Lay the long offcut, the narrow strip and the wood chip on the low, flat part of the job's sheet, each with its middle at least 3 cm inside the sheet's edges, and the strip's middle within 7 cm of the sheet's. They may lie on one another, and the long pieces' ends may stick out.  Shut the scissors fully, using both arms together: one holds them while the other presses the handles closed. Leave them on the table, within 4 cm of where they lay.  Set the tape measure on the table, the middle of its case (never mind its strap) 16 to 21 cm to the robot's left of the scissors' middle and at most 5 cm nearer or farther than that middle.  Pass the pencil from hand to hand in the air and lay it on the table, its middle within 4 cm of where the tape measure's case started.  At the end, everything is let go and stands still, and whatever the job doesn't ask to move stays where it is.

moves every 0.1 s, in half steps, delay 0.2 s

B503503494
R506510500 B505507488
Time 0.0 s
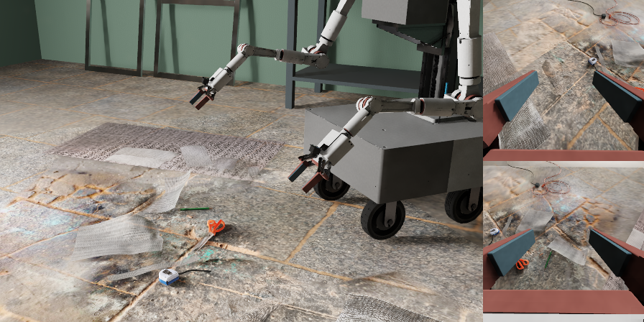C521 R452644786430566474465500594079e588606842 L537655603430566473464501593078e678608650 E500556

R506512500 B508511484
R504508499 B509513481
R503504499 B510514480
B510514480
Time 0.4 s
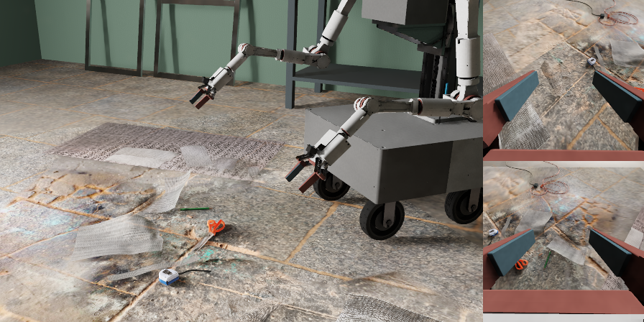C521 R452644788429566476467500595079e590605841 L533655603429566475467501594078e675608647 E500556

B510514479
B511514479
B511514479
B511515479
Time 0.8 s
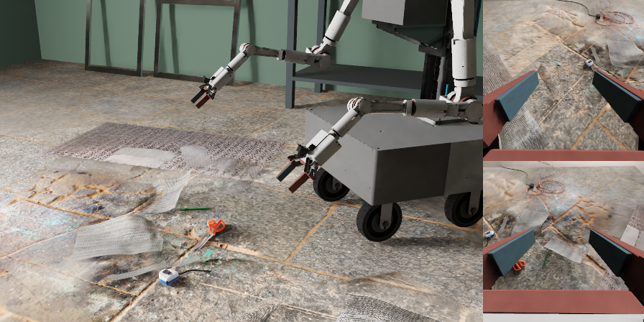C521 R453644792428566479471500596079e592605840 L527655604428566477470501595078e670608643 E500556

B510515479
B510515479
B510514480
B510514480
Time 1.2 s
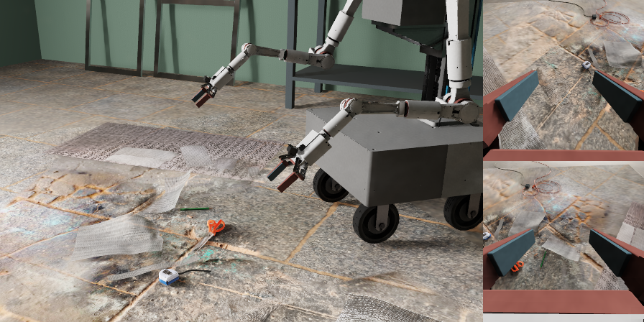C521 R453644796427566481475500597079e594605838 L519655605428566480474501597078e665608638 E500556

B510514480
B510514479
B510514479
B510514479
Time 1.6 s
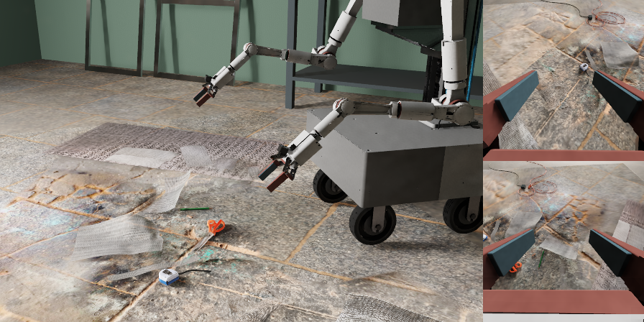C521 R454644799427566484479500598079e597605836 L513655606427566483478501598078e659608633 E500556

B510514479
B510515479
B510515479
B510515479
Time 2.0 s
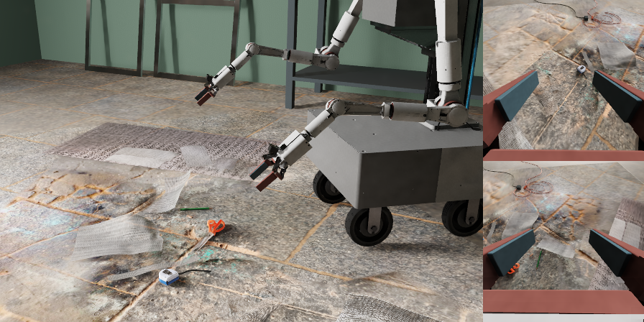C521 R455644804426566488483500599079e599605834 L505655608426566486482501598078e652608629 E500556

B511515479
B511514480
B511514479
B510514479
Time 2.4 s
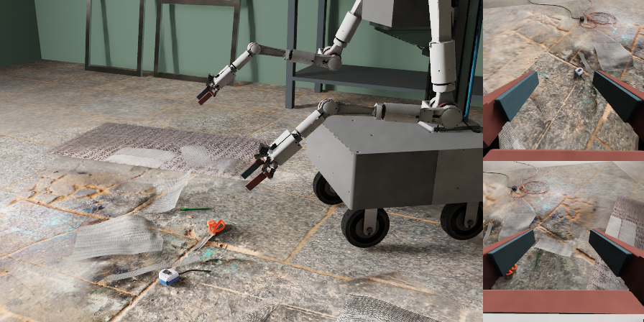C521 R456644807426566491487500599079e601605832 L498655610426566489486501599078e646608625 E500556

B510514479
B510514479
B510514480
B510515480
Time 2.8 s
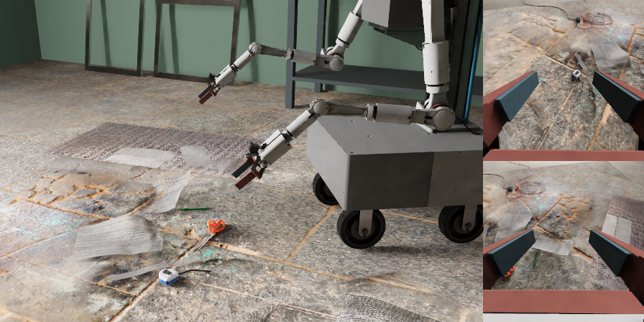C521 R457644811425566493491500600079e603605830 L492655612425566492490501599078e641608621 E500556

B510515479
B510515479
B510515479
B510514479
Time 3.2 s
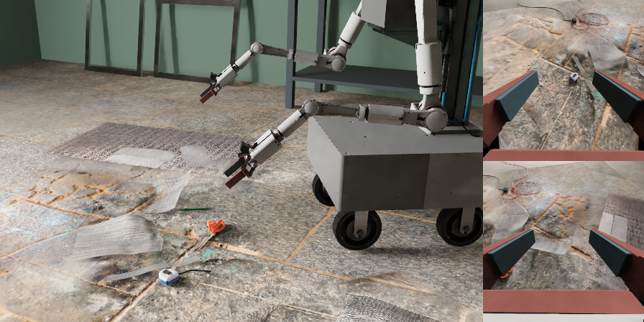C521 R458644814425566496495500600079e605605828 L486655614425566495494501600078e634608618 E500556

B510514479
B510514479
B510514479
B510515479
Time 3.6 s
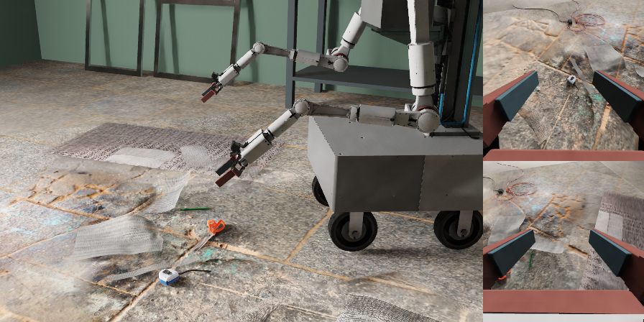C521 R460644818425566499499500600079e607605825 L479655617425566498498501600078e628608614 E500556

B510515480
B510515480
B510514480
B510514479
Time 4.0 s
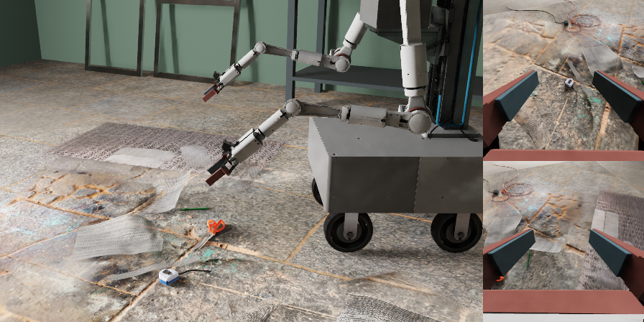C521 R462644822425566502503500600079e609605823 L472655620425566501502501600078e621608611 E500556

B509514479
B509514479
B509515479
B510515479
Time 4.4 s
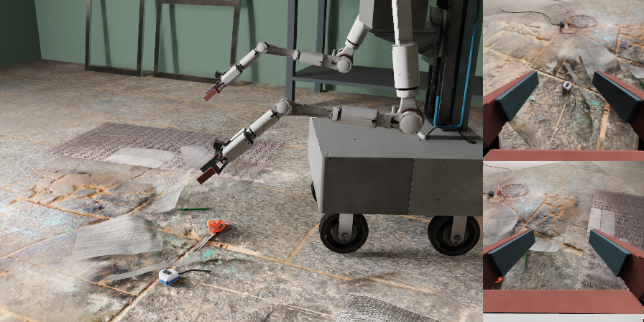C521 R463644825425566505507500600079e611605820 L466655623425566504506501600078e614608608 E500556

B510515479
B510515479
B510514479
B510514479
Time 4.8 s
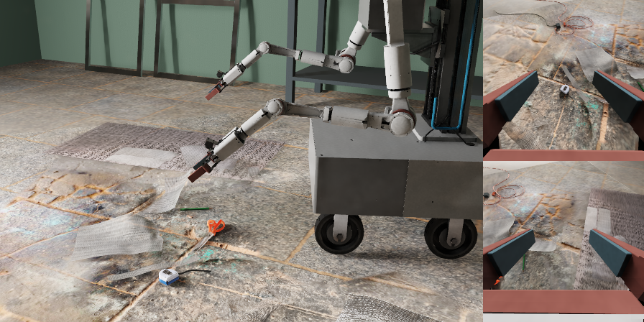C521 R465644828425566508510500599079e612605818 L461655626425566507510501600078e608608606 E500556

B510514480
B510514480
B510515480
B510515479
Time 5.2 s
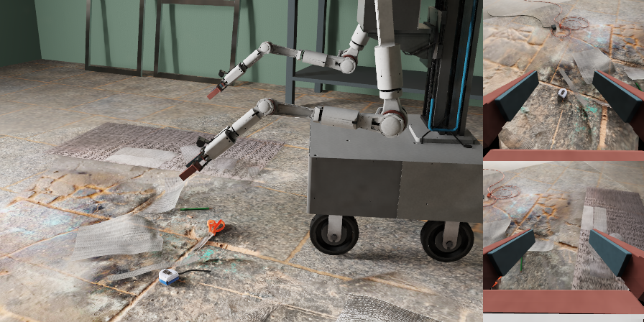C521 R467644832426566511514500599079e614605816 L455655630426566510513501599078e601608604 E500556

B510515479
B509515479
B509514479
B509514479
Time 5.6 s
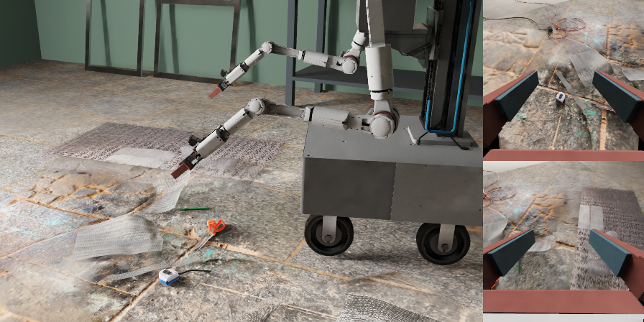C521 R469644835426566514518500598079e615605813 L449655634426566513517501598078e594608602 E500556

B510514479
B510514479
B510515479
B510515479
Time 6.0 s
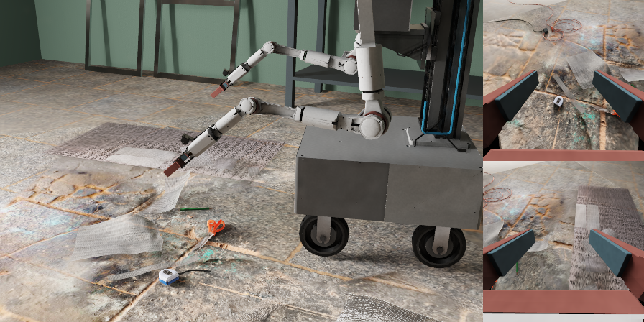C521 R472644838427566517522500597079e616605811 L443655638427566516521501598078e587608601 E500556

B509515479
B509515480
B509514480
B510514479
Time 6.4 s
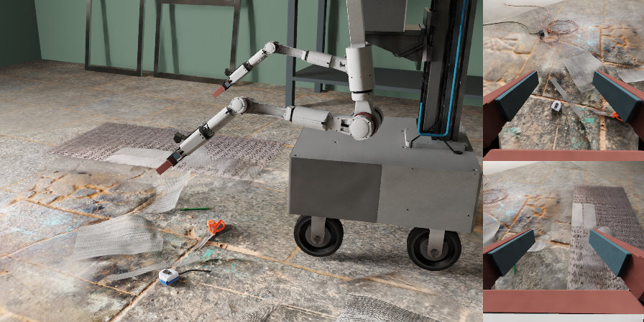C521 R474644841428566520527500596079e618605808 L437655643427566519526501597078e579608599 E500556

B510514479
B510515479
B509515479
B509515479
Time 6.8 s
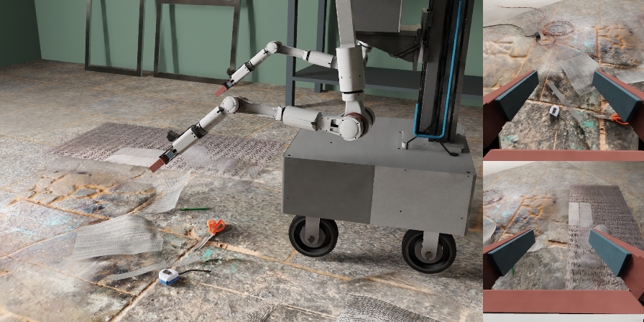C521 R477644845429566523530500595079e619605805 L432655648428566522530501596078e572608598 E500556

B509515480
B510514479
B510514480
B510514479
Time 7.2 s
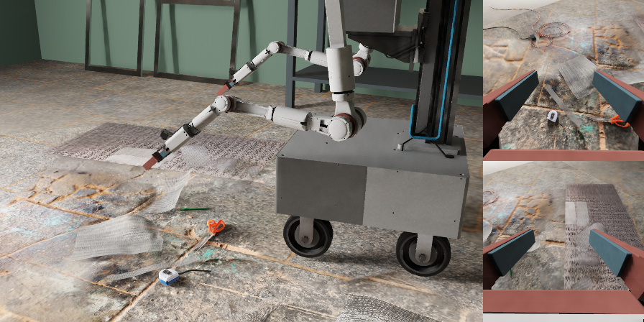C521 R479644847429566525534500594079e620605802 L427655652429566524533501594078e566608598 E500556

B509514479
B509515479
B506511485
B504508491
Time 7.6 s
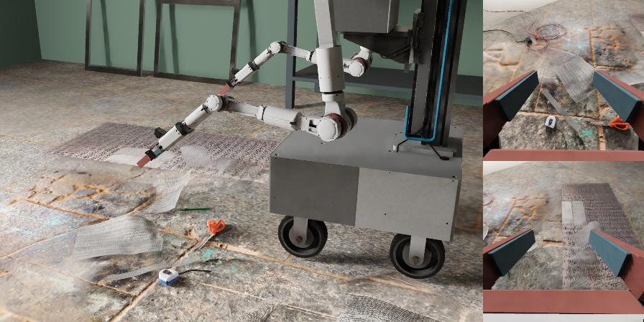C521 R482644850430566528537500593079e621605800 L423655657430566527537501593078e559608597 E500556

hold
hold
hold
hold
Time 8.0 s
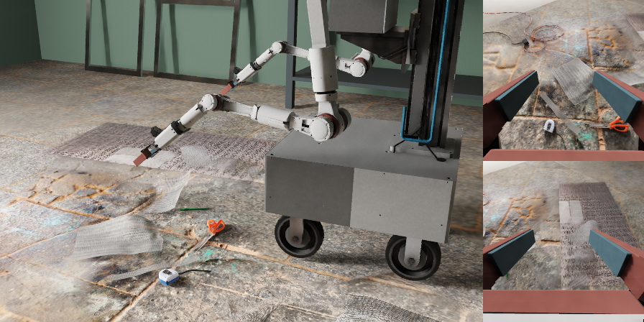C521 R484644851431566530539500592079e621605799 L420655660431566528538501592078e555608597 E500556

hold
R493508488497498499500e496500500
R473524453493494499500e482498494
R448546405488488497500e467498488
R428564357484480494500e449496483
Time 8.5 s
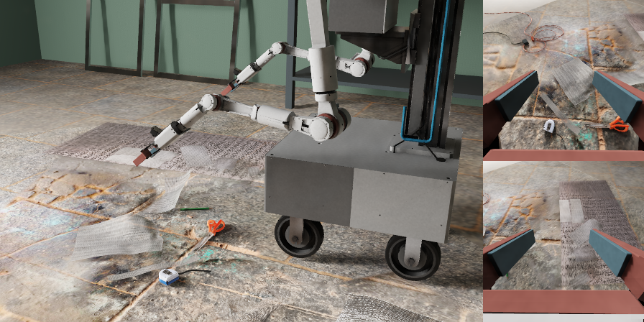C521 R481649844431568525536503593079e618605797 L420655660431566528538501592078e555608597 E500556

R419576321481476491500e436492477
R422580296480474489500e425486473
R433586283484472487500e419482469
R450588282488470483500e415476469
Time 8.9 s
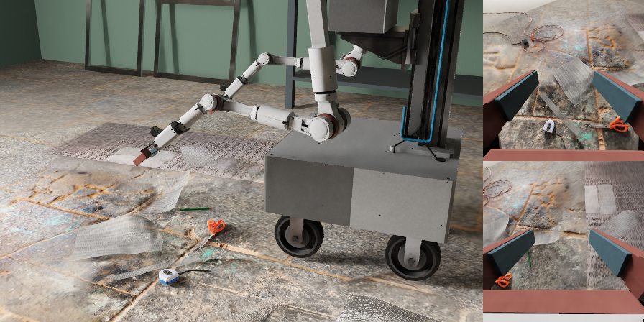C521 R466664811433574505522513597079e607603793 L420655660431566529538501592078e555608597 E500556

R465584297492470482500e410468467
R482580325498472481500e412464466
R497576366505478481500e416460466
R502568408510482483500e422456466
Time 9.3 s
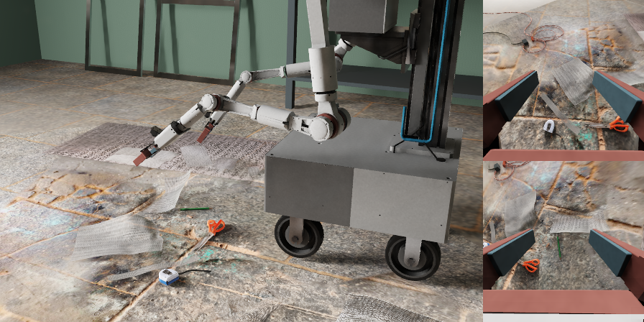C521 R458685765447583487502517599079e587596786 L420655660431566528538501592078e555608597 E500556

R504558448513486486500e428456468
R503546481516490487500e437458470
R498530510518494490500e445460473
R491518525515498494500e459466481
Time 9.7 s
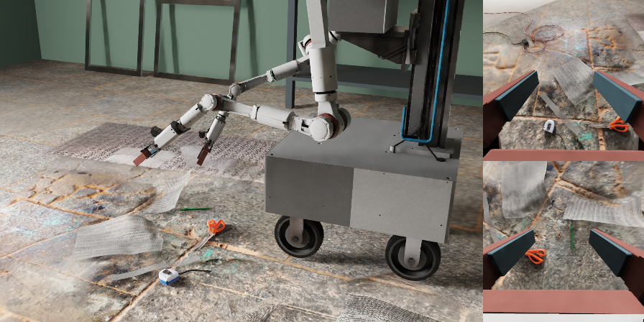C521 R459696755456589490494509599079e574589781 L420655660431566528538501592078e555608597 E500556

R491508524512498497500e470474485
R495502519508498499500e485486491
R498500505e494494496
hold
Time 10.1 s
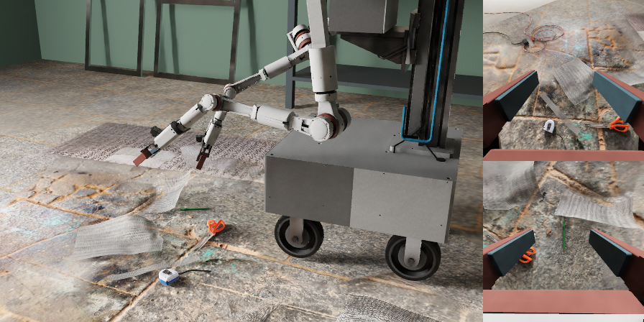C521 R458699759459591497493500600079e567583777 L420655660431566528538501592078e555608597 E500556

hold
hold
hold
L503506507501500497500e496500500
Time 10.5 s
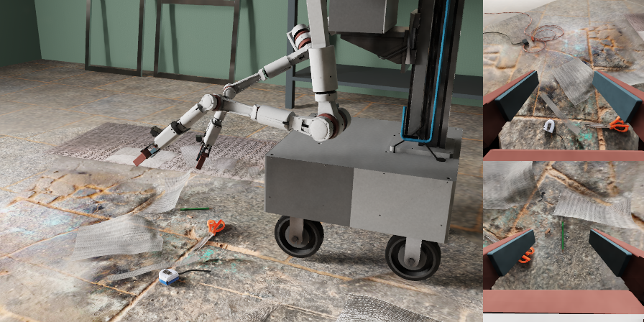C521 R458699759459591497493500600079e567583777 L421655660431566528538500592078e554608597 E500556

L507526525505500491500e486500502
L514550548513502484500e473498503
L525572568516502476500e460496502
L535590576516498467500e445494504
L544602577517496462500e435490506
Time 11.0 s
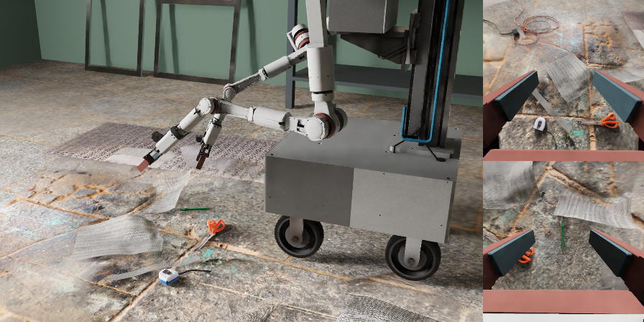C521 R458699759459591497493500600079e567583777 L424666669439572534538488592078e549608598 E500556

L551610569514492457500e426486505
L557620547510486452500e420482506
L558620523507482449500e416476507
L557618491500476450500e415472506
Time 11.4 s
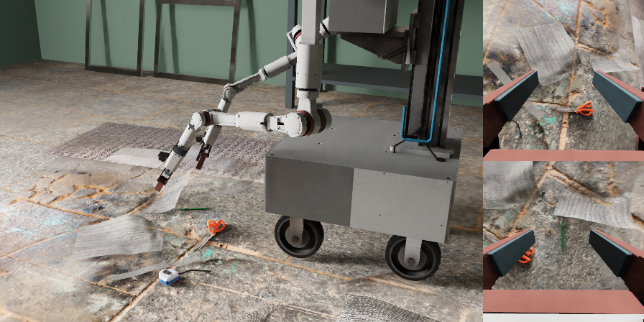C521 R458699759459591497493500600079e567583777 L436691683463584540523467592078e535605599 E500556

L546610461495468452500e415468506
L533598429489462455500e416462507
L522584404485458459500e420460506
L505566385482452464500e424458506
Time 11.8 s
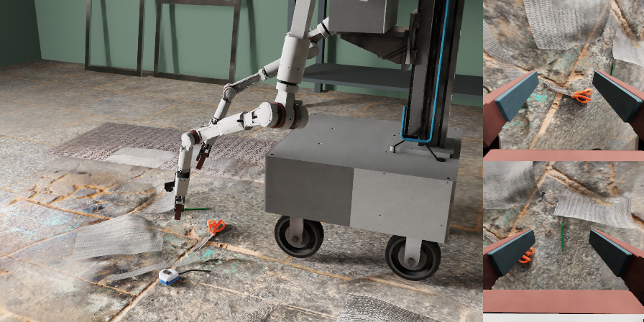C521 R458699759459591497493500600079e567583777 L448715676489594532486467593078e517598600 E500556

L489546377481450471500e431456506
L478532368479450476500e437458505
L472516373480452483500e445460504
L468504385482458488500e456464499
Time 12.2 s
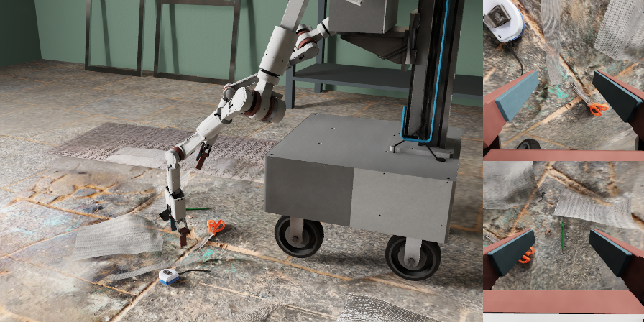C521 R458699759459591497493500600079e567583777 L447727647503599515442490581078e501589601 E500556

L468496405486466493500e465470500
L474494429490474498500e477478497
L485496461493486499500e488488497
L495498483e494496502
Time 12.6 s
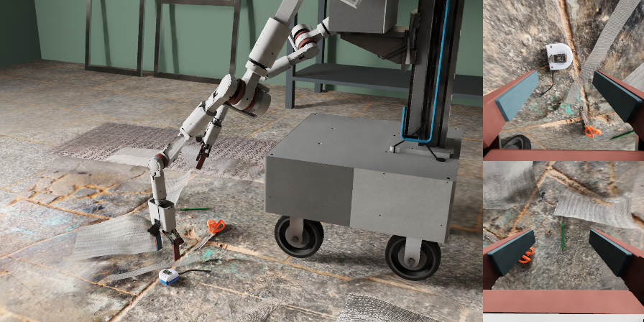C521 R458699759459591497493500600079e567583777 L441726629505600507425499566078e495584601 E500556

hold
hold
hold
hold
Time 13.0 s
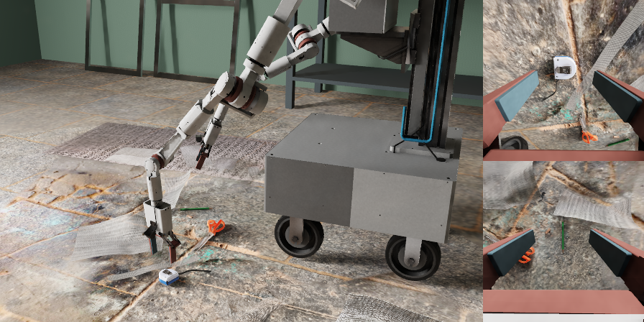C521 R458699759459591497493500600079e566583776 L440726627505600505424501565078e493583601 E500556

R500512500501500497460
R502524499500500496460
R504526498499502494467
R502526495499502494486e472496471
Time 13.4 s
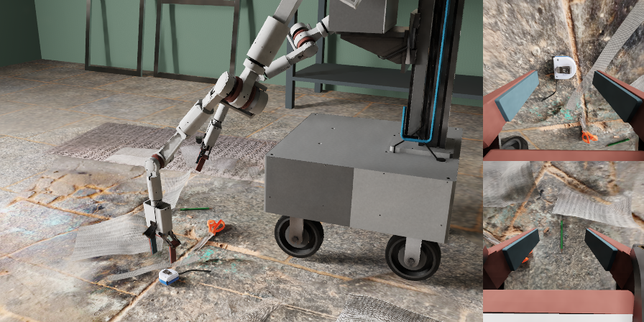C521 R458702760461592497493500600043e563581772 L440726628505600506423500564078e493584598 E500556

R497526497500500496500 L499504498
R499530498501500493500 L501504493
R499530498 L503498492
R499522498500500496500 L505492496
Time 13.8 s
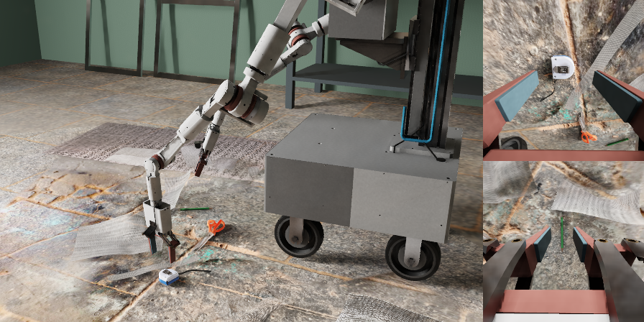C521 R458707760465594498493500600036e558580767 L440727628505600506423500564078e494588592 E500556

R500520500 L506488498e510526448
R498526501500500496500 L506486499e511532443
R502530499499500494500 L502484499
R497530499500500496500 L501486497
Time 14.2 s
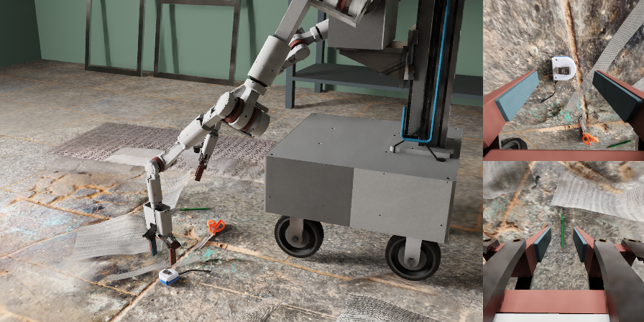C521 R458712759469595498493500600036e556585766 L440728628506600506423501564078e494595584 E500556

R498530501502500495500 L500486500
R500532500501500493500 L499484498
R497526499 L501482497
R500526500500500496500 L502486499
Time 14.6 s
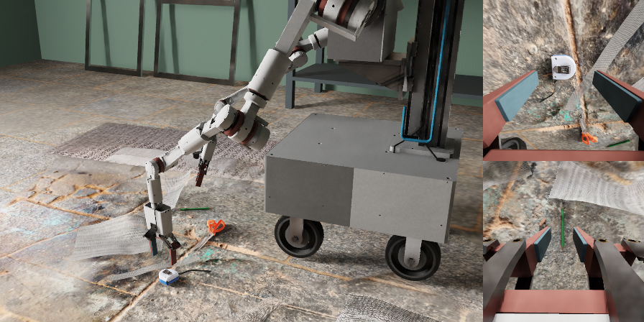C521 R459718759473596498493500600036e554591766 L440729628506600506424501565078e494601578 E500556

R502528499500500496500 L503488501
R499530498500500496500 L503490501
R500530500499500494500 L504488500e502534460
R498532501499500494500 L504490500e503536462
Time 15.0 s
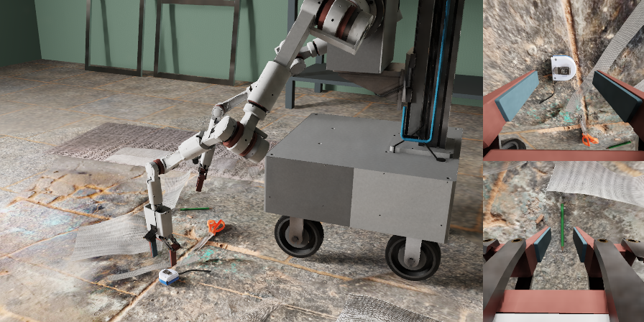C521 R459723759476597499493500600036e553598766 L440730628506600506424501565078e494607573 E500556

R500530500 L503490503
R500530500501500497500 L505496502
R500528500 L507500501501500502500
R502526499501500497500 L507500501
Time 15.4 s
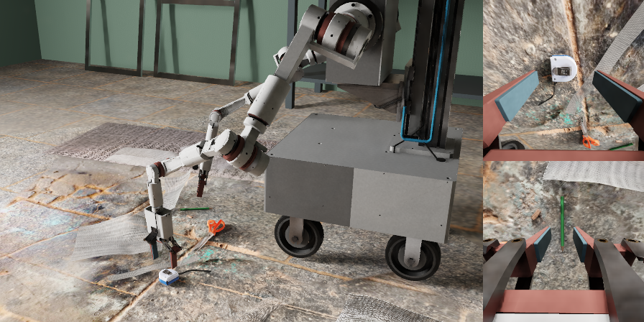C521 R459729759479598498493500600036e552604766 L441733628506600506424501565078e494614570 E500556

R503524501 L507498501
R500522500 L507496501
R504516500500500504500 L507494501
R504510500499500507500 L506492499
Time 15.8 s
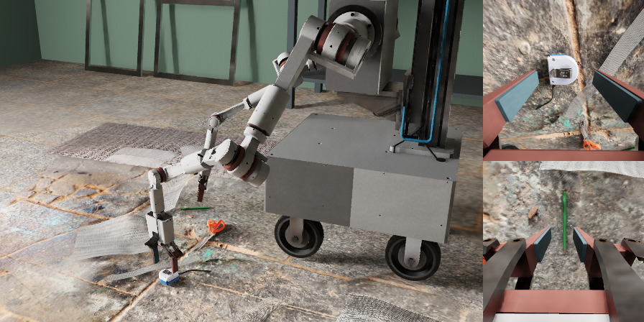C521 R459733759479598499493500600036e552609766 L441737628505600506423500564078e494618570 E500556

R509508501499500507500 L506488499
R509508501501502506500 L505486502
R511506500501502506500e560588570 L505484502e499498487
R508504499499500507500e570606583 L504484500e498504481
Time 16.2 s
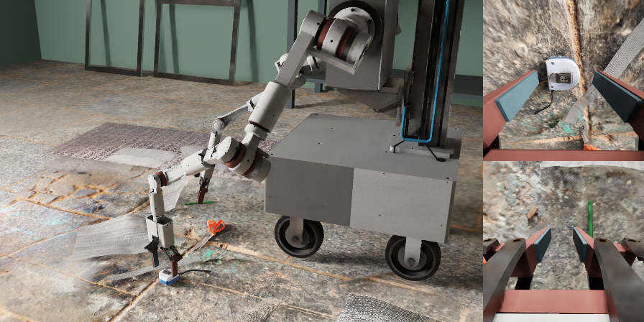C521 R460734758474596498493500600036e558615770 L441740629505600506423500564078e495618572 E500556

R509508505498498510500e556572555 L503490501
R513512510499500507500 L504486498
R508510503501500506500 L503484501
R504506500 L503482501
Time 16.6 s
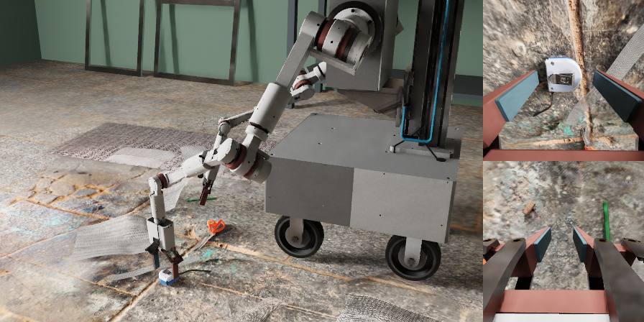C521 R461736760469595498493500600036e565624778 L441741628505600506423500564078e495619573 E500556

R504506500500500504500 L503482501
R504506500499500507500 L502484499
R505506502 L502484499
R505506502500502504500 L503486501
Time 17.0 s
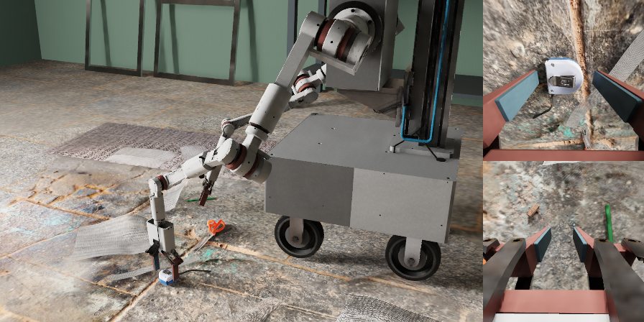C521 R462737758465593497492500600036e570628780 L441743628505600506423500564078e495619573 E500556

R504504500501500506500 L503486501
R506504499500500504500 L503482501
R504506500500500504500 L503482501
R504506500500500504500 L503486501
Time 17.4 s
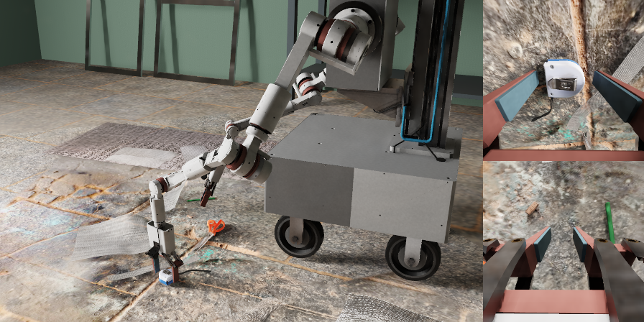C521 R463737758461592497493500600036e573631782 L441744628505600506423500564078e495620574 E500556

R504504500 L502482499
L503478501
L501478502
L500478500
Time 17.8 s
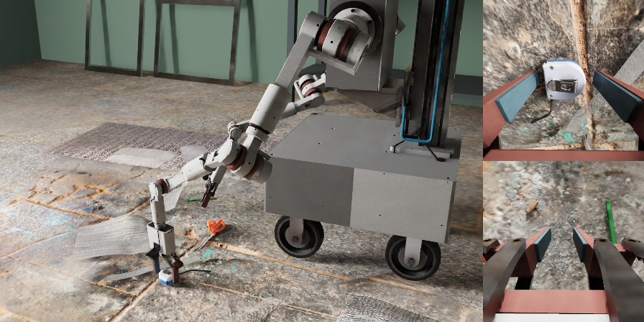C521 R463738758459591497493500600036e575633783 L441745628505600506423500564078e496620574 E500556

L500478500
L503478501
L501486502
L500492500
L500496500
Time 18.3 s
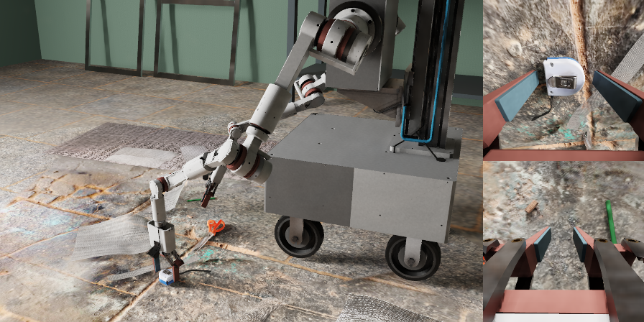C521 R463738758459591497493500600036e575633783 L442743629505600506424500564078e495620574 E500556

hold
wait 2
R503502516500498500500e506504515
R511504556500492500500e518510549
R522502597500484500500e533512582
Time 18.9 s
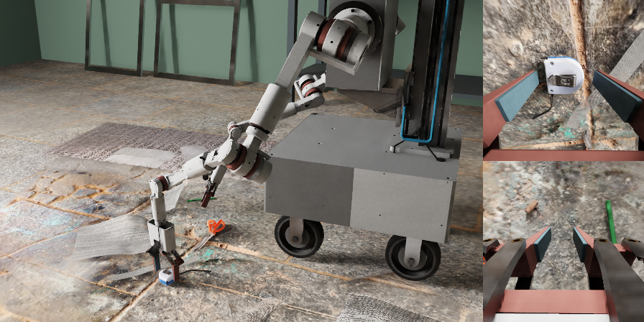C521 R463738759459591497492500600036e577633787 L442743629505600506424500564078e495620573 E500556

R529498616500482500500e541510598
R533498610500486500500e541506591
R527498573501490502500e531502563
R512500534e515502526
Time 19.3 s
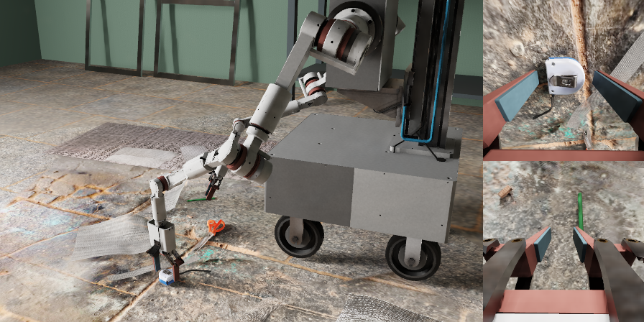C521 R470737782460591491479500598036e583634801 L442743628505600506423500564078e496620573 E500556

R503502507
hold
hold
hold
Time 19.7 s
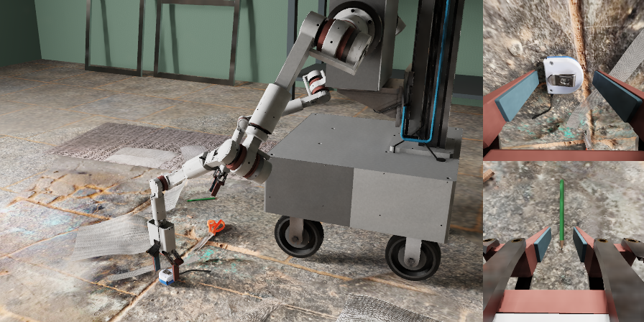C521 R471738785460591491478500598036e586635806 L442743629505600506424500565078e495620574 E500556

R497502499
R495504498
R494506496
R494506496
R493504499
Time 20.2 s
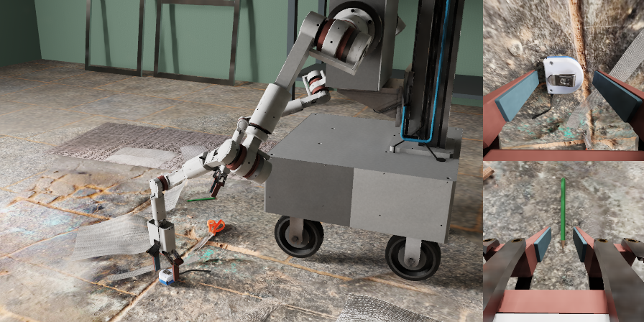C521 R471739784460591491478500597036e585635805 L442743629505600506424500565078e495620574 E500556

R496502500
R497504497
R497508497
R496508500499502498500
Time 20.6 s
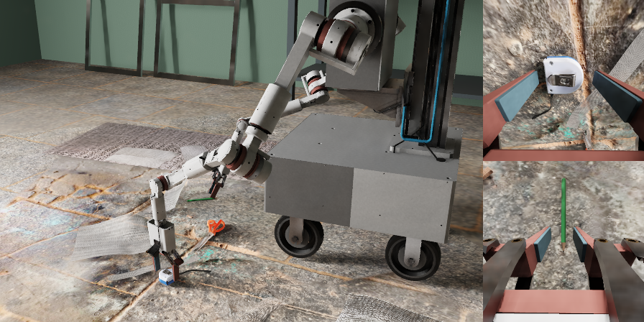C521 R470740784460591491478500597036e584634803 L442743629505600506424500565078e495620574 E500556

R497506499
R497504497
R497506499
R500506500
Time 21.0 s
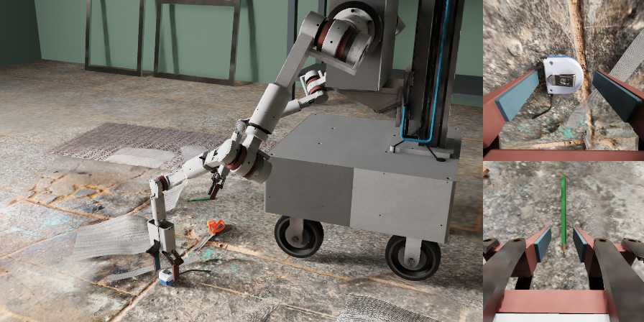C521 R470741784461591491479500598036e582634802 L442743629505600506424500565078e495620574 E500556

R500506500
R500508500
R499508498
R499508498
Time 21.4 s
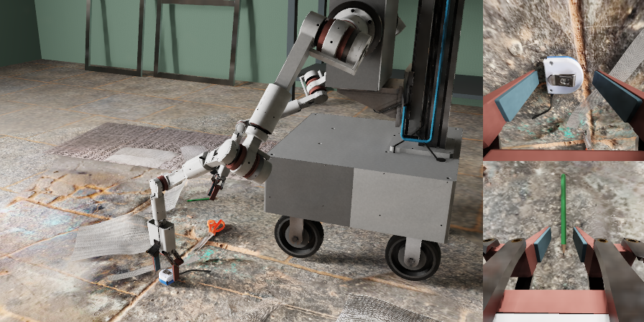C521 R470742784461591491479500598036e582634801 L442743629505600506424500565078e495620574 E500556

R500508500
R500500500
R500500500
hold
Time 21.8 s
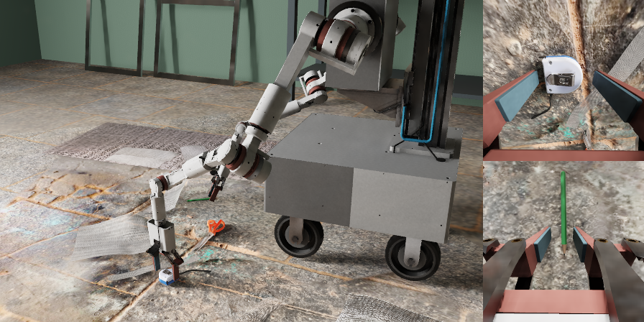C521 R469743784460591491479500598036e582634801 L441743629505600506424500565078e495620574 E500556

hold
R500498500
R500496500
R498498501500502500464 L500500500500500500462
R500500500500502500464 L500500500500500500462
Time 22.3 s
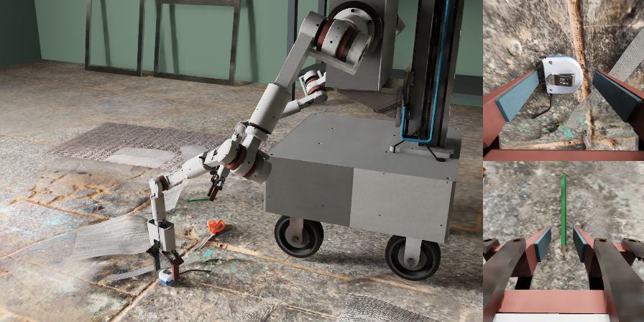C521 R469742784460591491479500598029e582634801 L442743629505600506424500565073e495620574 E500556

R500500500500500500477 L500500500500500500472
R500500500500500500493 L500500500500500500488
R500500500500500500493 L500500500500500500488
R500500500500500500493 L500500500500500500488
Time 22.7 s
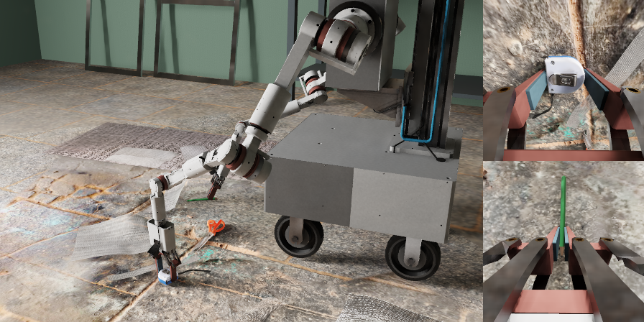C521 R469742784460591491479500598007e582634801 L442743629505600506424500565053e495619573 E500556

R500486500 L500486500
R500474500 L500468500
R505468481 L512464508
R510466463 L524466516
R512466458 L528466521
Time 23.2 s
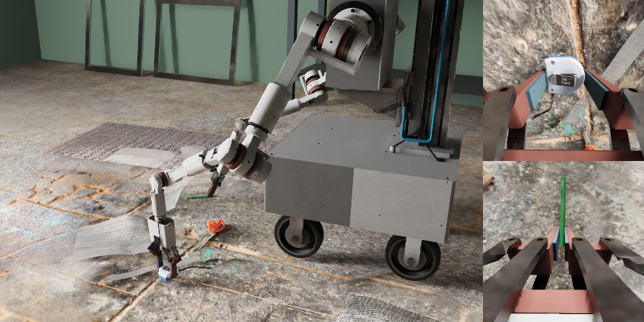C521 R469737782460591491480500598007e583634803 L442737630505600507423500564053e495618571 E500556

R515466459 L529468518
R508482477 L517482510
R499496494 L504496500
hold
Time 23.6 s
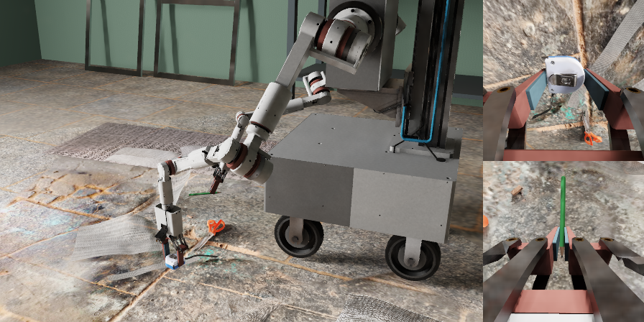C521 R472731774460591491479501598007e586636804 L448731634505600507424499565053e496616567 E500556

hold
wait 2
L524508516499512498490e509514507
L585526551498540496490e534548524
L644534588498564496490e565578540
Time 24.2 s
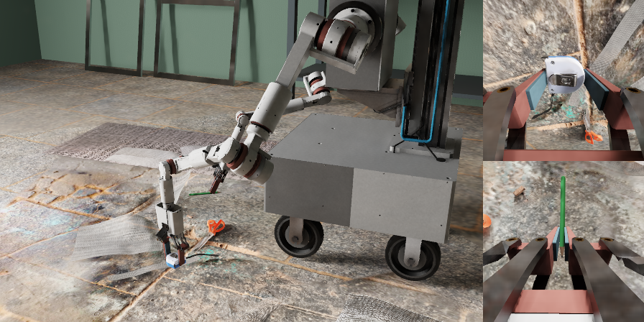C521 R472731774460591491479501598007e586636804 L452732634505600504430501571053e500621569 E500556

L668526604502572499490e585588546
L651512594504562500490e588578543
L600502562504538498490e563550530
L543502525501514497490e526520515
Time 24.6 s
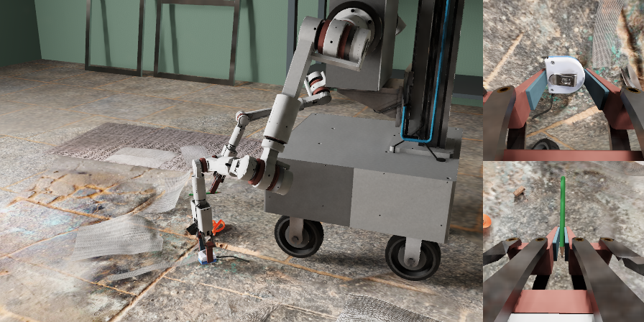C521 R472731774460591491479501598007e586636804 L483737654508600502470501595053e511632575 E500556

L507500506
hold
hold
hold
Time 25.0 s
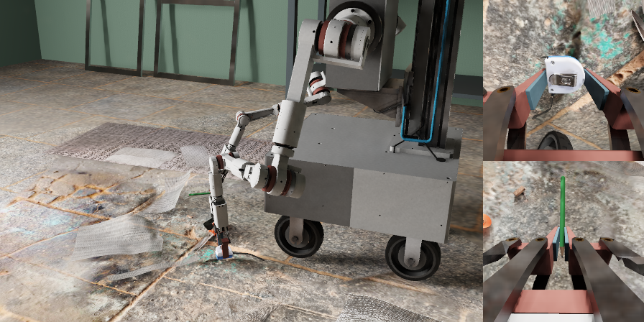C521 R472731774460591491479501598007e586636804 L486737656509600502474501596053e516636577 E500556

R500500500500498500493 L500506500
R500500500500494500493 L500510500
R500500500500492500493 L500516500
R500500500500490500493 L500520500
R500500500500488500493 L500522500
R500500500500486500493 L500522500501498502490
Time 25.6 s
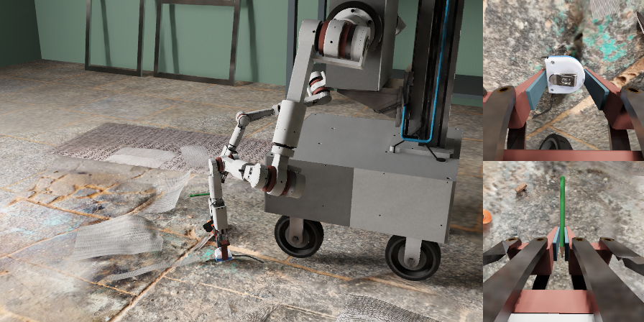C521 R473732773461591488472501596007e586635805 L485740655508600502474501596053e516637578 E500556

R499500503500486500493 L499514498501498502522
R499500503500488500493 L502506499500500500522
R501498497500488500493 L500500500500500500517
R501496493500486500493 L500496500
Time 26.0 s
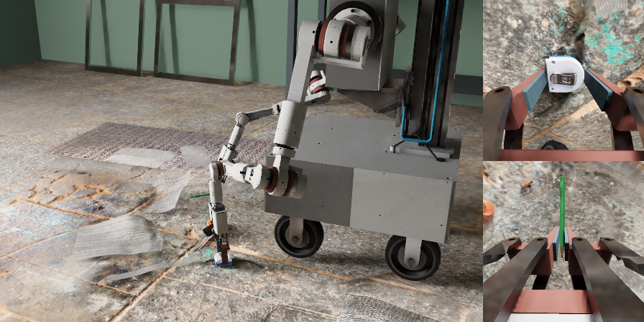C521 R473732773462591485464501593007e586635806 L485742655508600502473500596070e517637578 E500556

R504484479500486500493 L500484500
R509470466500488500493 L500470500
R513456449501488502493 L497456512499498498500
R519448438500486500493 L495448524501494497500
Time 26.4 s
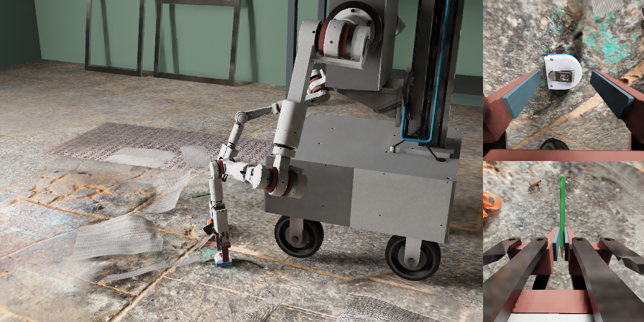C521 R474728769464591481455501589007e585634807 L486739656508600502473500596073e516637579 E500556

R519444431498486501493 L487444551505488496500
R517444432499486503493e505508487 L481444569506484493500
R517442432501486502493e499506483 L478444577505482491500
R519444431500486500493 L477444579505480491500
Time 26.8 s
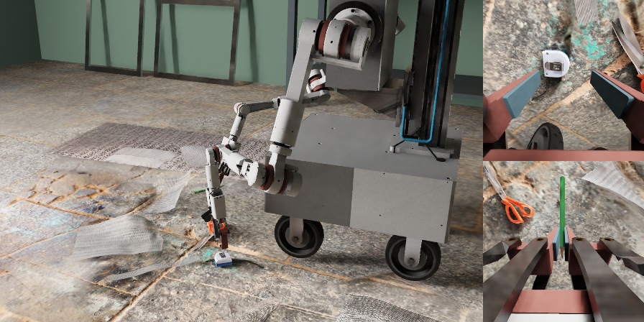C521 R478716756466591478446500584007e585634807 L483727664511599504465500594073e513636583 E500556

R516446435498486501493 L479448574506482493500
R516454441500488500493 L479450570506484493500
R510464457501492502493 L487464551504488494500
R506474469500494500493 L489474535503492497500
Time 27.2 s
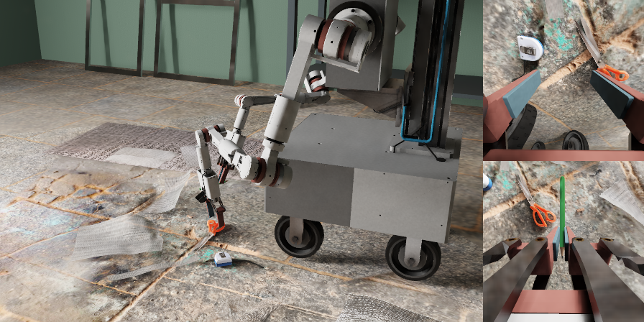C521 R482706742468591475438501579007e585635805 L479716679517598510452499588073e509636594 E500556

R505488485 L494488518
R498496494 L500498504
hold
hold
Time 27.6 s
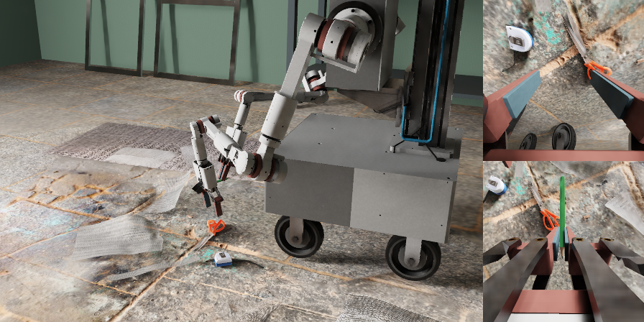C521 R483702738469591474436500577007e583634804 L478713684518598512449499586073e506635601 E500556

hold
L493494525500498500500e487494521
L477470588502490495500e458474570
L459436650507484491500e430444621
L451410677507482491500e421418642
L455402660504484494500e432408633
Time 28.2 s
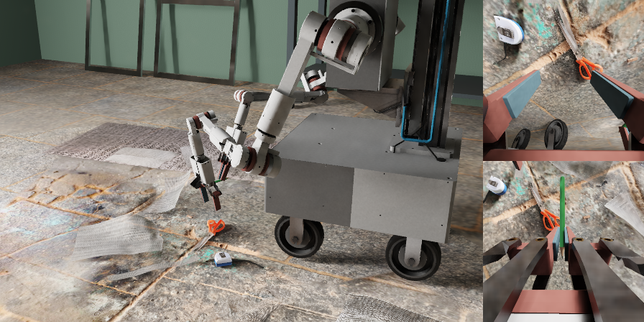C521 R483702738469591474436500577007e583634804 L474706701521597515442500582073e500629612 E500556

L472424608501490497500e457432590
L486464545e484470535
L497494508
hold
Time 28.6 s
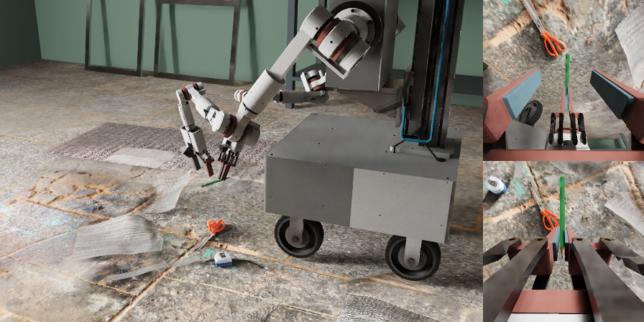C521 R483702739469591474436500577007e583634804 L468691726523595519436500577073e489616632 E500556

hold
hold
hold
L503510503500500500466
L504516505501502502466
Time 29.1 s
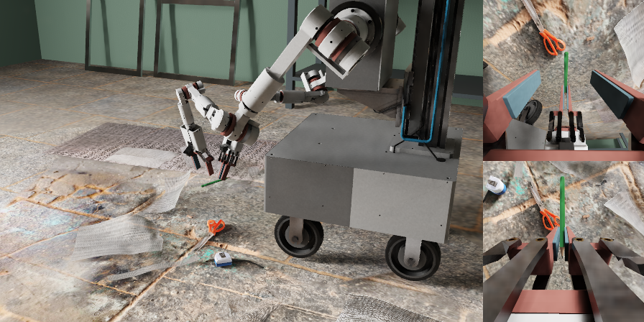C521 R483702738469591474436500577007e584634804 L468691726523595519436500577073e489616633 E500556

L507518506502502499476
L503512503502500499495
L503512503
L503514503
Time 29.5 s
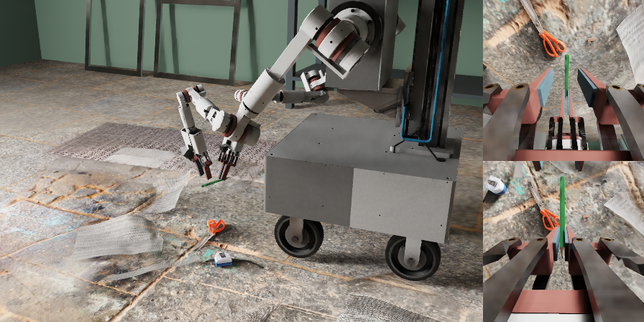C521 R483702738469591474436500577007e583634804 L469695726523596519436500577039e490617633 E500556

L503514501
L503512503
L503510503
L503510503
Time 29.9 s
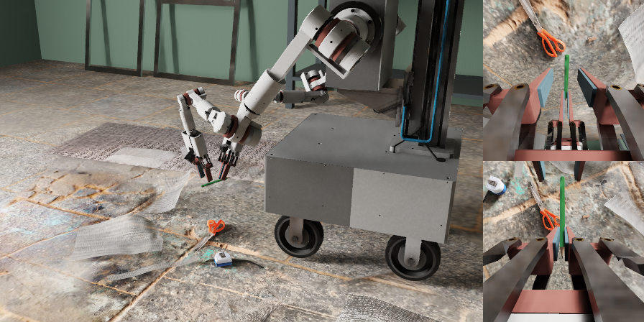C521 R483702738469591474436500577007e583634804 L469698726523595519436500577039e491618633 E500556

L503510503
L503508501
L503508501
L501508502
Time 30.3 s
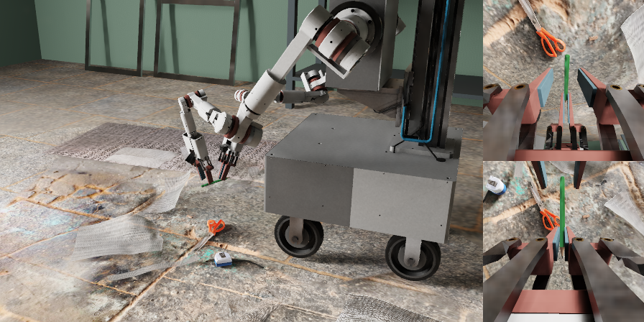C521 R483702738469591474436500577007e583634804 L470699727523595519436500577039e492618634 E500556

L501506502
L503506501e508506509
L503508501
L503508503
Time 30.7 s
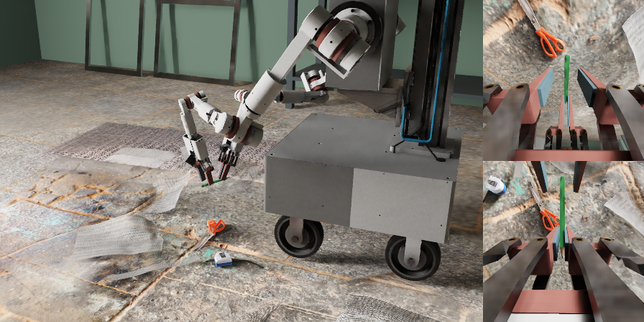C521 R483702738469591474436500577007e583634804 L470701727522596519437499577039e492619634 E500556

L503508503
L503508501
L503508501
L501506502
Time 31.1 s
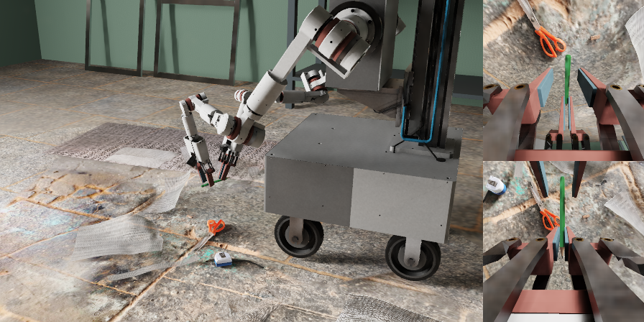C521 R483702738469591474436500577007e583634804 L471703727523596519436500577039e493619635 E500556

L501502502500502500461
L500500500500502500461
L500500500500500500474
L500502500500500500493
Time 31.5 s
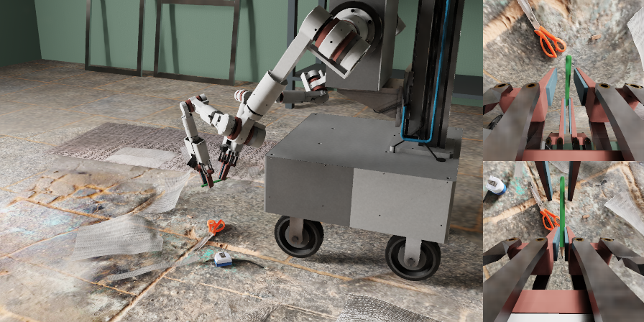C521 R483702738469591474436501577007e583634804 L471703727523595519437500577007e494620635 E500556

L500502500500500500494
L500500500500500500494
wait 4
R500500500500500500521
R500500500500500500521
R501502502500500500517
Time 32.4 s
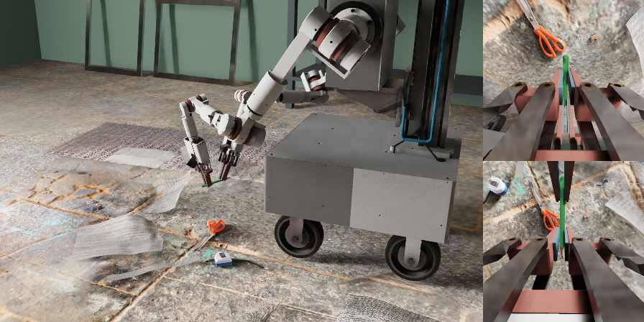C521 R483702738469591474436501577010e583634804 L471703727523595519437500577007e494620635 E500556

hold
hold
hold
hold
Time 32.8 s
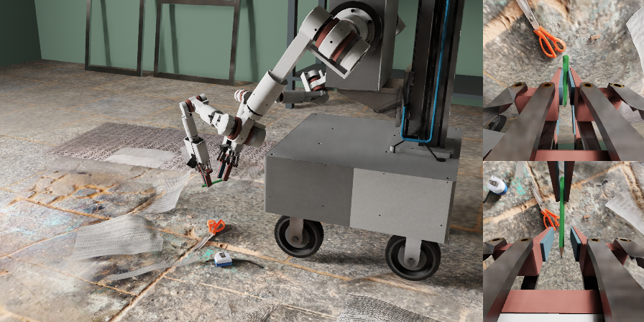C521 R483702738469591474436501577027e584634804 L471703727523595519437500578007e494620635 E500556

R503490503500500500540
R509482505500500500540
R511466511499496503539
R512454519498492501520
R515440535498478501508
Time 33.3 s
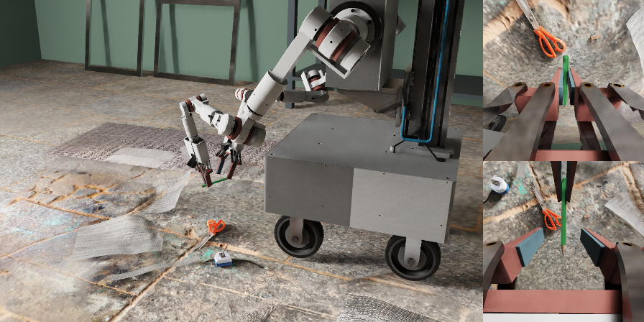C521 R485698738469591473435500576070e584633807 L471703727523595519437500578007e494620635 E500556

R517428545497466503500
R515426550497466503500
R517428549497466503500
R510442539497474503500
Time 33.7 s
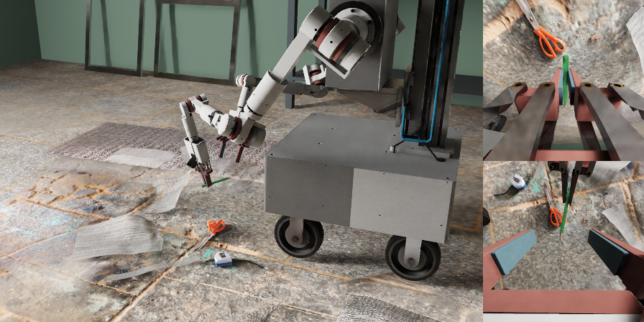C521 R490682747476590464417501556077e584628817 L471703727523595519437500577007e494620635 E500556

R507458532499482503500
R503480518501490502500
R501496506
hold
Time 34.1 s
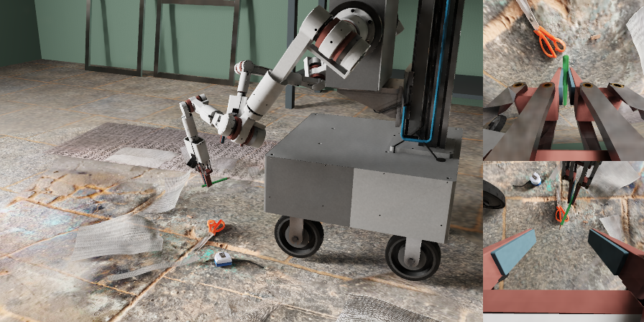C521 R491674752479589460411500546077e583625823 L471703727523595519437500577007e493620635 E500556

hold
L495508489e498500494
L483530455498504496494e489502474
L465558408498506494494e481500450
L446576364498504494494e475500421
L435586328498504494494e474498403
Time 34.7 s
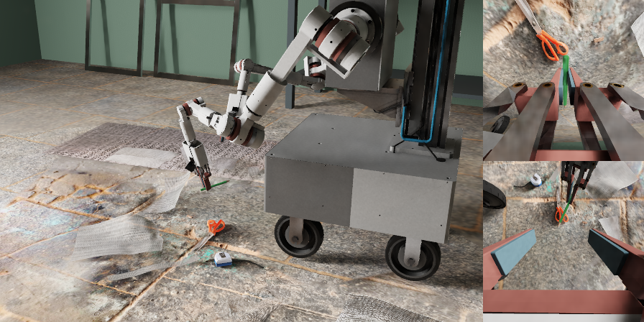C521 R491674753479589460411500546077e583624823 L468709719526595518439501579007e491619629 E500556

L427584299498502494494e473490392
L422576277e476482382
L420562271498496501494e480476382
L424548271499494503494e484470387
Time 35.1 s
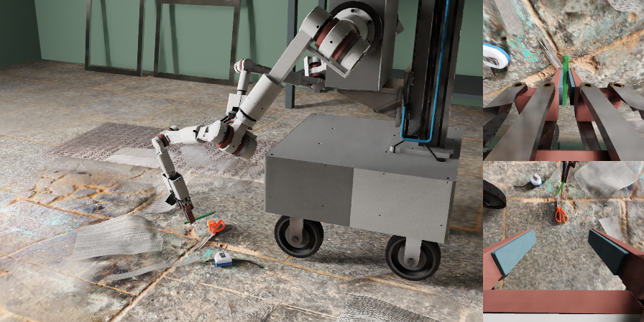C521 R492674753479589460411500546077e583624823 L453727678530594517442503581007e486617608 E500556

L430530286498494505494e491468397
L441516316497494508494e495470413
L456508356499494507494e499474431
L475502411e500484459
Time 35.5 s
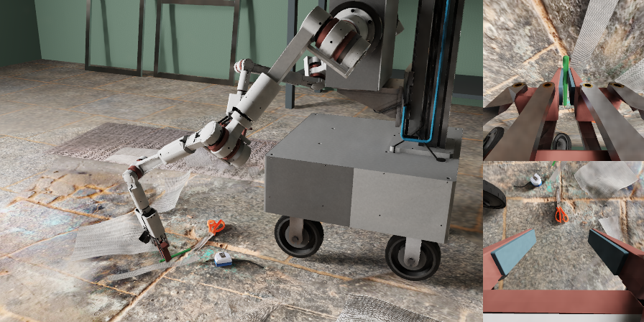C521 R491674753479589460411500546077e583624823 L438734633526595518438502579007e484612587 E500556

L491500465e500494485
L498500494
hold
hold
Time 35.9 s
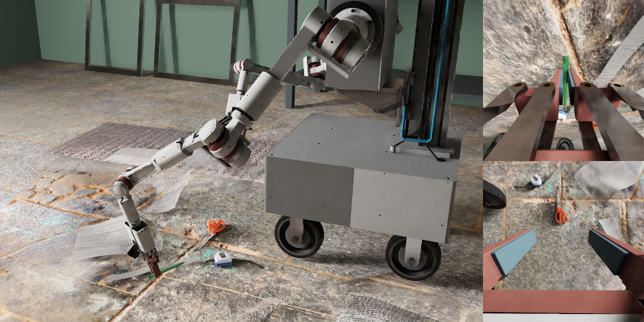C521 R491674752479589460411500546077e582624823 L435734621524595518437501577007e484609580 E500556

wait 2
L500510500
L501518502
L499522503499500503494
L499526503
L503520501
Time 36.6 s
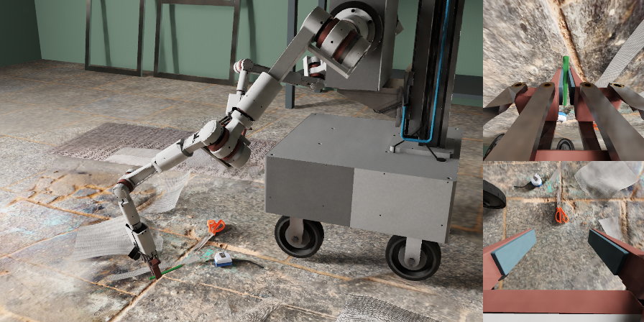C521 R491674752479589460411500546077e582624823 L434737622523596518437500578007e484610583 E500556

L501516502
L498518501
L499510503500500500524
L502502504500500500524
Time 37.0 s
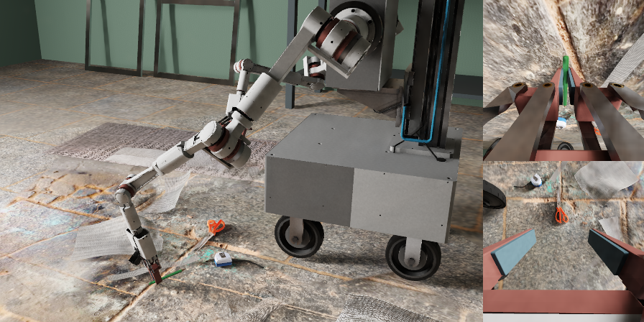C521 R491674752479589460411500546077e582624823 L435742621523596518437501578009e484612587 E500556

L501502502500500500518
hold
hold
hold
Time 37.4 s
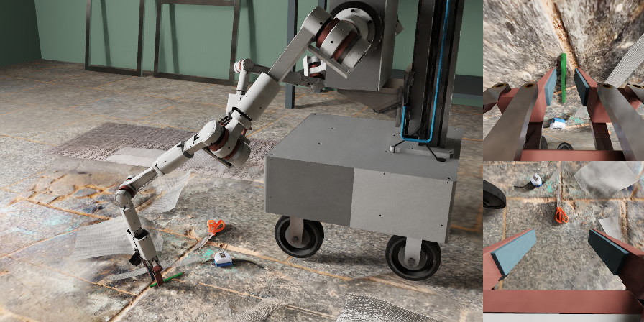C521 R491674752479589460411500546077e582624823 L435742622523596518437501578029e484612588 E500556

hold
L500488500
L501474502
L509458522495504509531
L519446544490508517531
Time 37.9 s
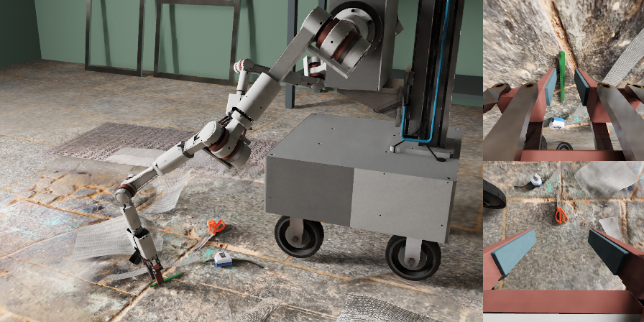C521 R491674752479589460411500546077e582624823 L434739623522596519437500577029e484611584 E500556

L523456544492510517520
L515472526492508512500e519510473
L510486519496506506500e517520493
L505500502
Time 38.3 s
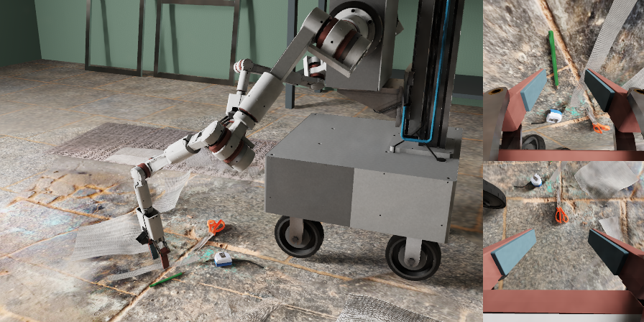C521 R491674752479589460411500546077e582624823 L438730631512599510441499581059e486609573 E500556

hold
hold
hold
hold
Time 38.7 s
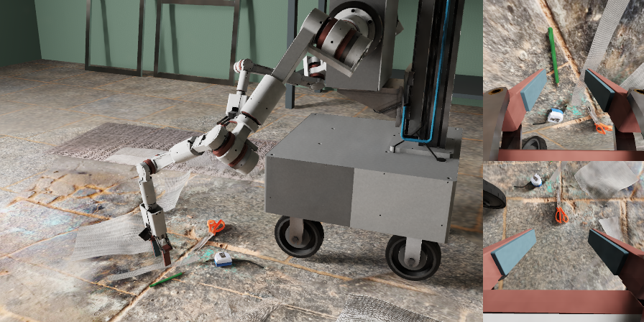C521 R491674752479589460411500546077e582624823 L439730631512599510442499581059e488611572 E500556

L501504502e502504504
L509510505496504502500e506512508
L516516506491508504500e512522512
L522522510488510507500e518530516
L525526518489512509500e524538520
L525526522488514512500e530544524
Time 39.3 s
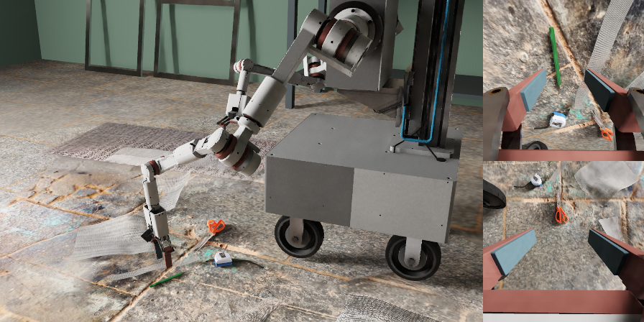C521 R491674752479589460411500546077e582624823 L441733632507600502447502585059e491616575 E500556

L523522529487514514500e534548529
L518516533485514517500e537548530
L515510539489512520500e541548530
L511502541492508523500e544546527
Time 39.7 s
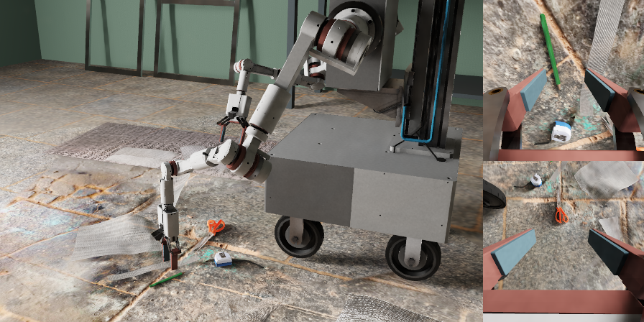C521 R491674752479589460411500546077e582624823 L444737637496600492454506589059e497624579 E500556

L508496540492506523500e543542525
L506490539494504522500e541538526
L506486534497502519500e540532522
L503486527498502516500e534526518
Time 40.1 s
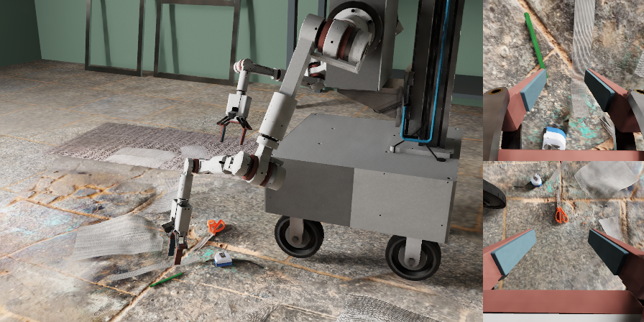C521 R491674752479589460411500546077e582624823 L445735646478597486458503591059e506632584 E500556

L503488523498500512500e523518514
L501492513499500507500e513510510
L502498506e506504504
hold
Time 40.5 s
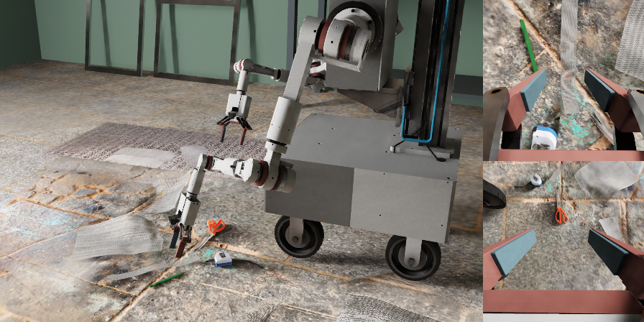C521 R491674752479589460411500546077e582624823 L445732650469594485458501591059e511637587 E500556

hold
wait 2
L495512498
L488522497
L490518498
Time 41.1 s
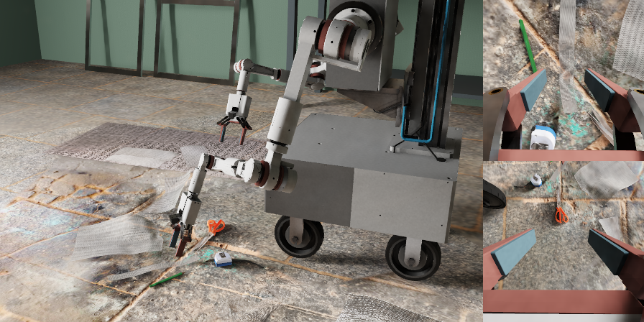C521 R491674752479589460411500546077e582624823 L445733651469594486458500591059e512637588 E500556

L492518497
L490522498
L488524497
L490522496
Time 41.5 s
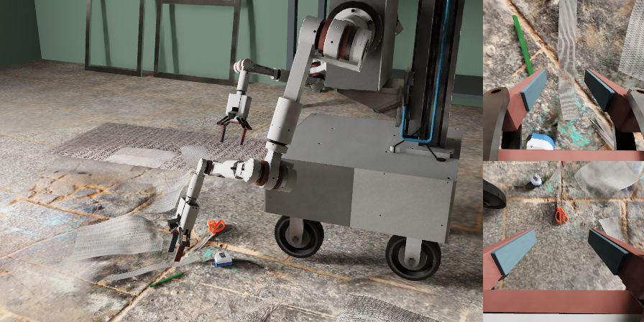C521 R491674752479589460411500546077e582624823 L443739650469594485458501591059e512637590 E500556

L492520497
L492522497
L495514498
L497506499
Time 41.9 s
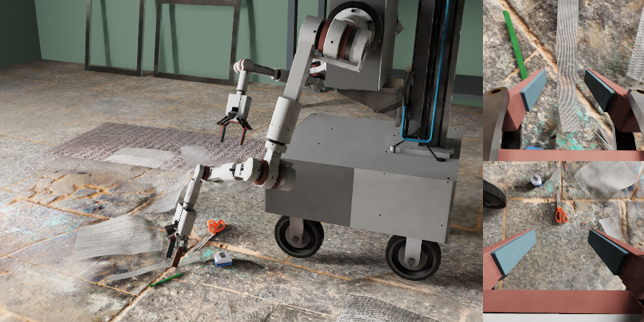C521 R491674752479589460411500546077e582624823 L441743649469594485458500591059e511637591 E500556

L497502499500500500467
L499500498500500500467
L500500500500500500477
L498500501500500500495
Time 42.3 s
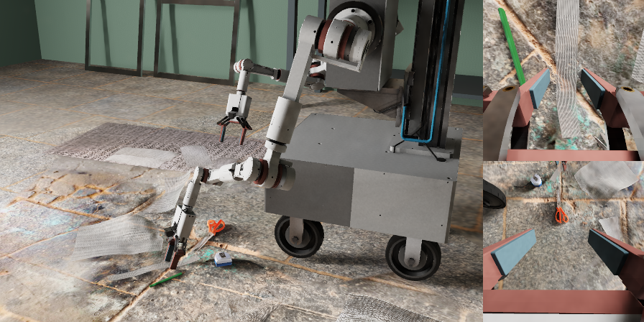C521 R491674752479589460411500546077e582624823 L440743649469594485458500591032e511637592 E500556

L500502500500500500494
L500500500500500500494
L500484500500500500504
L500468500
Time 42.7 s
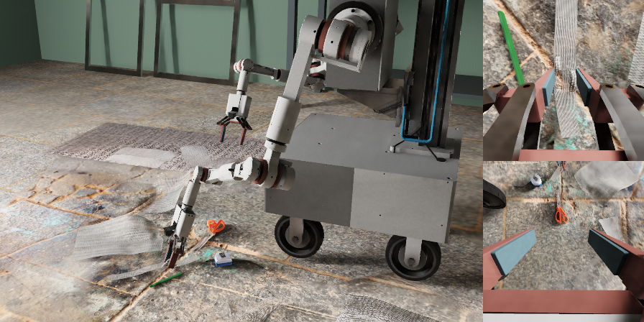C521 R491674752479589460411500546077e582624823 L440743649469594485458500591032e511637592 E500556

L485452515501508502500
L467442525500516504500
L462450529500518504500
L462462527500518504500
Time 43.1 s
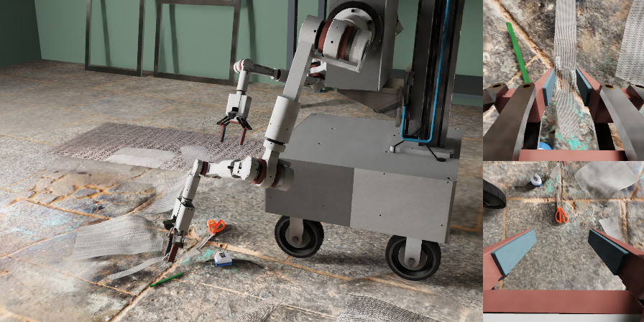C521 R491674752479589460411500546077e582624823 L437733653467593488465500594032e508635590 E500556

L478480516499508503500
L494496502
hold
hold
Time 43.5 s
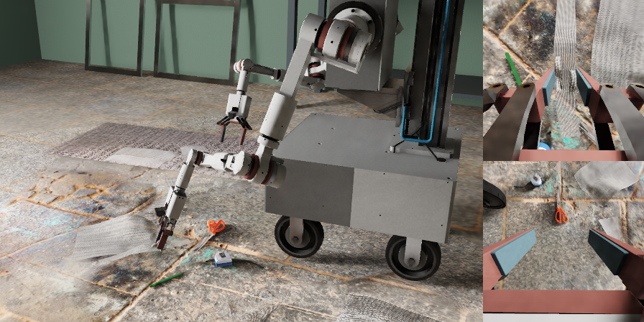C521 R491674752479589460411500546077e582624823 L432728655464593489470500596032e505633591 E500556

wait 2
L491502508500504500500e496498506
L464504528501512502500e487496525
L434504550500520504500e476490547
L414502564500528506500e466482564
L404496571499532507500e463476572
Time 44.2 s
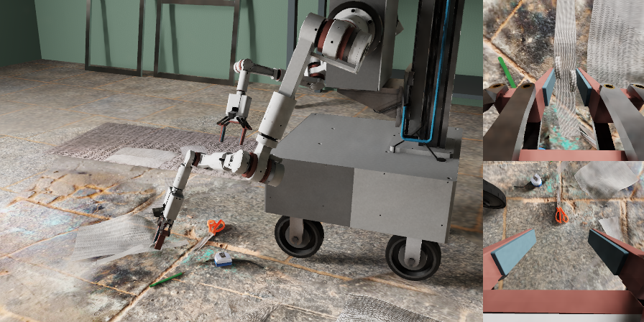C521 R491674752479589460411500546077e582624823 L423730662461592494483500598032e501631598 E500556

L403486574499530509500e463470576
L415484566499528509500e467470570
L434482554497522508500e475474558
L460488534498512505500e485482537
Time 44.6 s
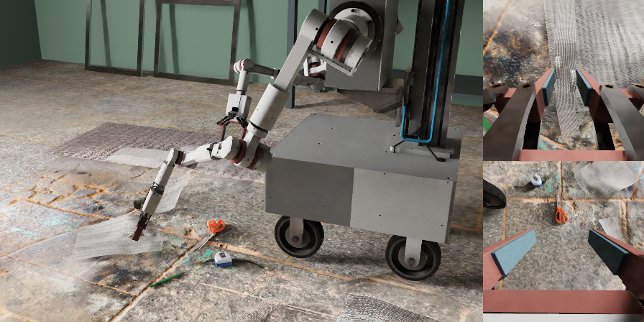C521 R491674752479589460411500546077e582624823 L406728676456590502504500600032e495627610 E500556

L485496511e494494511
hold
hold
hold
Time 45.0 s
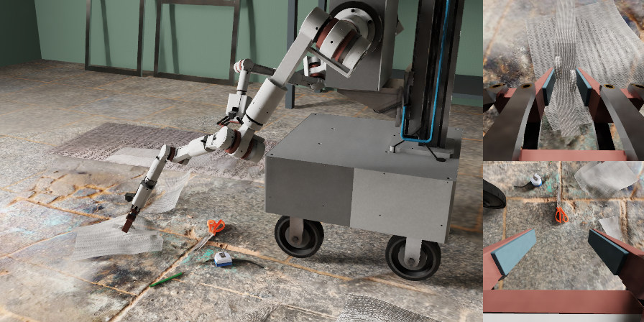C521 R491674752479589460411500546077e583624823 L400726682454589504510500600032e493624617 E500556

hold
L500510500
L500520500
L501526497
L501528502
L500528500
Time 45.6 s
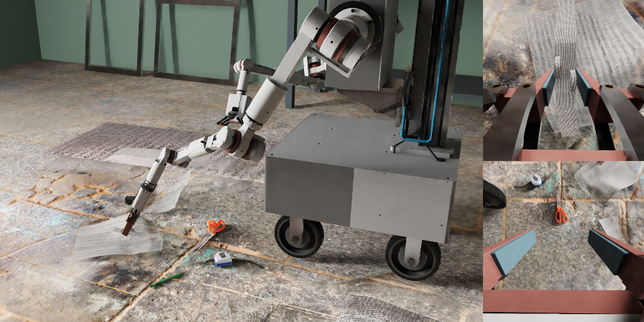C521 R491674752479589460411500546077e583624823 L400730681454589504509501600032e493624618 E500556

L500526500
L500526500
L501524502
L501522502
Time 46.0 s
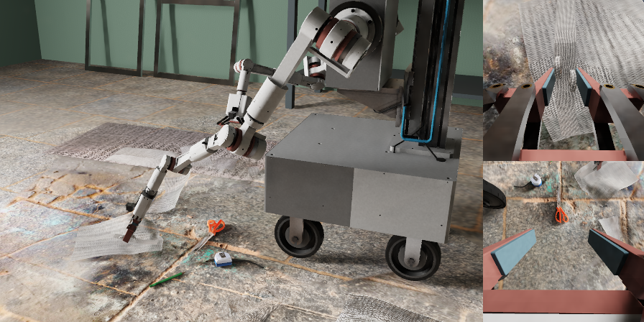C521 R491674752479589460411500546077e583624823 L400736680454589504510501600032e494624623 E500556

L501522502500502500500
L500512500500502500517
L500502500500500500517
L500500500500500500512
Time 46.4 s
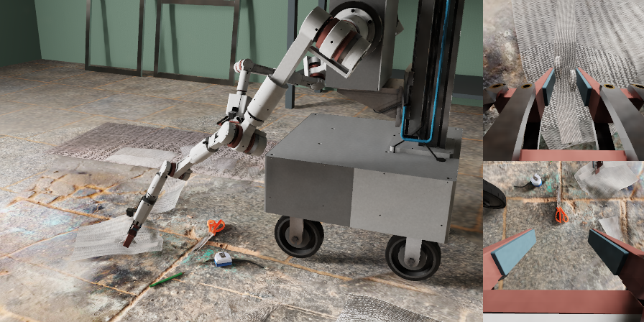C521 R491674752479589460411500546077e583624823 L401740680454589504510501599035e494623627 E500556

hold
hold
hold
hold
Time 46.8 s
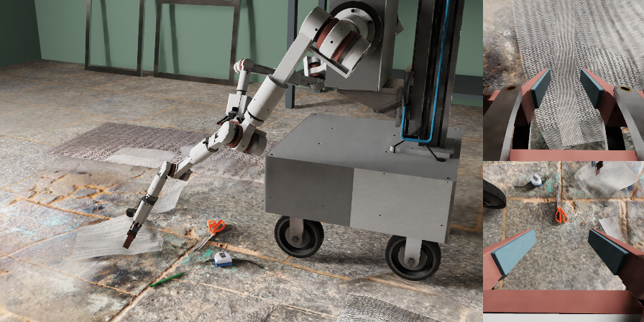C521 R491674752479589460411500546077e583624823 L401740680454589504510501599047e494623625 E500556

L500486500
L500470500
L515454489503496497531
L528442475504490494531
L546440461502484490521
L559442449503480488505
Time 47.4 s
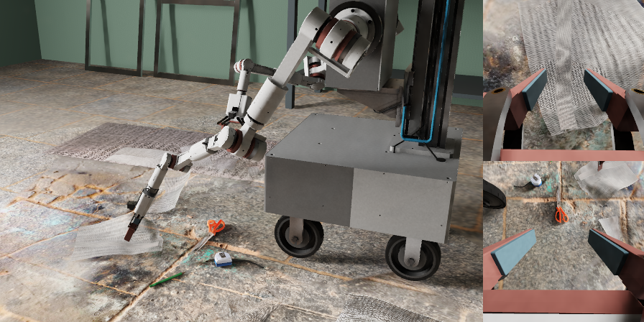C521 R491674753479589460411500546077e583624823 L405729678457590503505499600075e495626613 E500556

L563440445505478487500
L565436444505478487500
L565438444503478488500
L563442445503480488500
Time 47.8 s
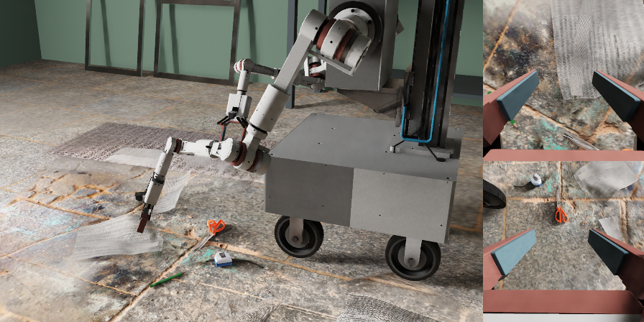C521 R491674753479589460411500546077e583624823 L418717668466594500490497599077e497628599 E500556

L550454459505484491500
L537466469504488494500
L520482485502494495500
L505498496
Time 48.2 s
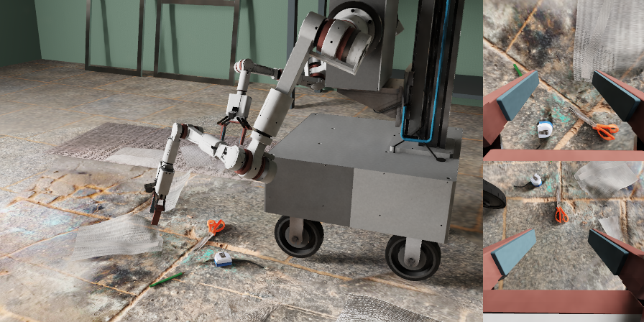C521 R491674752479589460411500546077e583624823 L430707658474596498476495597077e500629588 E500556

hold
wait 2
L504508490501498502500e504502490
L518528462499492503500e517504464
L539556423498486501500e532504432
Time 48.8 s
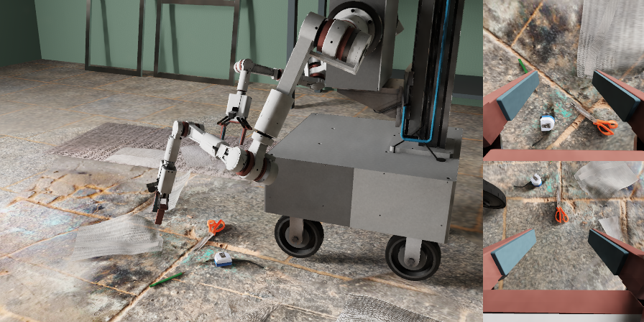C521 R491674752479589460411500546077e583624823 L430707657474596499475494597077e502629583 E500556

L563576393500482500500e548498399
L589584368502480499500e558486377
L619586351501480497500e565470363
L643578345501480493500e565450361
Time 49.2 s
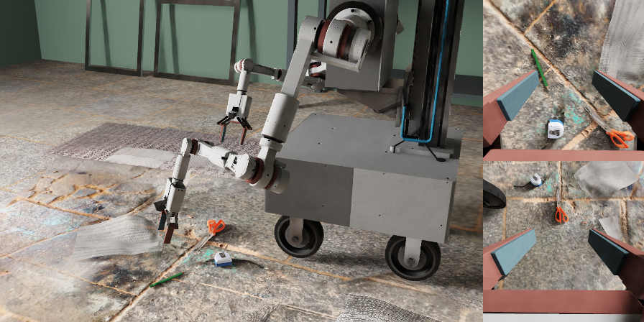C521 R492674753479589460411500546077e583624823 L442721637473596496461493592077e510627566 E500556

L662566350503482488500e557432369
L674548358503484486500e547414380
L683530374503486481500e530406398
L683514394503486477500e517406419
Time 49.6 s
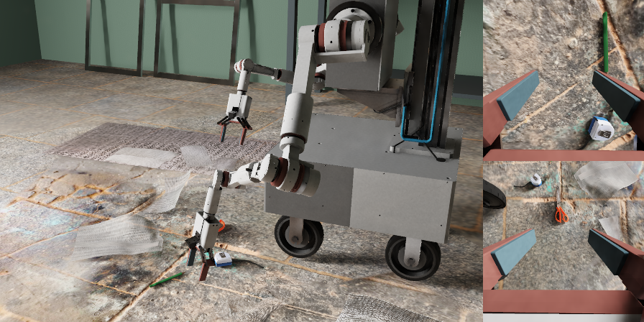C521 R492674753479589460411500546077e583624823 L474734607480598497447492585077e521614540 E500556

L667500411503488477500e505412439
L643490433502490480500e496424456
L611488450501492482500e494446475
L567492474502496488500e495468487
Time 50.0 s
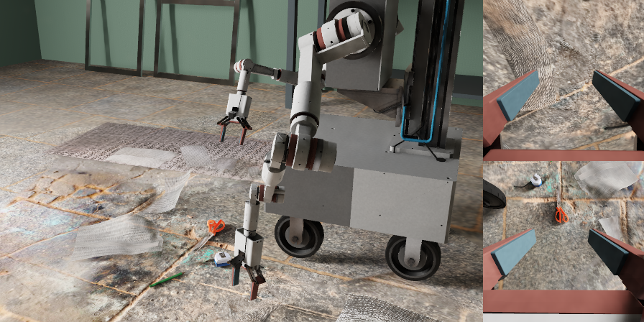C521 R491674752479589460411500546077e583624823 L512734588497600499437499578077e524597525 E500556

L525498487e498490496
L505500496
hold
hold
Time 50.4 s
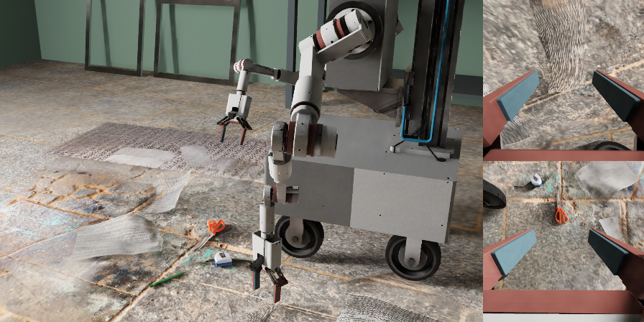C521 R491674752479589460411500546077e582624823 L518733585501600500436501577077e524592522 E500556

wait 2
L504510505
L506520508
L511524511500502500500
L509524511
L509526511
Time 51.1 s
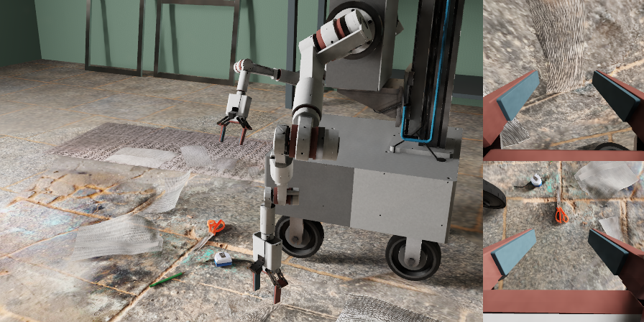C521 R491674752479589460411500546077e582624823 L519736587500600500437500577077e526595523 E500556

L508520509
L508518508
L506524508
L506524508
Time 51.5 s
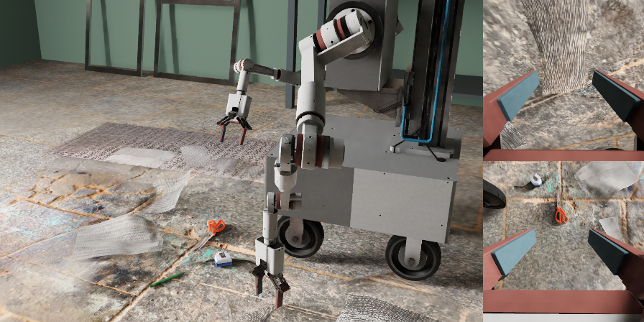C521 R491674752479589460411500546077e582624823 L521741589500600500437500577077e529600525 E500556

L504520505
L503518501
L500512500
L500506500
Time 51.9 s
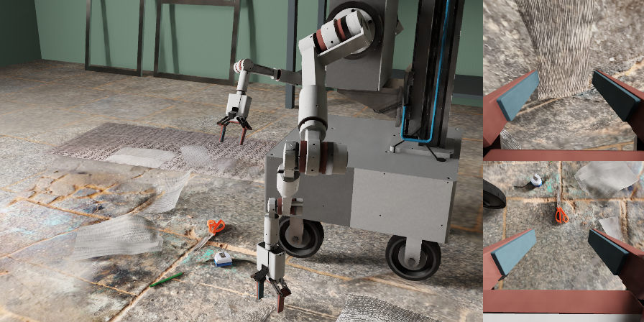C521 R491674752479589460411500546077e582624823 L521745589500600500437500577077e531604526 E500556

L500502500498500501472
L500500500498500501472
L501500502500500500478
L500500500500500500478
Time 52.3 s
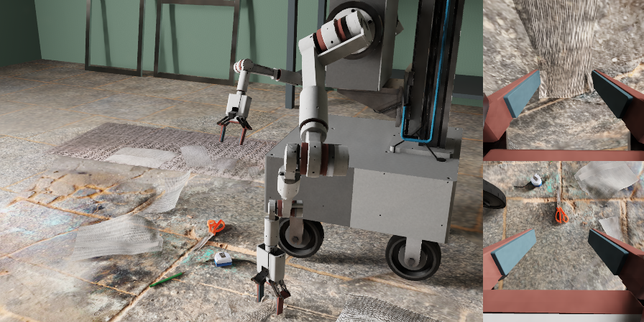C521 R491674752479589460411500546077e582624823 L521746589500600499437501578073e531605527 E500556

L500502500500500500478
L500484500495502504490
L500466500491502510490
L493462505489506515490
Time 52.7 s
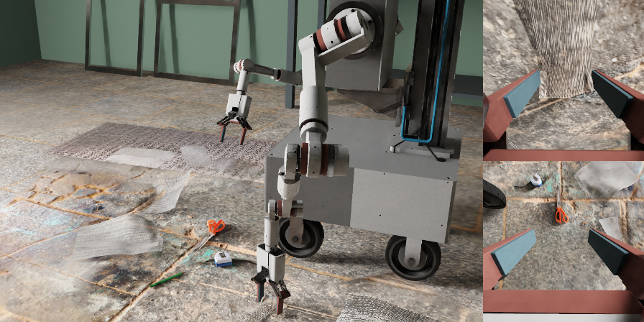C521 R491674752479589460411500546077e583624823 L520745589498600497437501578073e532605526 E500556

L489460509489512520490
L481464517488516523490
L473472518486518523490
L471476523488518523490e545544520
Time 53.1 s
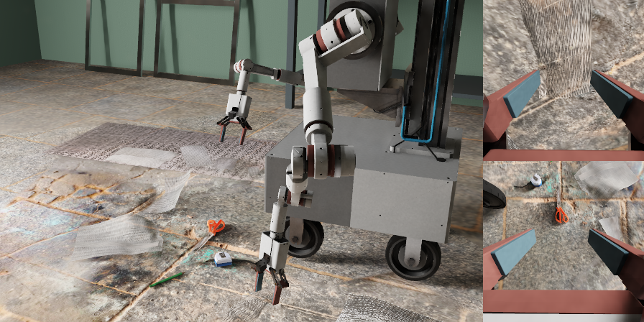C521 R491674752479589460411500546077e583624823 L517736590482598488444500583073e537608527 E500556

L473476522488518523490e550544520
L480482519490514517490
L485486517492510512490
L491492508497506508490
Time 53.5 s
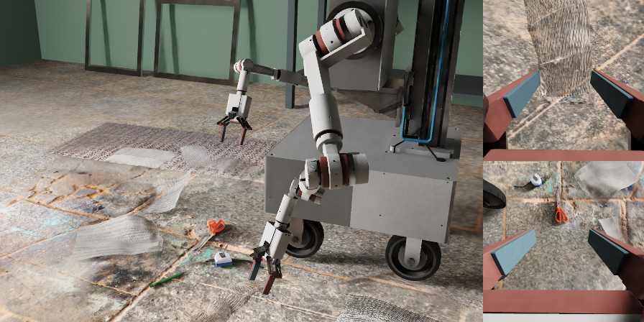C521 R491674752479589460411500546077e583624823 L511730595465592483456499590073e544615530 E500556

Le516506502
Le516506502
hold
hold
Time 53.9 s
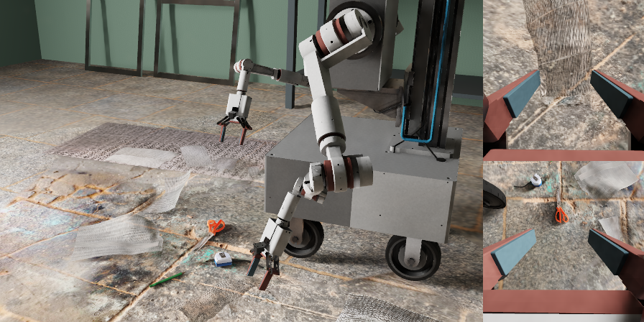C521 R491674752479589460411500546077e583624823 L510729596461591483459500591073e547617531 E500556

hold
hold
L490502507500502500490e498506505
L459504522497510499490e484512513
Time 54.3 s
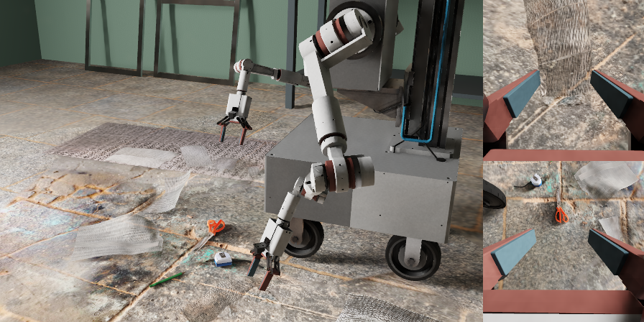C521 R491674752479589460411500546077e583624823 L510729596461591483459500591073e546618532 E500556

L420504543497520499490e464516522
L386500559501526502490e446514527
L363492571502530504490e436512534
L351480578502534504490e431510538
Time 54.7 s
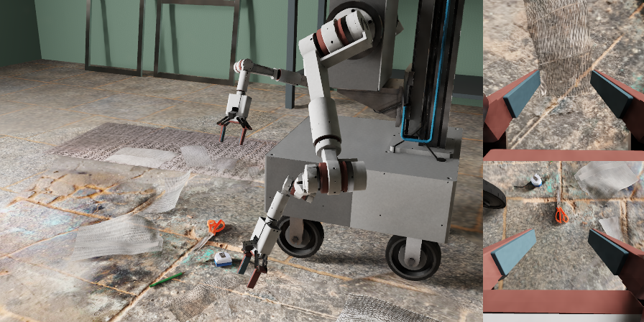C521 R491674752479589460411500546077e582624823 L496730604460591487472501596073e540620536 E500556

L350466581502532506490e431506538
L367460571503526507490e440502534
L396464557502520506490e453500527
L434476534502512504490e470500517
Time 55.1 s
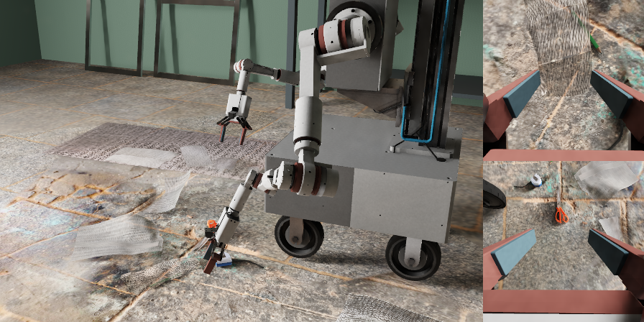C521 R491674752479589460411500546077e583624823 L466725620456590499496500600073e528621542 E500556

L473490514e489500505
L494498502
hold
hold
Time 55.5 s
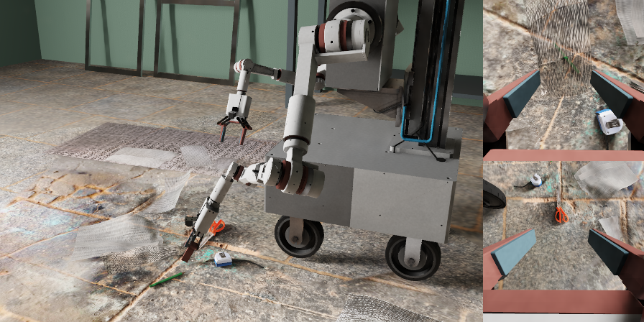C521 R491674752479589460411500546077e583624823 L456721625454589502502499600073e522621546 E500556

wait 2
L494504502500502500490e499502503
L483514512497508499490e492506512
L466526523497514497490e481512528
L449536535497518497490e473516540
L432538544497522497490e465520552
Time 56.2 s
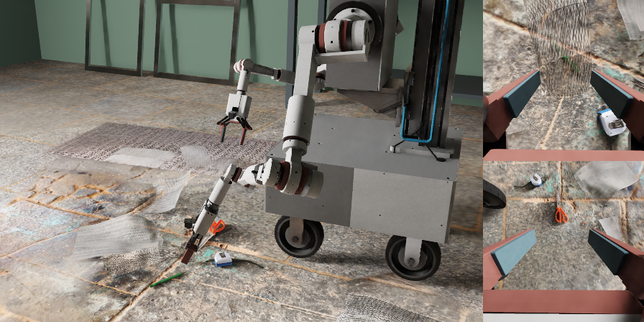C521 R491674752479589460411500546077e583624823 L454725627456590503508500600073e520623549 E500556

L419536556498524496490e459518561
L408530565499526498490e452516570
L399522569501526502490e447510575
L396508577503526503490e446504577
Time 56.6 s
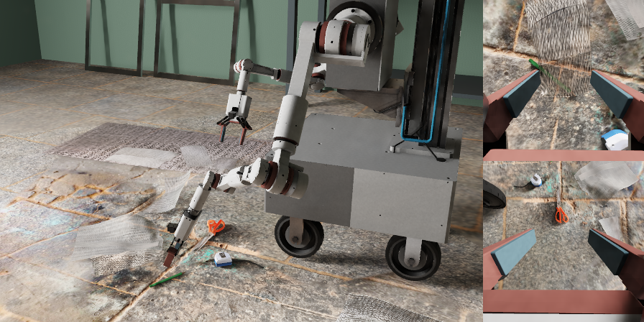C521 R491674752479589460411500546077e583624823 L438734638460591510528502596073e512626561 E500556

L395496575504524505490e446496577
L399486575507522506490e447492575
L409482562505518507490e455488567
L422478552503514507490e461488558
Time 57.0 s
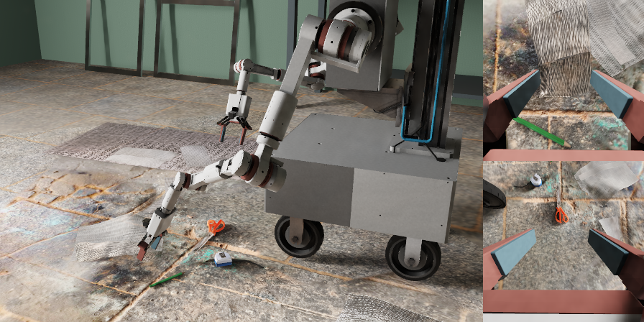C521 R491674752479589460411500546077e583624823 L416734654460590521546500589073e502626576 E500556

L440478543503510507490e470488543
L464488524502506504490e484492524
L487494510e493498509
L496498502
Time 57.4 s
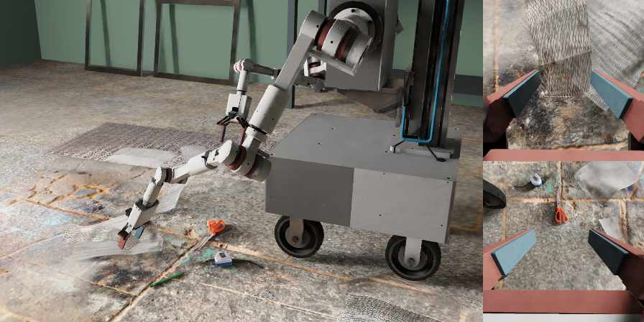C521 R491674752479589460411500546077e583624823 L403730664458587526554500584073e495624585 E500556

hold
hold
hold
hold
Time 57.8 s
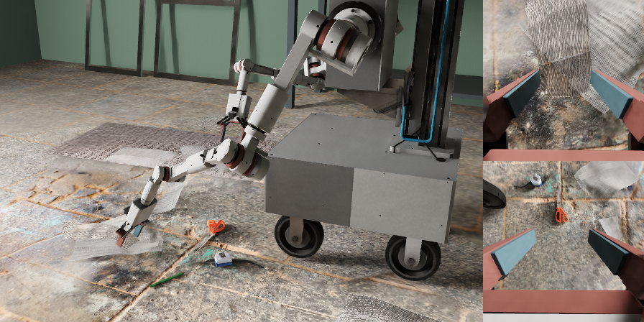C521 R491674752479589460411500546077e583624823 L403730665459587526554500584073e494624587 E500556

L500508500
L500516500
L500522500
L500528500
L501524502
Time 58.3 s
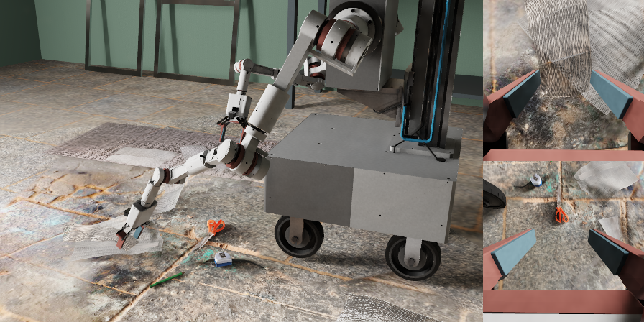C521 R491674752479589460411500546077e583624823 L403733664459587526554500584073e495624588 E500556

L501524502501500502479
L500526500501500502479
L500524500500500500479
L500520500
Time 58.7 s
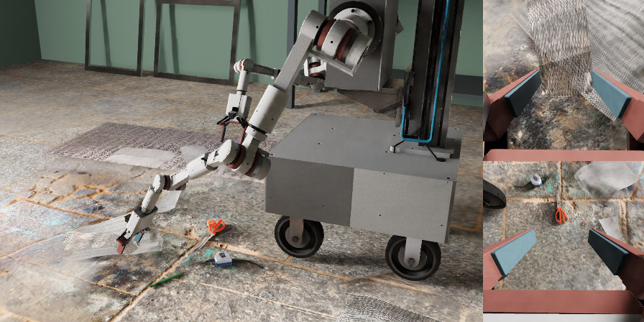C521 R491674752479589460411500546077e583624823 L403738664458587527554500584072e495626592 E500556

L501518502
L500510500500500500514
L500502500500500500507
L501502502500500500506
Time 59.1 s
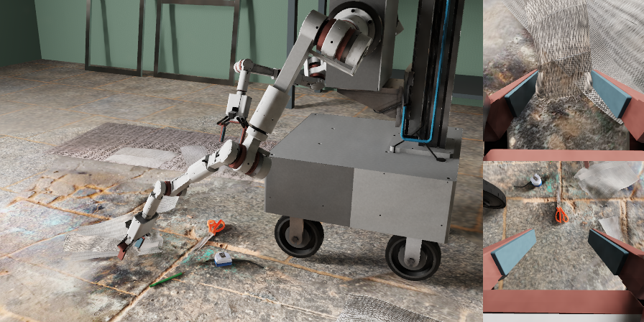C521 R491674752479589460411500546077e583624823 L403742664458587526554500584074e496627594 E500556

hold
hold
hold
hold
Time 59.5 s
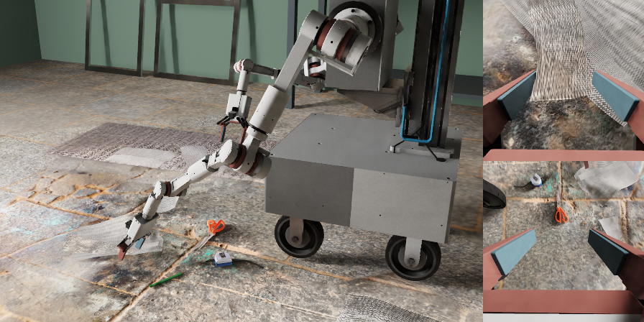C521 R491674752479589460411500546077e583624823 L403742664458587526554500584077e496627594 E500556

L500484500
L500470500
L510454518497508499500
L520444531497514497500
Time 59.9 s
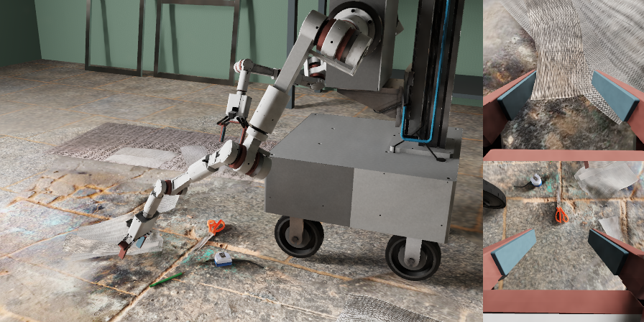C521 R491674752479589460411500546077e583624823 L404739665458587527554500584077e495626593 E500556

L521454534497516497500
L521464539497518497500
L511482521497510497500
L500494504e506508504
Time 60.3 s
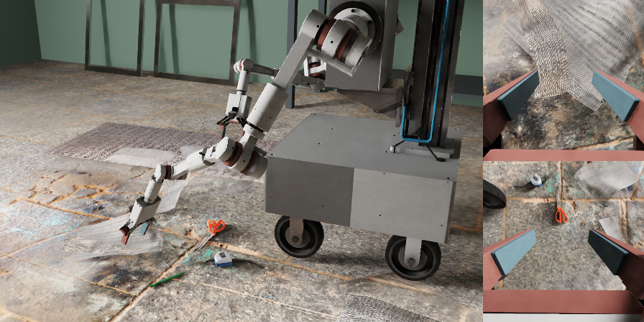C521 R491674752479589460411500546077e583624823 L408729673464589529564501577077e493623589 E500556

Le510510502
hold
hold
hold
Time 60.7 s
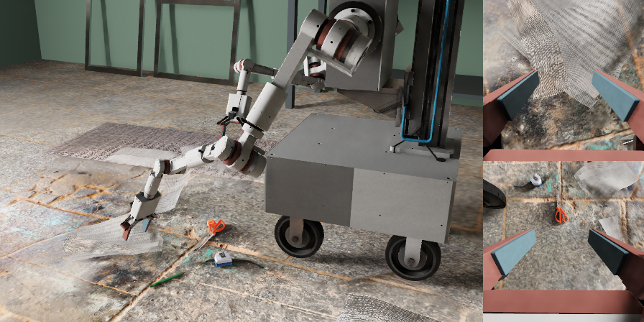C521 R491674752479589460411500546077e583624823 L408728672465589528564501577077e492622590 E500556

hold
hold
L506506515e505506511
L524518557499504498500e509518546
L551528609498512494500e514526590
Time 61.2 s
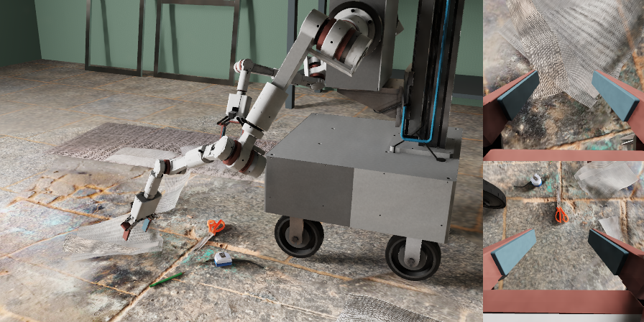C521 R491674752479589460411500546077e583624823 L408729673464589528564501576077e493624594 E500556

L575530653495516493500e522528625
L597526683495518493500e532522647
L615514695497522493500e540510657
L624498697497524493500e546498654
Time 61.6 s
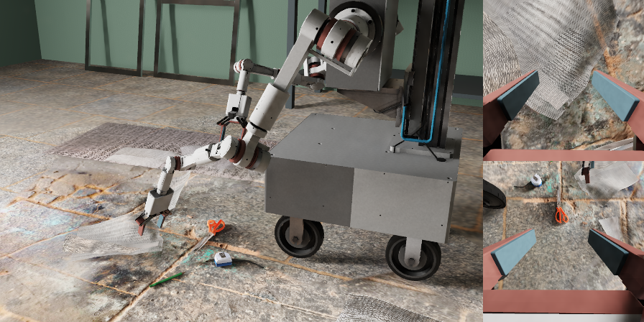C521 R491674752479589460411500546077e582624823 L424735702471592528572501569077e498627615 E500556

L620488675497524493500e546488639
L601482636498520494500e539484607
L564484586499510498500e525488563
L525492533e510494524
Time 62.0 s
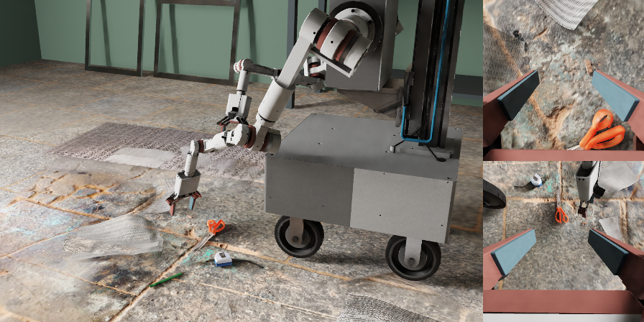C521 R491674752479589460411500546077e583624823 L450733740481593530584499555077e506627642 E500556

L504498505
hold
hold
hold
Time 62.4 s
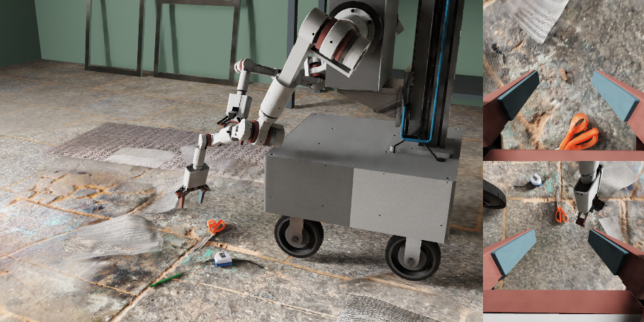C521 R492674753479589460411500546077e583624823 L451733743481594530584500554077e508626647 E500556

L498508501500500500485
L498516501503500501485
L498516501503500503489
L497510499
L500510500
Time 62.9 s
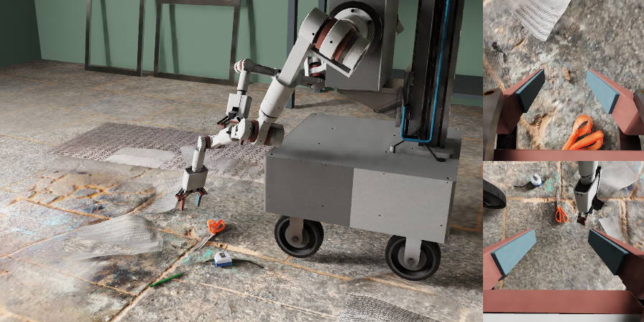C521 R492674753479589460411500546077e583624823 L450735742480593531584501554062e508626647 E500556

L499512503503502501500
L499510503
L499512498
L497510499503500501500
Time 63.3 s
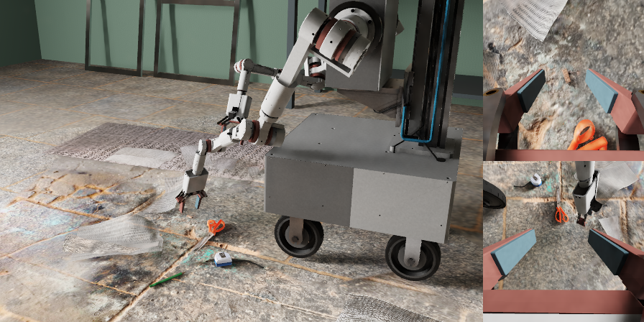C521 R492674753479589460411500546077e583624823 L450737742479592532584501554062e508626648 E500556

L498508501
L498508501
L500508500
L500508500
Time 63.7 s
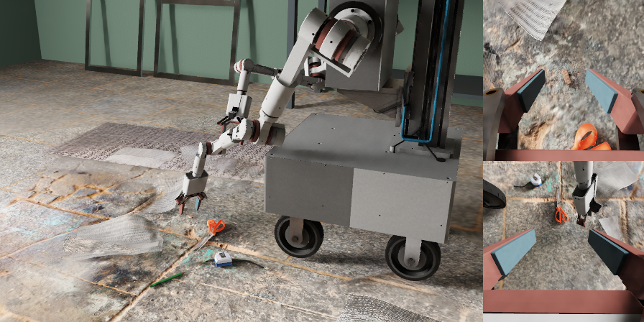C521 R492674753479589460411500546077e583624823 L449740742479592533584500554062e509626648 E500556

L498506501503500501500
L498506501
L499510498
L500508500
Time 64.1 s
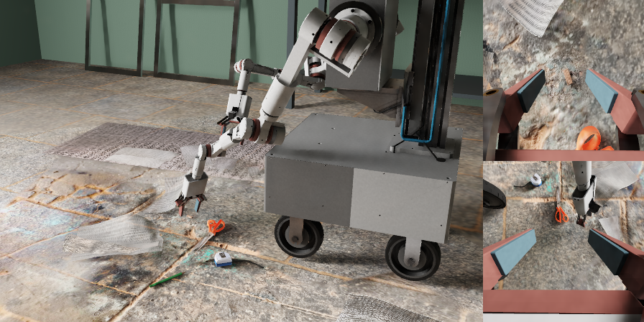C521 R492674753479589460411500546077e583624823 L449740743478591535585500553062e509625649 E500556

L500508500
L500506500
L500504500
hold
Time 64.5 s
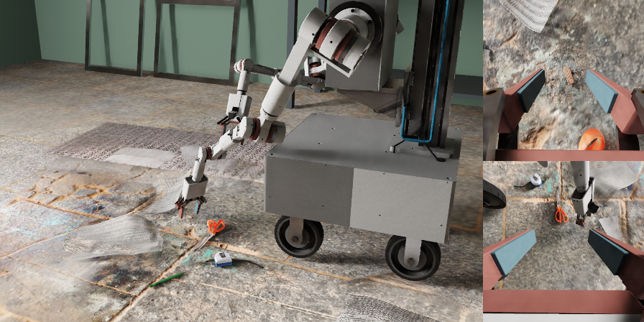C521 R491674753479589460411500546077e583624823 L449743742478592534584500554062e509625650 E500556

hold
hold
L501502502500500500461
L500502500500500500461
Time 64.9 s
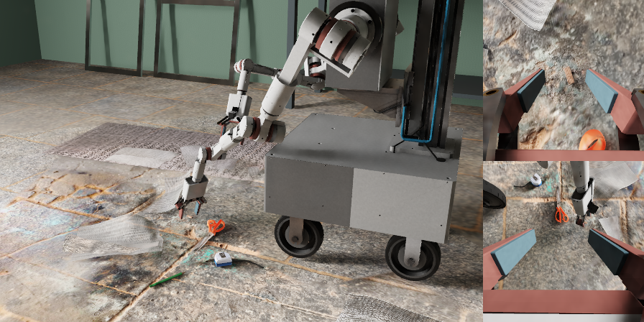C521 R491674753479589460411500546077e583624823 L449743742478592534584500554056e509625651 E500556

L500500500500500500472
L500500500500500500491
hold
hold
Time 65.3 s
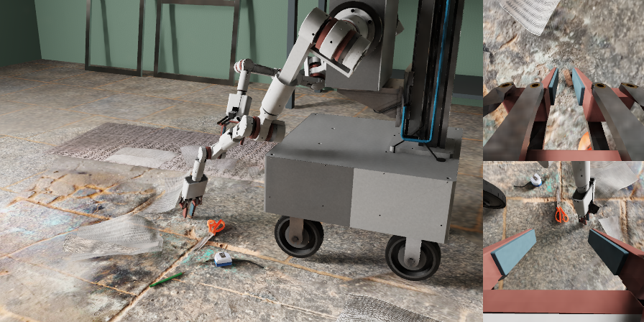C521 R491674753479589460411500546077e583624823 L449742743478591534585500553022e509624651 E500556

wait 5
L500502500
hold
L500504500
L500504500
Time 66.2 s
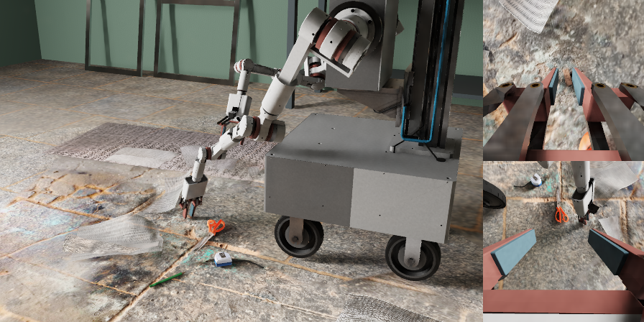C521 R491674753479589460411500546077e583624823 L449743742478591534584500554022e509624651 E500556

L500502500500500500484
L502502499500500500484
L500502500498500501491
hold
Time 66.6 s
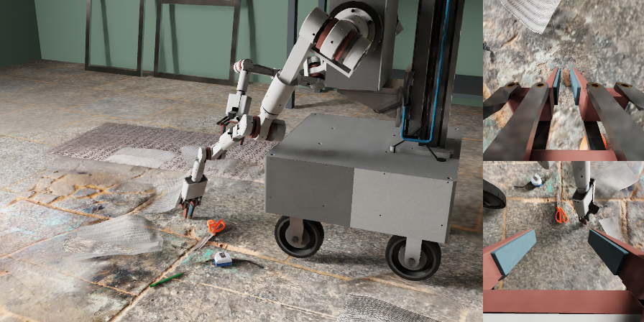C521 R491674752479589460411500546077e582624823 L448742742478591534584500554009e509624652 E500556

hold
hold
L498478496
L498456494
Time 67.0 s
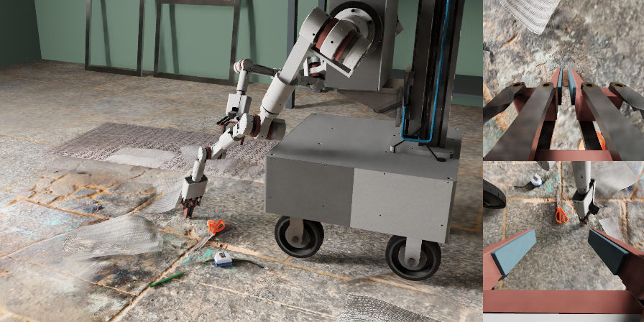C521 R491674752479589460411500546077e582624823 L448742743478592534584501554009e509624650 E500556

L483452470501506502500
L466450449501512502500
L460452445502514499500e459504419
L458452442500512500500e461496428
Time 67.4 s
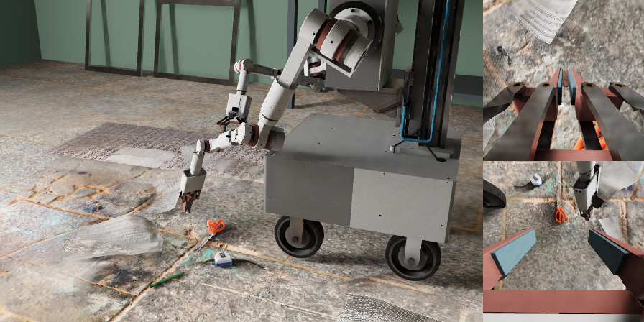C521 R491674752479589460411500546077e583624823 L446733737479592534587501550009e506628639 E500556

L474474465
L492496491
hold
hold
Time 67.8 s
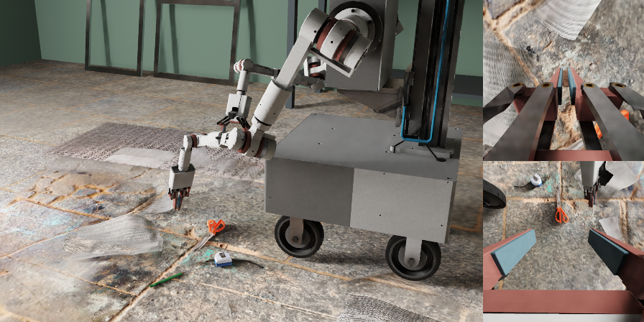C521 R491674752479589460411500546077e583624823 L440727729481592535589501545009e501628629 E500556

hold
L497504493500502500500e497498497
L490512476499506498500e489496489
L478520457498508496500e480490483
L464526435497508497500e472484475
L450526419497510497500e467480468
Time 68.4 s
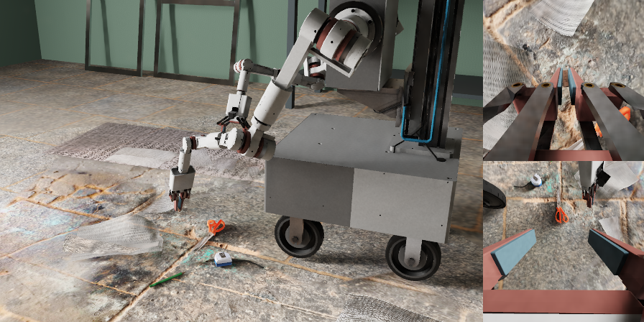C521 R491674752479589460411500546077e583624823 L439729725485592536591499541009e499627627 E500556

L442524409498510496500e465476465
L436516405500506500500e464474461
L432508407501504502500e465474458
L433502409501504502500e469474463
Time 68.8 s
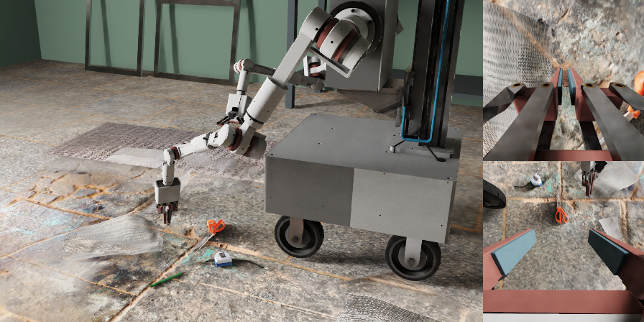C521 R491674752479589460411500546077e583624823 L428734707489592536594498534009e492622620 E500556

L439498422502502504500e474476470
L452496442503500503500e481482475
L470498465e489490485
L487498486e495496493
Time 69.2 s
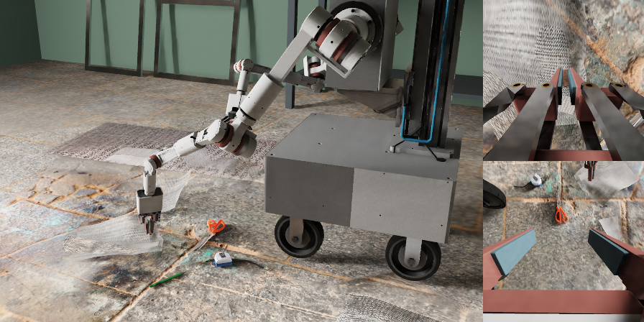C521 R491674752479589460411500546077e583624823 L416734691488592538595499531009e487618614 E500556

L497498497
hold
hold
hold
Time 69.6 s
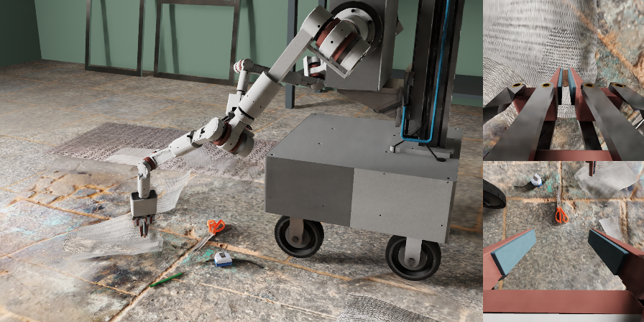C521 R491674752479589460411500546077e582624823 L414734688488592538595499532009e486617613 E500556

L500510500501502502500
L500520500
L501524502
L499524503
L501512502498500501516
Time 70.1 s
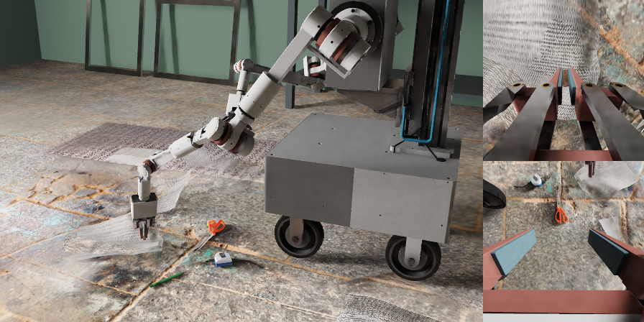C521 R491674752479589460411500546077e582624823 L414738688488592538595500531009e486617616 E500556

L501502502498500501516e503504497
L500502500501500502512
hold
hold
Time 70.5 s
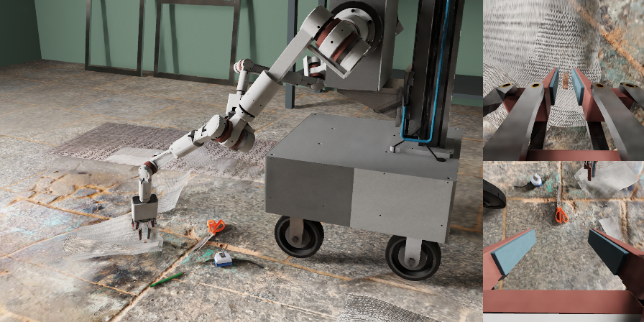C521 R491674752479589460411500546077e583624823 L414739690487591538595500531023e486616619 E500556

hold
hold
L500488500
L500474500
L511464500500504500536
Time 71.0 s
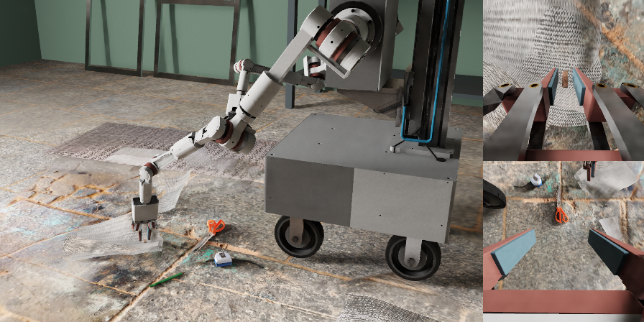C521 R491674752479589460411500546077e583624823 L414738690487591539595500532023e486617616 E500556

L520454500500510500536
L527462502500512500525
L529472503500512500507
L519486503500508500500
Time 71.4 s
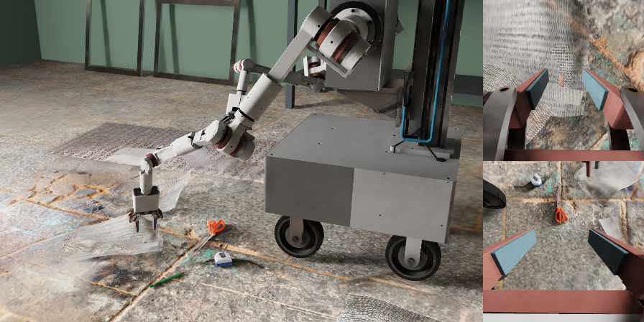C521 R491674752479589460411500546077e583624823 L417729690489591539596500526058e486617607 E500556

hold
hold
hold
hold
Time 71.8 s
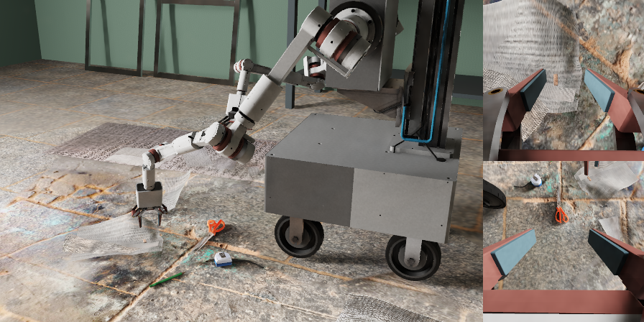C521 R491674752479589460411500546077e582624823 L420727691490591540597500523059e486617603 E500556

B500500505
B500500511
B500500516
B500500519
B500500521
B500500521
B500500521
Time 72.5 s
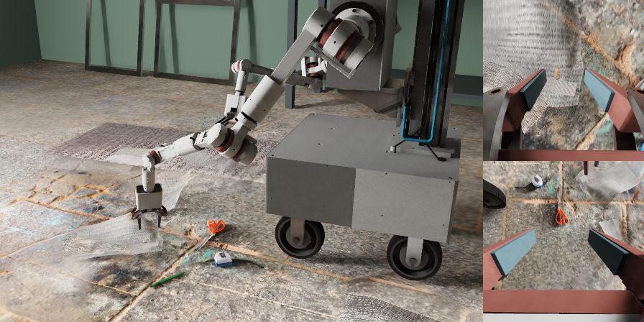C521 R489674749481589460410500543077e579624822 L420727685489591539597500526059e488617600 E500556

B500500515
B500500509
B500500505
hold
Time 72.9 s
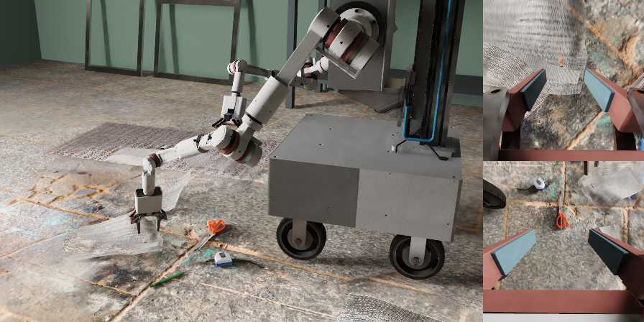C521 R487674744482589459408500540077e574624821 L420727678488591539596500529059e491617596 E500556

hold
hold
hold
R496508493497498499500e498502494
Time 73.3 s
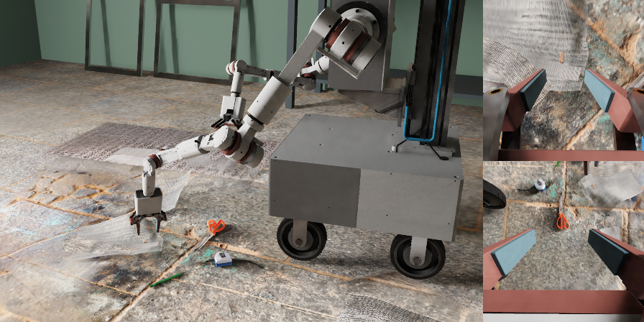C521 R487674744482589459408500540077e573625820 L420727677488591539595500530059e492617595 E500556

R489526474495496498500e492504482
R483550451490494497500e486510467
R479572433489490498500e484512453
R476592424489490498500e481514439
R477608421489492498500e480514429
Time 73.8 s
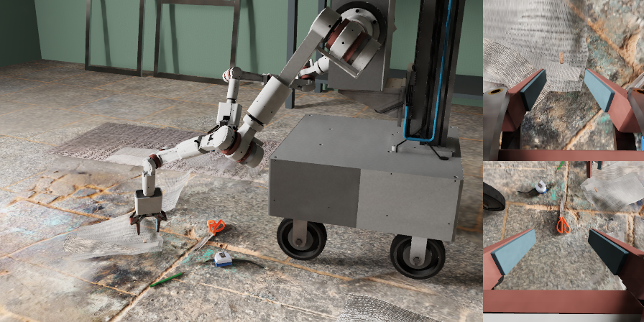C521 R483683736485587453406503535077e571626814 L420727678488591539596500530059e492617595 E500556

R480618429491494499500e480514424
R483618438496494501500e483510421
R491618448499496503500e486508422
R493606462502498506500e491506431
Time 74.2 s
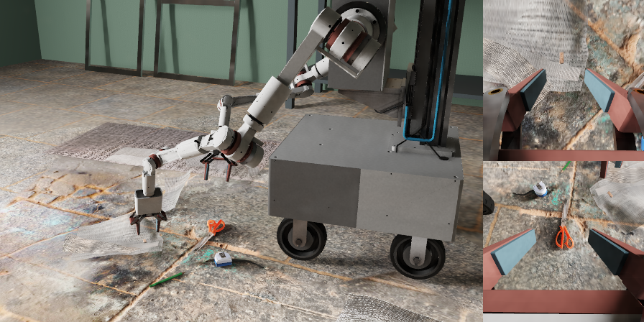C521 R477708721488584447404504529077e567628800 L420727678488591539596500530059e492617595 E500556

R497590478506500504500e492504439
R500566487505498502500e494502453
R501540497e497500472
R501514497e499500492
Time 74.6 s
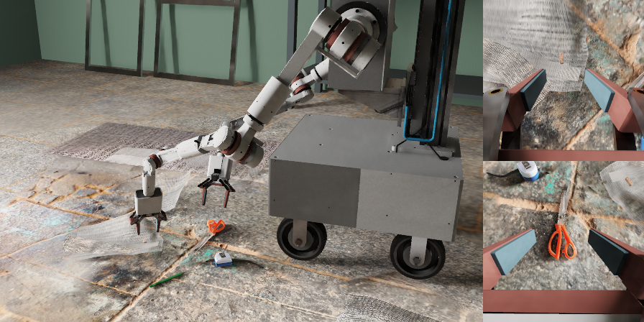C521 R475727716485585449404500528077e565629788 L420727678488591539596500530059e492617595 E500556

hold
hold
hold
hold
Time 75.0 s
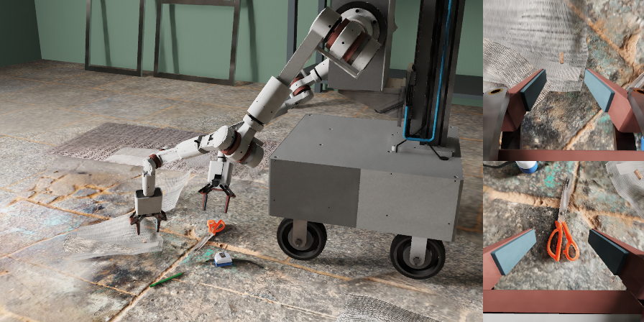C521 R476729716486585449404500528077e564629785 L420727678488591539596500530059e492618595 E500556

L531506515500512500500e508510499
L609520551497540499500e525530500
L687526581497566497500e544546504
L725518587501580497500e554554504
L709504572504572499500e553550501
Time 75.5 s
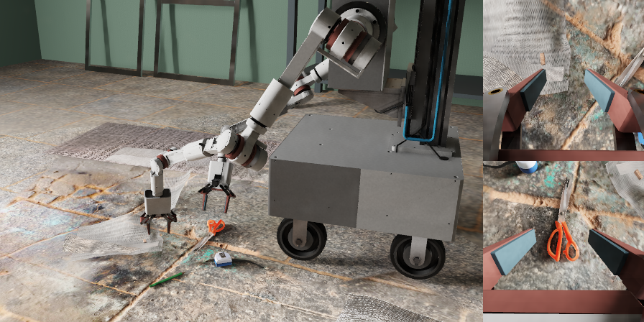C521 R476729716486585449404500528077e564629785 L441731686499592538600500501059e497622594 E500556

L640500545504546499500e539534502
L556502515502518499500e515514501
L508500504
hold
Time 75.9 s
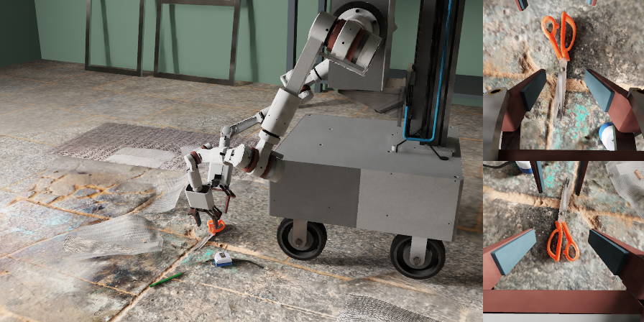C521 R476729716486585449404500528077e564629785 L473731697515591538593500464059e505630595 E500556

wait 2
R501508497501502502500 L499506503500500500495
R501516496 L498510505499500498495
R504520492 L496514508
R503520490500502500500 L492514509e519516523
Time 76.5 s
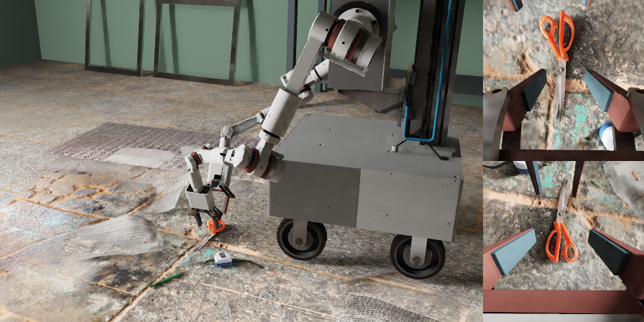C521 R476731715484585449404499528077e565630784 L472733696515592537593499464055e505630596 E500556

R502520493500504500500e510508467 L496514508e520518523
R502516495e510508469 L499510509
R504514492 L500510506
R501514496 L498510505
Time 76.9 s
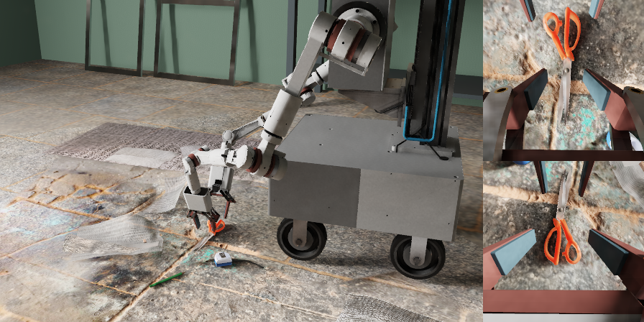C521 R476735714483585450405499530077e566630779 L471736698515592537593499464055e507632601 E500556

R501514497 L499510504
R501512497 L499508504
R501510497502502499500 L499506504
R499510498 L499506503
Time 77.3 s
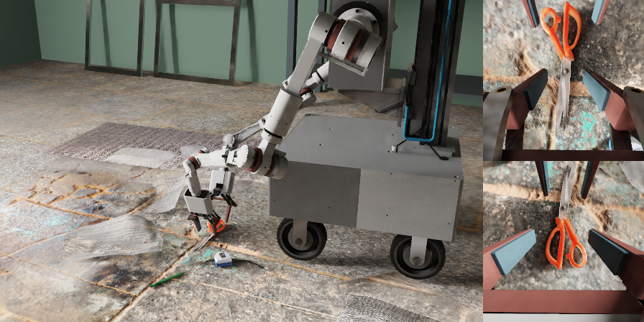C521 R477738713484585450405499530077e566630775 L471738698515592537593499464055e507632602 E500556

R500510500 L501508504
R500508500 L501508504e510508509
R500508500 L501506504
R499508498 L499504504
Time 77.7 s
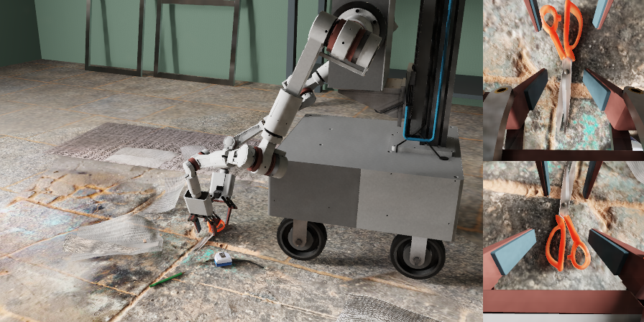C521 R477741713483585451405499531077e565630773 L470739700515591538594499465055e508633604 E500556

R500508500 L501506502
R500506500 L501506502
R500506500 L503508503
R499504498 L501508504
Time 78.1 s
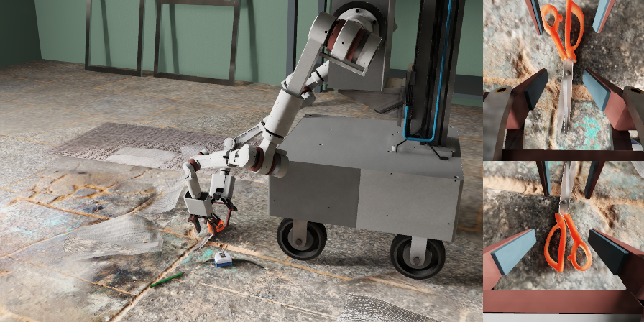C521 R477742713483585451405499531077e564629771 L471740700515592537593499465055e508633605 E500556

R500504500 L501506504
R500506500 L501506504
R500508500 L501508504
L501504502
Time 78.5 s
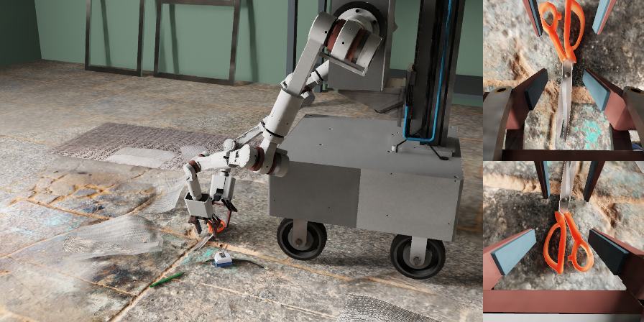C521 R477743713483585451405499531077e563628769 L471742700515592537593499464055e509633607 E500556

L501502502
hold
L500502500500500500460
L500502500500500500460
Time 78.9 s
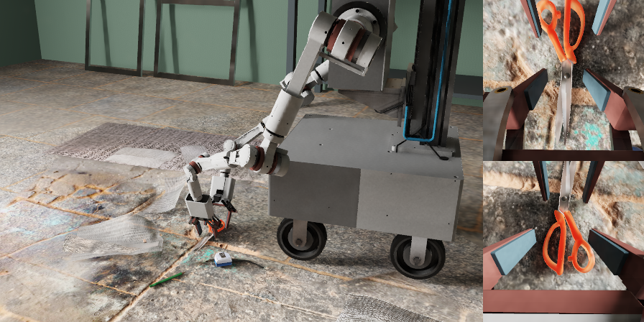C521 R477744713483585450405499531077e562627768 L471743701515592537593499464055e509633607 E500556

L500500500500500500468
L500500500500500500487
L500500500500500500493
L500500500500500500493
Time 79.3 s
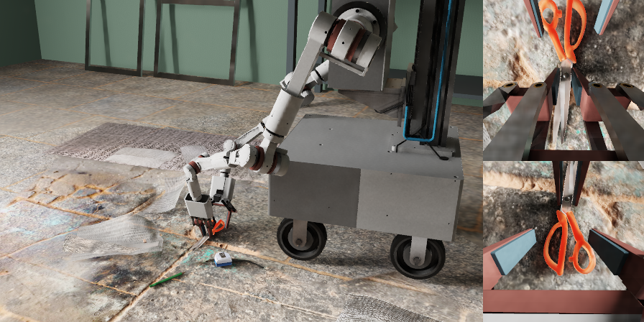C521 R477744713483585450405499531077e562627768 L471742701515592537593500464018e509633607 E500556

L500500500500500500494
L500500500500500500504
L500500500500500500490
hold
L500500500500500500504
R500500500500500500460
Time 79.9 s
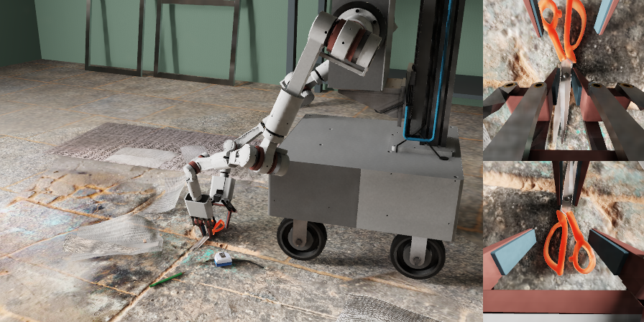C521 R477744713483585450405499531077e562627768 L471742701515592537593500464018e509633607 E500556

R500500500500500500460
R500500500500500500462
R500500500500500500481
R502500499500500500483
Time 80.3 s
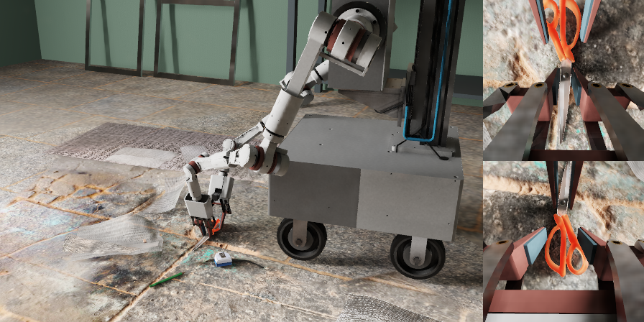C521 R475742713482585450405498531048e562627768 L471742701515592537593499464017e509633607 E500556

R500500500500500500483
R500502500500500500483
hold
hold
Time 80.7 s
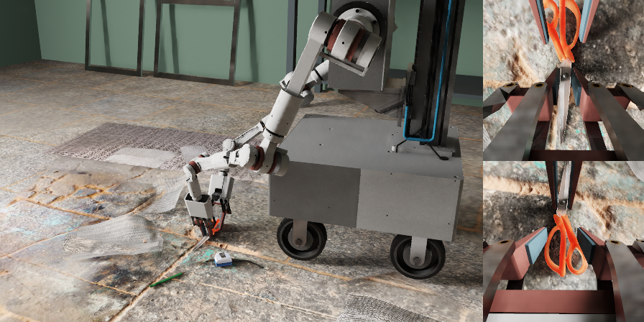C521 R475742713482585450405498531048e562627768 L471742701515592537593499464017e509633607 E500556

hold
hold
R500500500500500500531 L500502500500500500519
R501500502500500500531 L500500500500500500519
R503500501500500500525 L500500500500502500514
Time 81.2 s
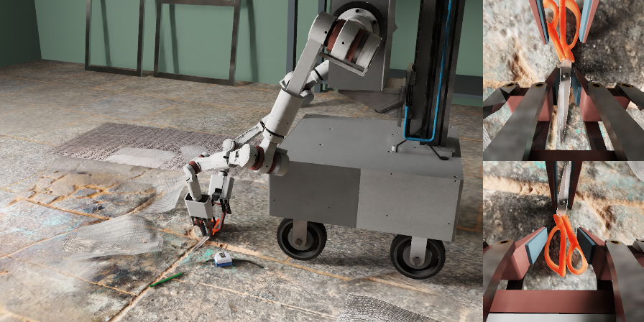C521 R475743713482585450405498531052e562627768 L471742701515592537593499464021e509633607 E500556

R500500500500500500507
hold
hold
hold
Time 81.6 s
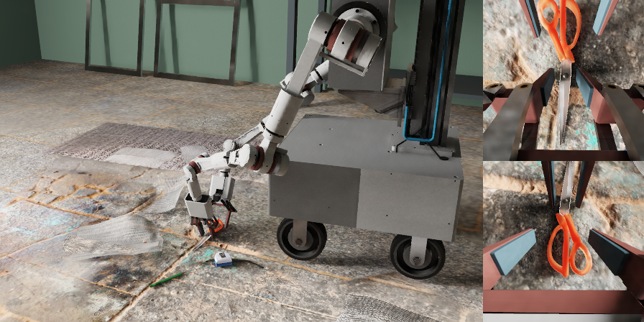C521 R477744713483585451405499531078e563627768 L471743701515592537593499464035e509633607 E500556

R500490500 L500490500
R500480500 L500480500
R499460504 L498462494
R502446512 L497444491
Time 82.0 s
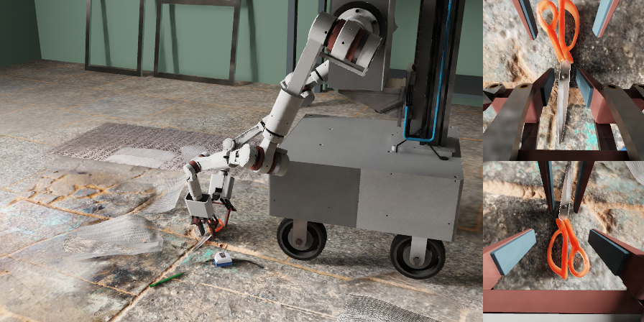C521 R476740712483585450405499531078e564629772 L471740702516591538593499464035e508633606 E500556

R503434522 L493436486
R508432529 L491430486
R501442523 L494444487
R502460518e516508522 L494458489
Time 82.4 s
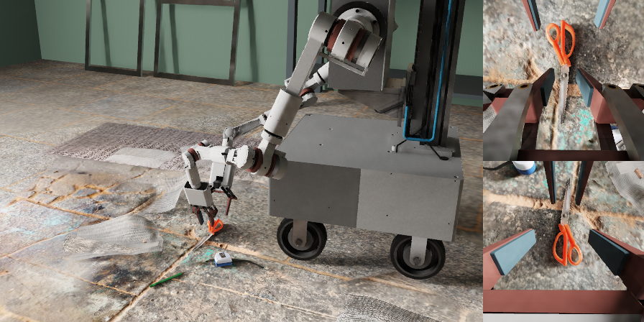C521 R477726715483585450405499531078e569633785 L470727699516591537593499464035e507632599 E500556

R502482512e512508504 L496478495
R499494498 L497496499
hold
hold
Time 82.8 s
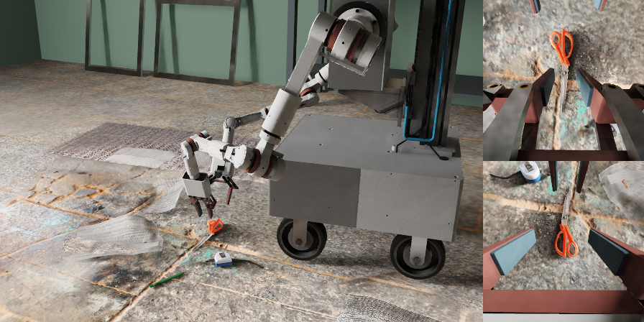C521 R478721717483585450405499530078e571634790 L470721698515591538593499464035e505630596 E500556

hold
hold
hold
hold
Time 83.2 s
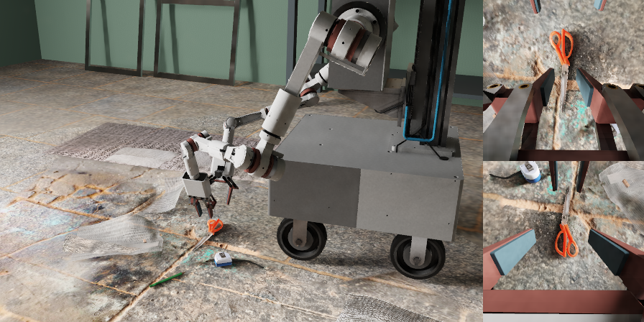C521 R478721717483585450405499530078e571634790 L470721698515591538593499464035e505630596 E500556

hold
hold
hold
hold
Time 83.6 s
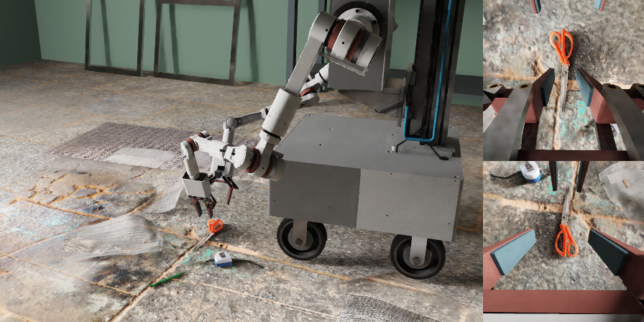C521 R478721717483585450405499531078e571634790 L470721698515591538593499464035e505630596 E500556

hold
hold
hold
hold
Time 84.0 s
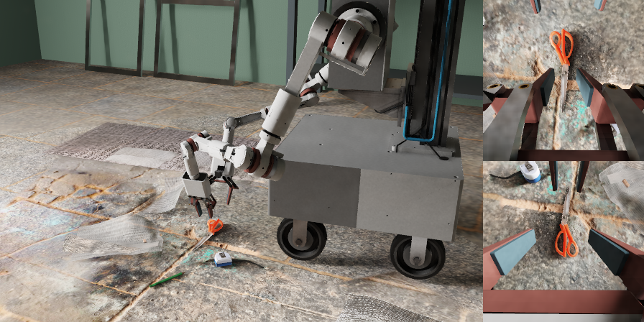C521 R478721717483585450405499531078e571634790 L470721698515591538593499464035e505630596 E500556

done
